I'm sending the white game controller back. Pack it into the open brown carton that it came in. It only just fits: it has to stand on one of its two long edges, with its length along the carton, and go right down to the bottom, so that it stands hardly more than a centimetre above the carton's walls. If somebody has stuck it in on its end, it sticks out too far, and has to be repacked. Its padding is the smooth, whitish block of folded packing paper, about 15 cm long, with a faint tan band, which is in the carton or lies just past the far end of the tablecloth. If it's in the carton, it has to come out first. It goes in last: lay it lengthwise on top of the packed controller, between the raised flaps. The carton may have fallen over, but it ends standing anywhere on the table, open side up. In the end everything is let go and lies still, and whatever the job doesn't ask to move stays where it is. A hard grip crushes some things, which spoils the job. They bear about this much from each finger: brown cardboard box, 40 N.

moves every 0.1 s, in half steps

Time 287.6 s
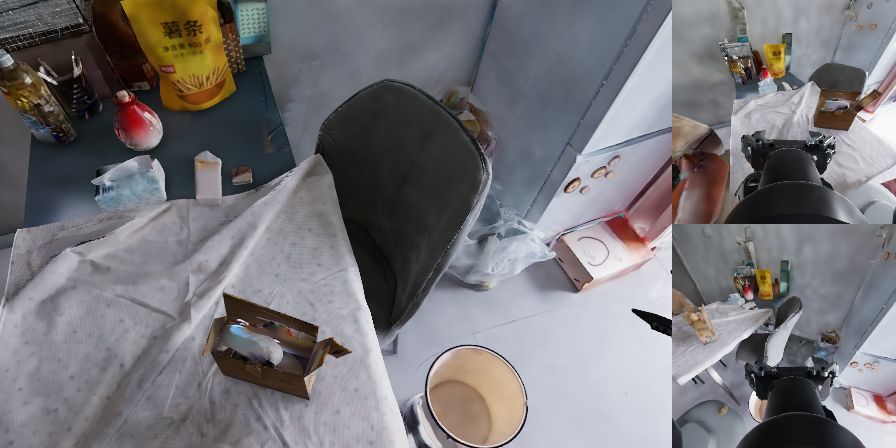C557 R618667329453558566581498559102e653632190 L406669271513558580599499484101e446629133

L504500506500502500500e495502502
L514498522502508501500e480506511
L531498543504518500500e461510522
L549494562506526501500e442512535
L564492577508532501500e427512548
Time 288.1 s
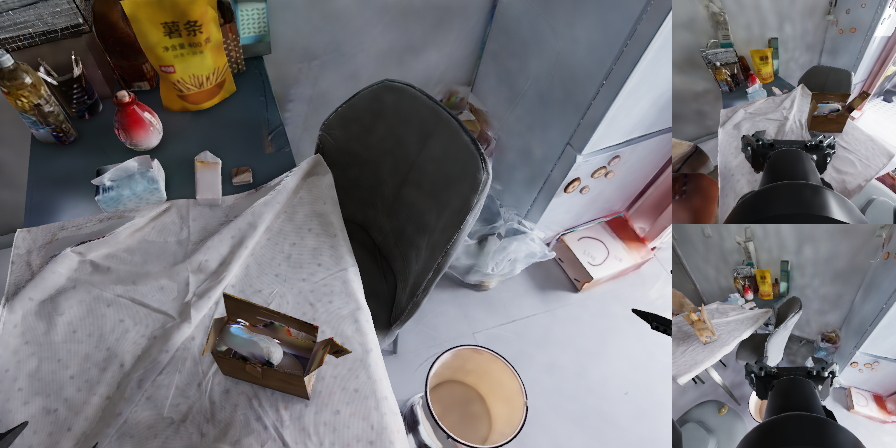C557 R618667329453558566581498559102e653632190 L414668282525555580595501470101e437631139

L579490587509540504500e416510563
L592488588508546506500e408504577
L603486587509550509500e404494590
L611486579508552512500e407482603
L617490566504554515500e411466613
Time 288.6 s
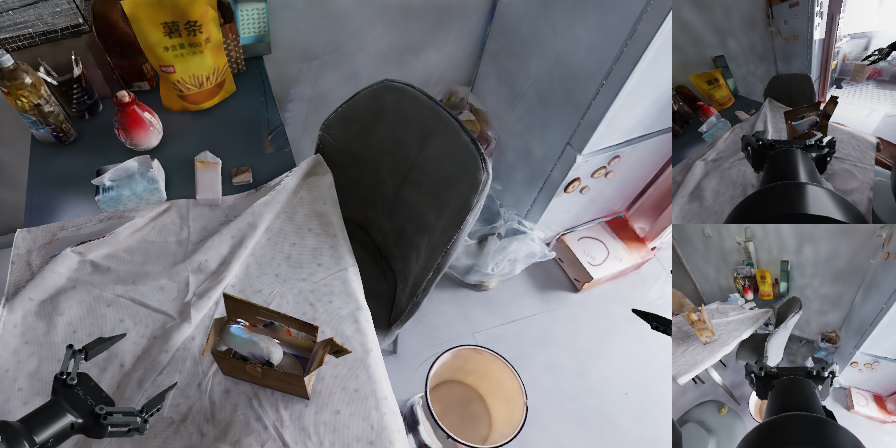C557 R618667329453558566581498559102e653632190 L442664304553553566572512432101e413629162

L616494555502556521500e420450624
L606500542502556525500e431436627
L595506528500554529500e447420625
L578514516497552531500e464410622
L562514508497548536500e482398617
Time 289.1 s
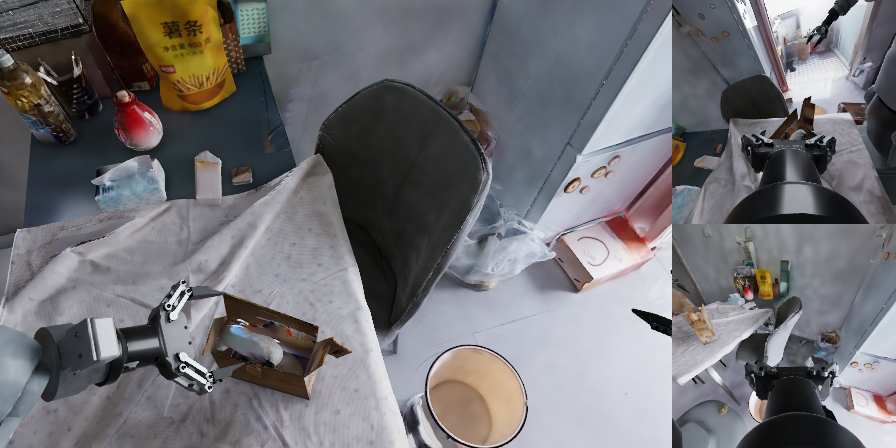C557 R618667329453558566581498559102e653632190 L468664313564568536525525407101e399610194

L538522500495542540500e499388603
L522524495493540539500e514390594
L502520495492534538500e526394582
L487514494492528536500e534400566
L476510494493524534500e540410553
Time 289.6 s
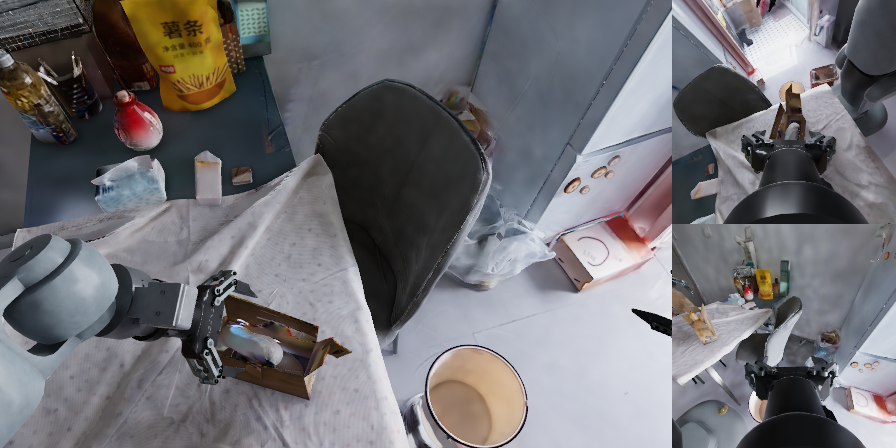C557 R618667329453558566581498559102e653632190 L472669311545588513486521403101e404583216

L472508494495520531500e539424540
L473504497496514524500e535438529
L477502496496510518500e528456520
L483500499499506513500e517474510
L492500499e507490503
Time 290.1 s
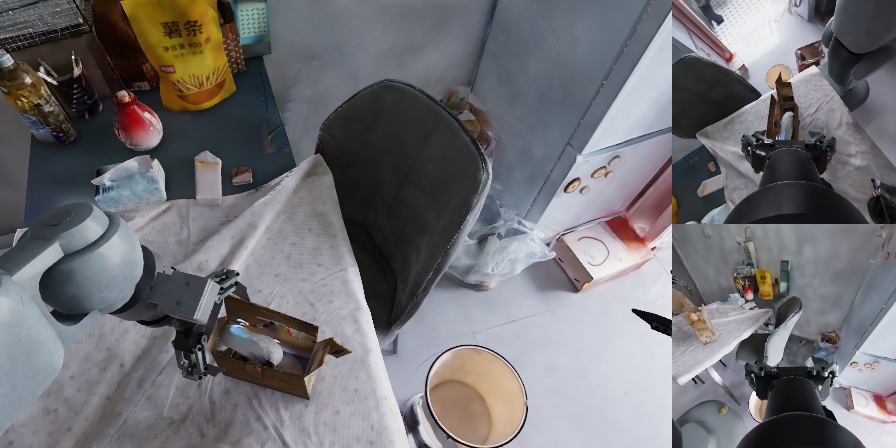C557 R618667329453558566581498559102e653632190 L467670311530595507472515405101e411570222

hold
hold
hold
hold
L502512501500502500460
L505524502500504500460
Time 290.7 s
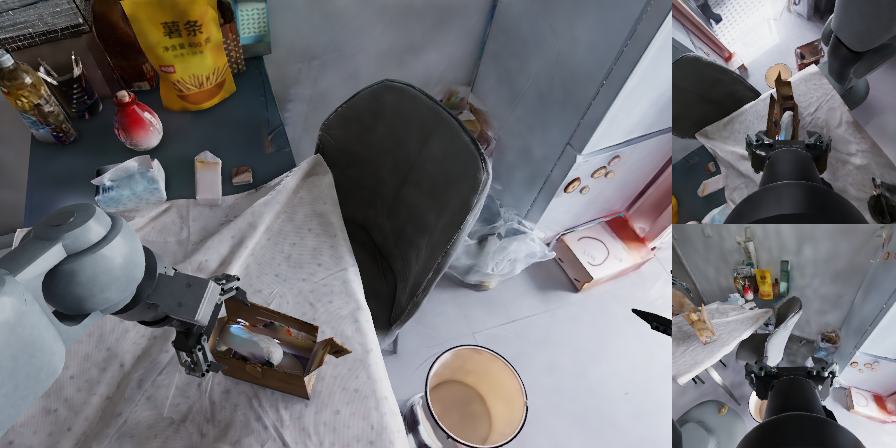C557 R618667329453558566581498559102e653632190 L467671311529595507471515405081e411570223

L509530504498506499462
L507524503498504499481
L506522505500504500493
L508524506
L508524506501504498500
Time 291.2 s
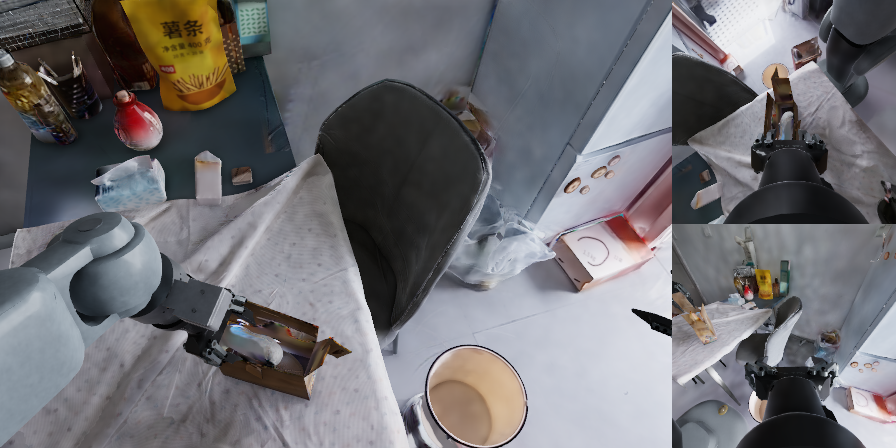C557 R618667329453558566581498559102e653632190 L469678311530595504468514406053e411571228

L509522504
L506520505
L507520503
L506518501
L506516501
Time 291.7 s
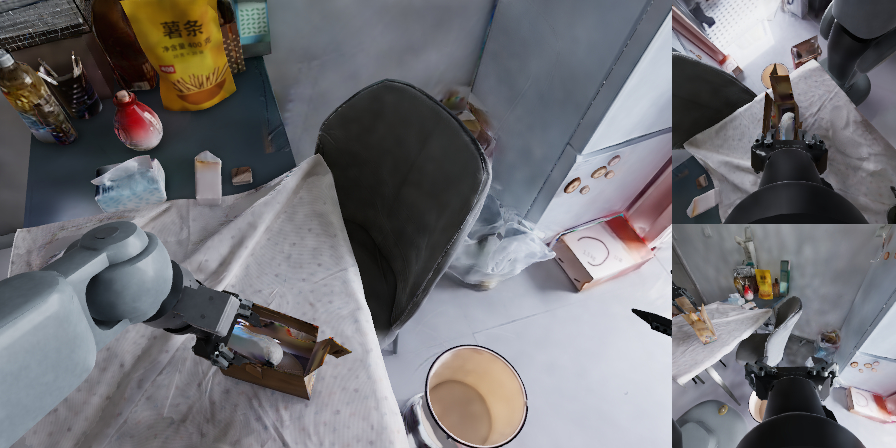C557 R618667329453558566581498559102e653632190 L470683312530595504467515407053e411572231

L505514502500502500500
L505514502
L504510502
L503508503
L504510502
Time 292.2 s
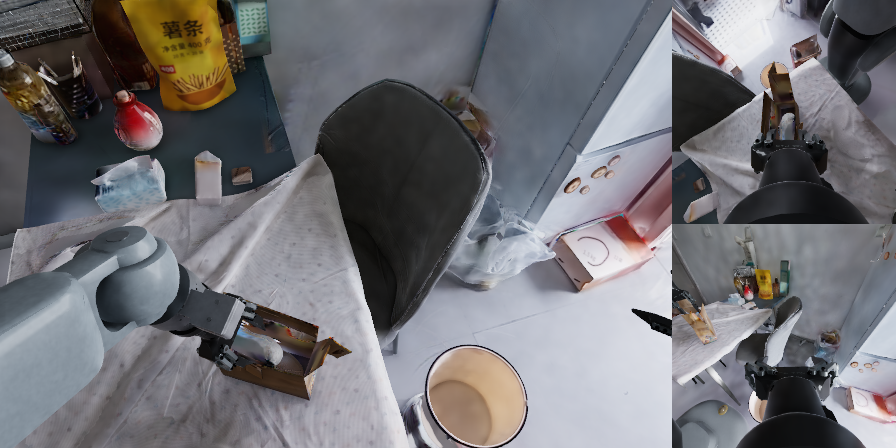C557 R618667329453558566581498559102e653632190 L471686312530595504466515407053e412573233

L504510502
L504510502
L504510502
L504510502
L504510502
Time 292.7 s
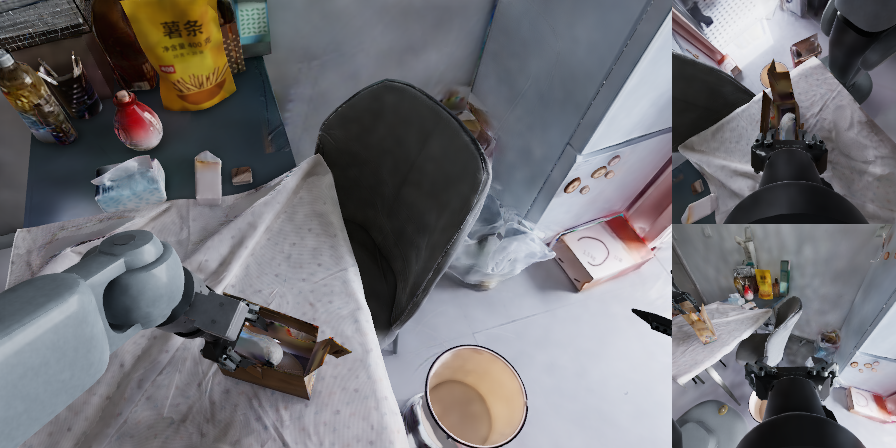C557 R618667329453558566581498559102e653632190 L472688312530595504466515407053e412573234

L504510500
L504510500
L504510500
L504510502
L504506502500500500460
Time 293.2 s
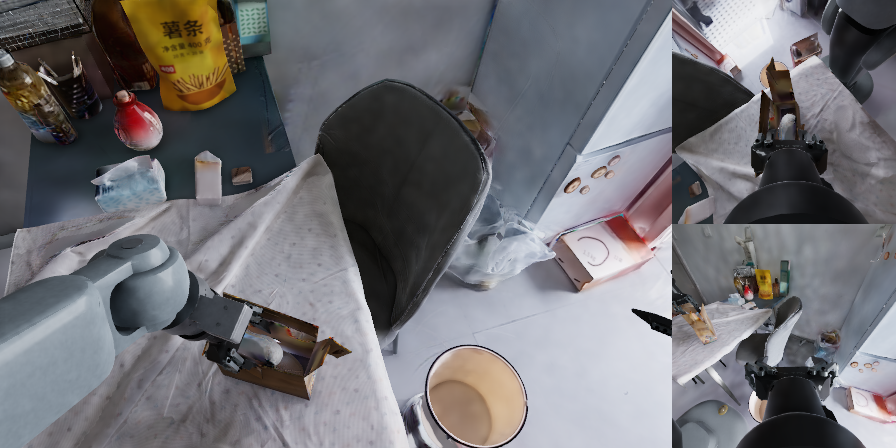C557 R618667329453558566581498559102e653632190 L473690312530595504466515407047e412574236

L502504501500500500460
L501502503500500500460
L501500503500500500462
L501500503500500500462
L501500503500500500462
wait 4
L504490500
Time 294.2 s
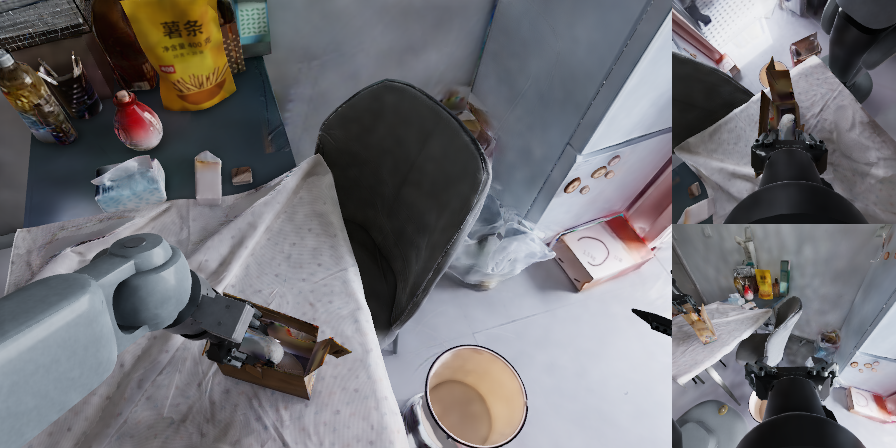C557 R618667329453558566581498559102e653632190 L473691312530595504466514407038e412574236

L507478499
L507472499
L506470501
L504468500
L504466500
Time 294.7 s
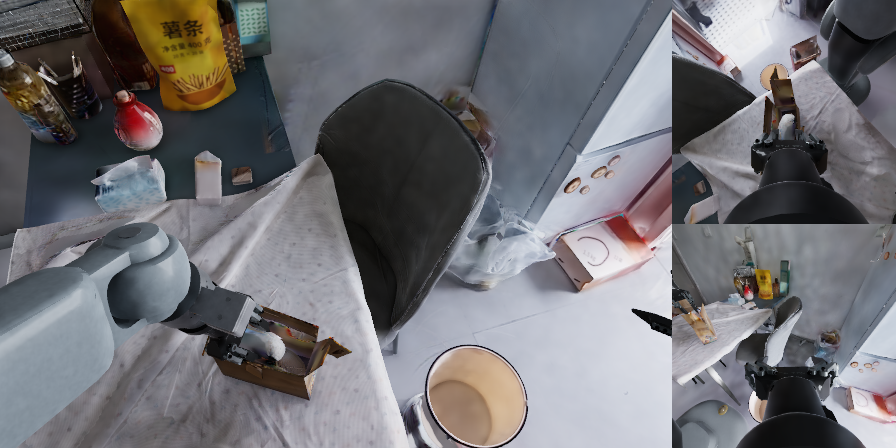C557 R618667329453558566581498559102e653632190 L474684312530595503466514407038e413571234

L503468499
L504468500
L504468500
L502466501
L502466501
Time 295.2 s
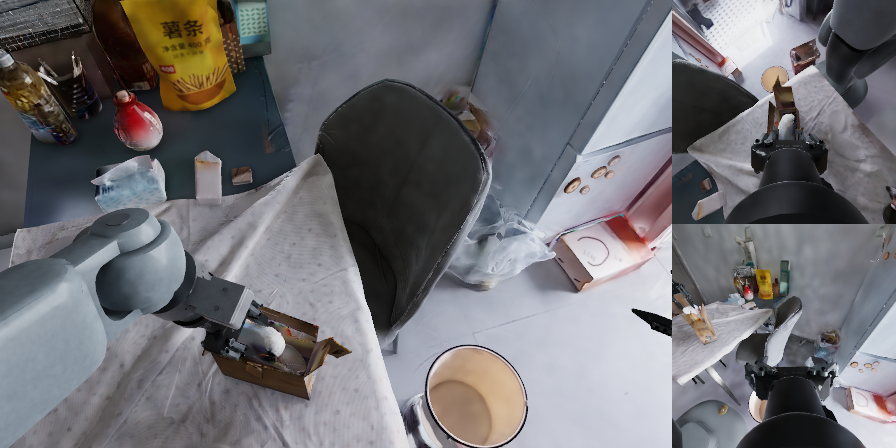C557 R618667329453558566581498559102e653632190 L475677311530595503466514407038e413569231

L501466503
L501466503
L501466503
L501476503
L499476502
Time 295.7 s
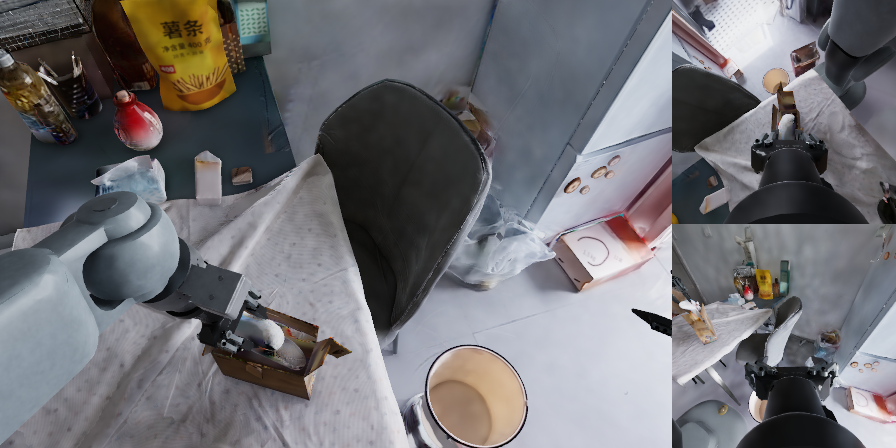C557 R618667329453558566581498559102e653632190 L475670311530595503466514407038e414567229

L500470500
L500464504
L501466503
L501466503
L499466502
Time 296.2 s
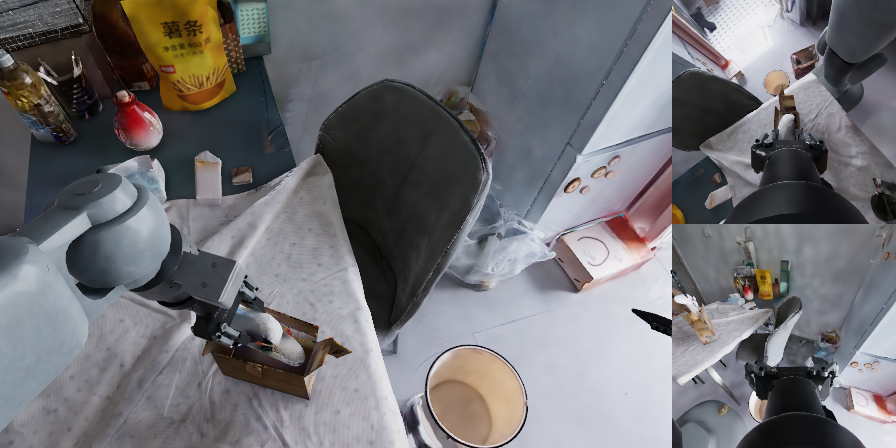C557 R618667329453558566581498559102e653632190 L475663311530595503466514407038e415566226

L499468502
L501468503
L502466501
L501466503
L501466503
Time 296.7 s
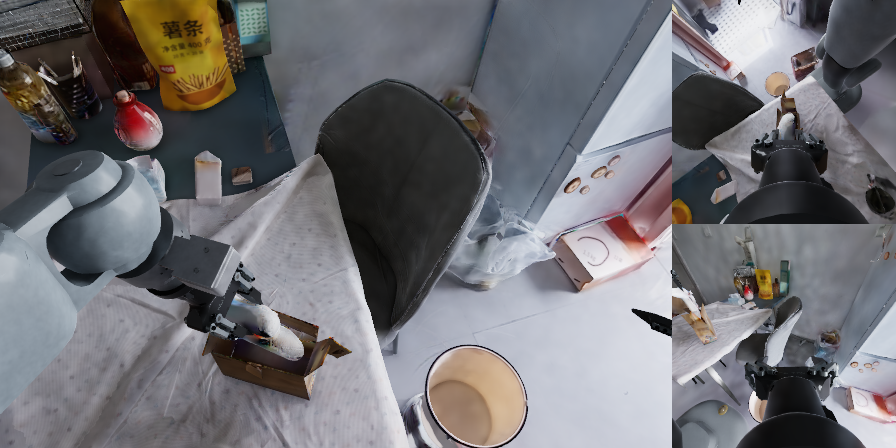C557 R618667329453558566581498559102e653632190 L475656311530595503466514407038e415564224

L501466503
L502466501
L500468500
L499478502
L501490503e507488494
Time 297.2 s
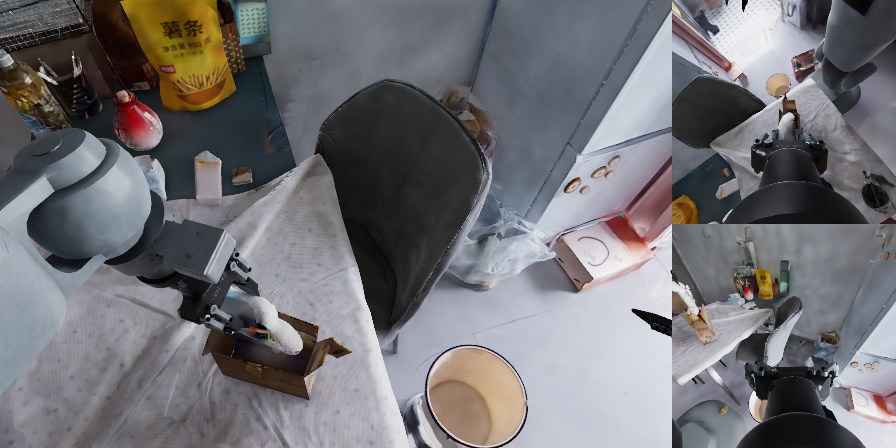C557 R618667329453558566581498559102e653632190 L475650311530595503466514407038e416563223

L502496501e507490494
L500496500
L500496500
L502496501
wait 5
R498502504e501500503
R493504515503498497500e508500510
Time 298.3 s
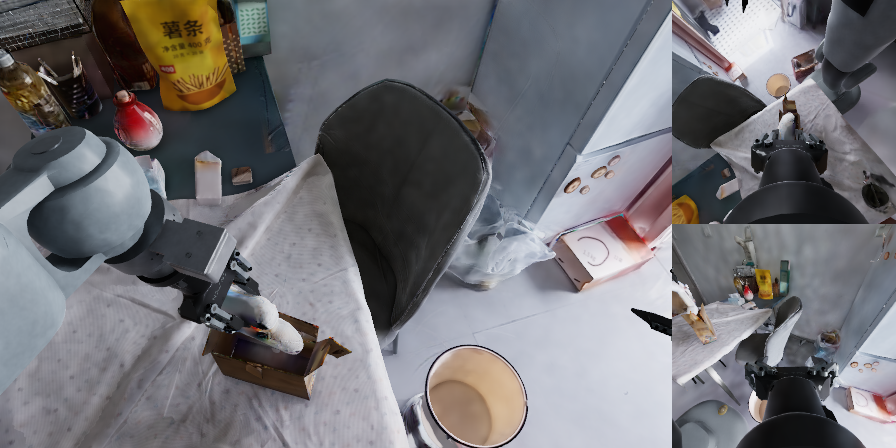C557 R618667330453558566580497559102e654632191 L475650311530595504466514407038e417562223

R487508529505496494500e516500523
R480512544509496491500e521500536
R470512557514494489500e528500546
R458512564516490485500e531498558
R445510572518488484500e534496570
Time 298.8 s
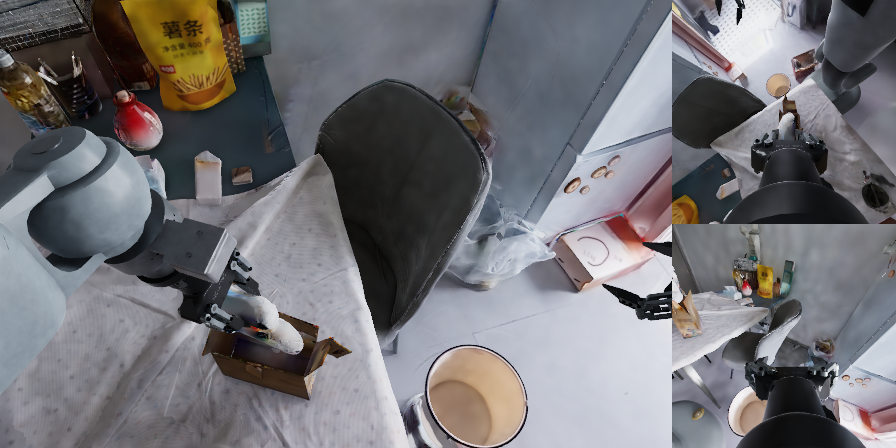C557 R611670344456555571576481562102e660632203 L475650311530595504466514407038e417562223

R432504577522488486500e534492579
R421500578526486486500e533490587
R406492576529484485500e531486596
R393486570532484488500e525482604
R378478561533482491500e520476610
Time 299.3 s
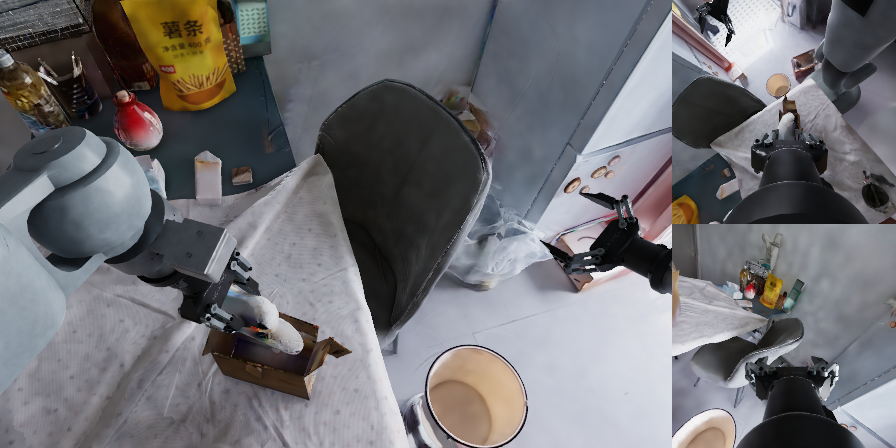C557 R589667364454541579565454561102e668628227 L475650311530595504466514407038e417562223

R371474547535480492500e514470614
R362464534536478494500e506466617
R361464516534478498500e497462617
R360460498534478502500e487456615
R366462481531476503500e479450614
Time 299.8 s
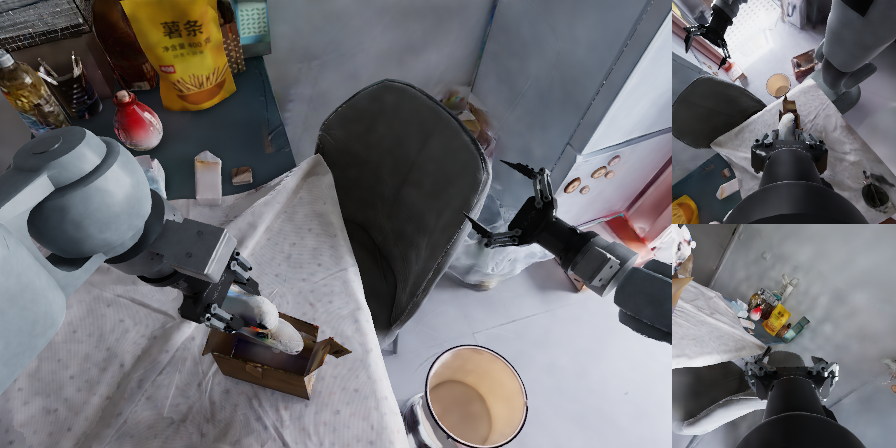C557 R554656370440514579553433553102e667618258 L475650311530595504466514407038e417562223

R373464466528476506500e470448609
R382466455526476510500e461446605
R398468445524476509500e456442596
R415472441519478511500e450442585
R427476438515478511500e447442579
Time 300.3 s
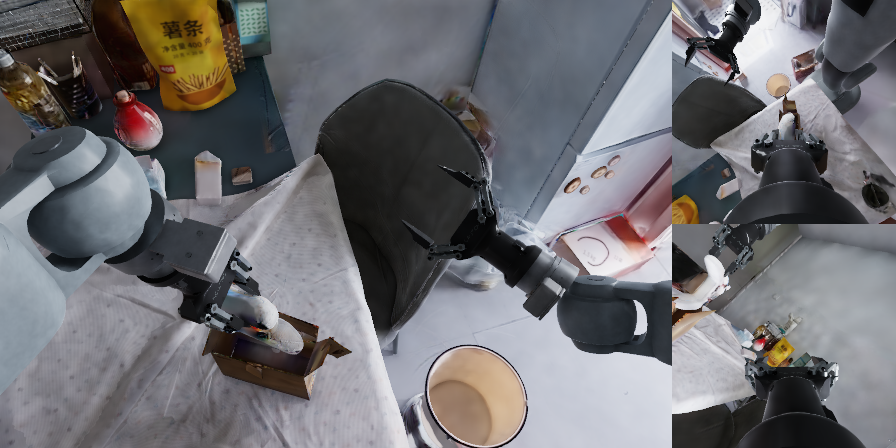C557 R528646357425491565550427547102e657604283 L475650311530595504466514407038e417562223

R440480440511480509500e444444569
R455484444508482510500e444448560
R466488449507484510500e444452551
R476492456504488506500e447456544
R482492463502490505500e451460535
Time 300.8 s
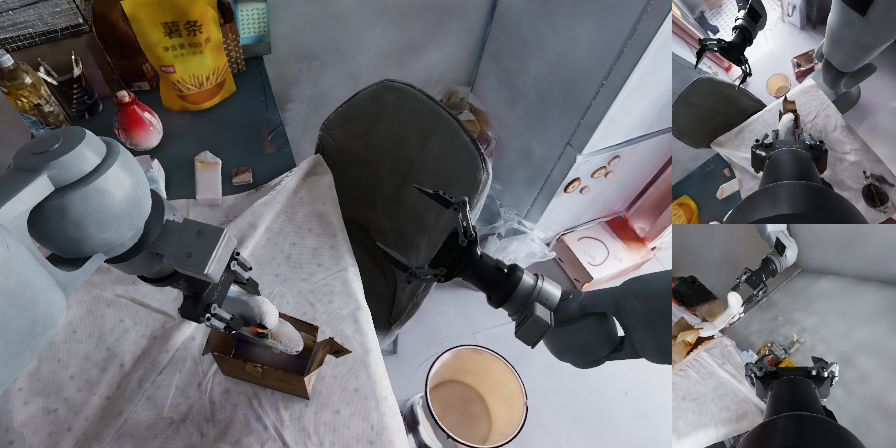C557 R519642346418480554550428548102e644592296 L475650311530595504466514407038e417562223

R487494470502490505500e457468527
R493496477500492504500e466476522
R498498486e476482513
R498498490502498501500e485490509
R498498495e494496504
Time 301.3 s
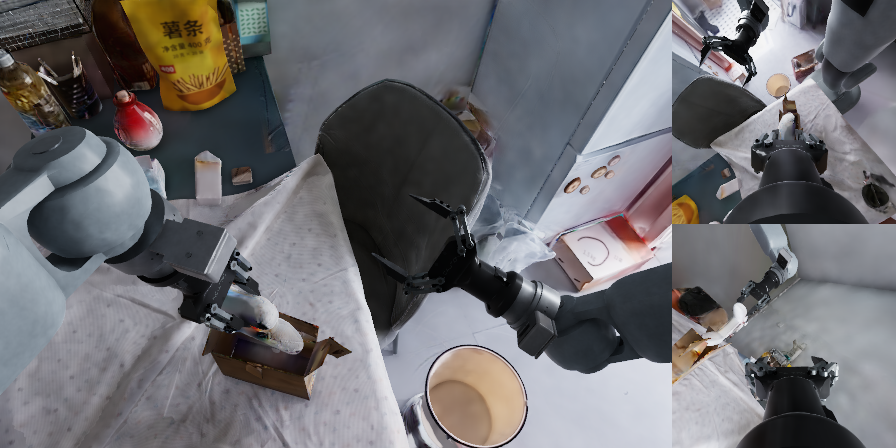C557 R517640340416476549550429550102e636586301 L475650311530595504466514407038e417562223

hold
hold
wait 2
L499488502501498498490
L499476502
L499470502499498497490
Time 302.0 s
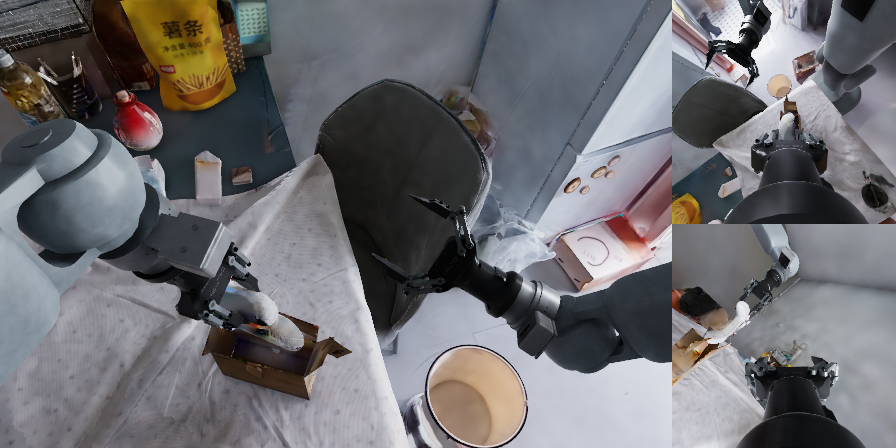C557 R517641340416476549549429550102e636586301 L475646312531595504467515407038e418561222

L499470502
L497472503498498499490e517478497
Re509508495 L498472504e521476497
Re511508496 L495474502498496499490
L497478503
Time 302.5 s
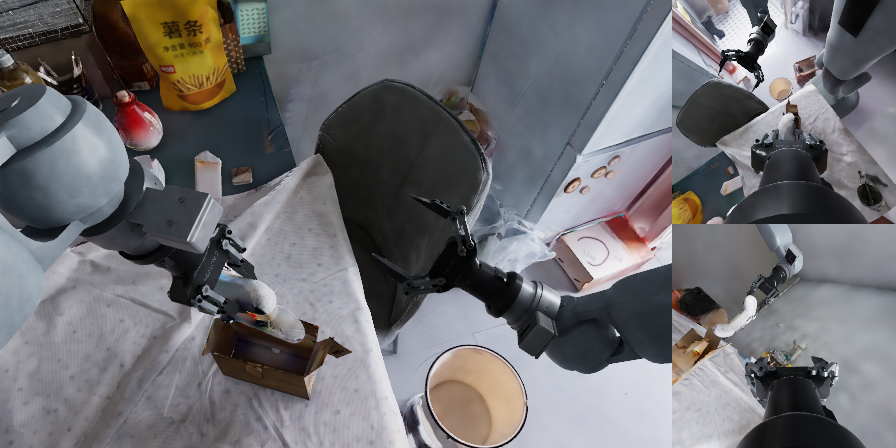C557 R517641340416476549550429550102e637587301 L475639312532595504468514406038e420558221

L497484512493490492490
L497486521490484484490e511492520
L492490523490484484490e511492518
L490496526490482484490
L492504527486480483490
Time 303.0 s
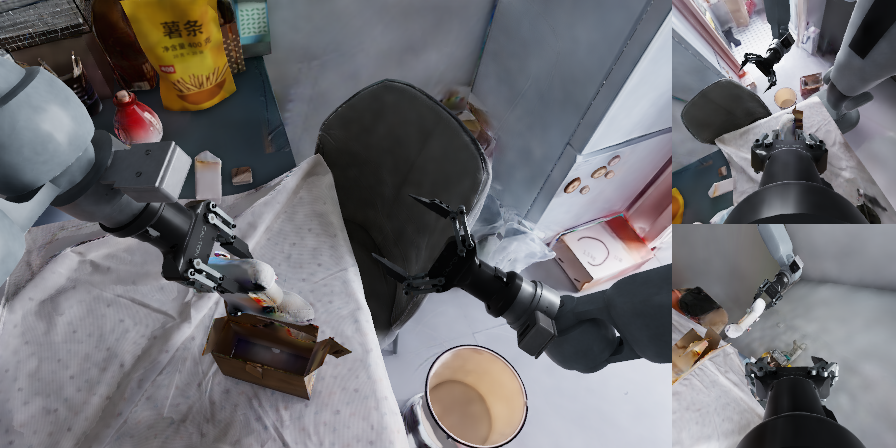C557 R517641340416476549549429550102e637587301 L475636318545589501483509402038e422557226

L493506521487484485490
L495504522490484484490
L496504524487482481490
L494506519487484485490e503504521
L492504523489484486490e506502520
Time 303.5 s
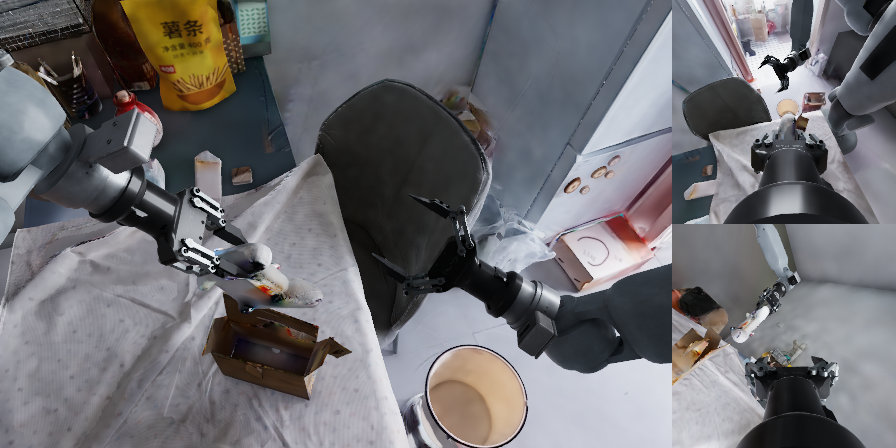C557 R517641340416476549549429550102e637587301 L474637323558581499498500400038e420561232

L495502526488482483490
L491508520487484485490
L494506519488484483490
L496504524487480481490
L494504517490484484490
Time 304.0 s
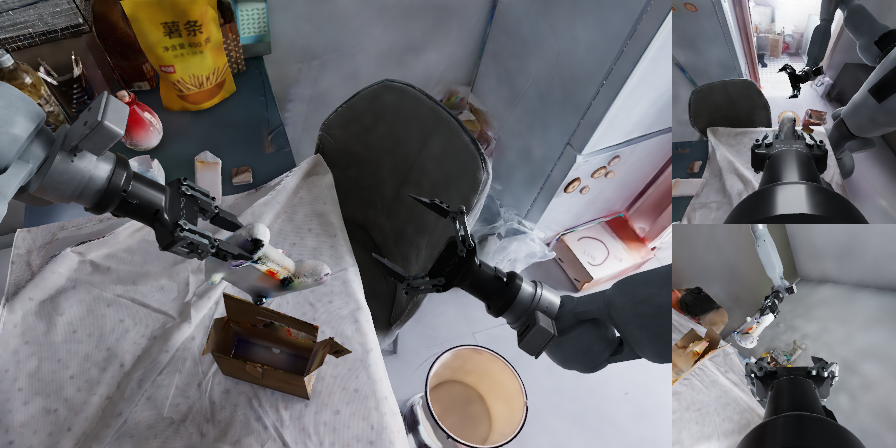C557 R517641340416476549549429550102e637587301 L474637330570572501513488402038e419565237

L496504518488484483490
L500504524485480480490
L499506517489486486490
L498502519490484484490
L502502525486478478490
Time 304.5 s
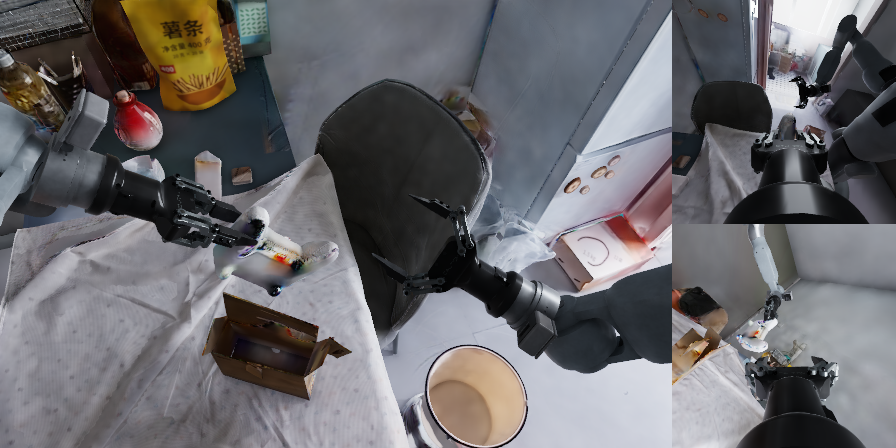C557 R517641340416476549549429550102e637587301 L474638335580560505525475407038e417569240

L499508517489486486490
L501504516490486484490
L507500523486478478490
L500506513489486486490
R500504500509502495474e504508500 L506504511490488484490
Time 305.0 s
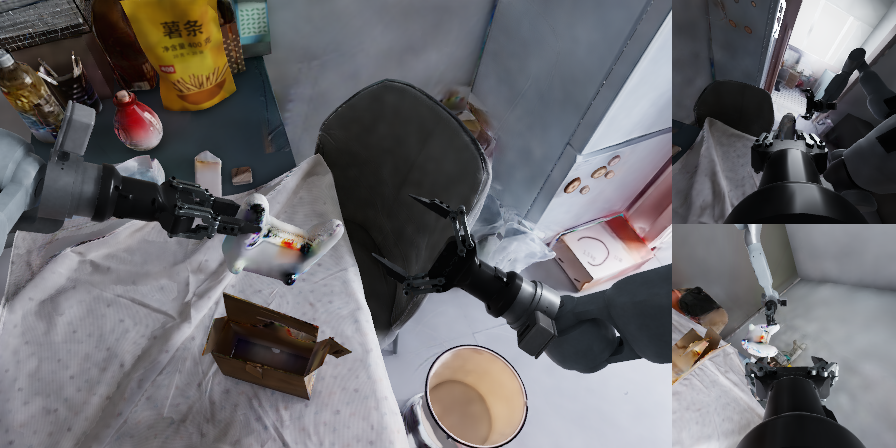C557 R517641340416476549549428549098e637587301 L475638341587549512534462414038e414574241

R500508500520506489474e504510502 L511502520484480477490
R499510502524506487482 L510508522481476474490
R499508502524506487500 L512506521483476475490
R498508504524506487500 L516506518483476475490
R499508502524506487500 L519504517483478475490
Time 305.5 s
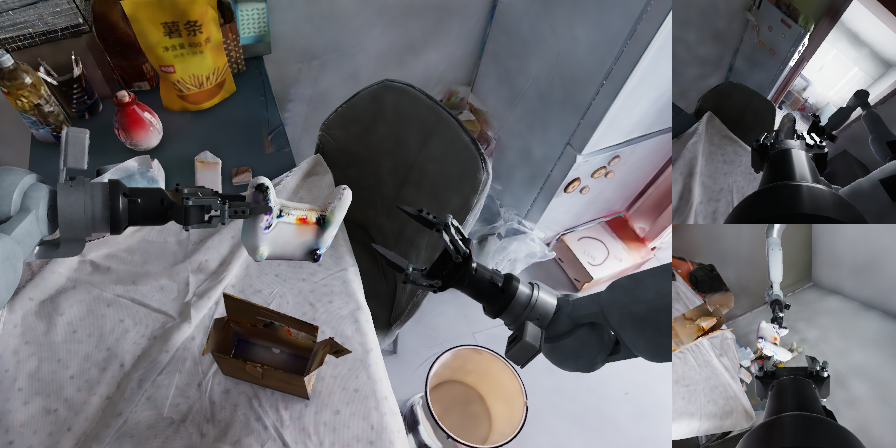C557 R516643340416476548541413528077e636588302 L477639348591531527541441430038e410580240

R499508502525508487500e503512503 L519506515481478474490
R499510502524506487500e505516502 L519504515483478475490
R499506502512504492500 L515504505490488484490
R499504502511504494500 L516502503491490487490
R498506499517504492500 L515500511489486482490
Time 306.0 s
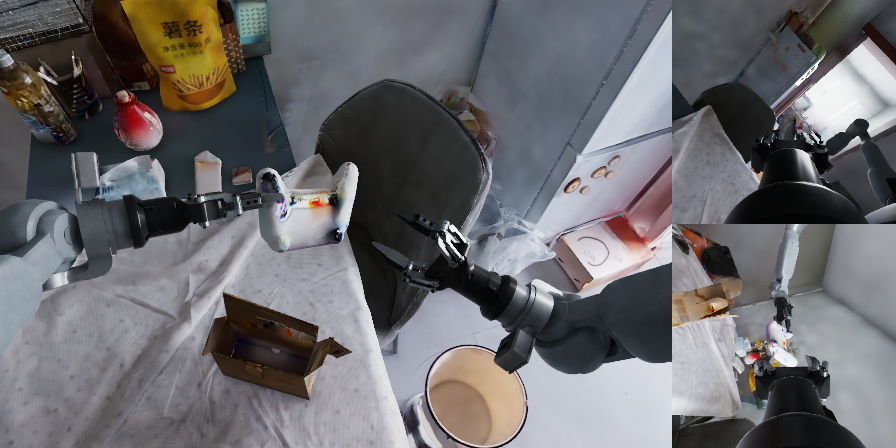C557 R516645341416476548533406511077e636590303 L481640352590519539540427445038e408583239

R498504499515504491500 L515504505489488482490
R499504502512504492500e508510497 L515506505490488484490e501498498
R498504499514502493500e511514496 L515500507491486485490e503494499
R500504500513504495500 L515504505491488487490
R499504502511504494500 L514502504492492488490
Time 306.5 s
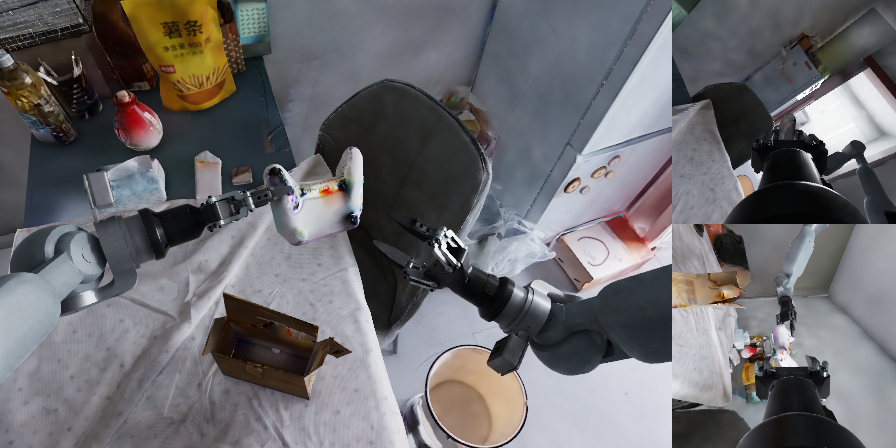C557 R516647341416475548527404497077e637592303 L484641355587512549536418456038e408584238

R498502499509502495500 L509504504492492490490
R498502499509502495500 L509502504493492490490
R500502500509502495500 L510500502494492489490
R500504500509500495500e506506496 L510500502493492490490
R500504500509502495500e508508497 L510500502495494491490
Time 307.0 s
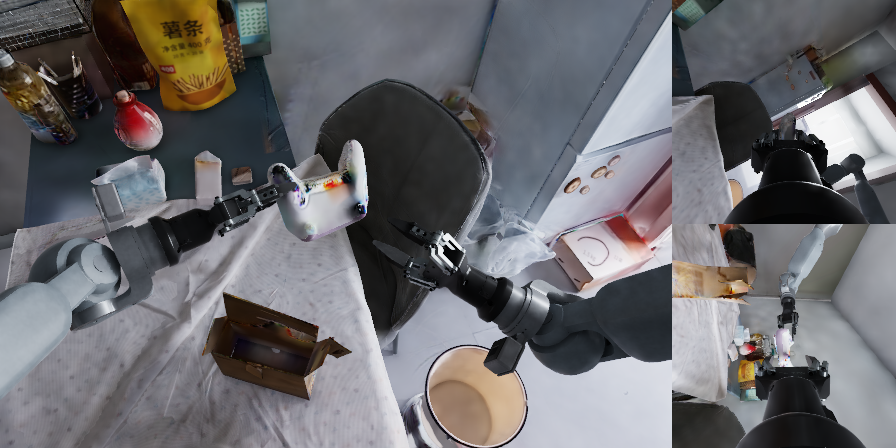C557 R515648341416475547522403489077e636593304 L485641357583508555532413464038e407586238

R501502503506504496500 L510498502495494491490e489520491
R498502499506502496500 L507500503495492491490e485526489
R497502497506500496500 L508498501496494489490
R497504497508500497500 L510498502494494489490
R500504500509502495500 L509500504493492490490
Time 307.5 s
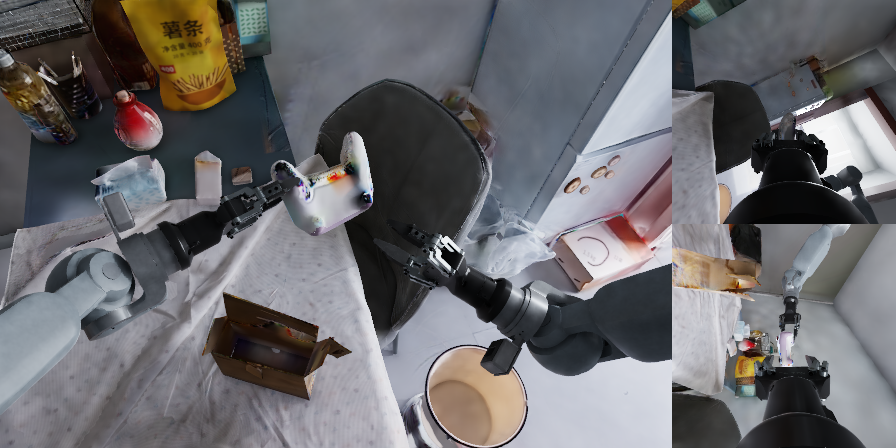C557 R515648341416475547519403482077e636593304 L487642359579505561528409470038e405589236

R500504500507502494500 L510500502495492491490e487526490
R498502499507502494500 L510500502495494491490e486534487
R499502497505500498500e505506498 L506498501497496492490
Re506508496 L504494500
hold
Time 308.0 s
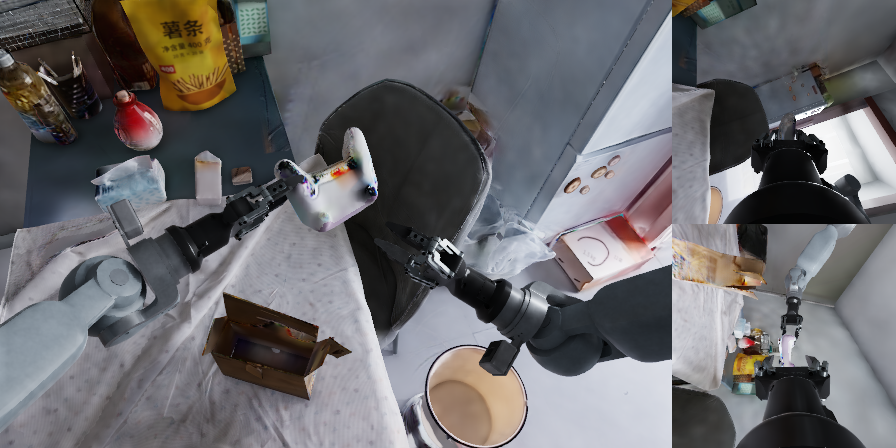C557 R515649341415475547516404477077e636594305 L488642359577503564525407474038e403593235

hold
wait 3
R477496516
R458492529503498499500
R455488526
R469494521
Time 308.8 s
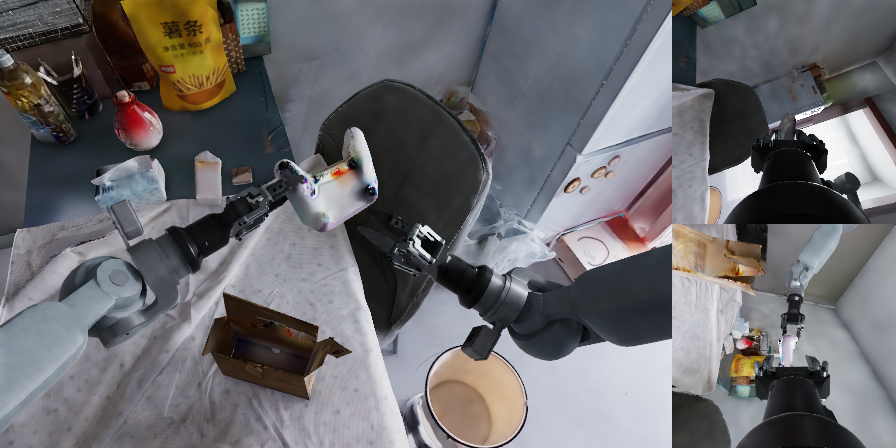C557 R508647346415475546516404476077e631594308 L488642359577503564525407474038e403593235

R474496514
R477496512500498500500
R481494509
R485496509
R486498507
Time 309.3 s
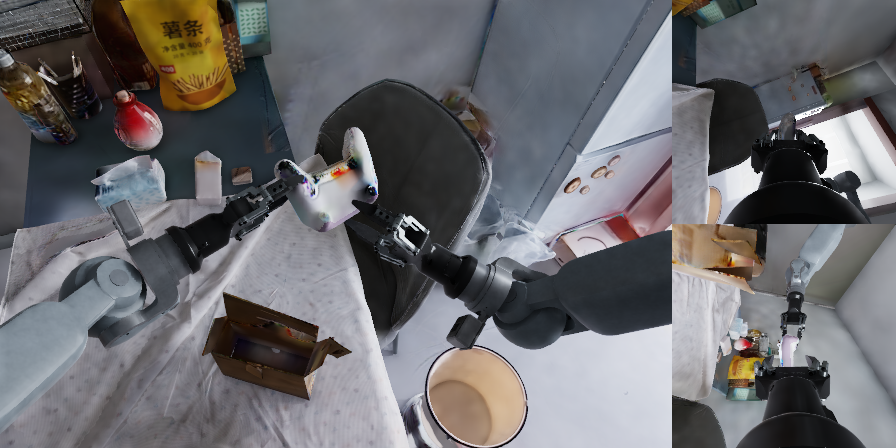C557 R503646348415474545516404476077e627594311 L488642359577503564525407474038e403593235

R489498506
R491498505
R492498503
R491498505
R491498505
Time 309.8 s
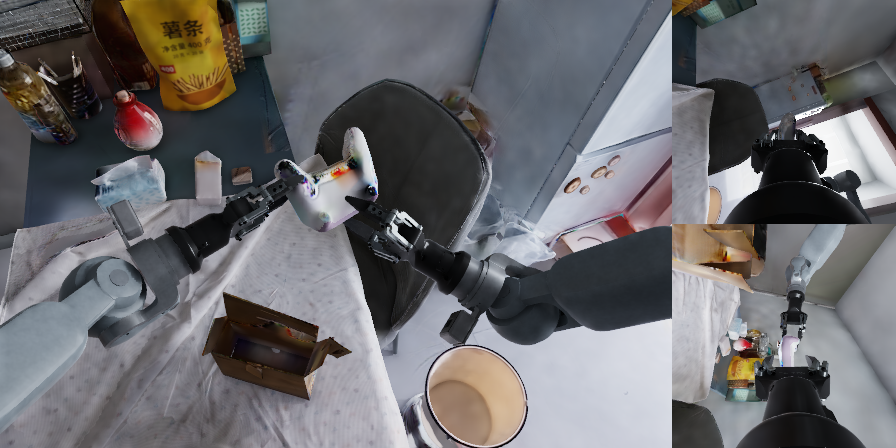C557 R501646350415474545516404476077e626593312 L488642359577503564525407474038e403593235

R495500502500500500460
R498500499500500500460
R500500500500500500460
R500502500500500500460
R500502500500500500460
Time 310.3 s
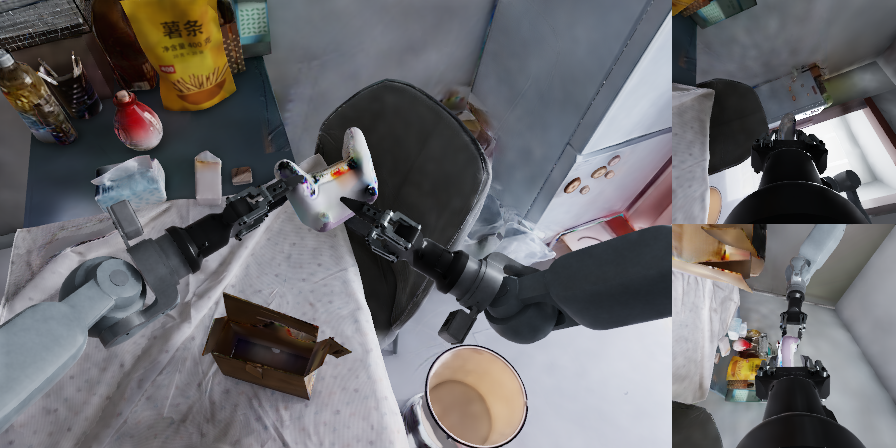C557 R501645350415474545516404476054e625594312 L488642359577503564525407474038e403593235

R500500500500500500460
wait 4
L501500498500500500540
L501500498500500500540
L500502500500500500535
L497506501499500502516
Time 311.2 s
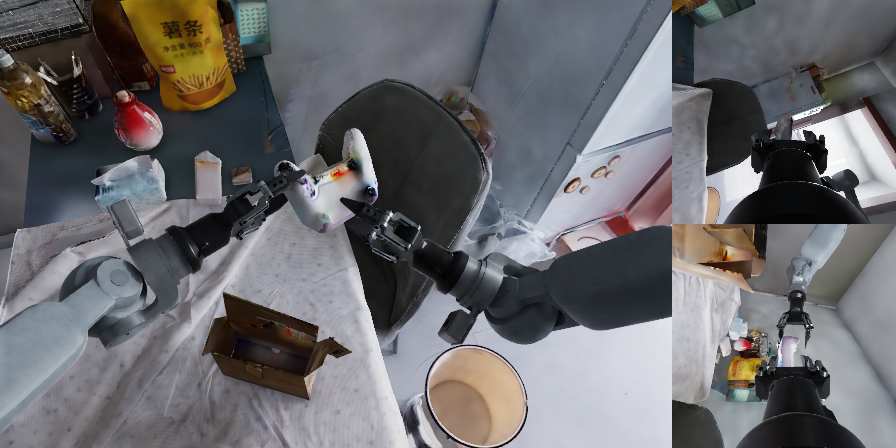C557 R501646350415475545516404477054e625594312 L488641359577502564524407473076e403593235

L497506501
L499506502
L500504500
hold
L491502491
L481500485
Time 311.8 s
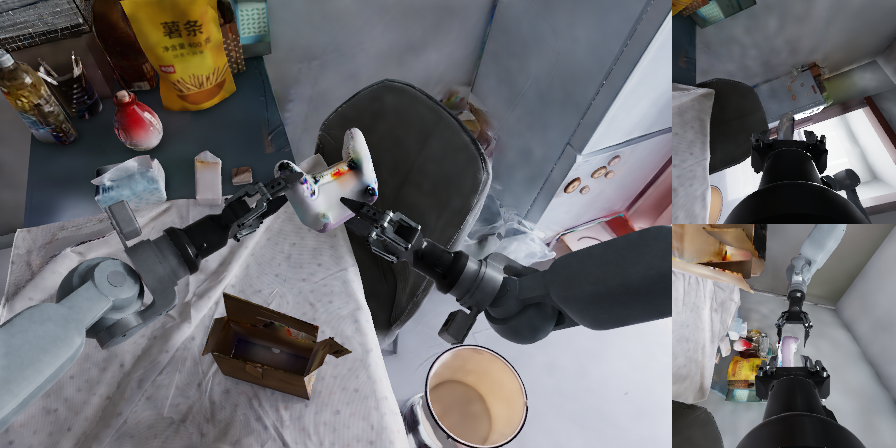C557 R501646350415475545516404477054e625594312 L487642358577503563525407474078e403594233

L475498482
L477496483e485522465
L480496482e485526465
L477496483
L480498482
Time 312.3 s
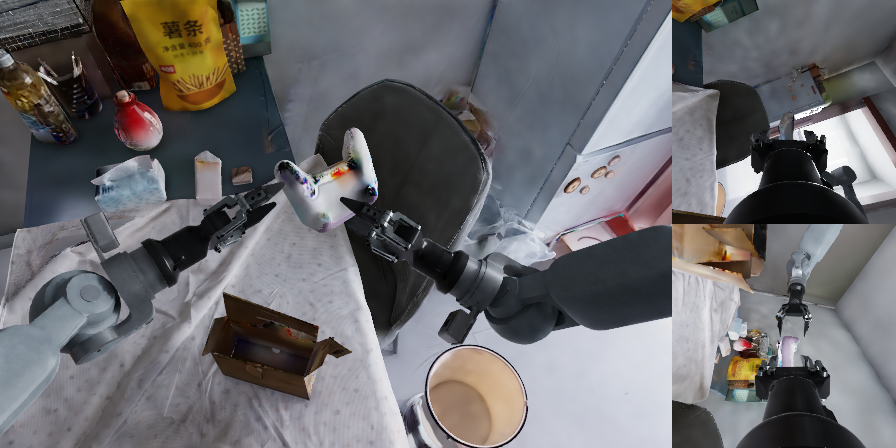C557 R501646350415475545516404476054e625594312 L481641354577503564525407474078e400597226

L482496487
L482502496498498504500
L478508501498496510500
L474512504499496513500
L473512505499498511500
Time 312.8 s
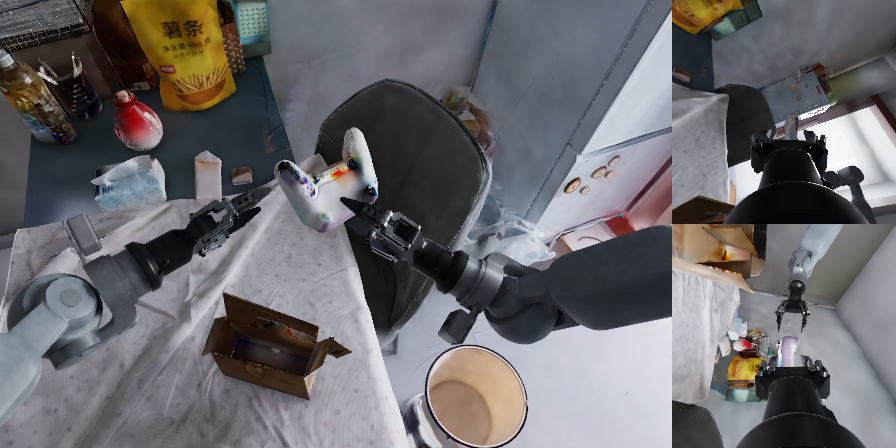C557 R501646350415475545516404476054e625594312 L475643353576509565532408476078e400597222

L473512507499498511500
L473512507498496510500e497508488
R498500495494502499490 L478512510498496510500e498506495
R496498489489504499490 L482514516499496511500
R492496483487502499490 L485514519499496513500
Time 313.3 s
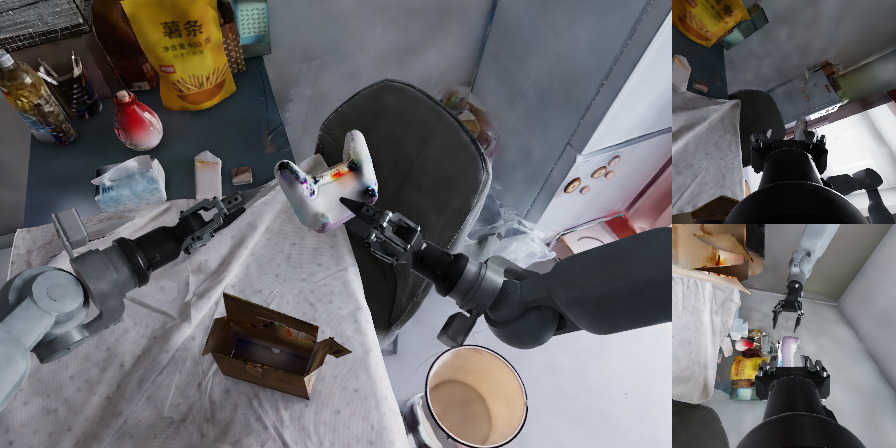C557 R500645349415477548515403481054e626593311 L470648356572517567541412478078e399597222

R492498483486502498490 L483516519498496514500
R494496484486502498490 L483514519498496514500
R495498487490502498490 L487510514500498509500
R495498487489502499490 L489510515500498509500
R493498486487504499490 L485516518499496513500
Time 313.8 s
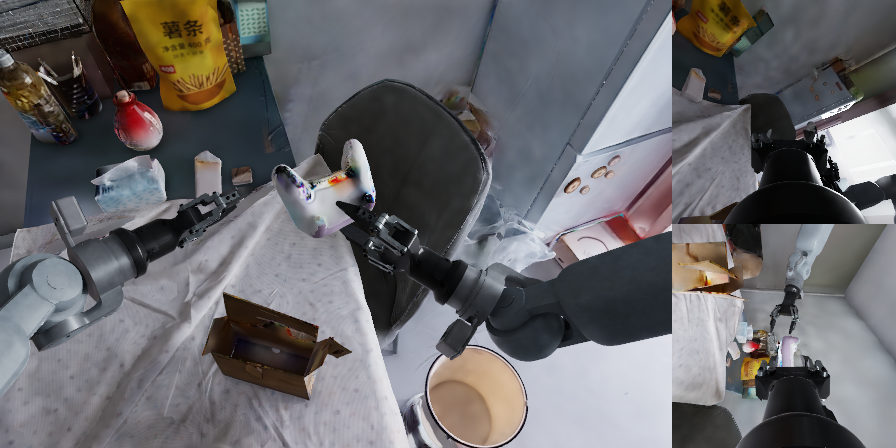C557 R499645346417484553514401492054e628590309 L466651360568526569551416481078e400595224

R492496483486504498490e497482497 L485516519498496514500
R492496483486502498490e496480494 L484514521499496513500
R493498481486502498490 L482514520499496513500
R496500485490502498490 L487512514498496510500
R494498484492500499490 L487510514498496510500
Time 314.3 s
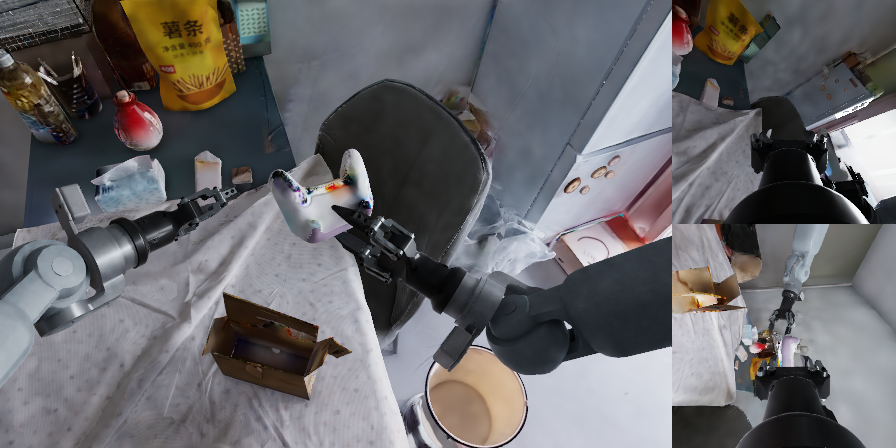C557 R498643343418491557512401503054e628587308 L462656364562535570561422485078e402593227

R495500487487502499490 L486514516499498511500
R494496484486504498490 L485514519499496513500
R492496483486502498490e493480497 L482518520499496513500
R491496481487502499490e488476497 L486514520499496513500
R494498484492502499490 L487512514498496510500
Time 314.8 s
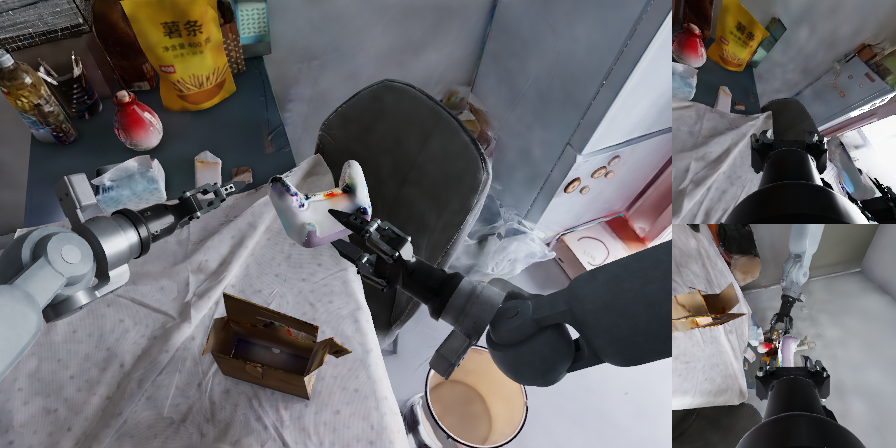C557 R497643340420499560511402514054e627584307 L458659368556542571569429488078e403591231

R494496484491500500490 L490510513499498508500
R493498486487502499490 L483512519499498511500
R492498483486502498490e492478494 L482516520498496514500
R492496483486502498490e487472494 L483518519498496514500
R491496481487502499490 L487516518499496513500
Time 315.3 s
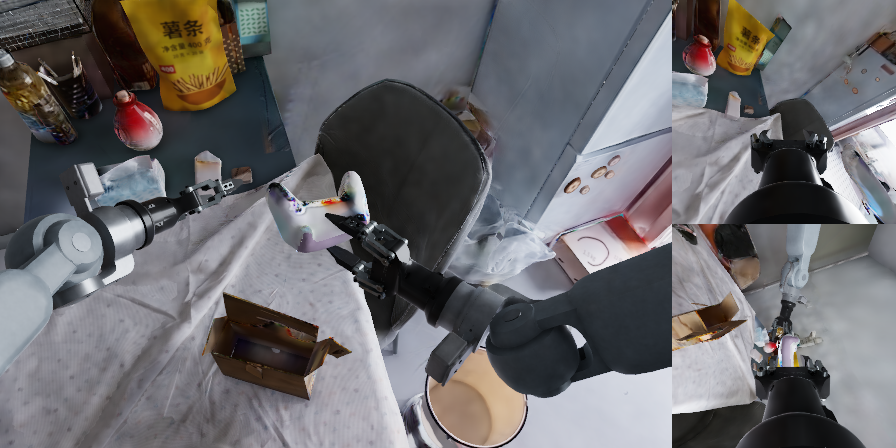C557 R495642337422507562511404525054e626580305 L454663372549550572577437491078e405588235

R492496483492500499490 L487512514500496509500
R493500486490500498490 L489512515499498508500
R494500489487504499490e485472493 L484518517497496512500
R491496485487504499490e482468492 L485516519498496514500
R489494480487500499490 L484518517498496514500
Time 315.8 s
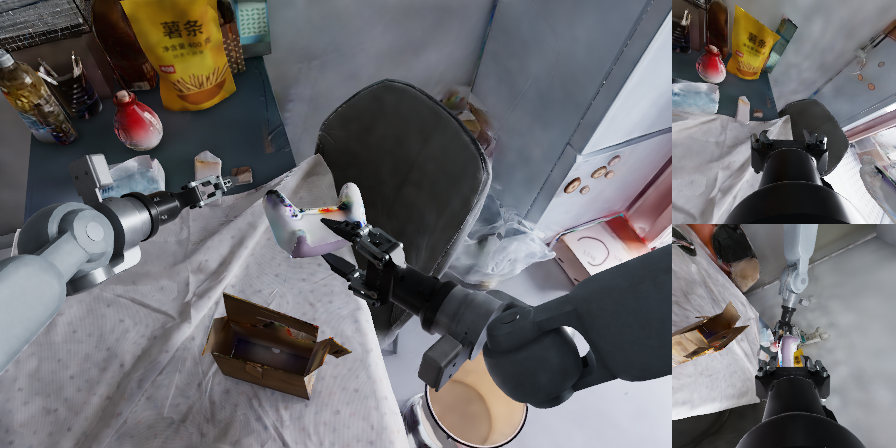C557 R494641334424515563511407535054e624575304 L450667376541555573584446494078e407586239

R492496483486500498490 L483518519499496513500
R494496489489502499490e489474491 L487514514499498508500
R492494488491502500490e482470492 L487514514498498510500
R491500485490502498490 L484516517499496513500
R491498485487502499490 L485516518499496513500
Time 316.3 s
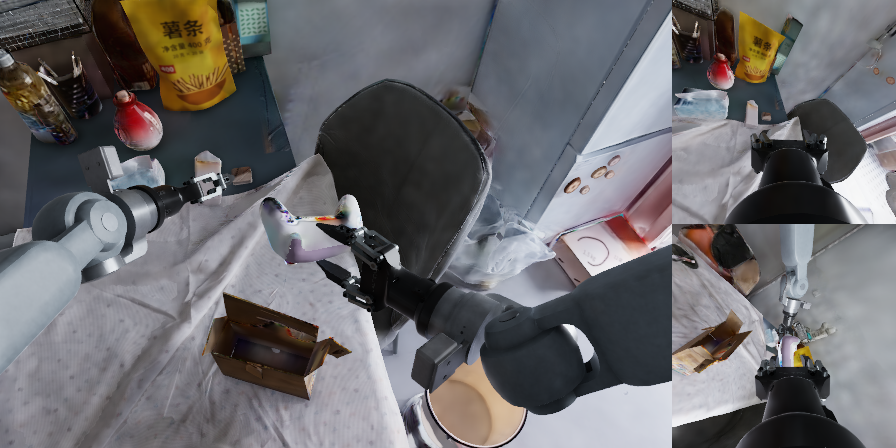C557 R493641331426523563512412545054e622570302 L446671381533560573589455498078e410585244

R491498485486502498490 L485518518496496514500
R491496487486502498490e486468483 L485516519498496514500
R493496490492500499490e481466483 L489512515500498509500
R493496492494502499490 L488516512499498508500
R495504491487504499490 L484516517497496512500
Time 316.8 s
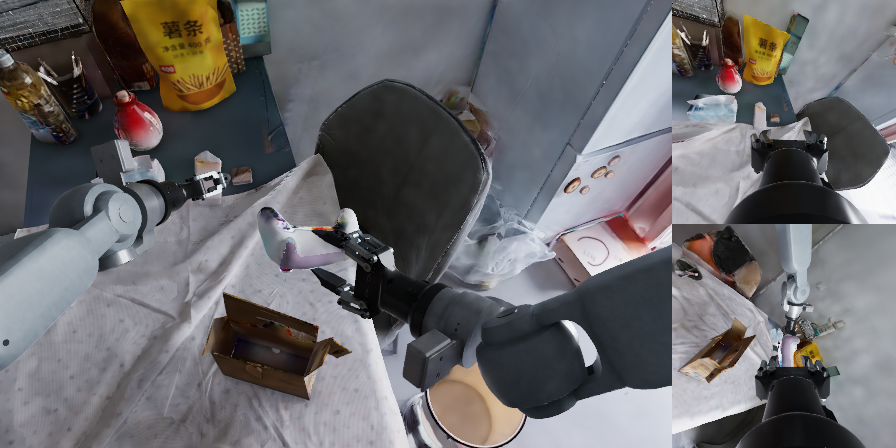C557 R491640329428531562512417555054e620565299 L442675384524565572593464501078e413584249

R490496489487502499490 L485516519498496514500
R491496491487502499490e488472483 L485516519499496513500
R491494491487502499490e485468480 L483520519499496513500
R494496495492502499490 L487512514498498510500
R491496496492502499490 L488512512498498510500
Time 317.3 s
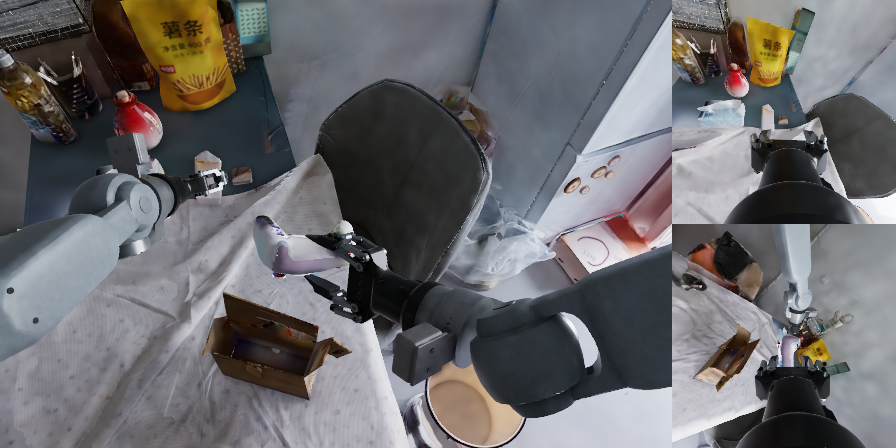C557 R489640326430539560512424563054e618560296 L439678389515568572597475504078e417583256

R491500491487504499490 L484514517499496513500
R490496493487504499490 L485520519499496513500
R489496491487502499490e488478483 L485518519499496513500
R490496493487502499490e487474481 L483516519499496513500
R493496497492502499490 L487512514498498510500
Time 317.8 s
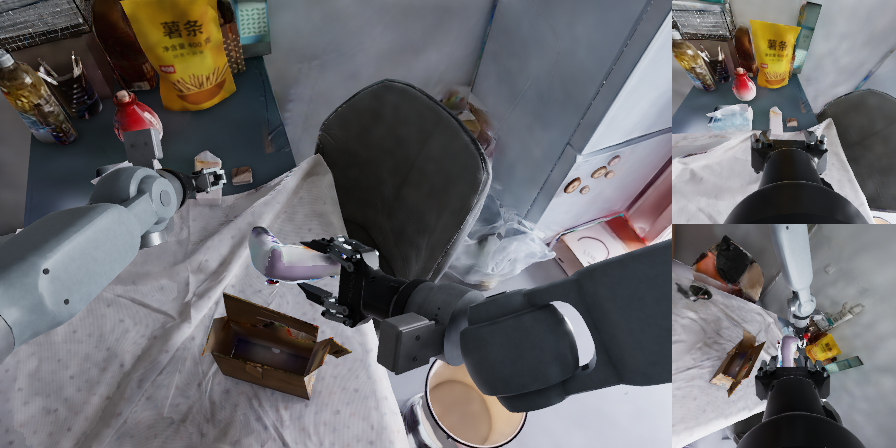C557 R487639324432546557513431571054e616556293 L435682393505570571599486508078e421584262

R493496497492504499490 L487514514498498510500
R490498493487502499490 L485516518499498511500
R488496492487502499490 L487520518499496511500
R493496497489504499490e489482486 L485518519497496512500
R490498493489502499490e485480484 L487518518498498510500
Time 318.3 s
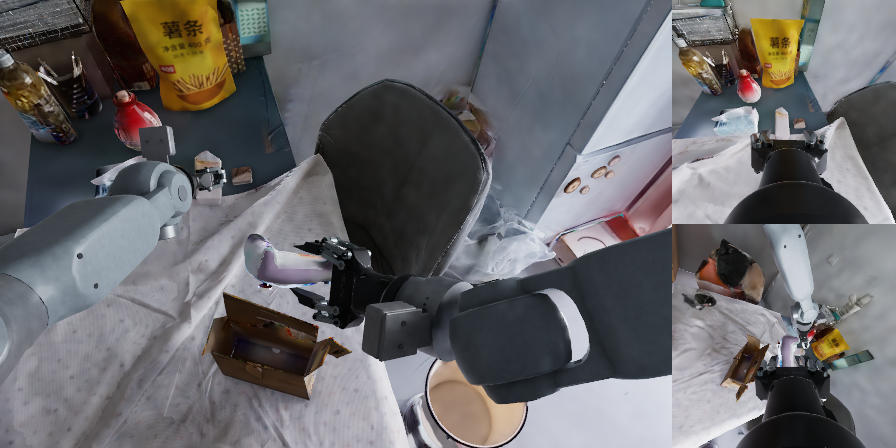C557 R485639322435553554515439578054e614554291 L431686397496571570599496510078e425585268

R491498496487504499490 L485516519499496511500
R494498499494502499490 L488514512499496508500
R492496499496500500490 L496512514499498506500
R494502495489502499490 L493518516
R491500496489504499490e486482487 L494524517499498506500
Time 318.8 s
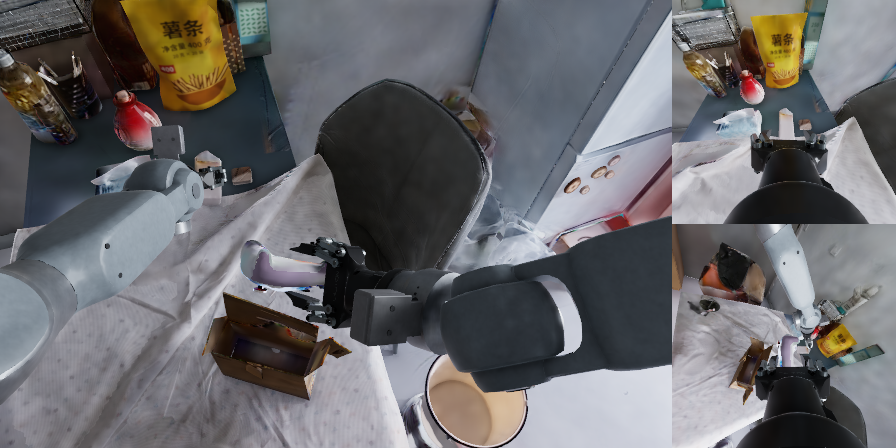C557 R484639320436558551516446582054e613552290 L429691401490572569599502513078e429588273

R491498496490502498490e483480484 L492522518499498506500
R491498496492502499490 L494520519499500506500
R493498501491504500490 L490522517499498506500
R491500496489502499490 L494522519499498506500
R493500497492502499490e488486488 L495516515
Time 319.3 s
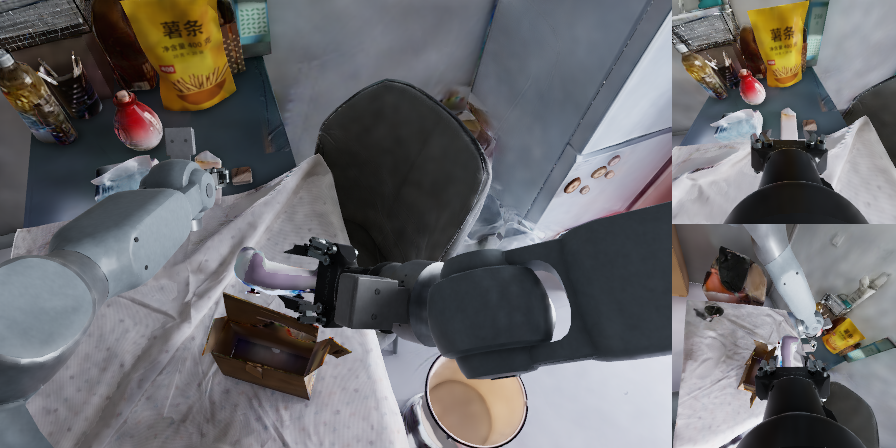C557 R482639319438563547518453586054e611549288 L427696405485571568599508514078e433593278

R493500497492502499490e485482484 L496516514
R492500499491502500490 L498520514
R491500500489504499490 L502526514
R493502497489504499490 L501524516
R491500496489502499490 L502524519
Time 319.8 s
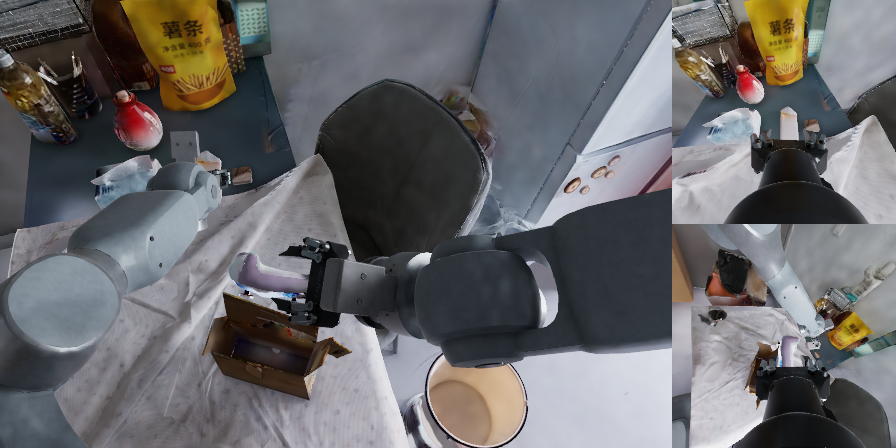C557 R480639318440567543520460589054e608547286 L427702409484571568599508514078e436599281

R492502494489502499490e485484484 L503524517
R489500495489502499490e480480480 L503522517
R494498499492502499490 L502516514499500502500e501530507
R488498497484504497490 L503506508e496522500
R483500490475506497490
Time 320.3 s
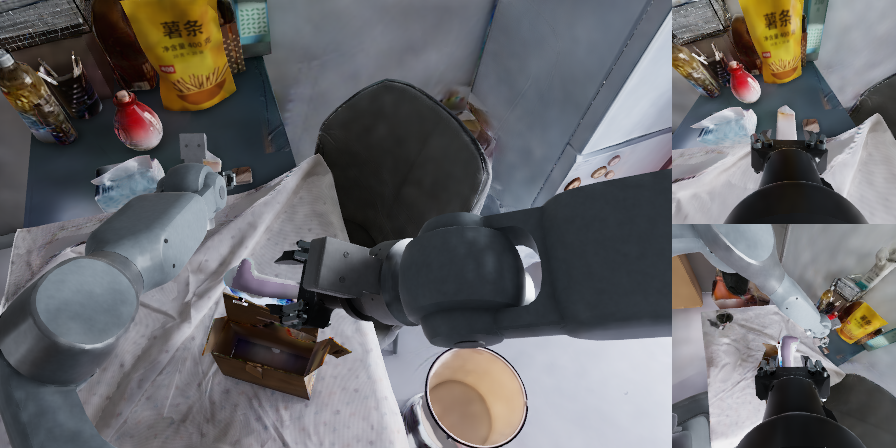C557 R478639315442573536521471593054e604545284 L428706412484572568599509513078e437605284

R477496492478506501490e473488492 L496498500
R481498494480506500490e471484487
R483498494481506498490
R485498495481506498490
R485500493483506499490
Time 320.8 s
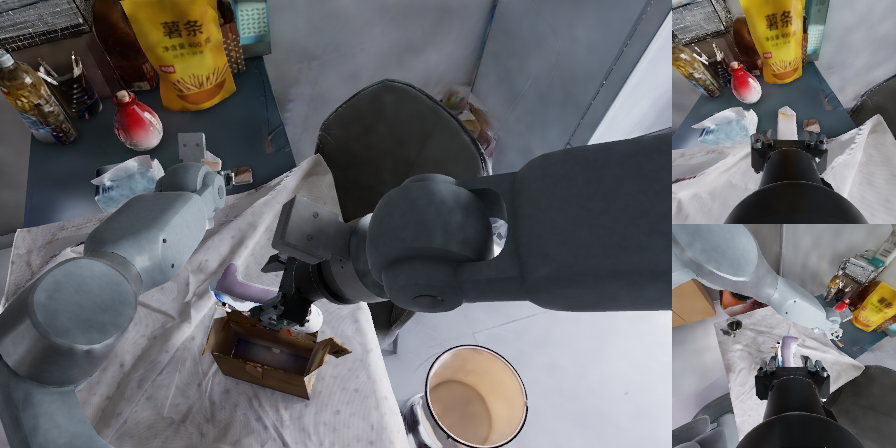C557 R474639313445579526526486596054e599543284 L427706412484571568599509514078e437605283

R489506495487504499490e477490492
R491510496491500500490e480490491 Le491510496
R497510503 Le489512495
R497508503496502500490
R496512500
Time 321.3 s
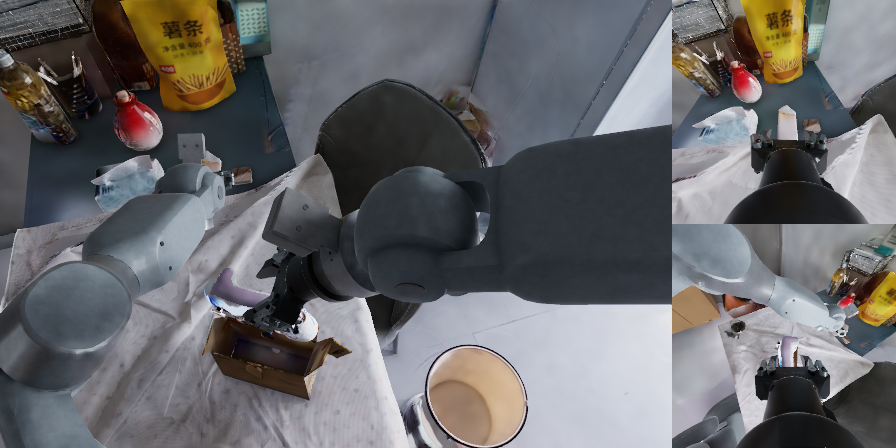C557 R472641312446581521527493596054e596542283 L427706411484572568599509514078e435606283

R496512498496502500490
R496512498496502500490
R496512500494502499490
R497512501494502499490
R497510501
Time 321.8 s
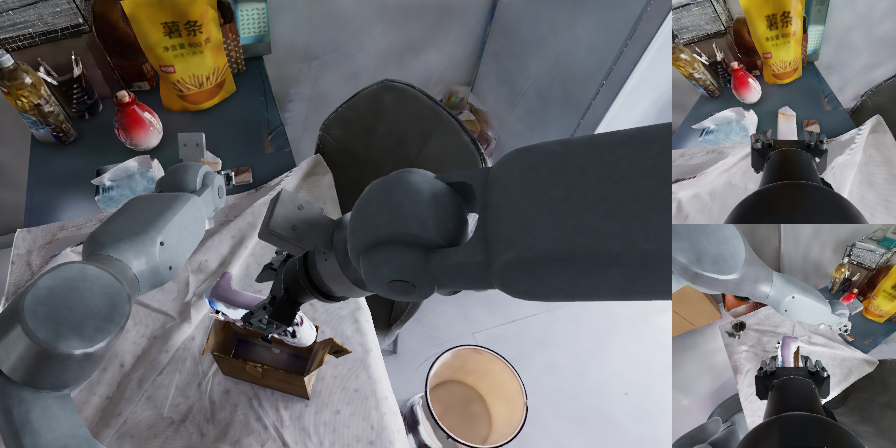C557 R472643312446582520528496596054e594542284 L427706412484571568599509514078e435606283

R497512497496500500490
R496512498494502499490
R496512498493502501490
R497508501 Le493510497
R498504499e495498498 Le493510497
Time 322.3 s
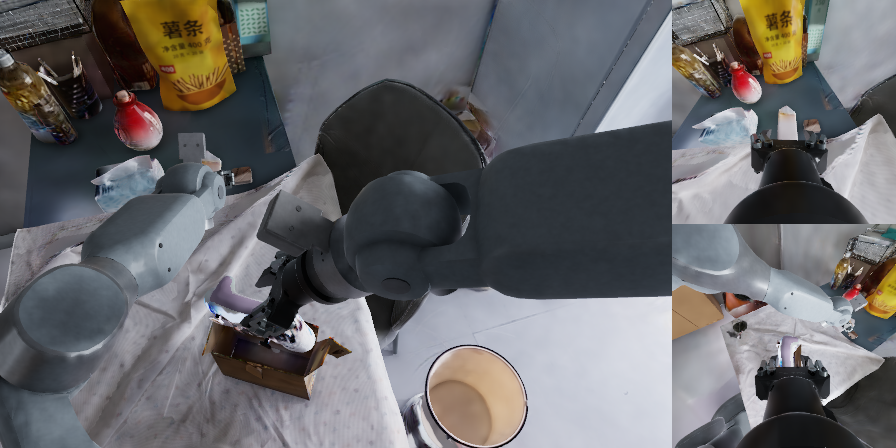C557 R471645311447583517529499596054e593543286 L427706411484572568599510514078e435607282

hold
hold
hold
hold
hold
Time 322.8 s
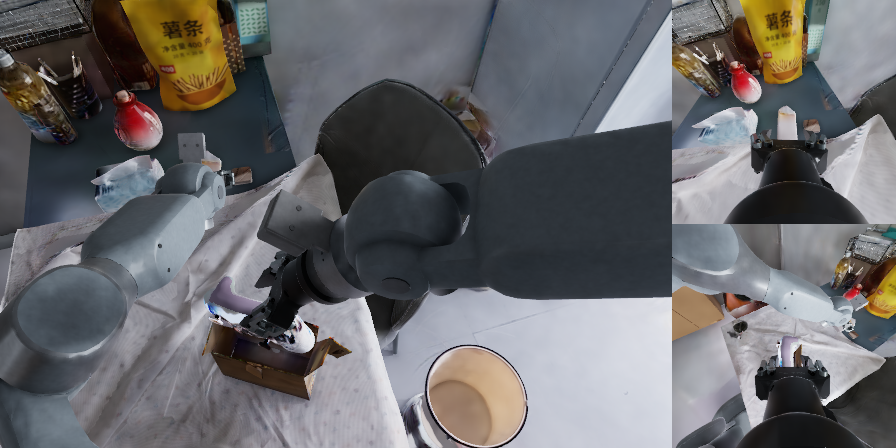C557 R471645311446583517529499596054e592542285 L427706412484571568599509514078e435607282

hold
hold
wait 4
R500514500 L499508508
R502524501503498499490 L496514514
R504534500 L499516517
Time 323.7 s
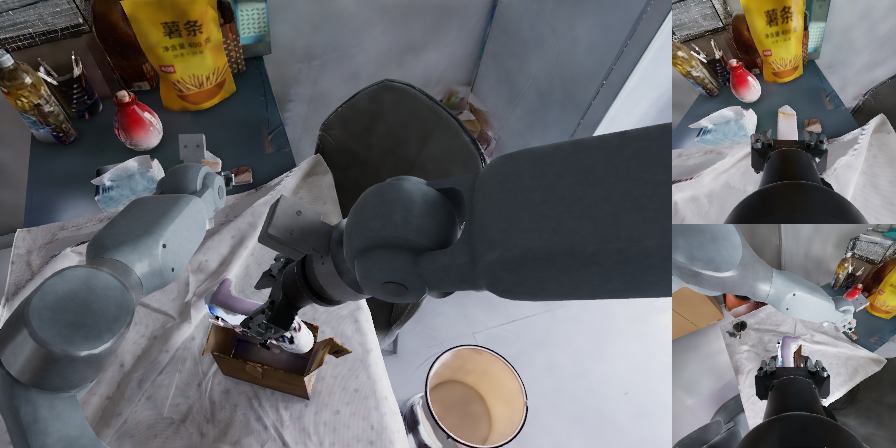C557 R471648312446582517528498596054e591543286 L427708413484572568599509514078e436609283

R503534499503498497490 L496512518
R504524500 L497508512
R503522497e503516523 L497508512
R500526500e502520529 L497510516
R500532496 L499514517
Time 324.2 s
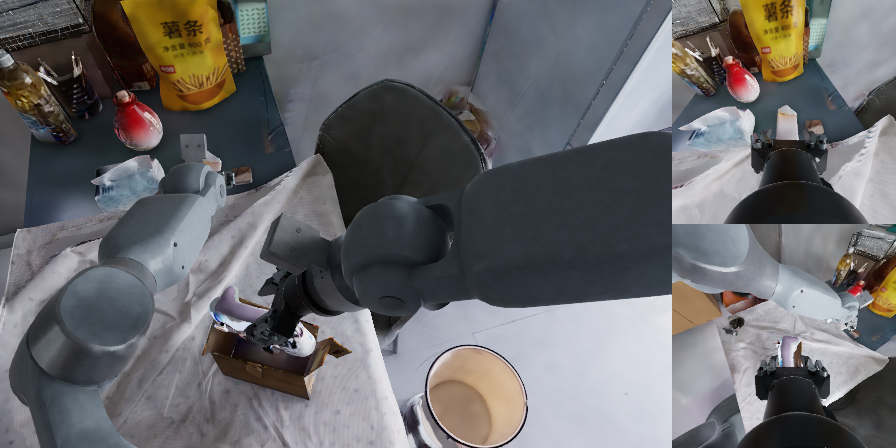C557 R471654312447583518528497596054e590546291 L426712416484572568599509514078e439614286

R500532496 L494512517e508530506
R502524496 L497506512e504524502
R501524498e500518524 L499506513
R499526502e501524531 L497508516
R499530497 L498514514
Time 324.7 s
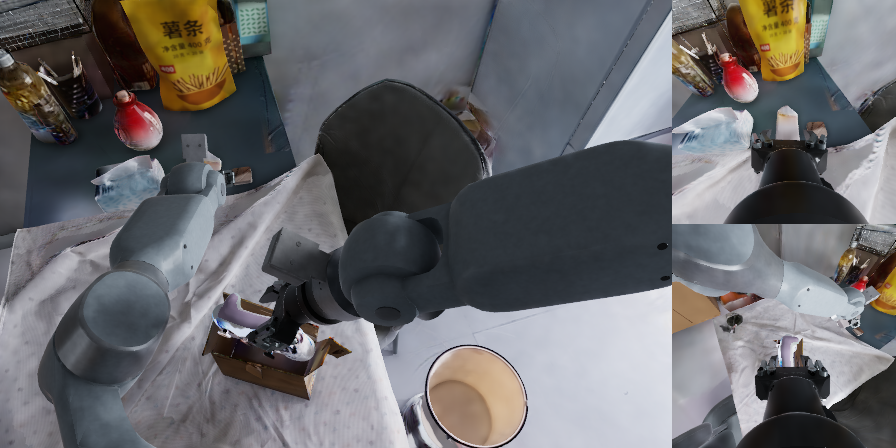C557 R470661312447583518528497596054e588550296 L425715419484572568599509514078e442620287

R497518497 L498506510
R499522497 L496506514
R500528500e500526529 L496514518
R503526499e504530530 L497514516
R500522496 L496502509
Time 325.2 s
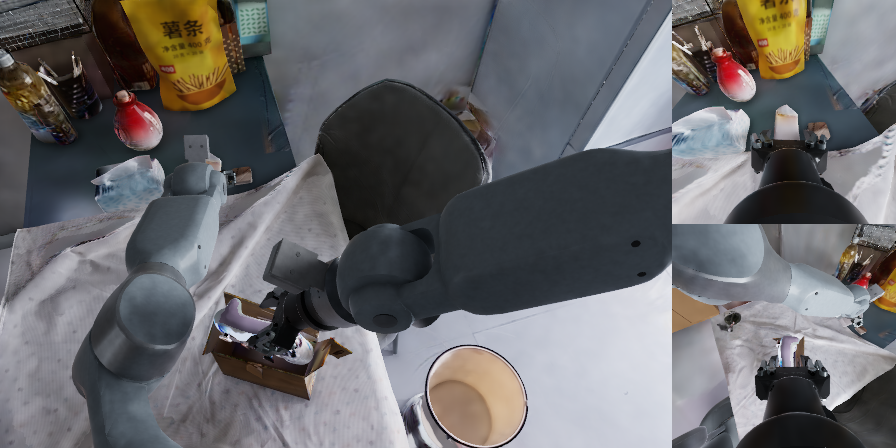C557 R470666312447583518528497596054e587555301 L425718422484572568599509514078e446626289

R497522497 L496494505
R499526497 L499496502
R502526501e499528526 L501496503
R502526501502500496490e502532529 L501496503502500501460
R500526496 L501496503502500501460
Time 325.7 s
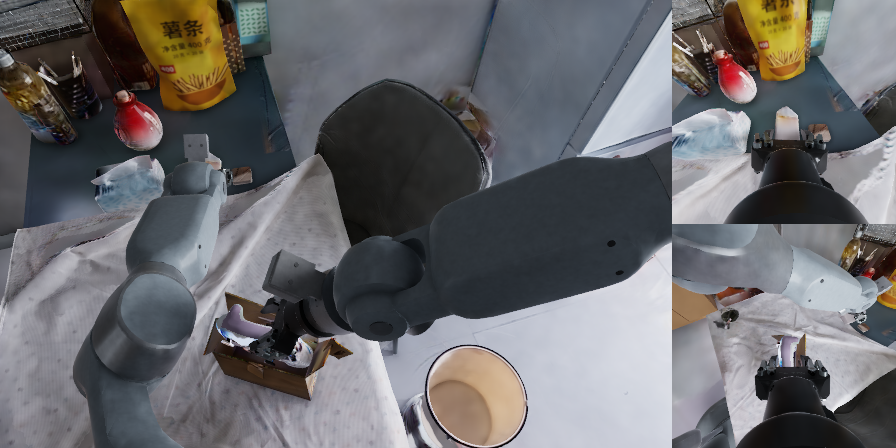C557 R469672313448583519528496596054e586560306 L425718422484571568599509514057e446626289

R497526497502498496490 L500500500500500500460
R496526498504500495490 L498500499500500500460
R497524501504500495490e486526520 L498500499500500500460
R498522499502500495490e494532524 L500500500500500500460
R496520498 L502500501500500500460
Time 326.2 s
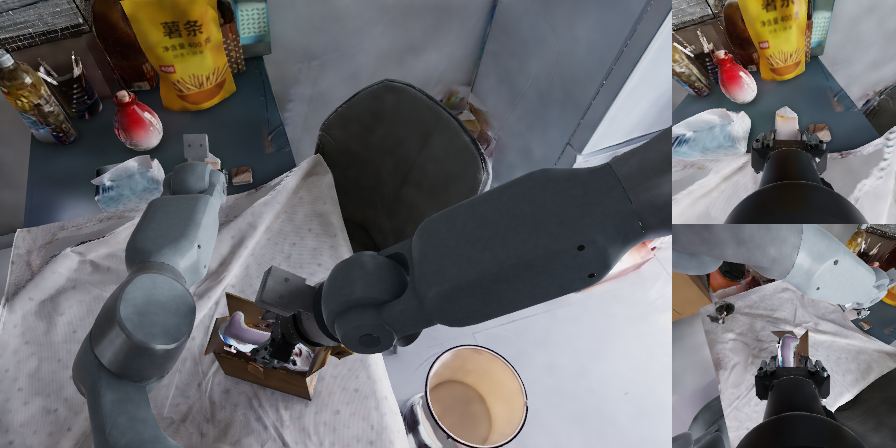C557 R469678312451585521528493596054e582565310 L424718422483571568599509514047e446625289

R495516496502500496490
R496516498
R497514501503498497490e495522515
R499512502e501526518
R497510497501500498490
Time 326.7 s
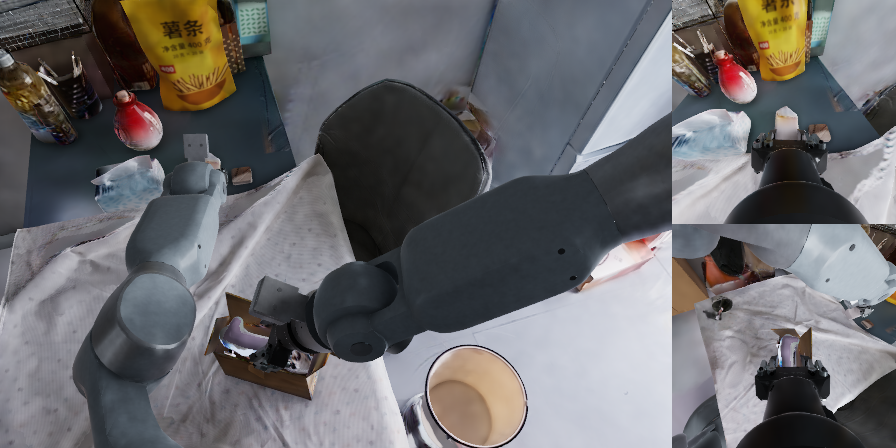C557 R468682312453585522527491596054e580569313 L424718422483571568599509514047e446625289

R498508499
R498508499
R500508500503500497490e499520513
R500510500e498522514
R497510497
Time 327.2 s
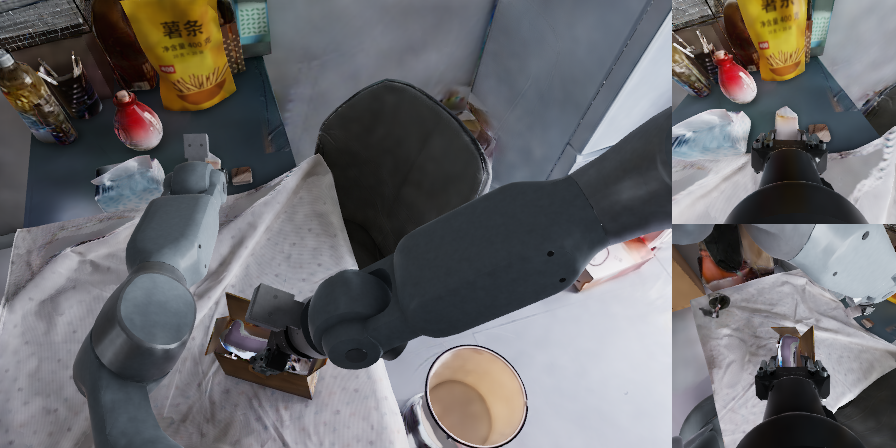C557 R468685312454586523527489596054e579572314 L424718422483571568599509514047e446625289

R497508501501500498490
R499508502
R500510500503500497490
R500510500
R499510497e500522513
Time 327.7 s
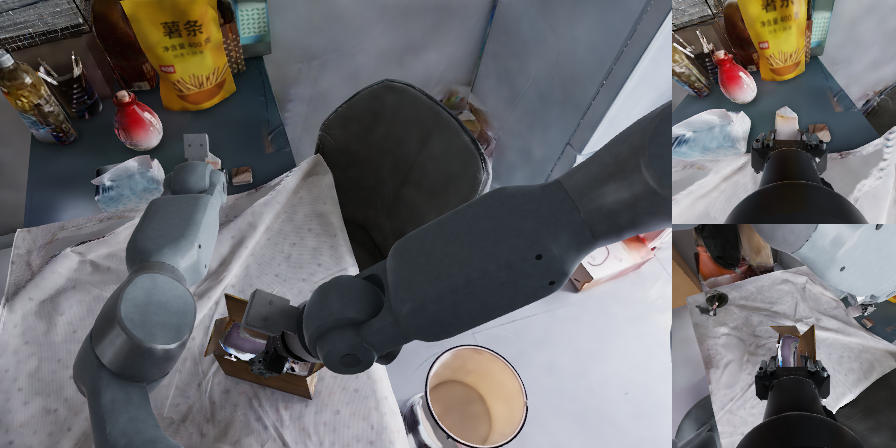C557 R467687312455586525527487595054e576573315 L424718422483571568599509514047e446626289

R502510501501500498490e504526515
R501506498
R501504498
R503506497
R503506497
R503504497
R503504497
R503504497
R503504497
R503504497
R503504497
R503504497
R503504497
R503504497
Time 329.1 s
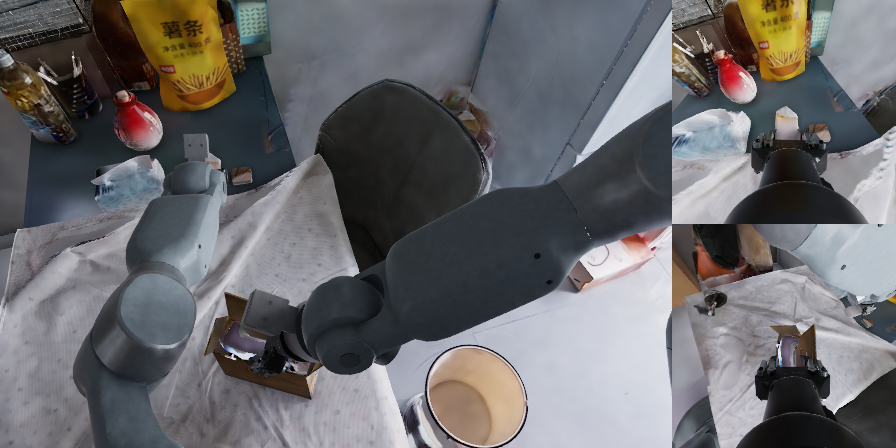C557 R467687313455586525528487595054e577576316 L424718422483571568599509514047e446626289

R503504497501498498514
R503504497501498498509
R502504496501500498507
hold
hold
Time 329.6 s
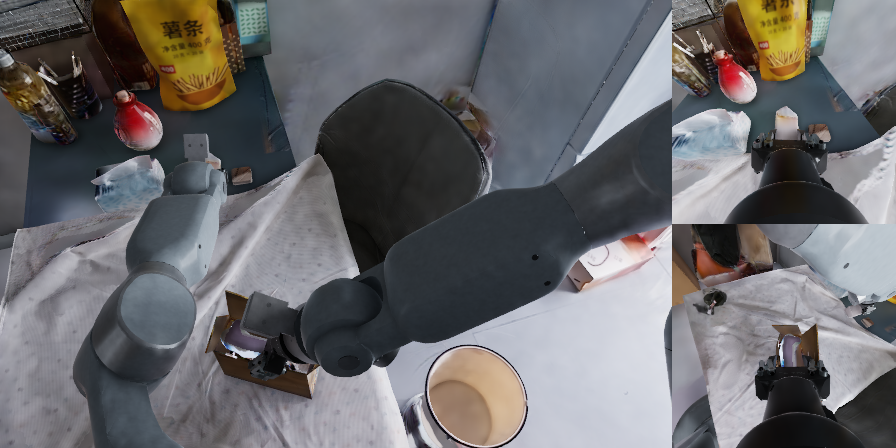C557 R467688312456586525527486595062e577576316 L424718422483571568599509514047e446625289

hold
R506490496 L499488497
R511480494 L501476494
R511472494 L501468494
R508470497 L503472493
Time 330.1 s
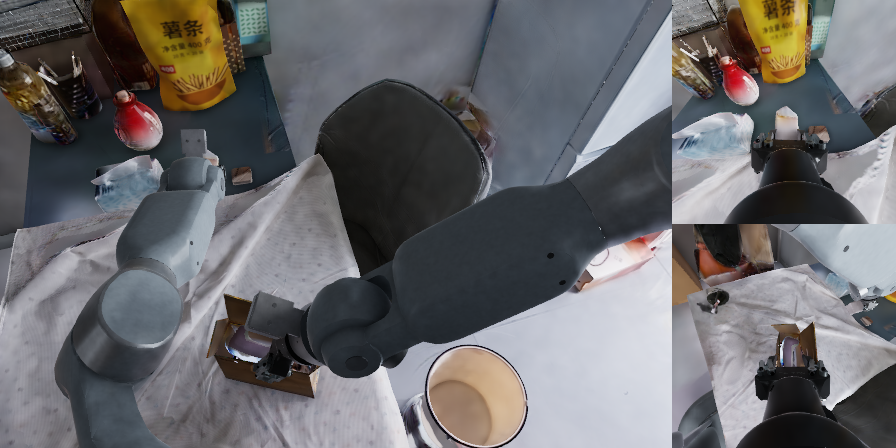C557 R470685311457587524527487595062e579573315 L424713421483571568598510514047e443621288

R508470497 L505472494
R508470497 L504470495
R509470495 L502470495
R508474497 L503474493
R508474497 L502474490501504498490
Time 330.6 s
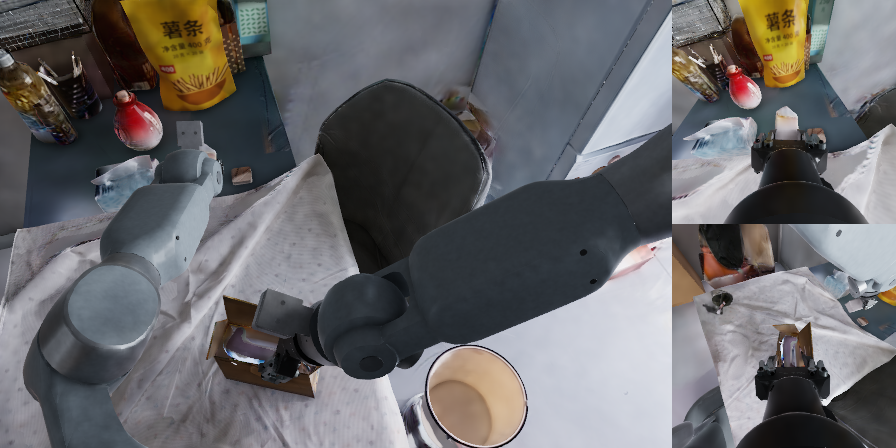C557 R473679309457587524527487595062e584570313 L425707419484571568599509514047e439614286

R508472497 L505474489501506498490
R510470498 L501472487500506500490
R510470498e516470479 L506474487500508500490
R510470498e513466475 L504474486500508500490
R509472500 L502474486500508500490
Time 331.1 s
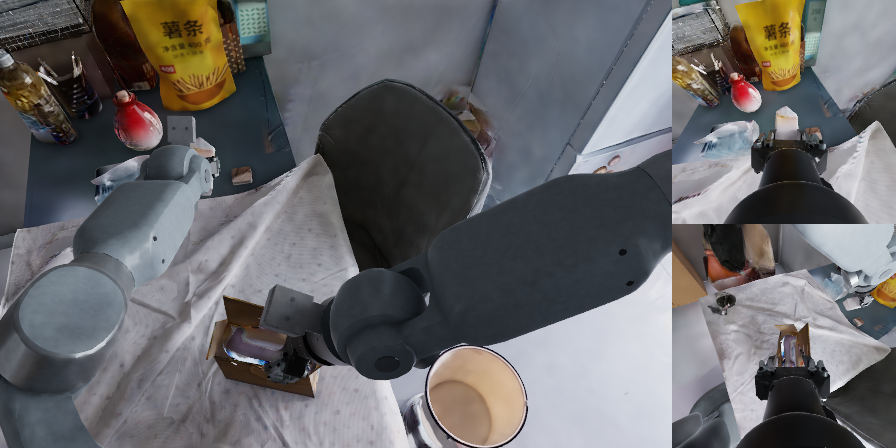C557 R476673307457587525527486595062e588564309 L425700416488571569599509508047e434608282

R510472498 L504474486500508500490
R508474497 L501478487
R509476500501500503500e517474477 L504478486500508500490
R514480504500502504500e519472473 L505476485500510500490
R517480512 L499474482500510500490
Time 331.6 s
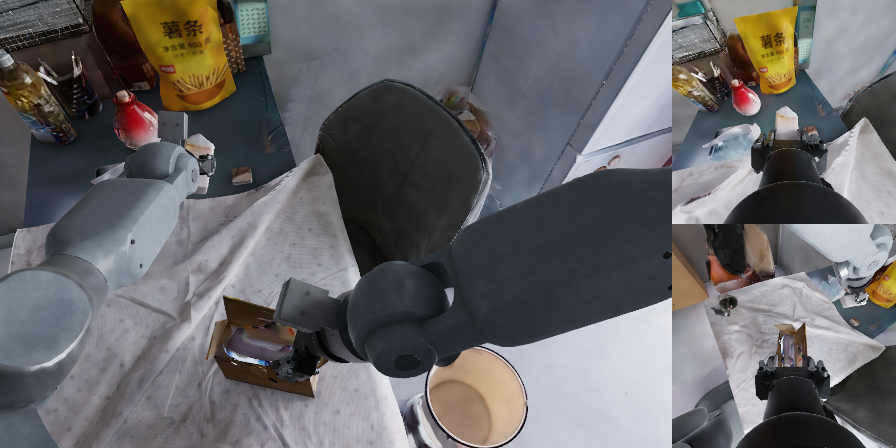C557 R480668307456586525528487595062e592559304 L426694413492571570600509501047e430602278

R516482509501504503500 L504476482500510500490
R516482507 L503476484500510500490
R516482507e519476473 L503476484501510498490
R516480509501502503500e519472469 L501476483501510498490
R513480510 L501478483500510500490
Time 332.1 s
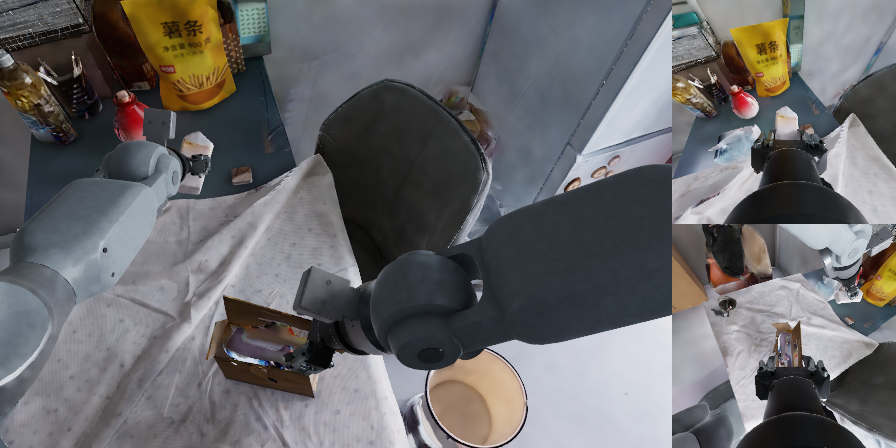C557 R484664308455586525530487595062e598555300 L426688409499571570599509493047e426597273

R515486511500504504500 L505478485500510500490
R517488512 L504478482500510500490
R518488515500504504500e518482475 L502476481500510500490
R518488515e516476470 L504476482500510500490
R519488517503504503500 L504476482500510500490
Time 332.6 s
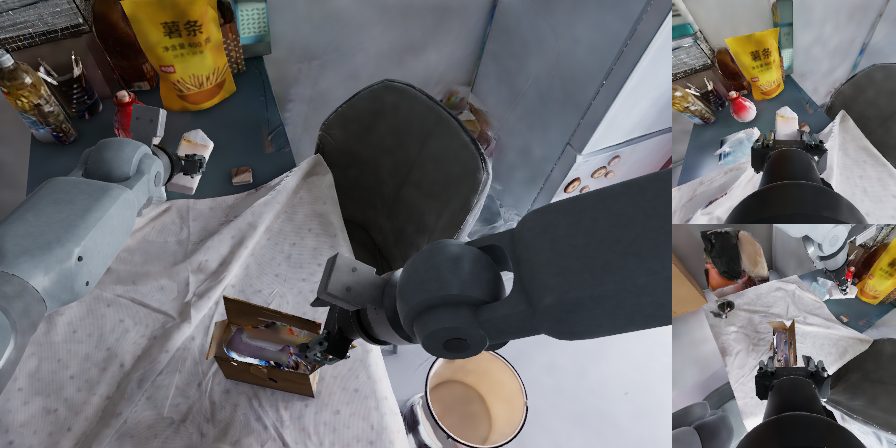C557 R489662311454585526532489594062e604553295 L427682405505571570598509484047e423592268

R517488516501506503500 L505478480500512500490e497472483
R518488515501504503500 L503478479500512500490e497472483
R513490515 L502484486500506500490
R514492513501504503500e513486477 L505484485500508500490
R518490515500504504500e515482472 L507482479500512500490
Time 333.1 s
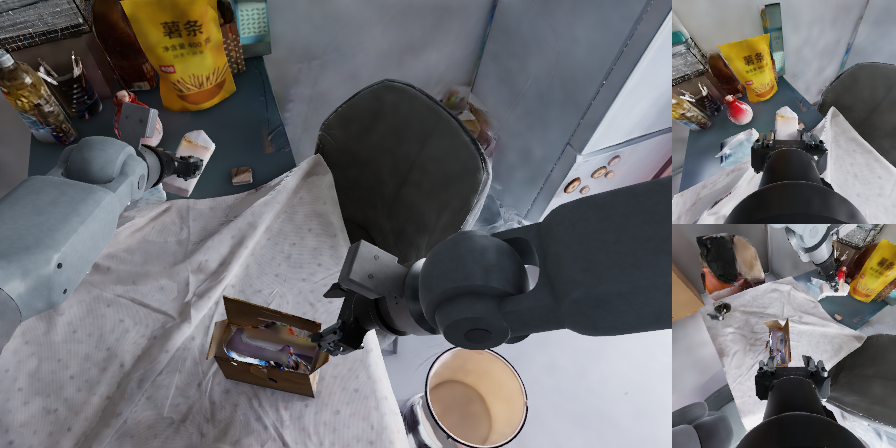C557 R493660314453584527536490593062e609552292 L429677401511571569596509475046e422587264

R520486518500504504500 L503478479500512500490
R522486519500506504500 L507482479500512500490
R521486516503504503500 L508480477501512498490
R521488516501504503500 L506480476501512498490
R514490513e513490477 L503486484500508500490
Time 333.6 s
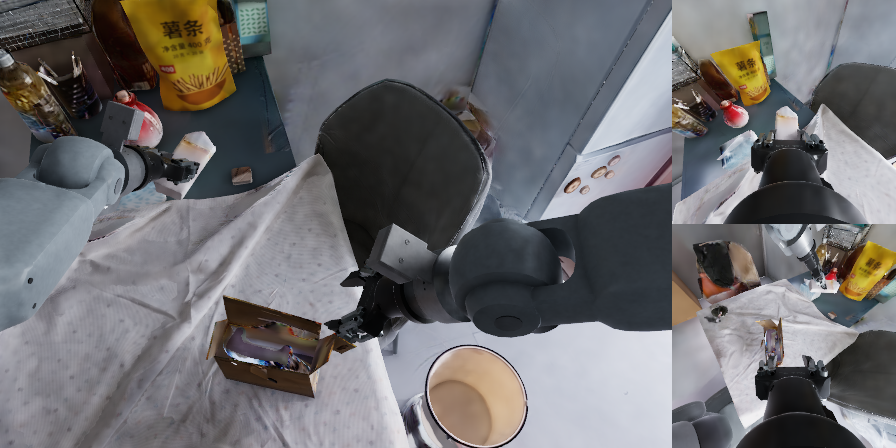C557 R499658317452583529539491592062e616552288 L430673396519571568593508465046e419584259

R516490514500504504500e512486475 L507488484500510500490
R520486520502504505500 L510488478500512500490
R522486519502504505500 L506486476502512501490
R520486518501504503500 L512486475502514501490
R521488516501504503500e520496476 L512486475501514498490
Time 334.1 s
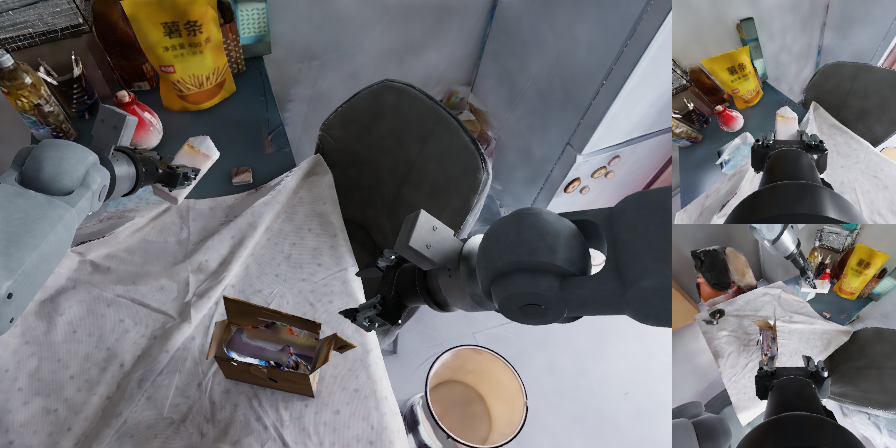C557 R504656321450581530542492590062e622552284 L433670390526571566589509455046e417581255

R522486519502504505500e519494473 L511486476501512498490
R514490513 L505492485500506500490e501488492
R512490512501504503500 L507492484500508500490e501488492
R517488516501504503500 L514492480500512500490
R522486519500504504500 L511490476500514500490
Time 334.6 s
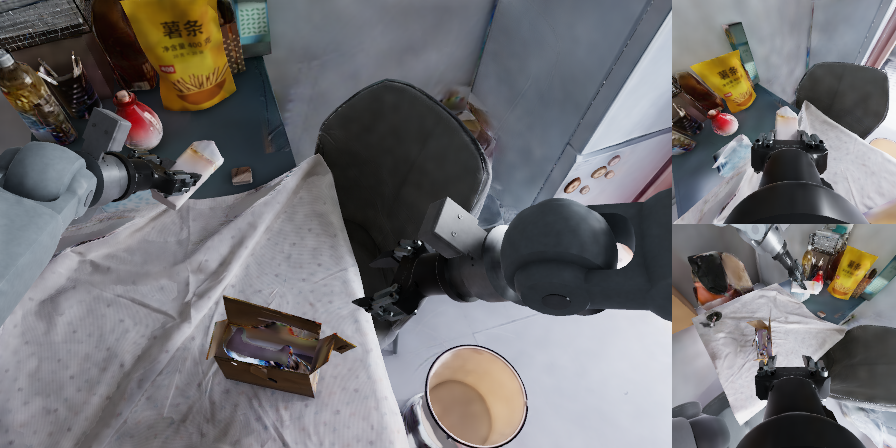C557 R509654324449580532545493589062e627552279 L435667385532571563585509447046e417579252

R522486519500506504500e519498473 L512492475500514500490
R522486519500506504500e513492471 L511490476500512500490
R522486519503504503500 L512492475500512500490
R514490513 L507494484501508498490
R503494503 L508496482501508498490
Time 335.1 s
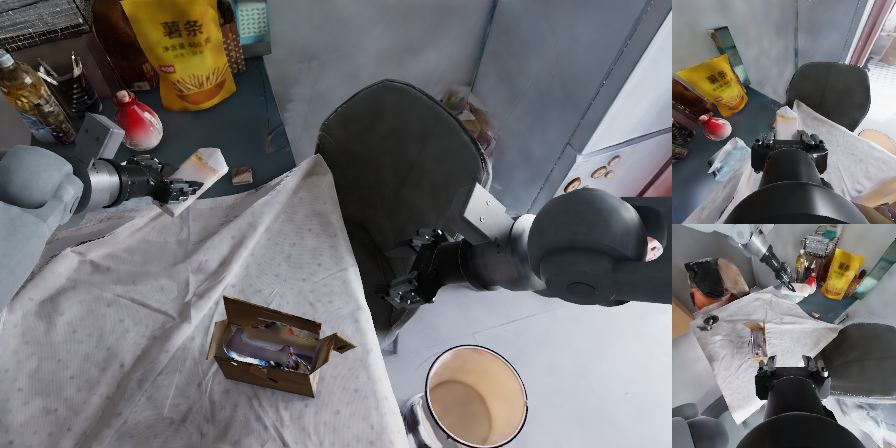C557 R514652327448579533548494588062e631553275 L438666380538571560579508439046e415578249

R499496502e488484488 L513496475500512500490
R498496504e484482486 L514494474500514500490
R499496506 L514494474500514500490
R498494504 L512496473500514500490
R498496504 L512496475500512500490
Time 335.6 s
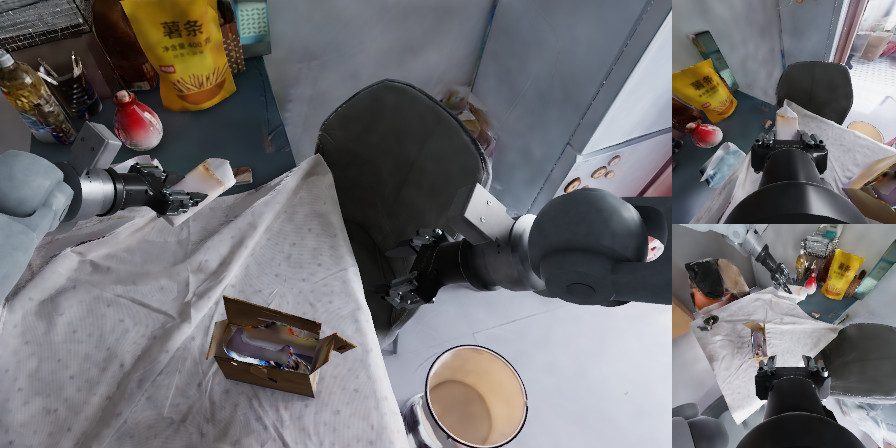C557 R514651327448579533548494588062e629551273 L442665374545571555571508431046e414577246

L512496475500512500490
Re484482486 L514494474501514498490
Re484482486 L514494474501514498490
L512496473500512500490
L515496472500512500490
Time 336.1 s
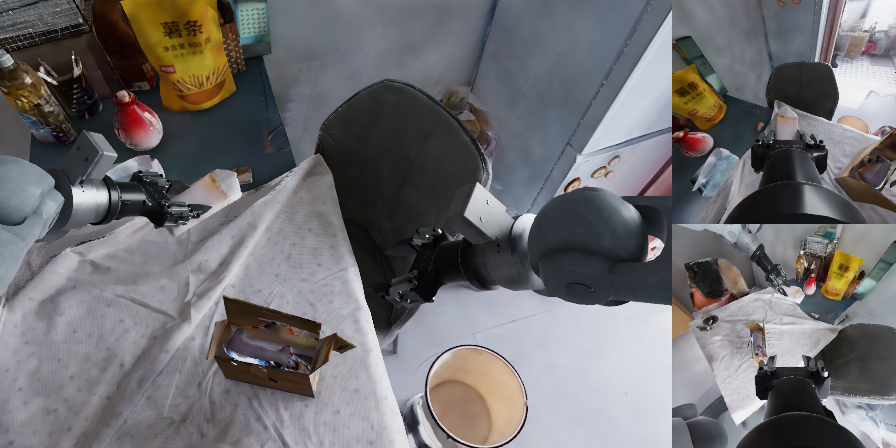C557 R514651327448578534548494588062e628549272 L445664368551570549563508423046e413577243

L514496474500512500490
L513496475500514500490
Re487488490 L514494474500514500490
Re487488490 L512496475500512500490
L512496473500514500490
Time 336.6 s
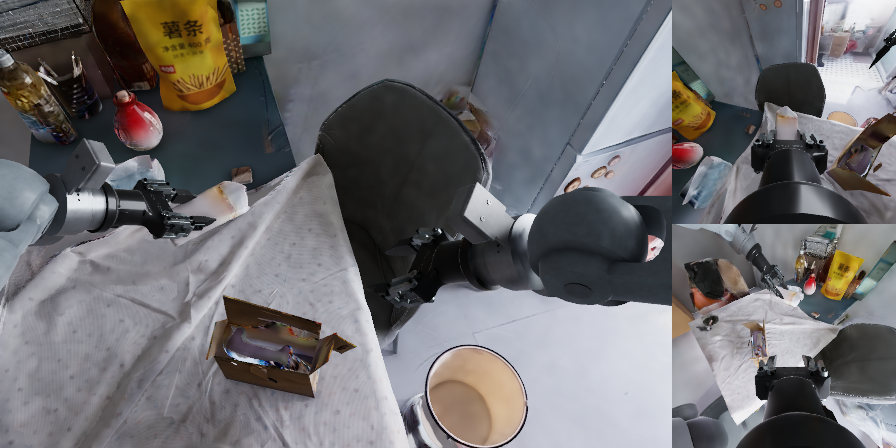C557 R514651327448578534548494588062e626548271 L449663361556571543554508416046e412577241

L513496471500514500490
L512494475502512501490
L514496474500512500490
L515496472501514498490
L512496473501514498490
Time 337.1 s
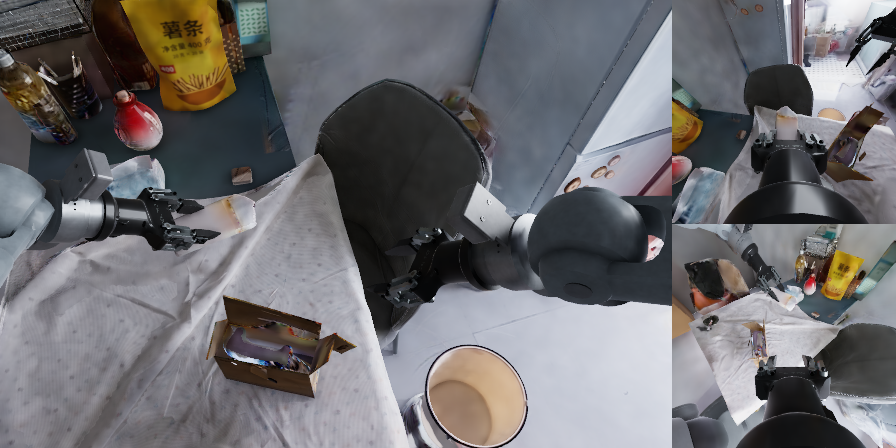C557 R514651327448578534548494588062e626547271 L453662355561570536543509410046e412576239

L512496473500514500490
Re492492494 L514494474500514500490
Re490492493 L512496475500512500490
L512496475500512500490
L515496472500514500490
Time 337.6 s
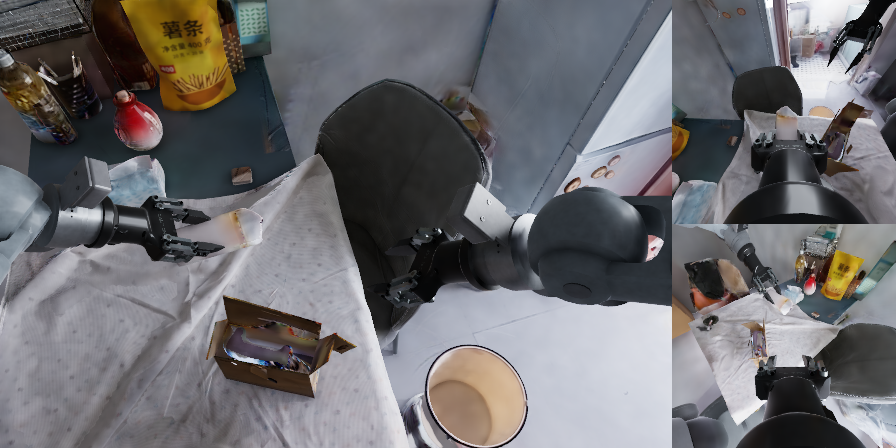C557 R514651327448578534548494588062e625546270 L456662348565570529533508406046e411576238

L515496472500514500490
L513494471500514500490
L512494473500514500490
L513494477500512500490
L513494475502512501490
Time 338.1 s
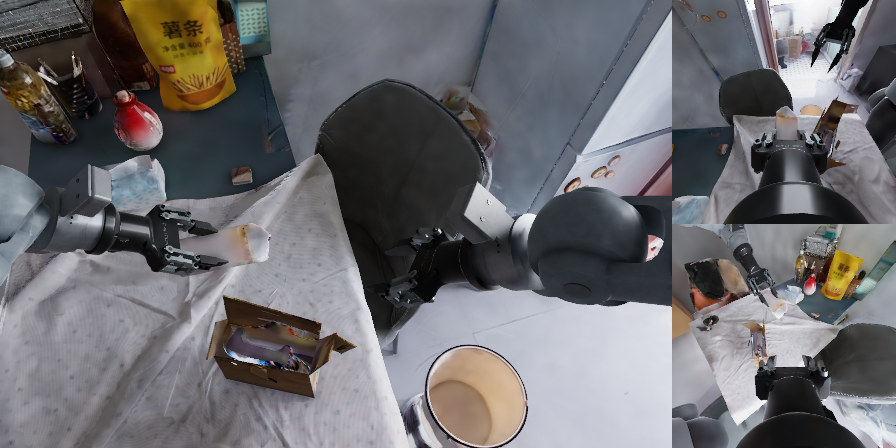C557 R514651327448578534548494588062e625546270 L460661342568570521522508403046e411576237

L515494472503514499490
L515494472501514498490
L513496471500514500490
L515496472500514500490
L513494475500512500490
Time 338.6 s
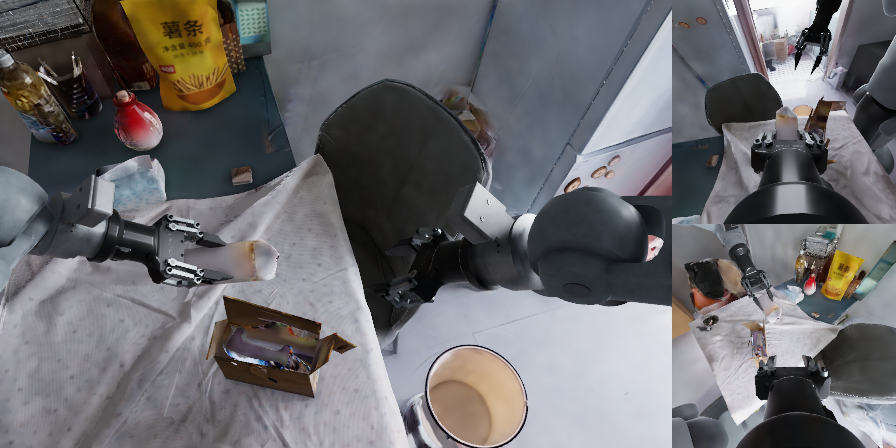C557 R514651327448578534548494588062e625546270 L464660335570570513510509401046e411576236

L513494475500512500490
L514494474500514500490
L513496471500516500490
L512496473500514500490
L514496474500514500490
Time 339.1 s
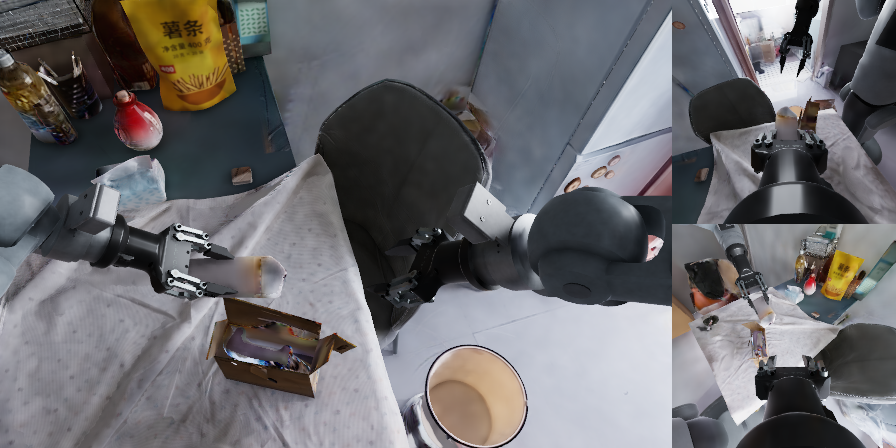C557 R514651327448578534548494588062e625546270 L467659328571570505499508400046e411576236

L514494474502514501490
L514494474502514501490
Re494494495 L515494472500514500490
Re494494495 L512496473500512500490
L512496475500512500490
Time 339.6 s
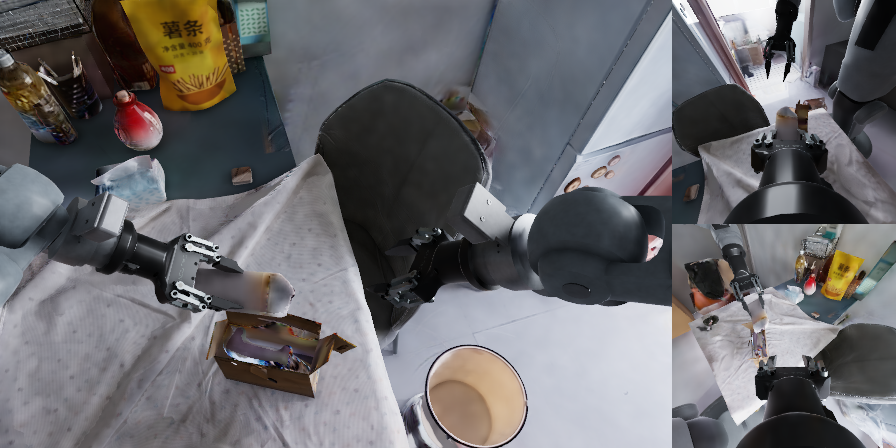C557 R514651327448578534548494588062e624546270 L471658322571570497487509401046e411575235

L511496476500512500490
L509496480500512500490
L509496480500510500490
L506498487
L505504489500506500490e509486504
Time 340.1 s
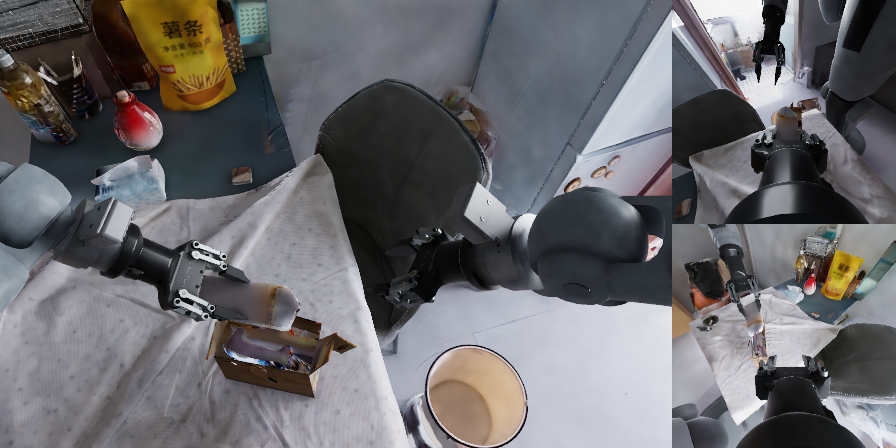C557 R514651327448578534548494588062e624546270 L473658318571570492480509402046e411575235

L502508490e510486507
L502510490500504500490
L504508491500504500490
L504508491500504500490
L504508491500504500490
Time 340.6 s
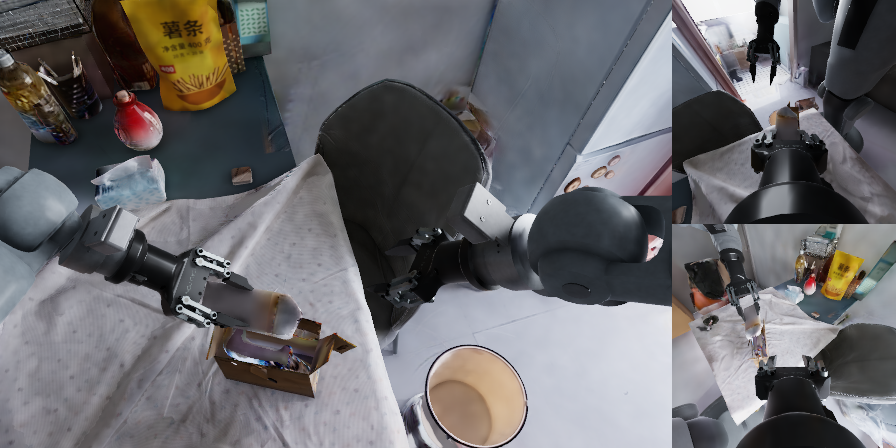C557 R514651327448578534548494588062e624545269 L474660316571569490477509403046e413573236

L504508491500504500490
L503508493
L503508493500504500490e506492505
L502508490500506500490e506492505
L501506492
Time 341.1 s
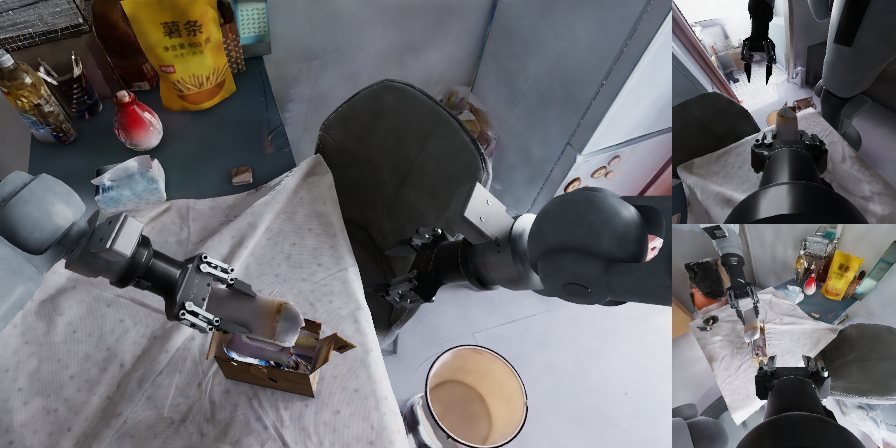C557 R514651327448578534548494588062e624545269 L475662314571569487474509404046e413573238

L503506493502504501490
L504506491
L504506491500504500490
L501506492
L500504496
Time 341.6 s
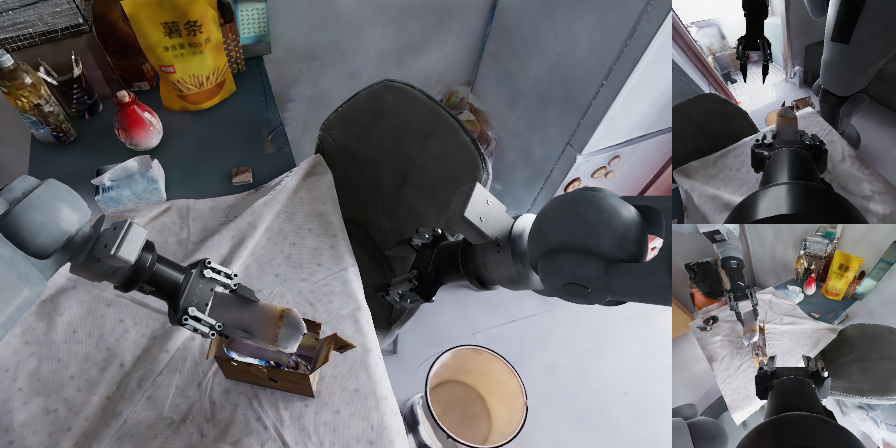C557 R514651327448578534548494588062e624545269 L476663313571570486472509404046e413573238

hold
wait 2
L499512497
L501524498500498500490
L503530499500494500490
L502530496
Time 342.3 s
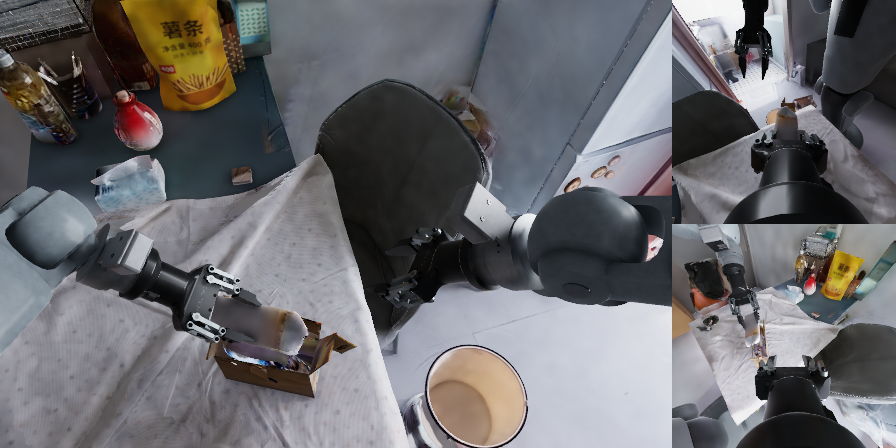C557 R514651327448578534548494588062e624545269 L476668313571570488474510404046e413574238

L502530496498496499490
L503530499498494499490
L501528498
L502524496500496500490
L501522498e489516495
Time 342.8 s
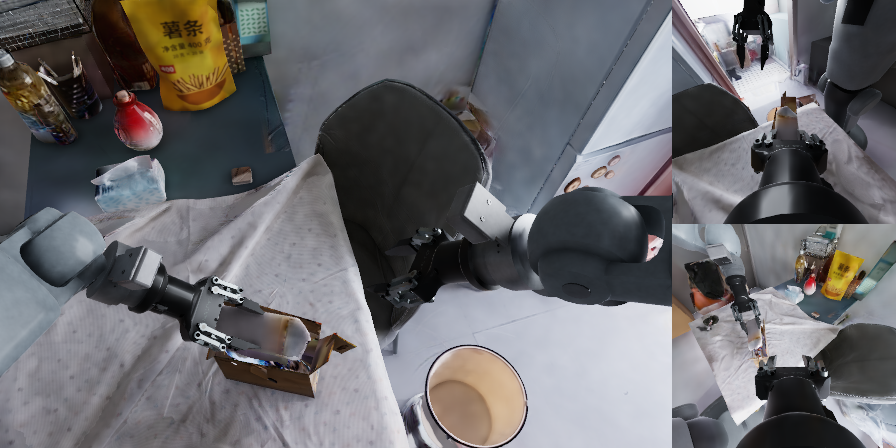C557 R514651327448578534548494588062e624545269 L476675313571570490478509403046e412576239

L499520497e488520497
L502518501
L501516503
L499514502
L499512502
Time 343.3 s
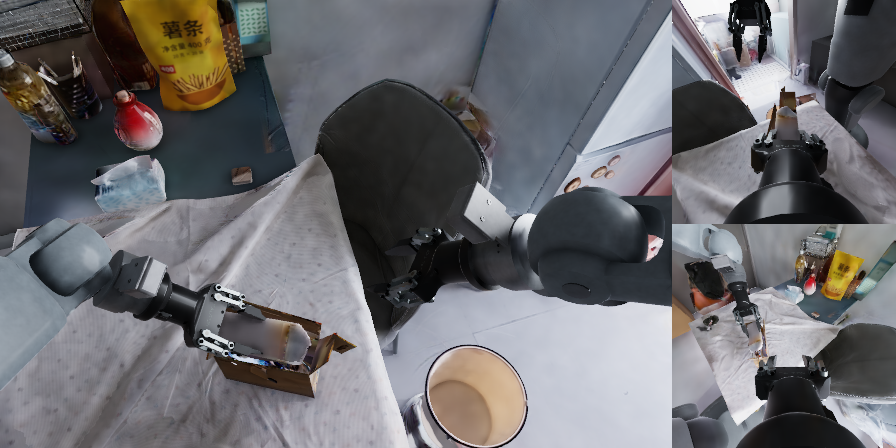C557 R514651327448578534548494588062e624545269 L476679313571569490478509403046e410580240

L500512500
L500512500
L500512500e491516496
L498510499e491516496
L497506501
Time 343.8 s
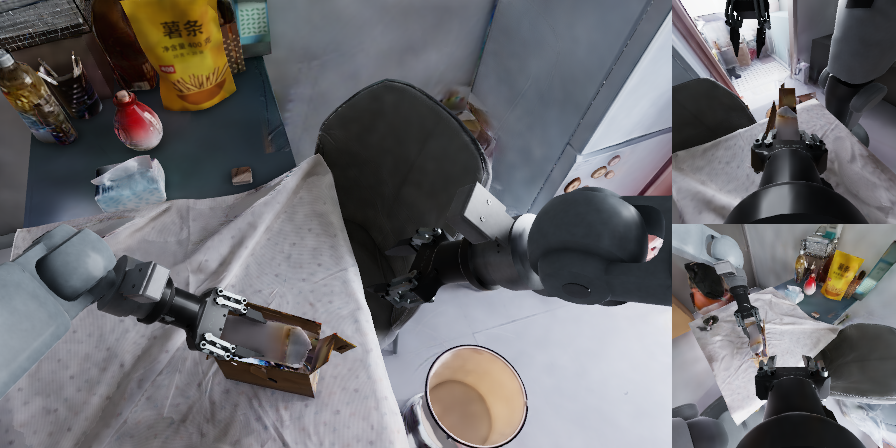C557 R514651327448578534548494588062e624545269 L476682312571569490478509403046e409582240

L499508502
L500510500
L500508500
L500508500
L500510500
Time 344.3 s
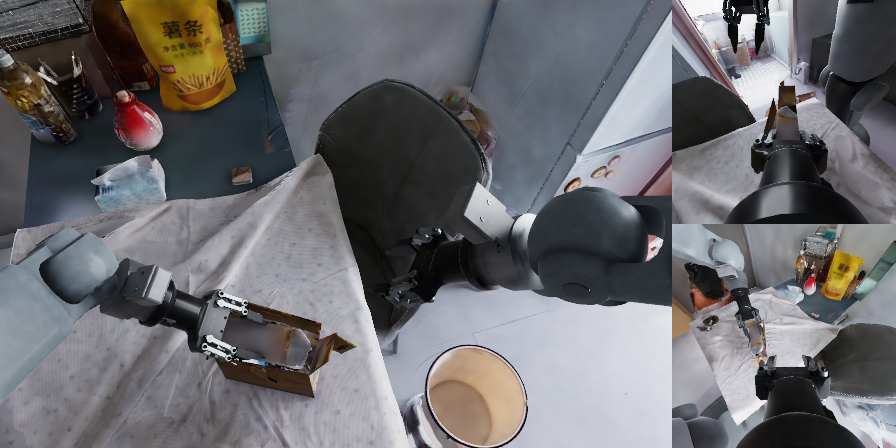C557 R514651327448578534548494588062e624545269 L476684312571569490478509403046e409583241

L499510502e493516497
L499510502e491516496
L499504502
hold
hold
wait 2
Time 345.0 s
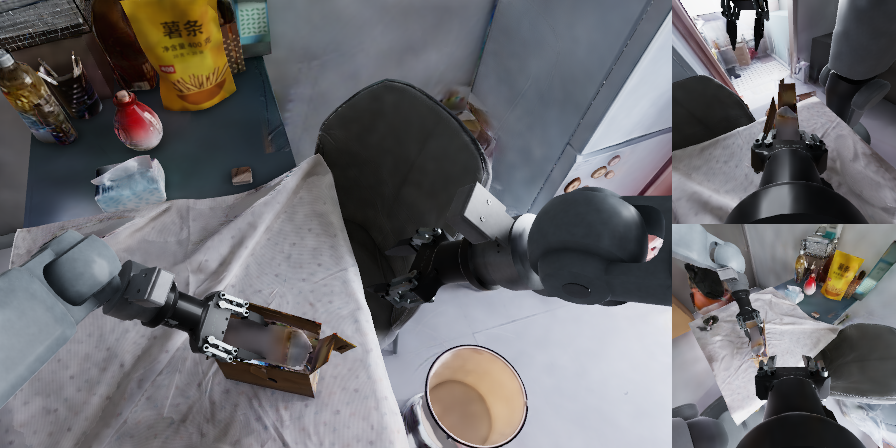C557 R514651327448578534548494588062e624545269 L476686313571569490478510403046e408585241

L498500499500500500514
L498500499500500500514
L500500500500500500511
hold
hold
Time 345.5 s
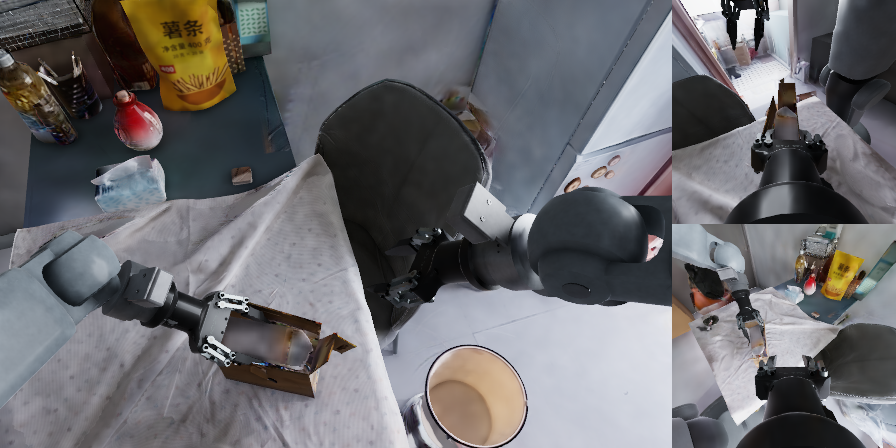C557 R514651327448578534548494588062e624545269 L476686313571569491478510403058e408585240

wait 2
L492492499
L485482500
L480476504
L480476504
L479476503
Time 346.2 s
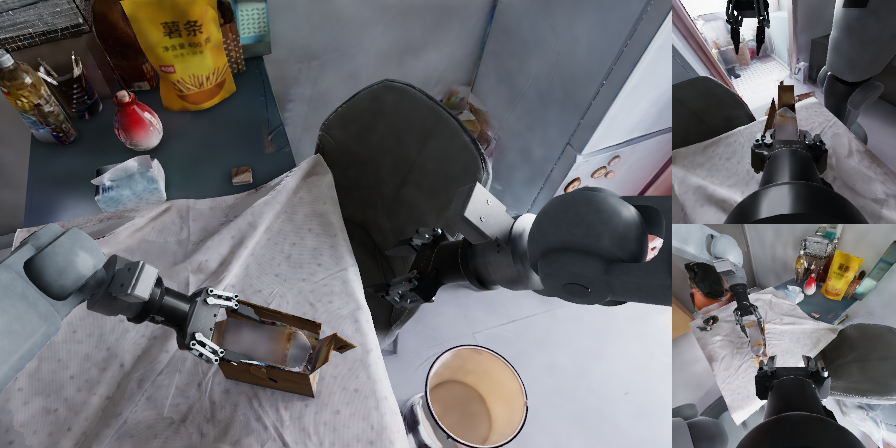C557 R514651327448578534548494588062e624545269 L472682312571569490478509403058e407585238

L479476503
L483480503
L483480503
L481478502
L480476504
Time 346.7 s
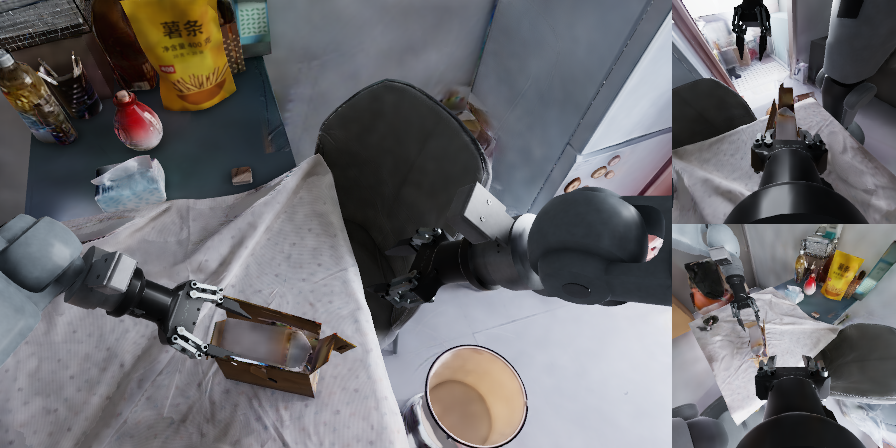C557 R514651327448578534548494588062e624545269 L468677313571569490478509403058e407584236

L480476504
L480476504
L480476504
L483478503
L483478503
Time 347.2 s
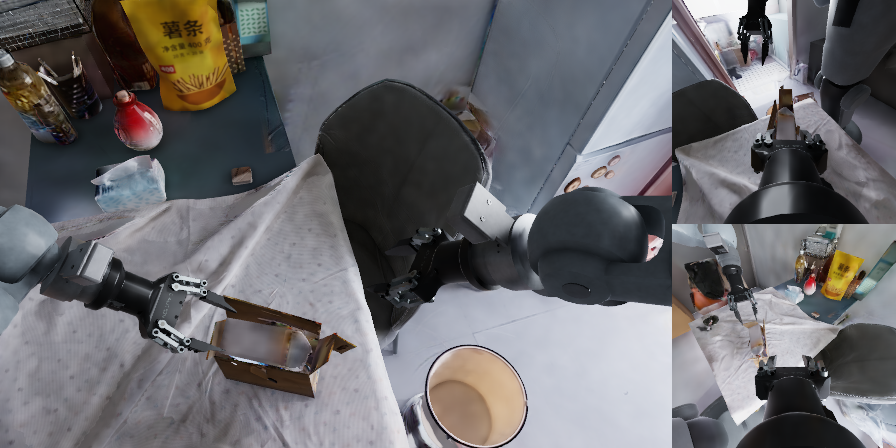C557 R514651327448578534548494588062e624545269 L463671313571569490478509403058e407583234

L483476503
L480476504
L480476504
L480476504
L480474504
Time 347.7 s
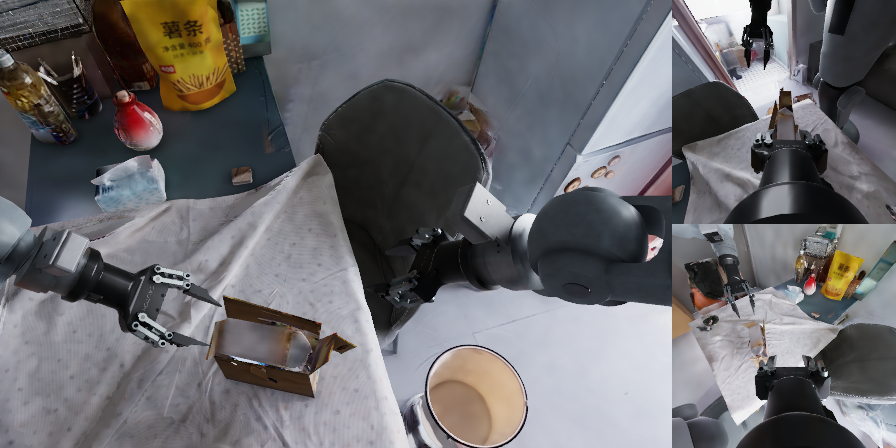C557 R514651327448578534548494588062e624545269 L458666313571569490478509403058e407582232

L482478505
L491488505e506488501
L497496503e505488502
hold
hold
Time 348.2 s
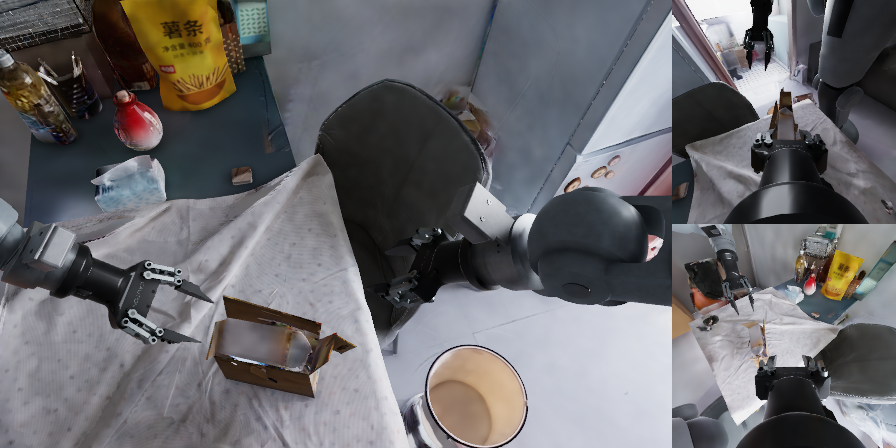C557 R514651327448578534548494588062e624545269 L456664313571569490478509403058e407581232

hold
hold
hold
hold
hold
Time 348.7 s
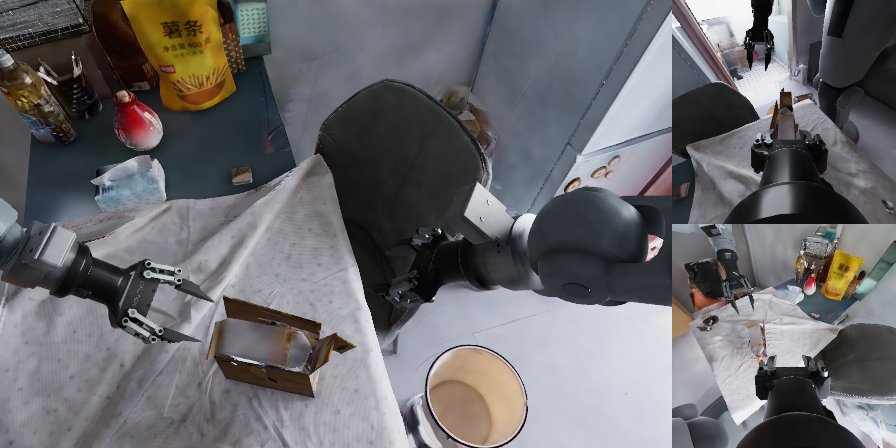C557 R514651327448578534548494588062e624545269 L456664314571569490478509403058e407581232

hold
hold
hold
hold
hold
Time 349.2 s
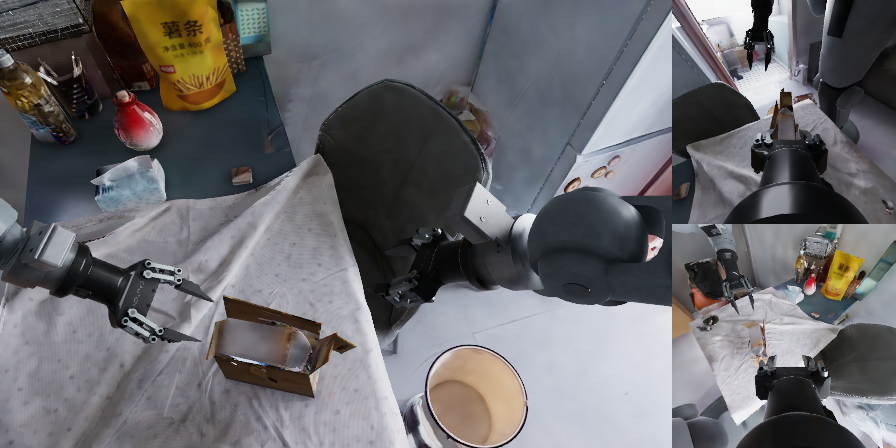C557 R514651327448578534548494588062e624545269 L456664314571569490478509403058e407581232

done
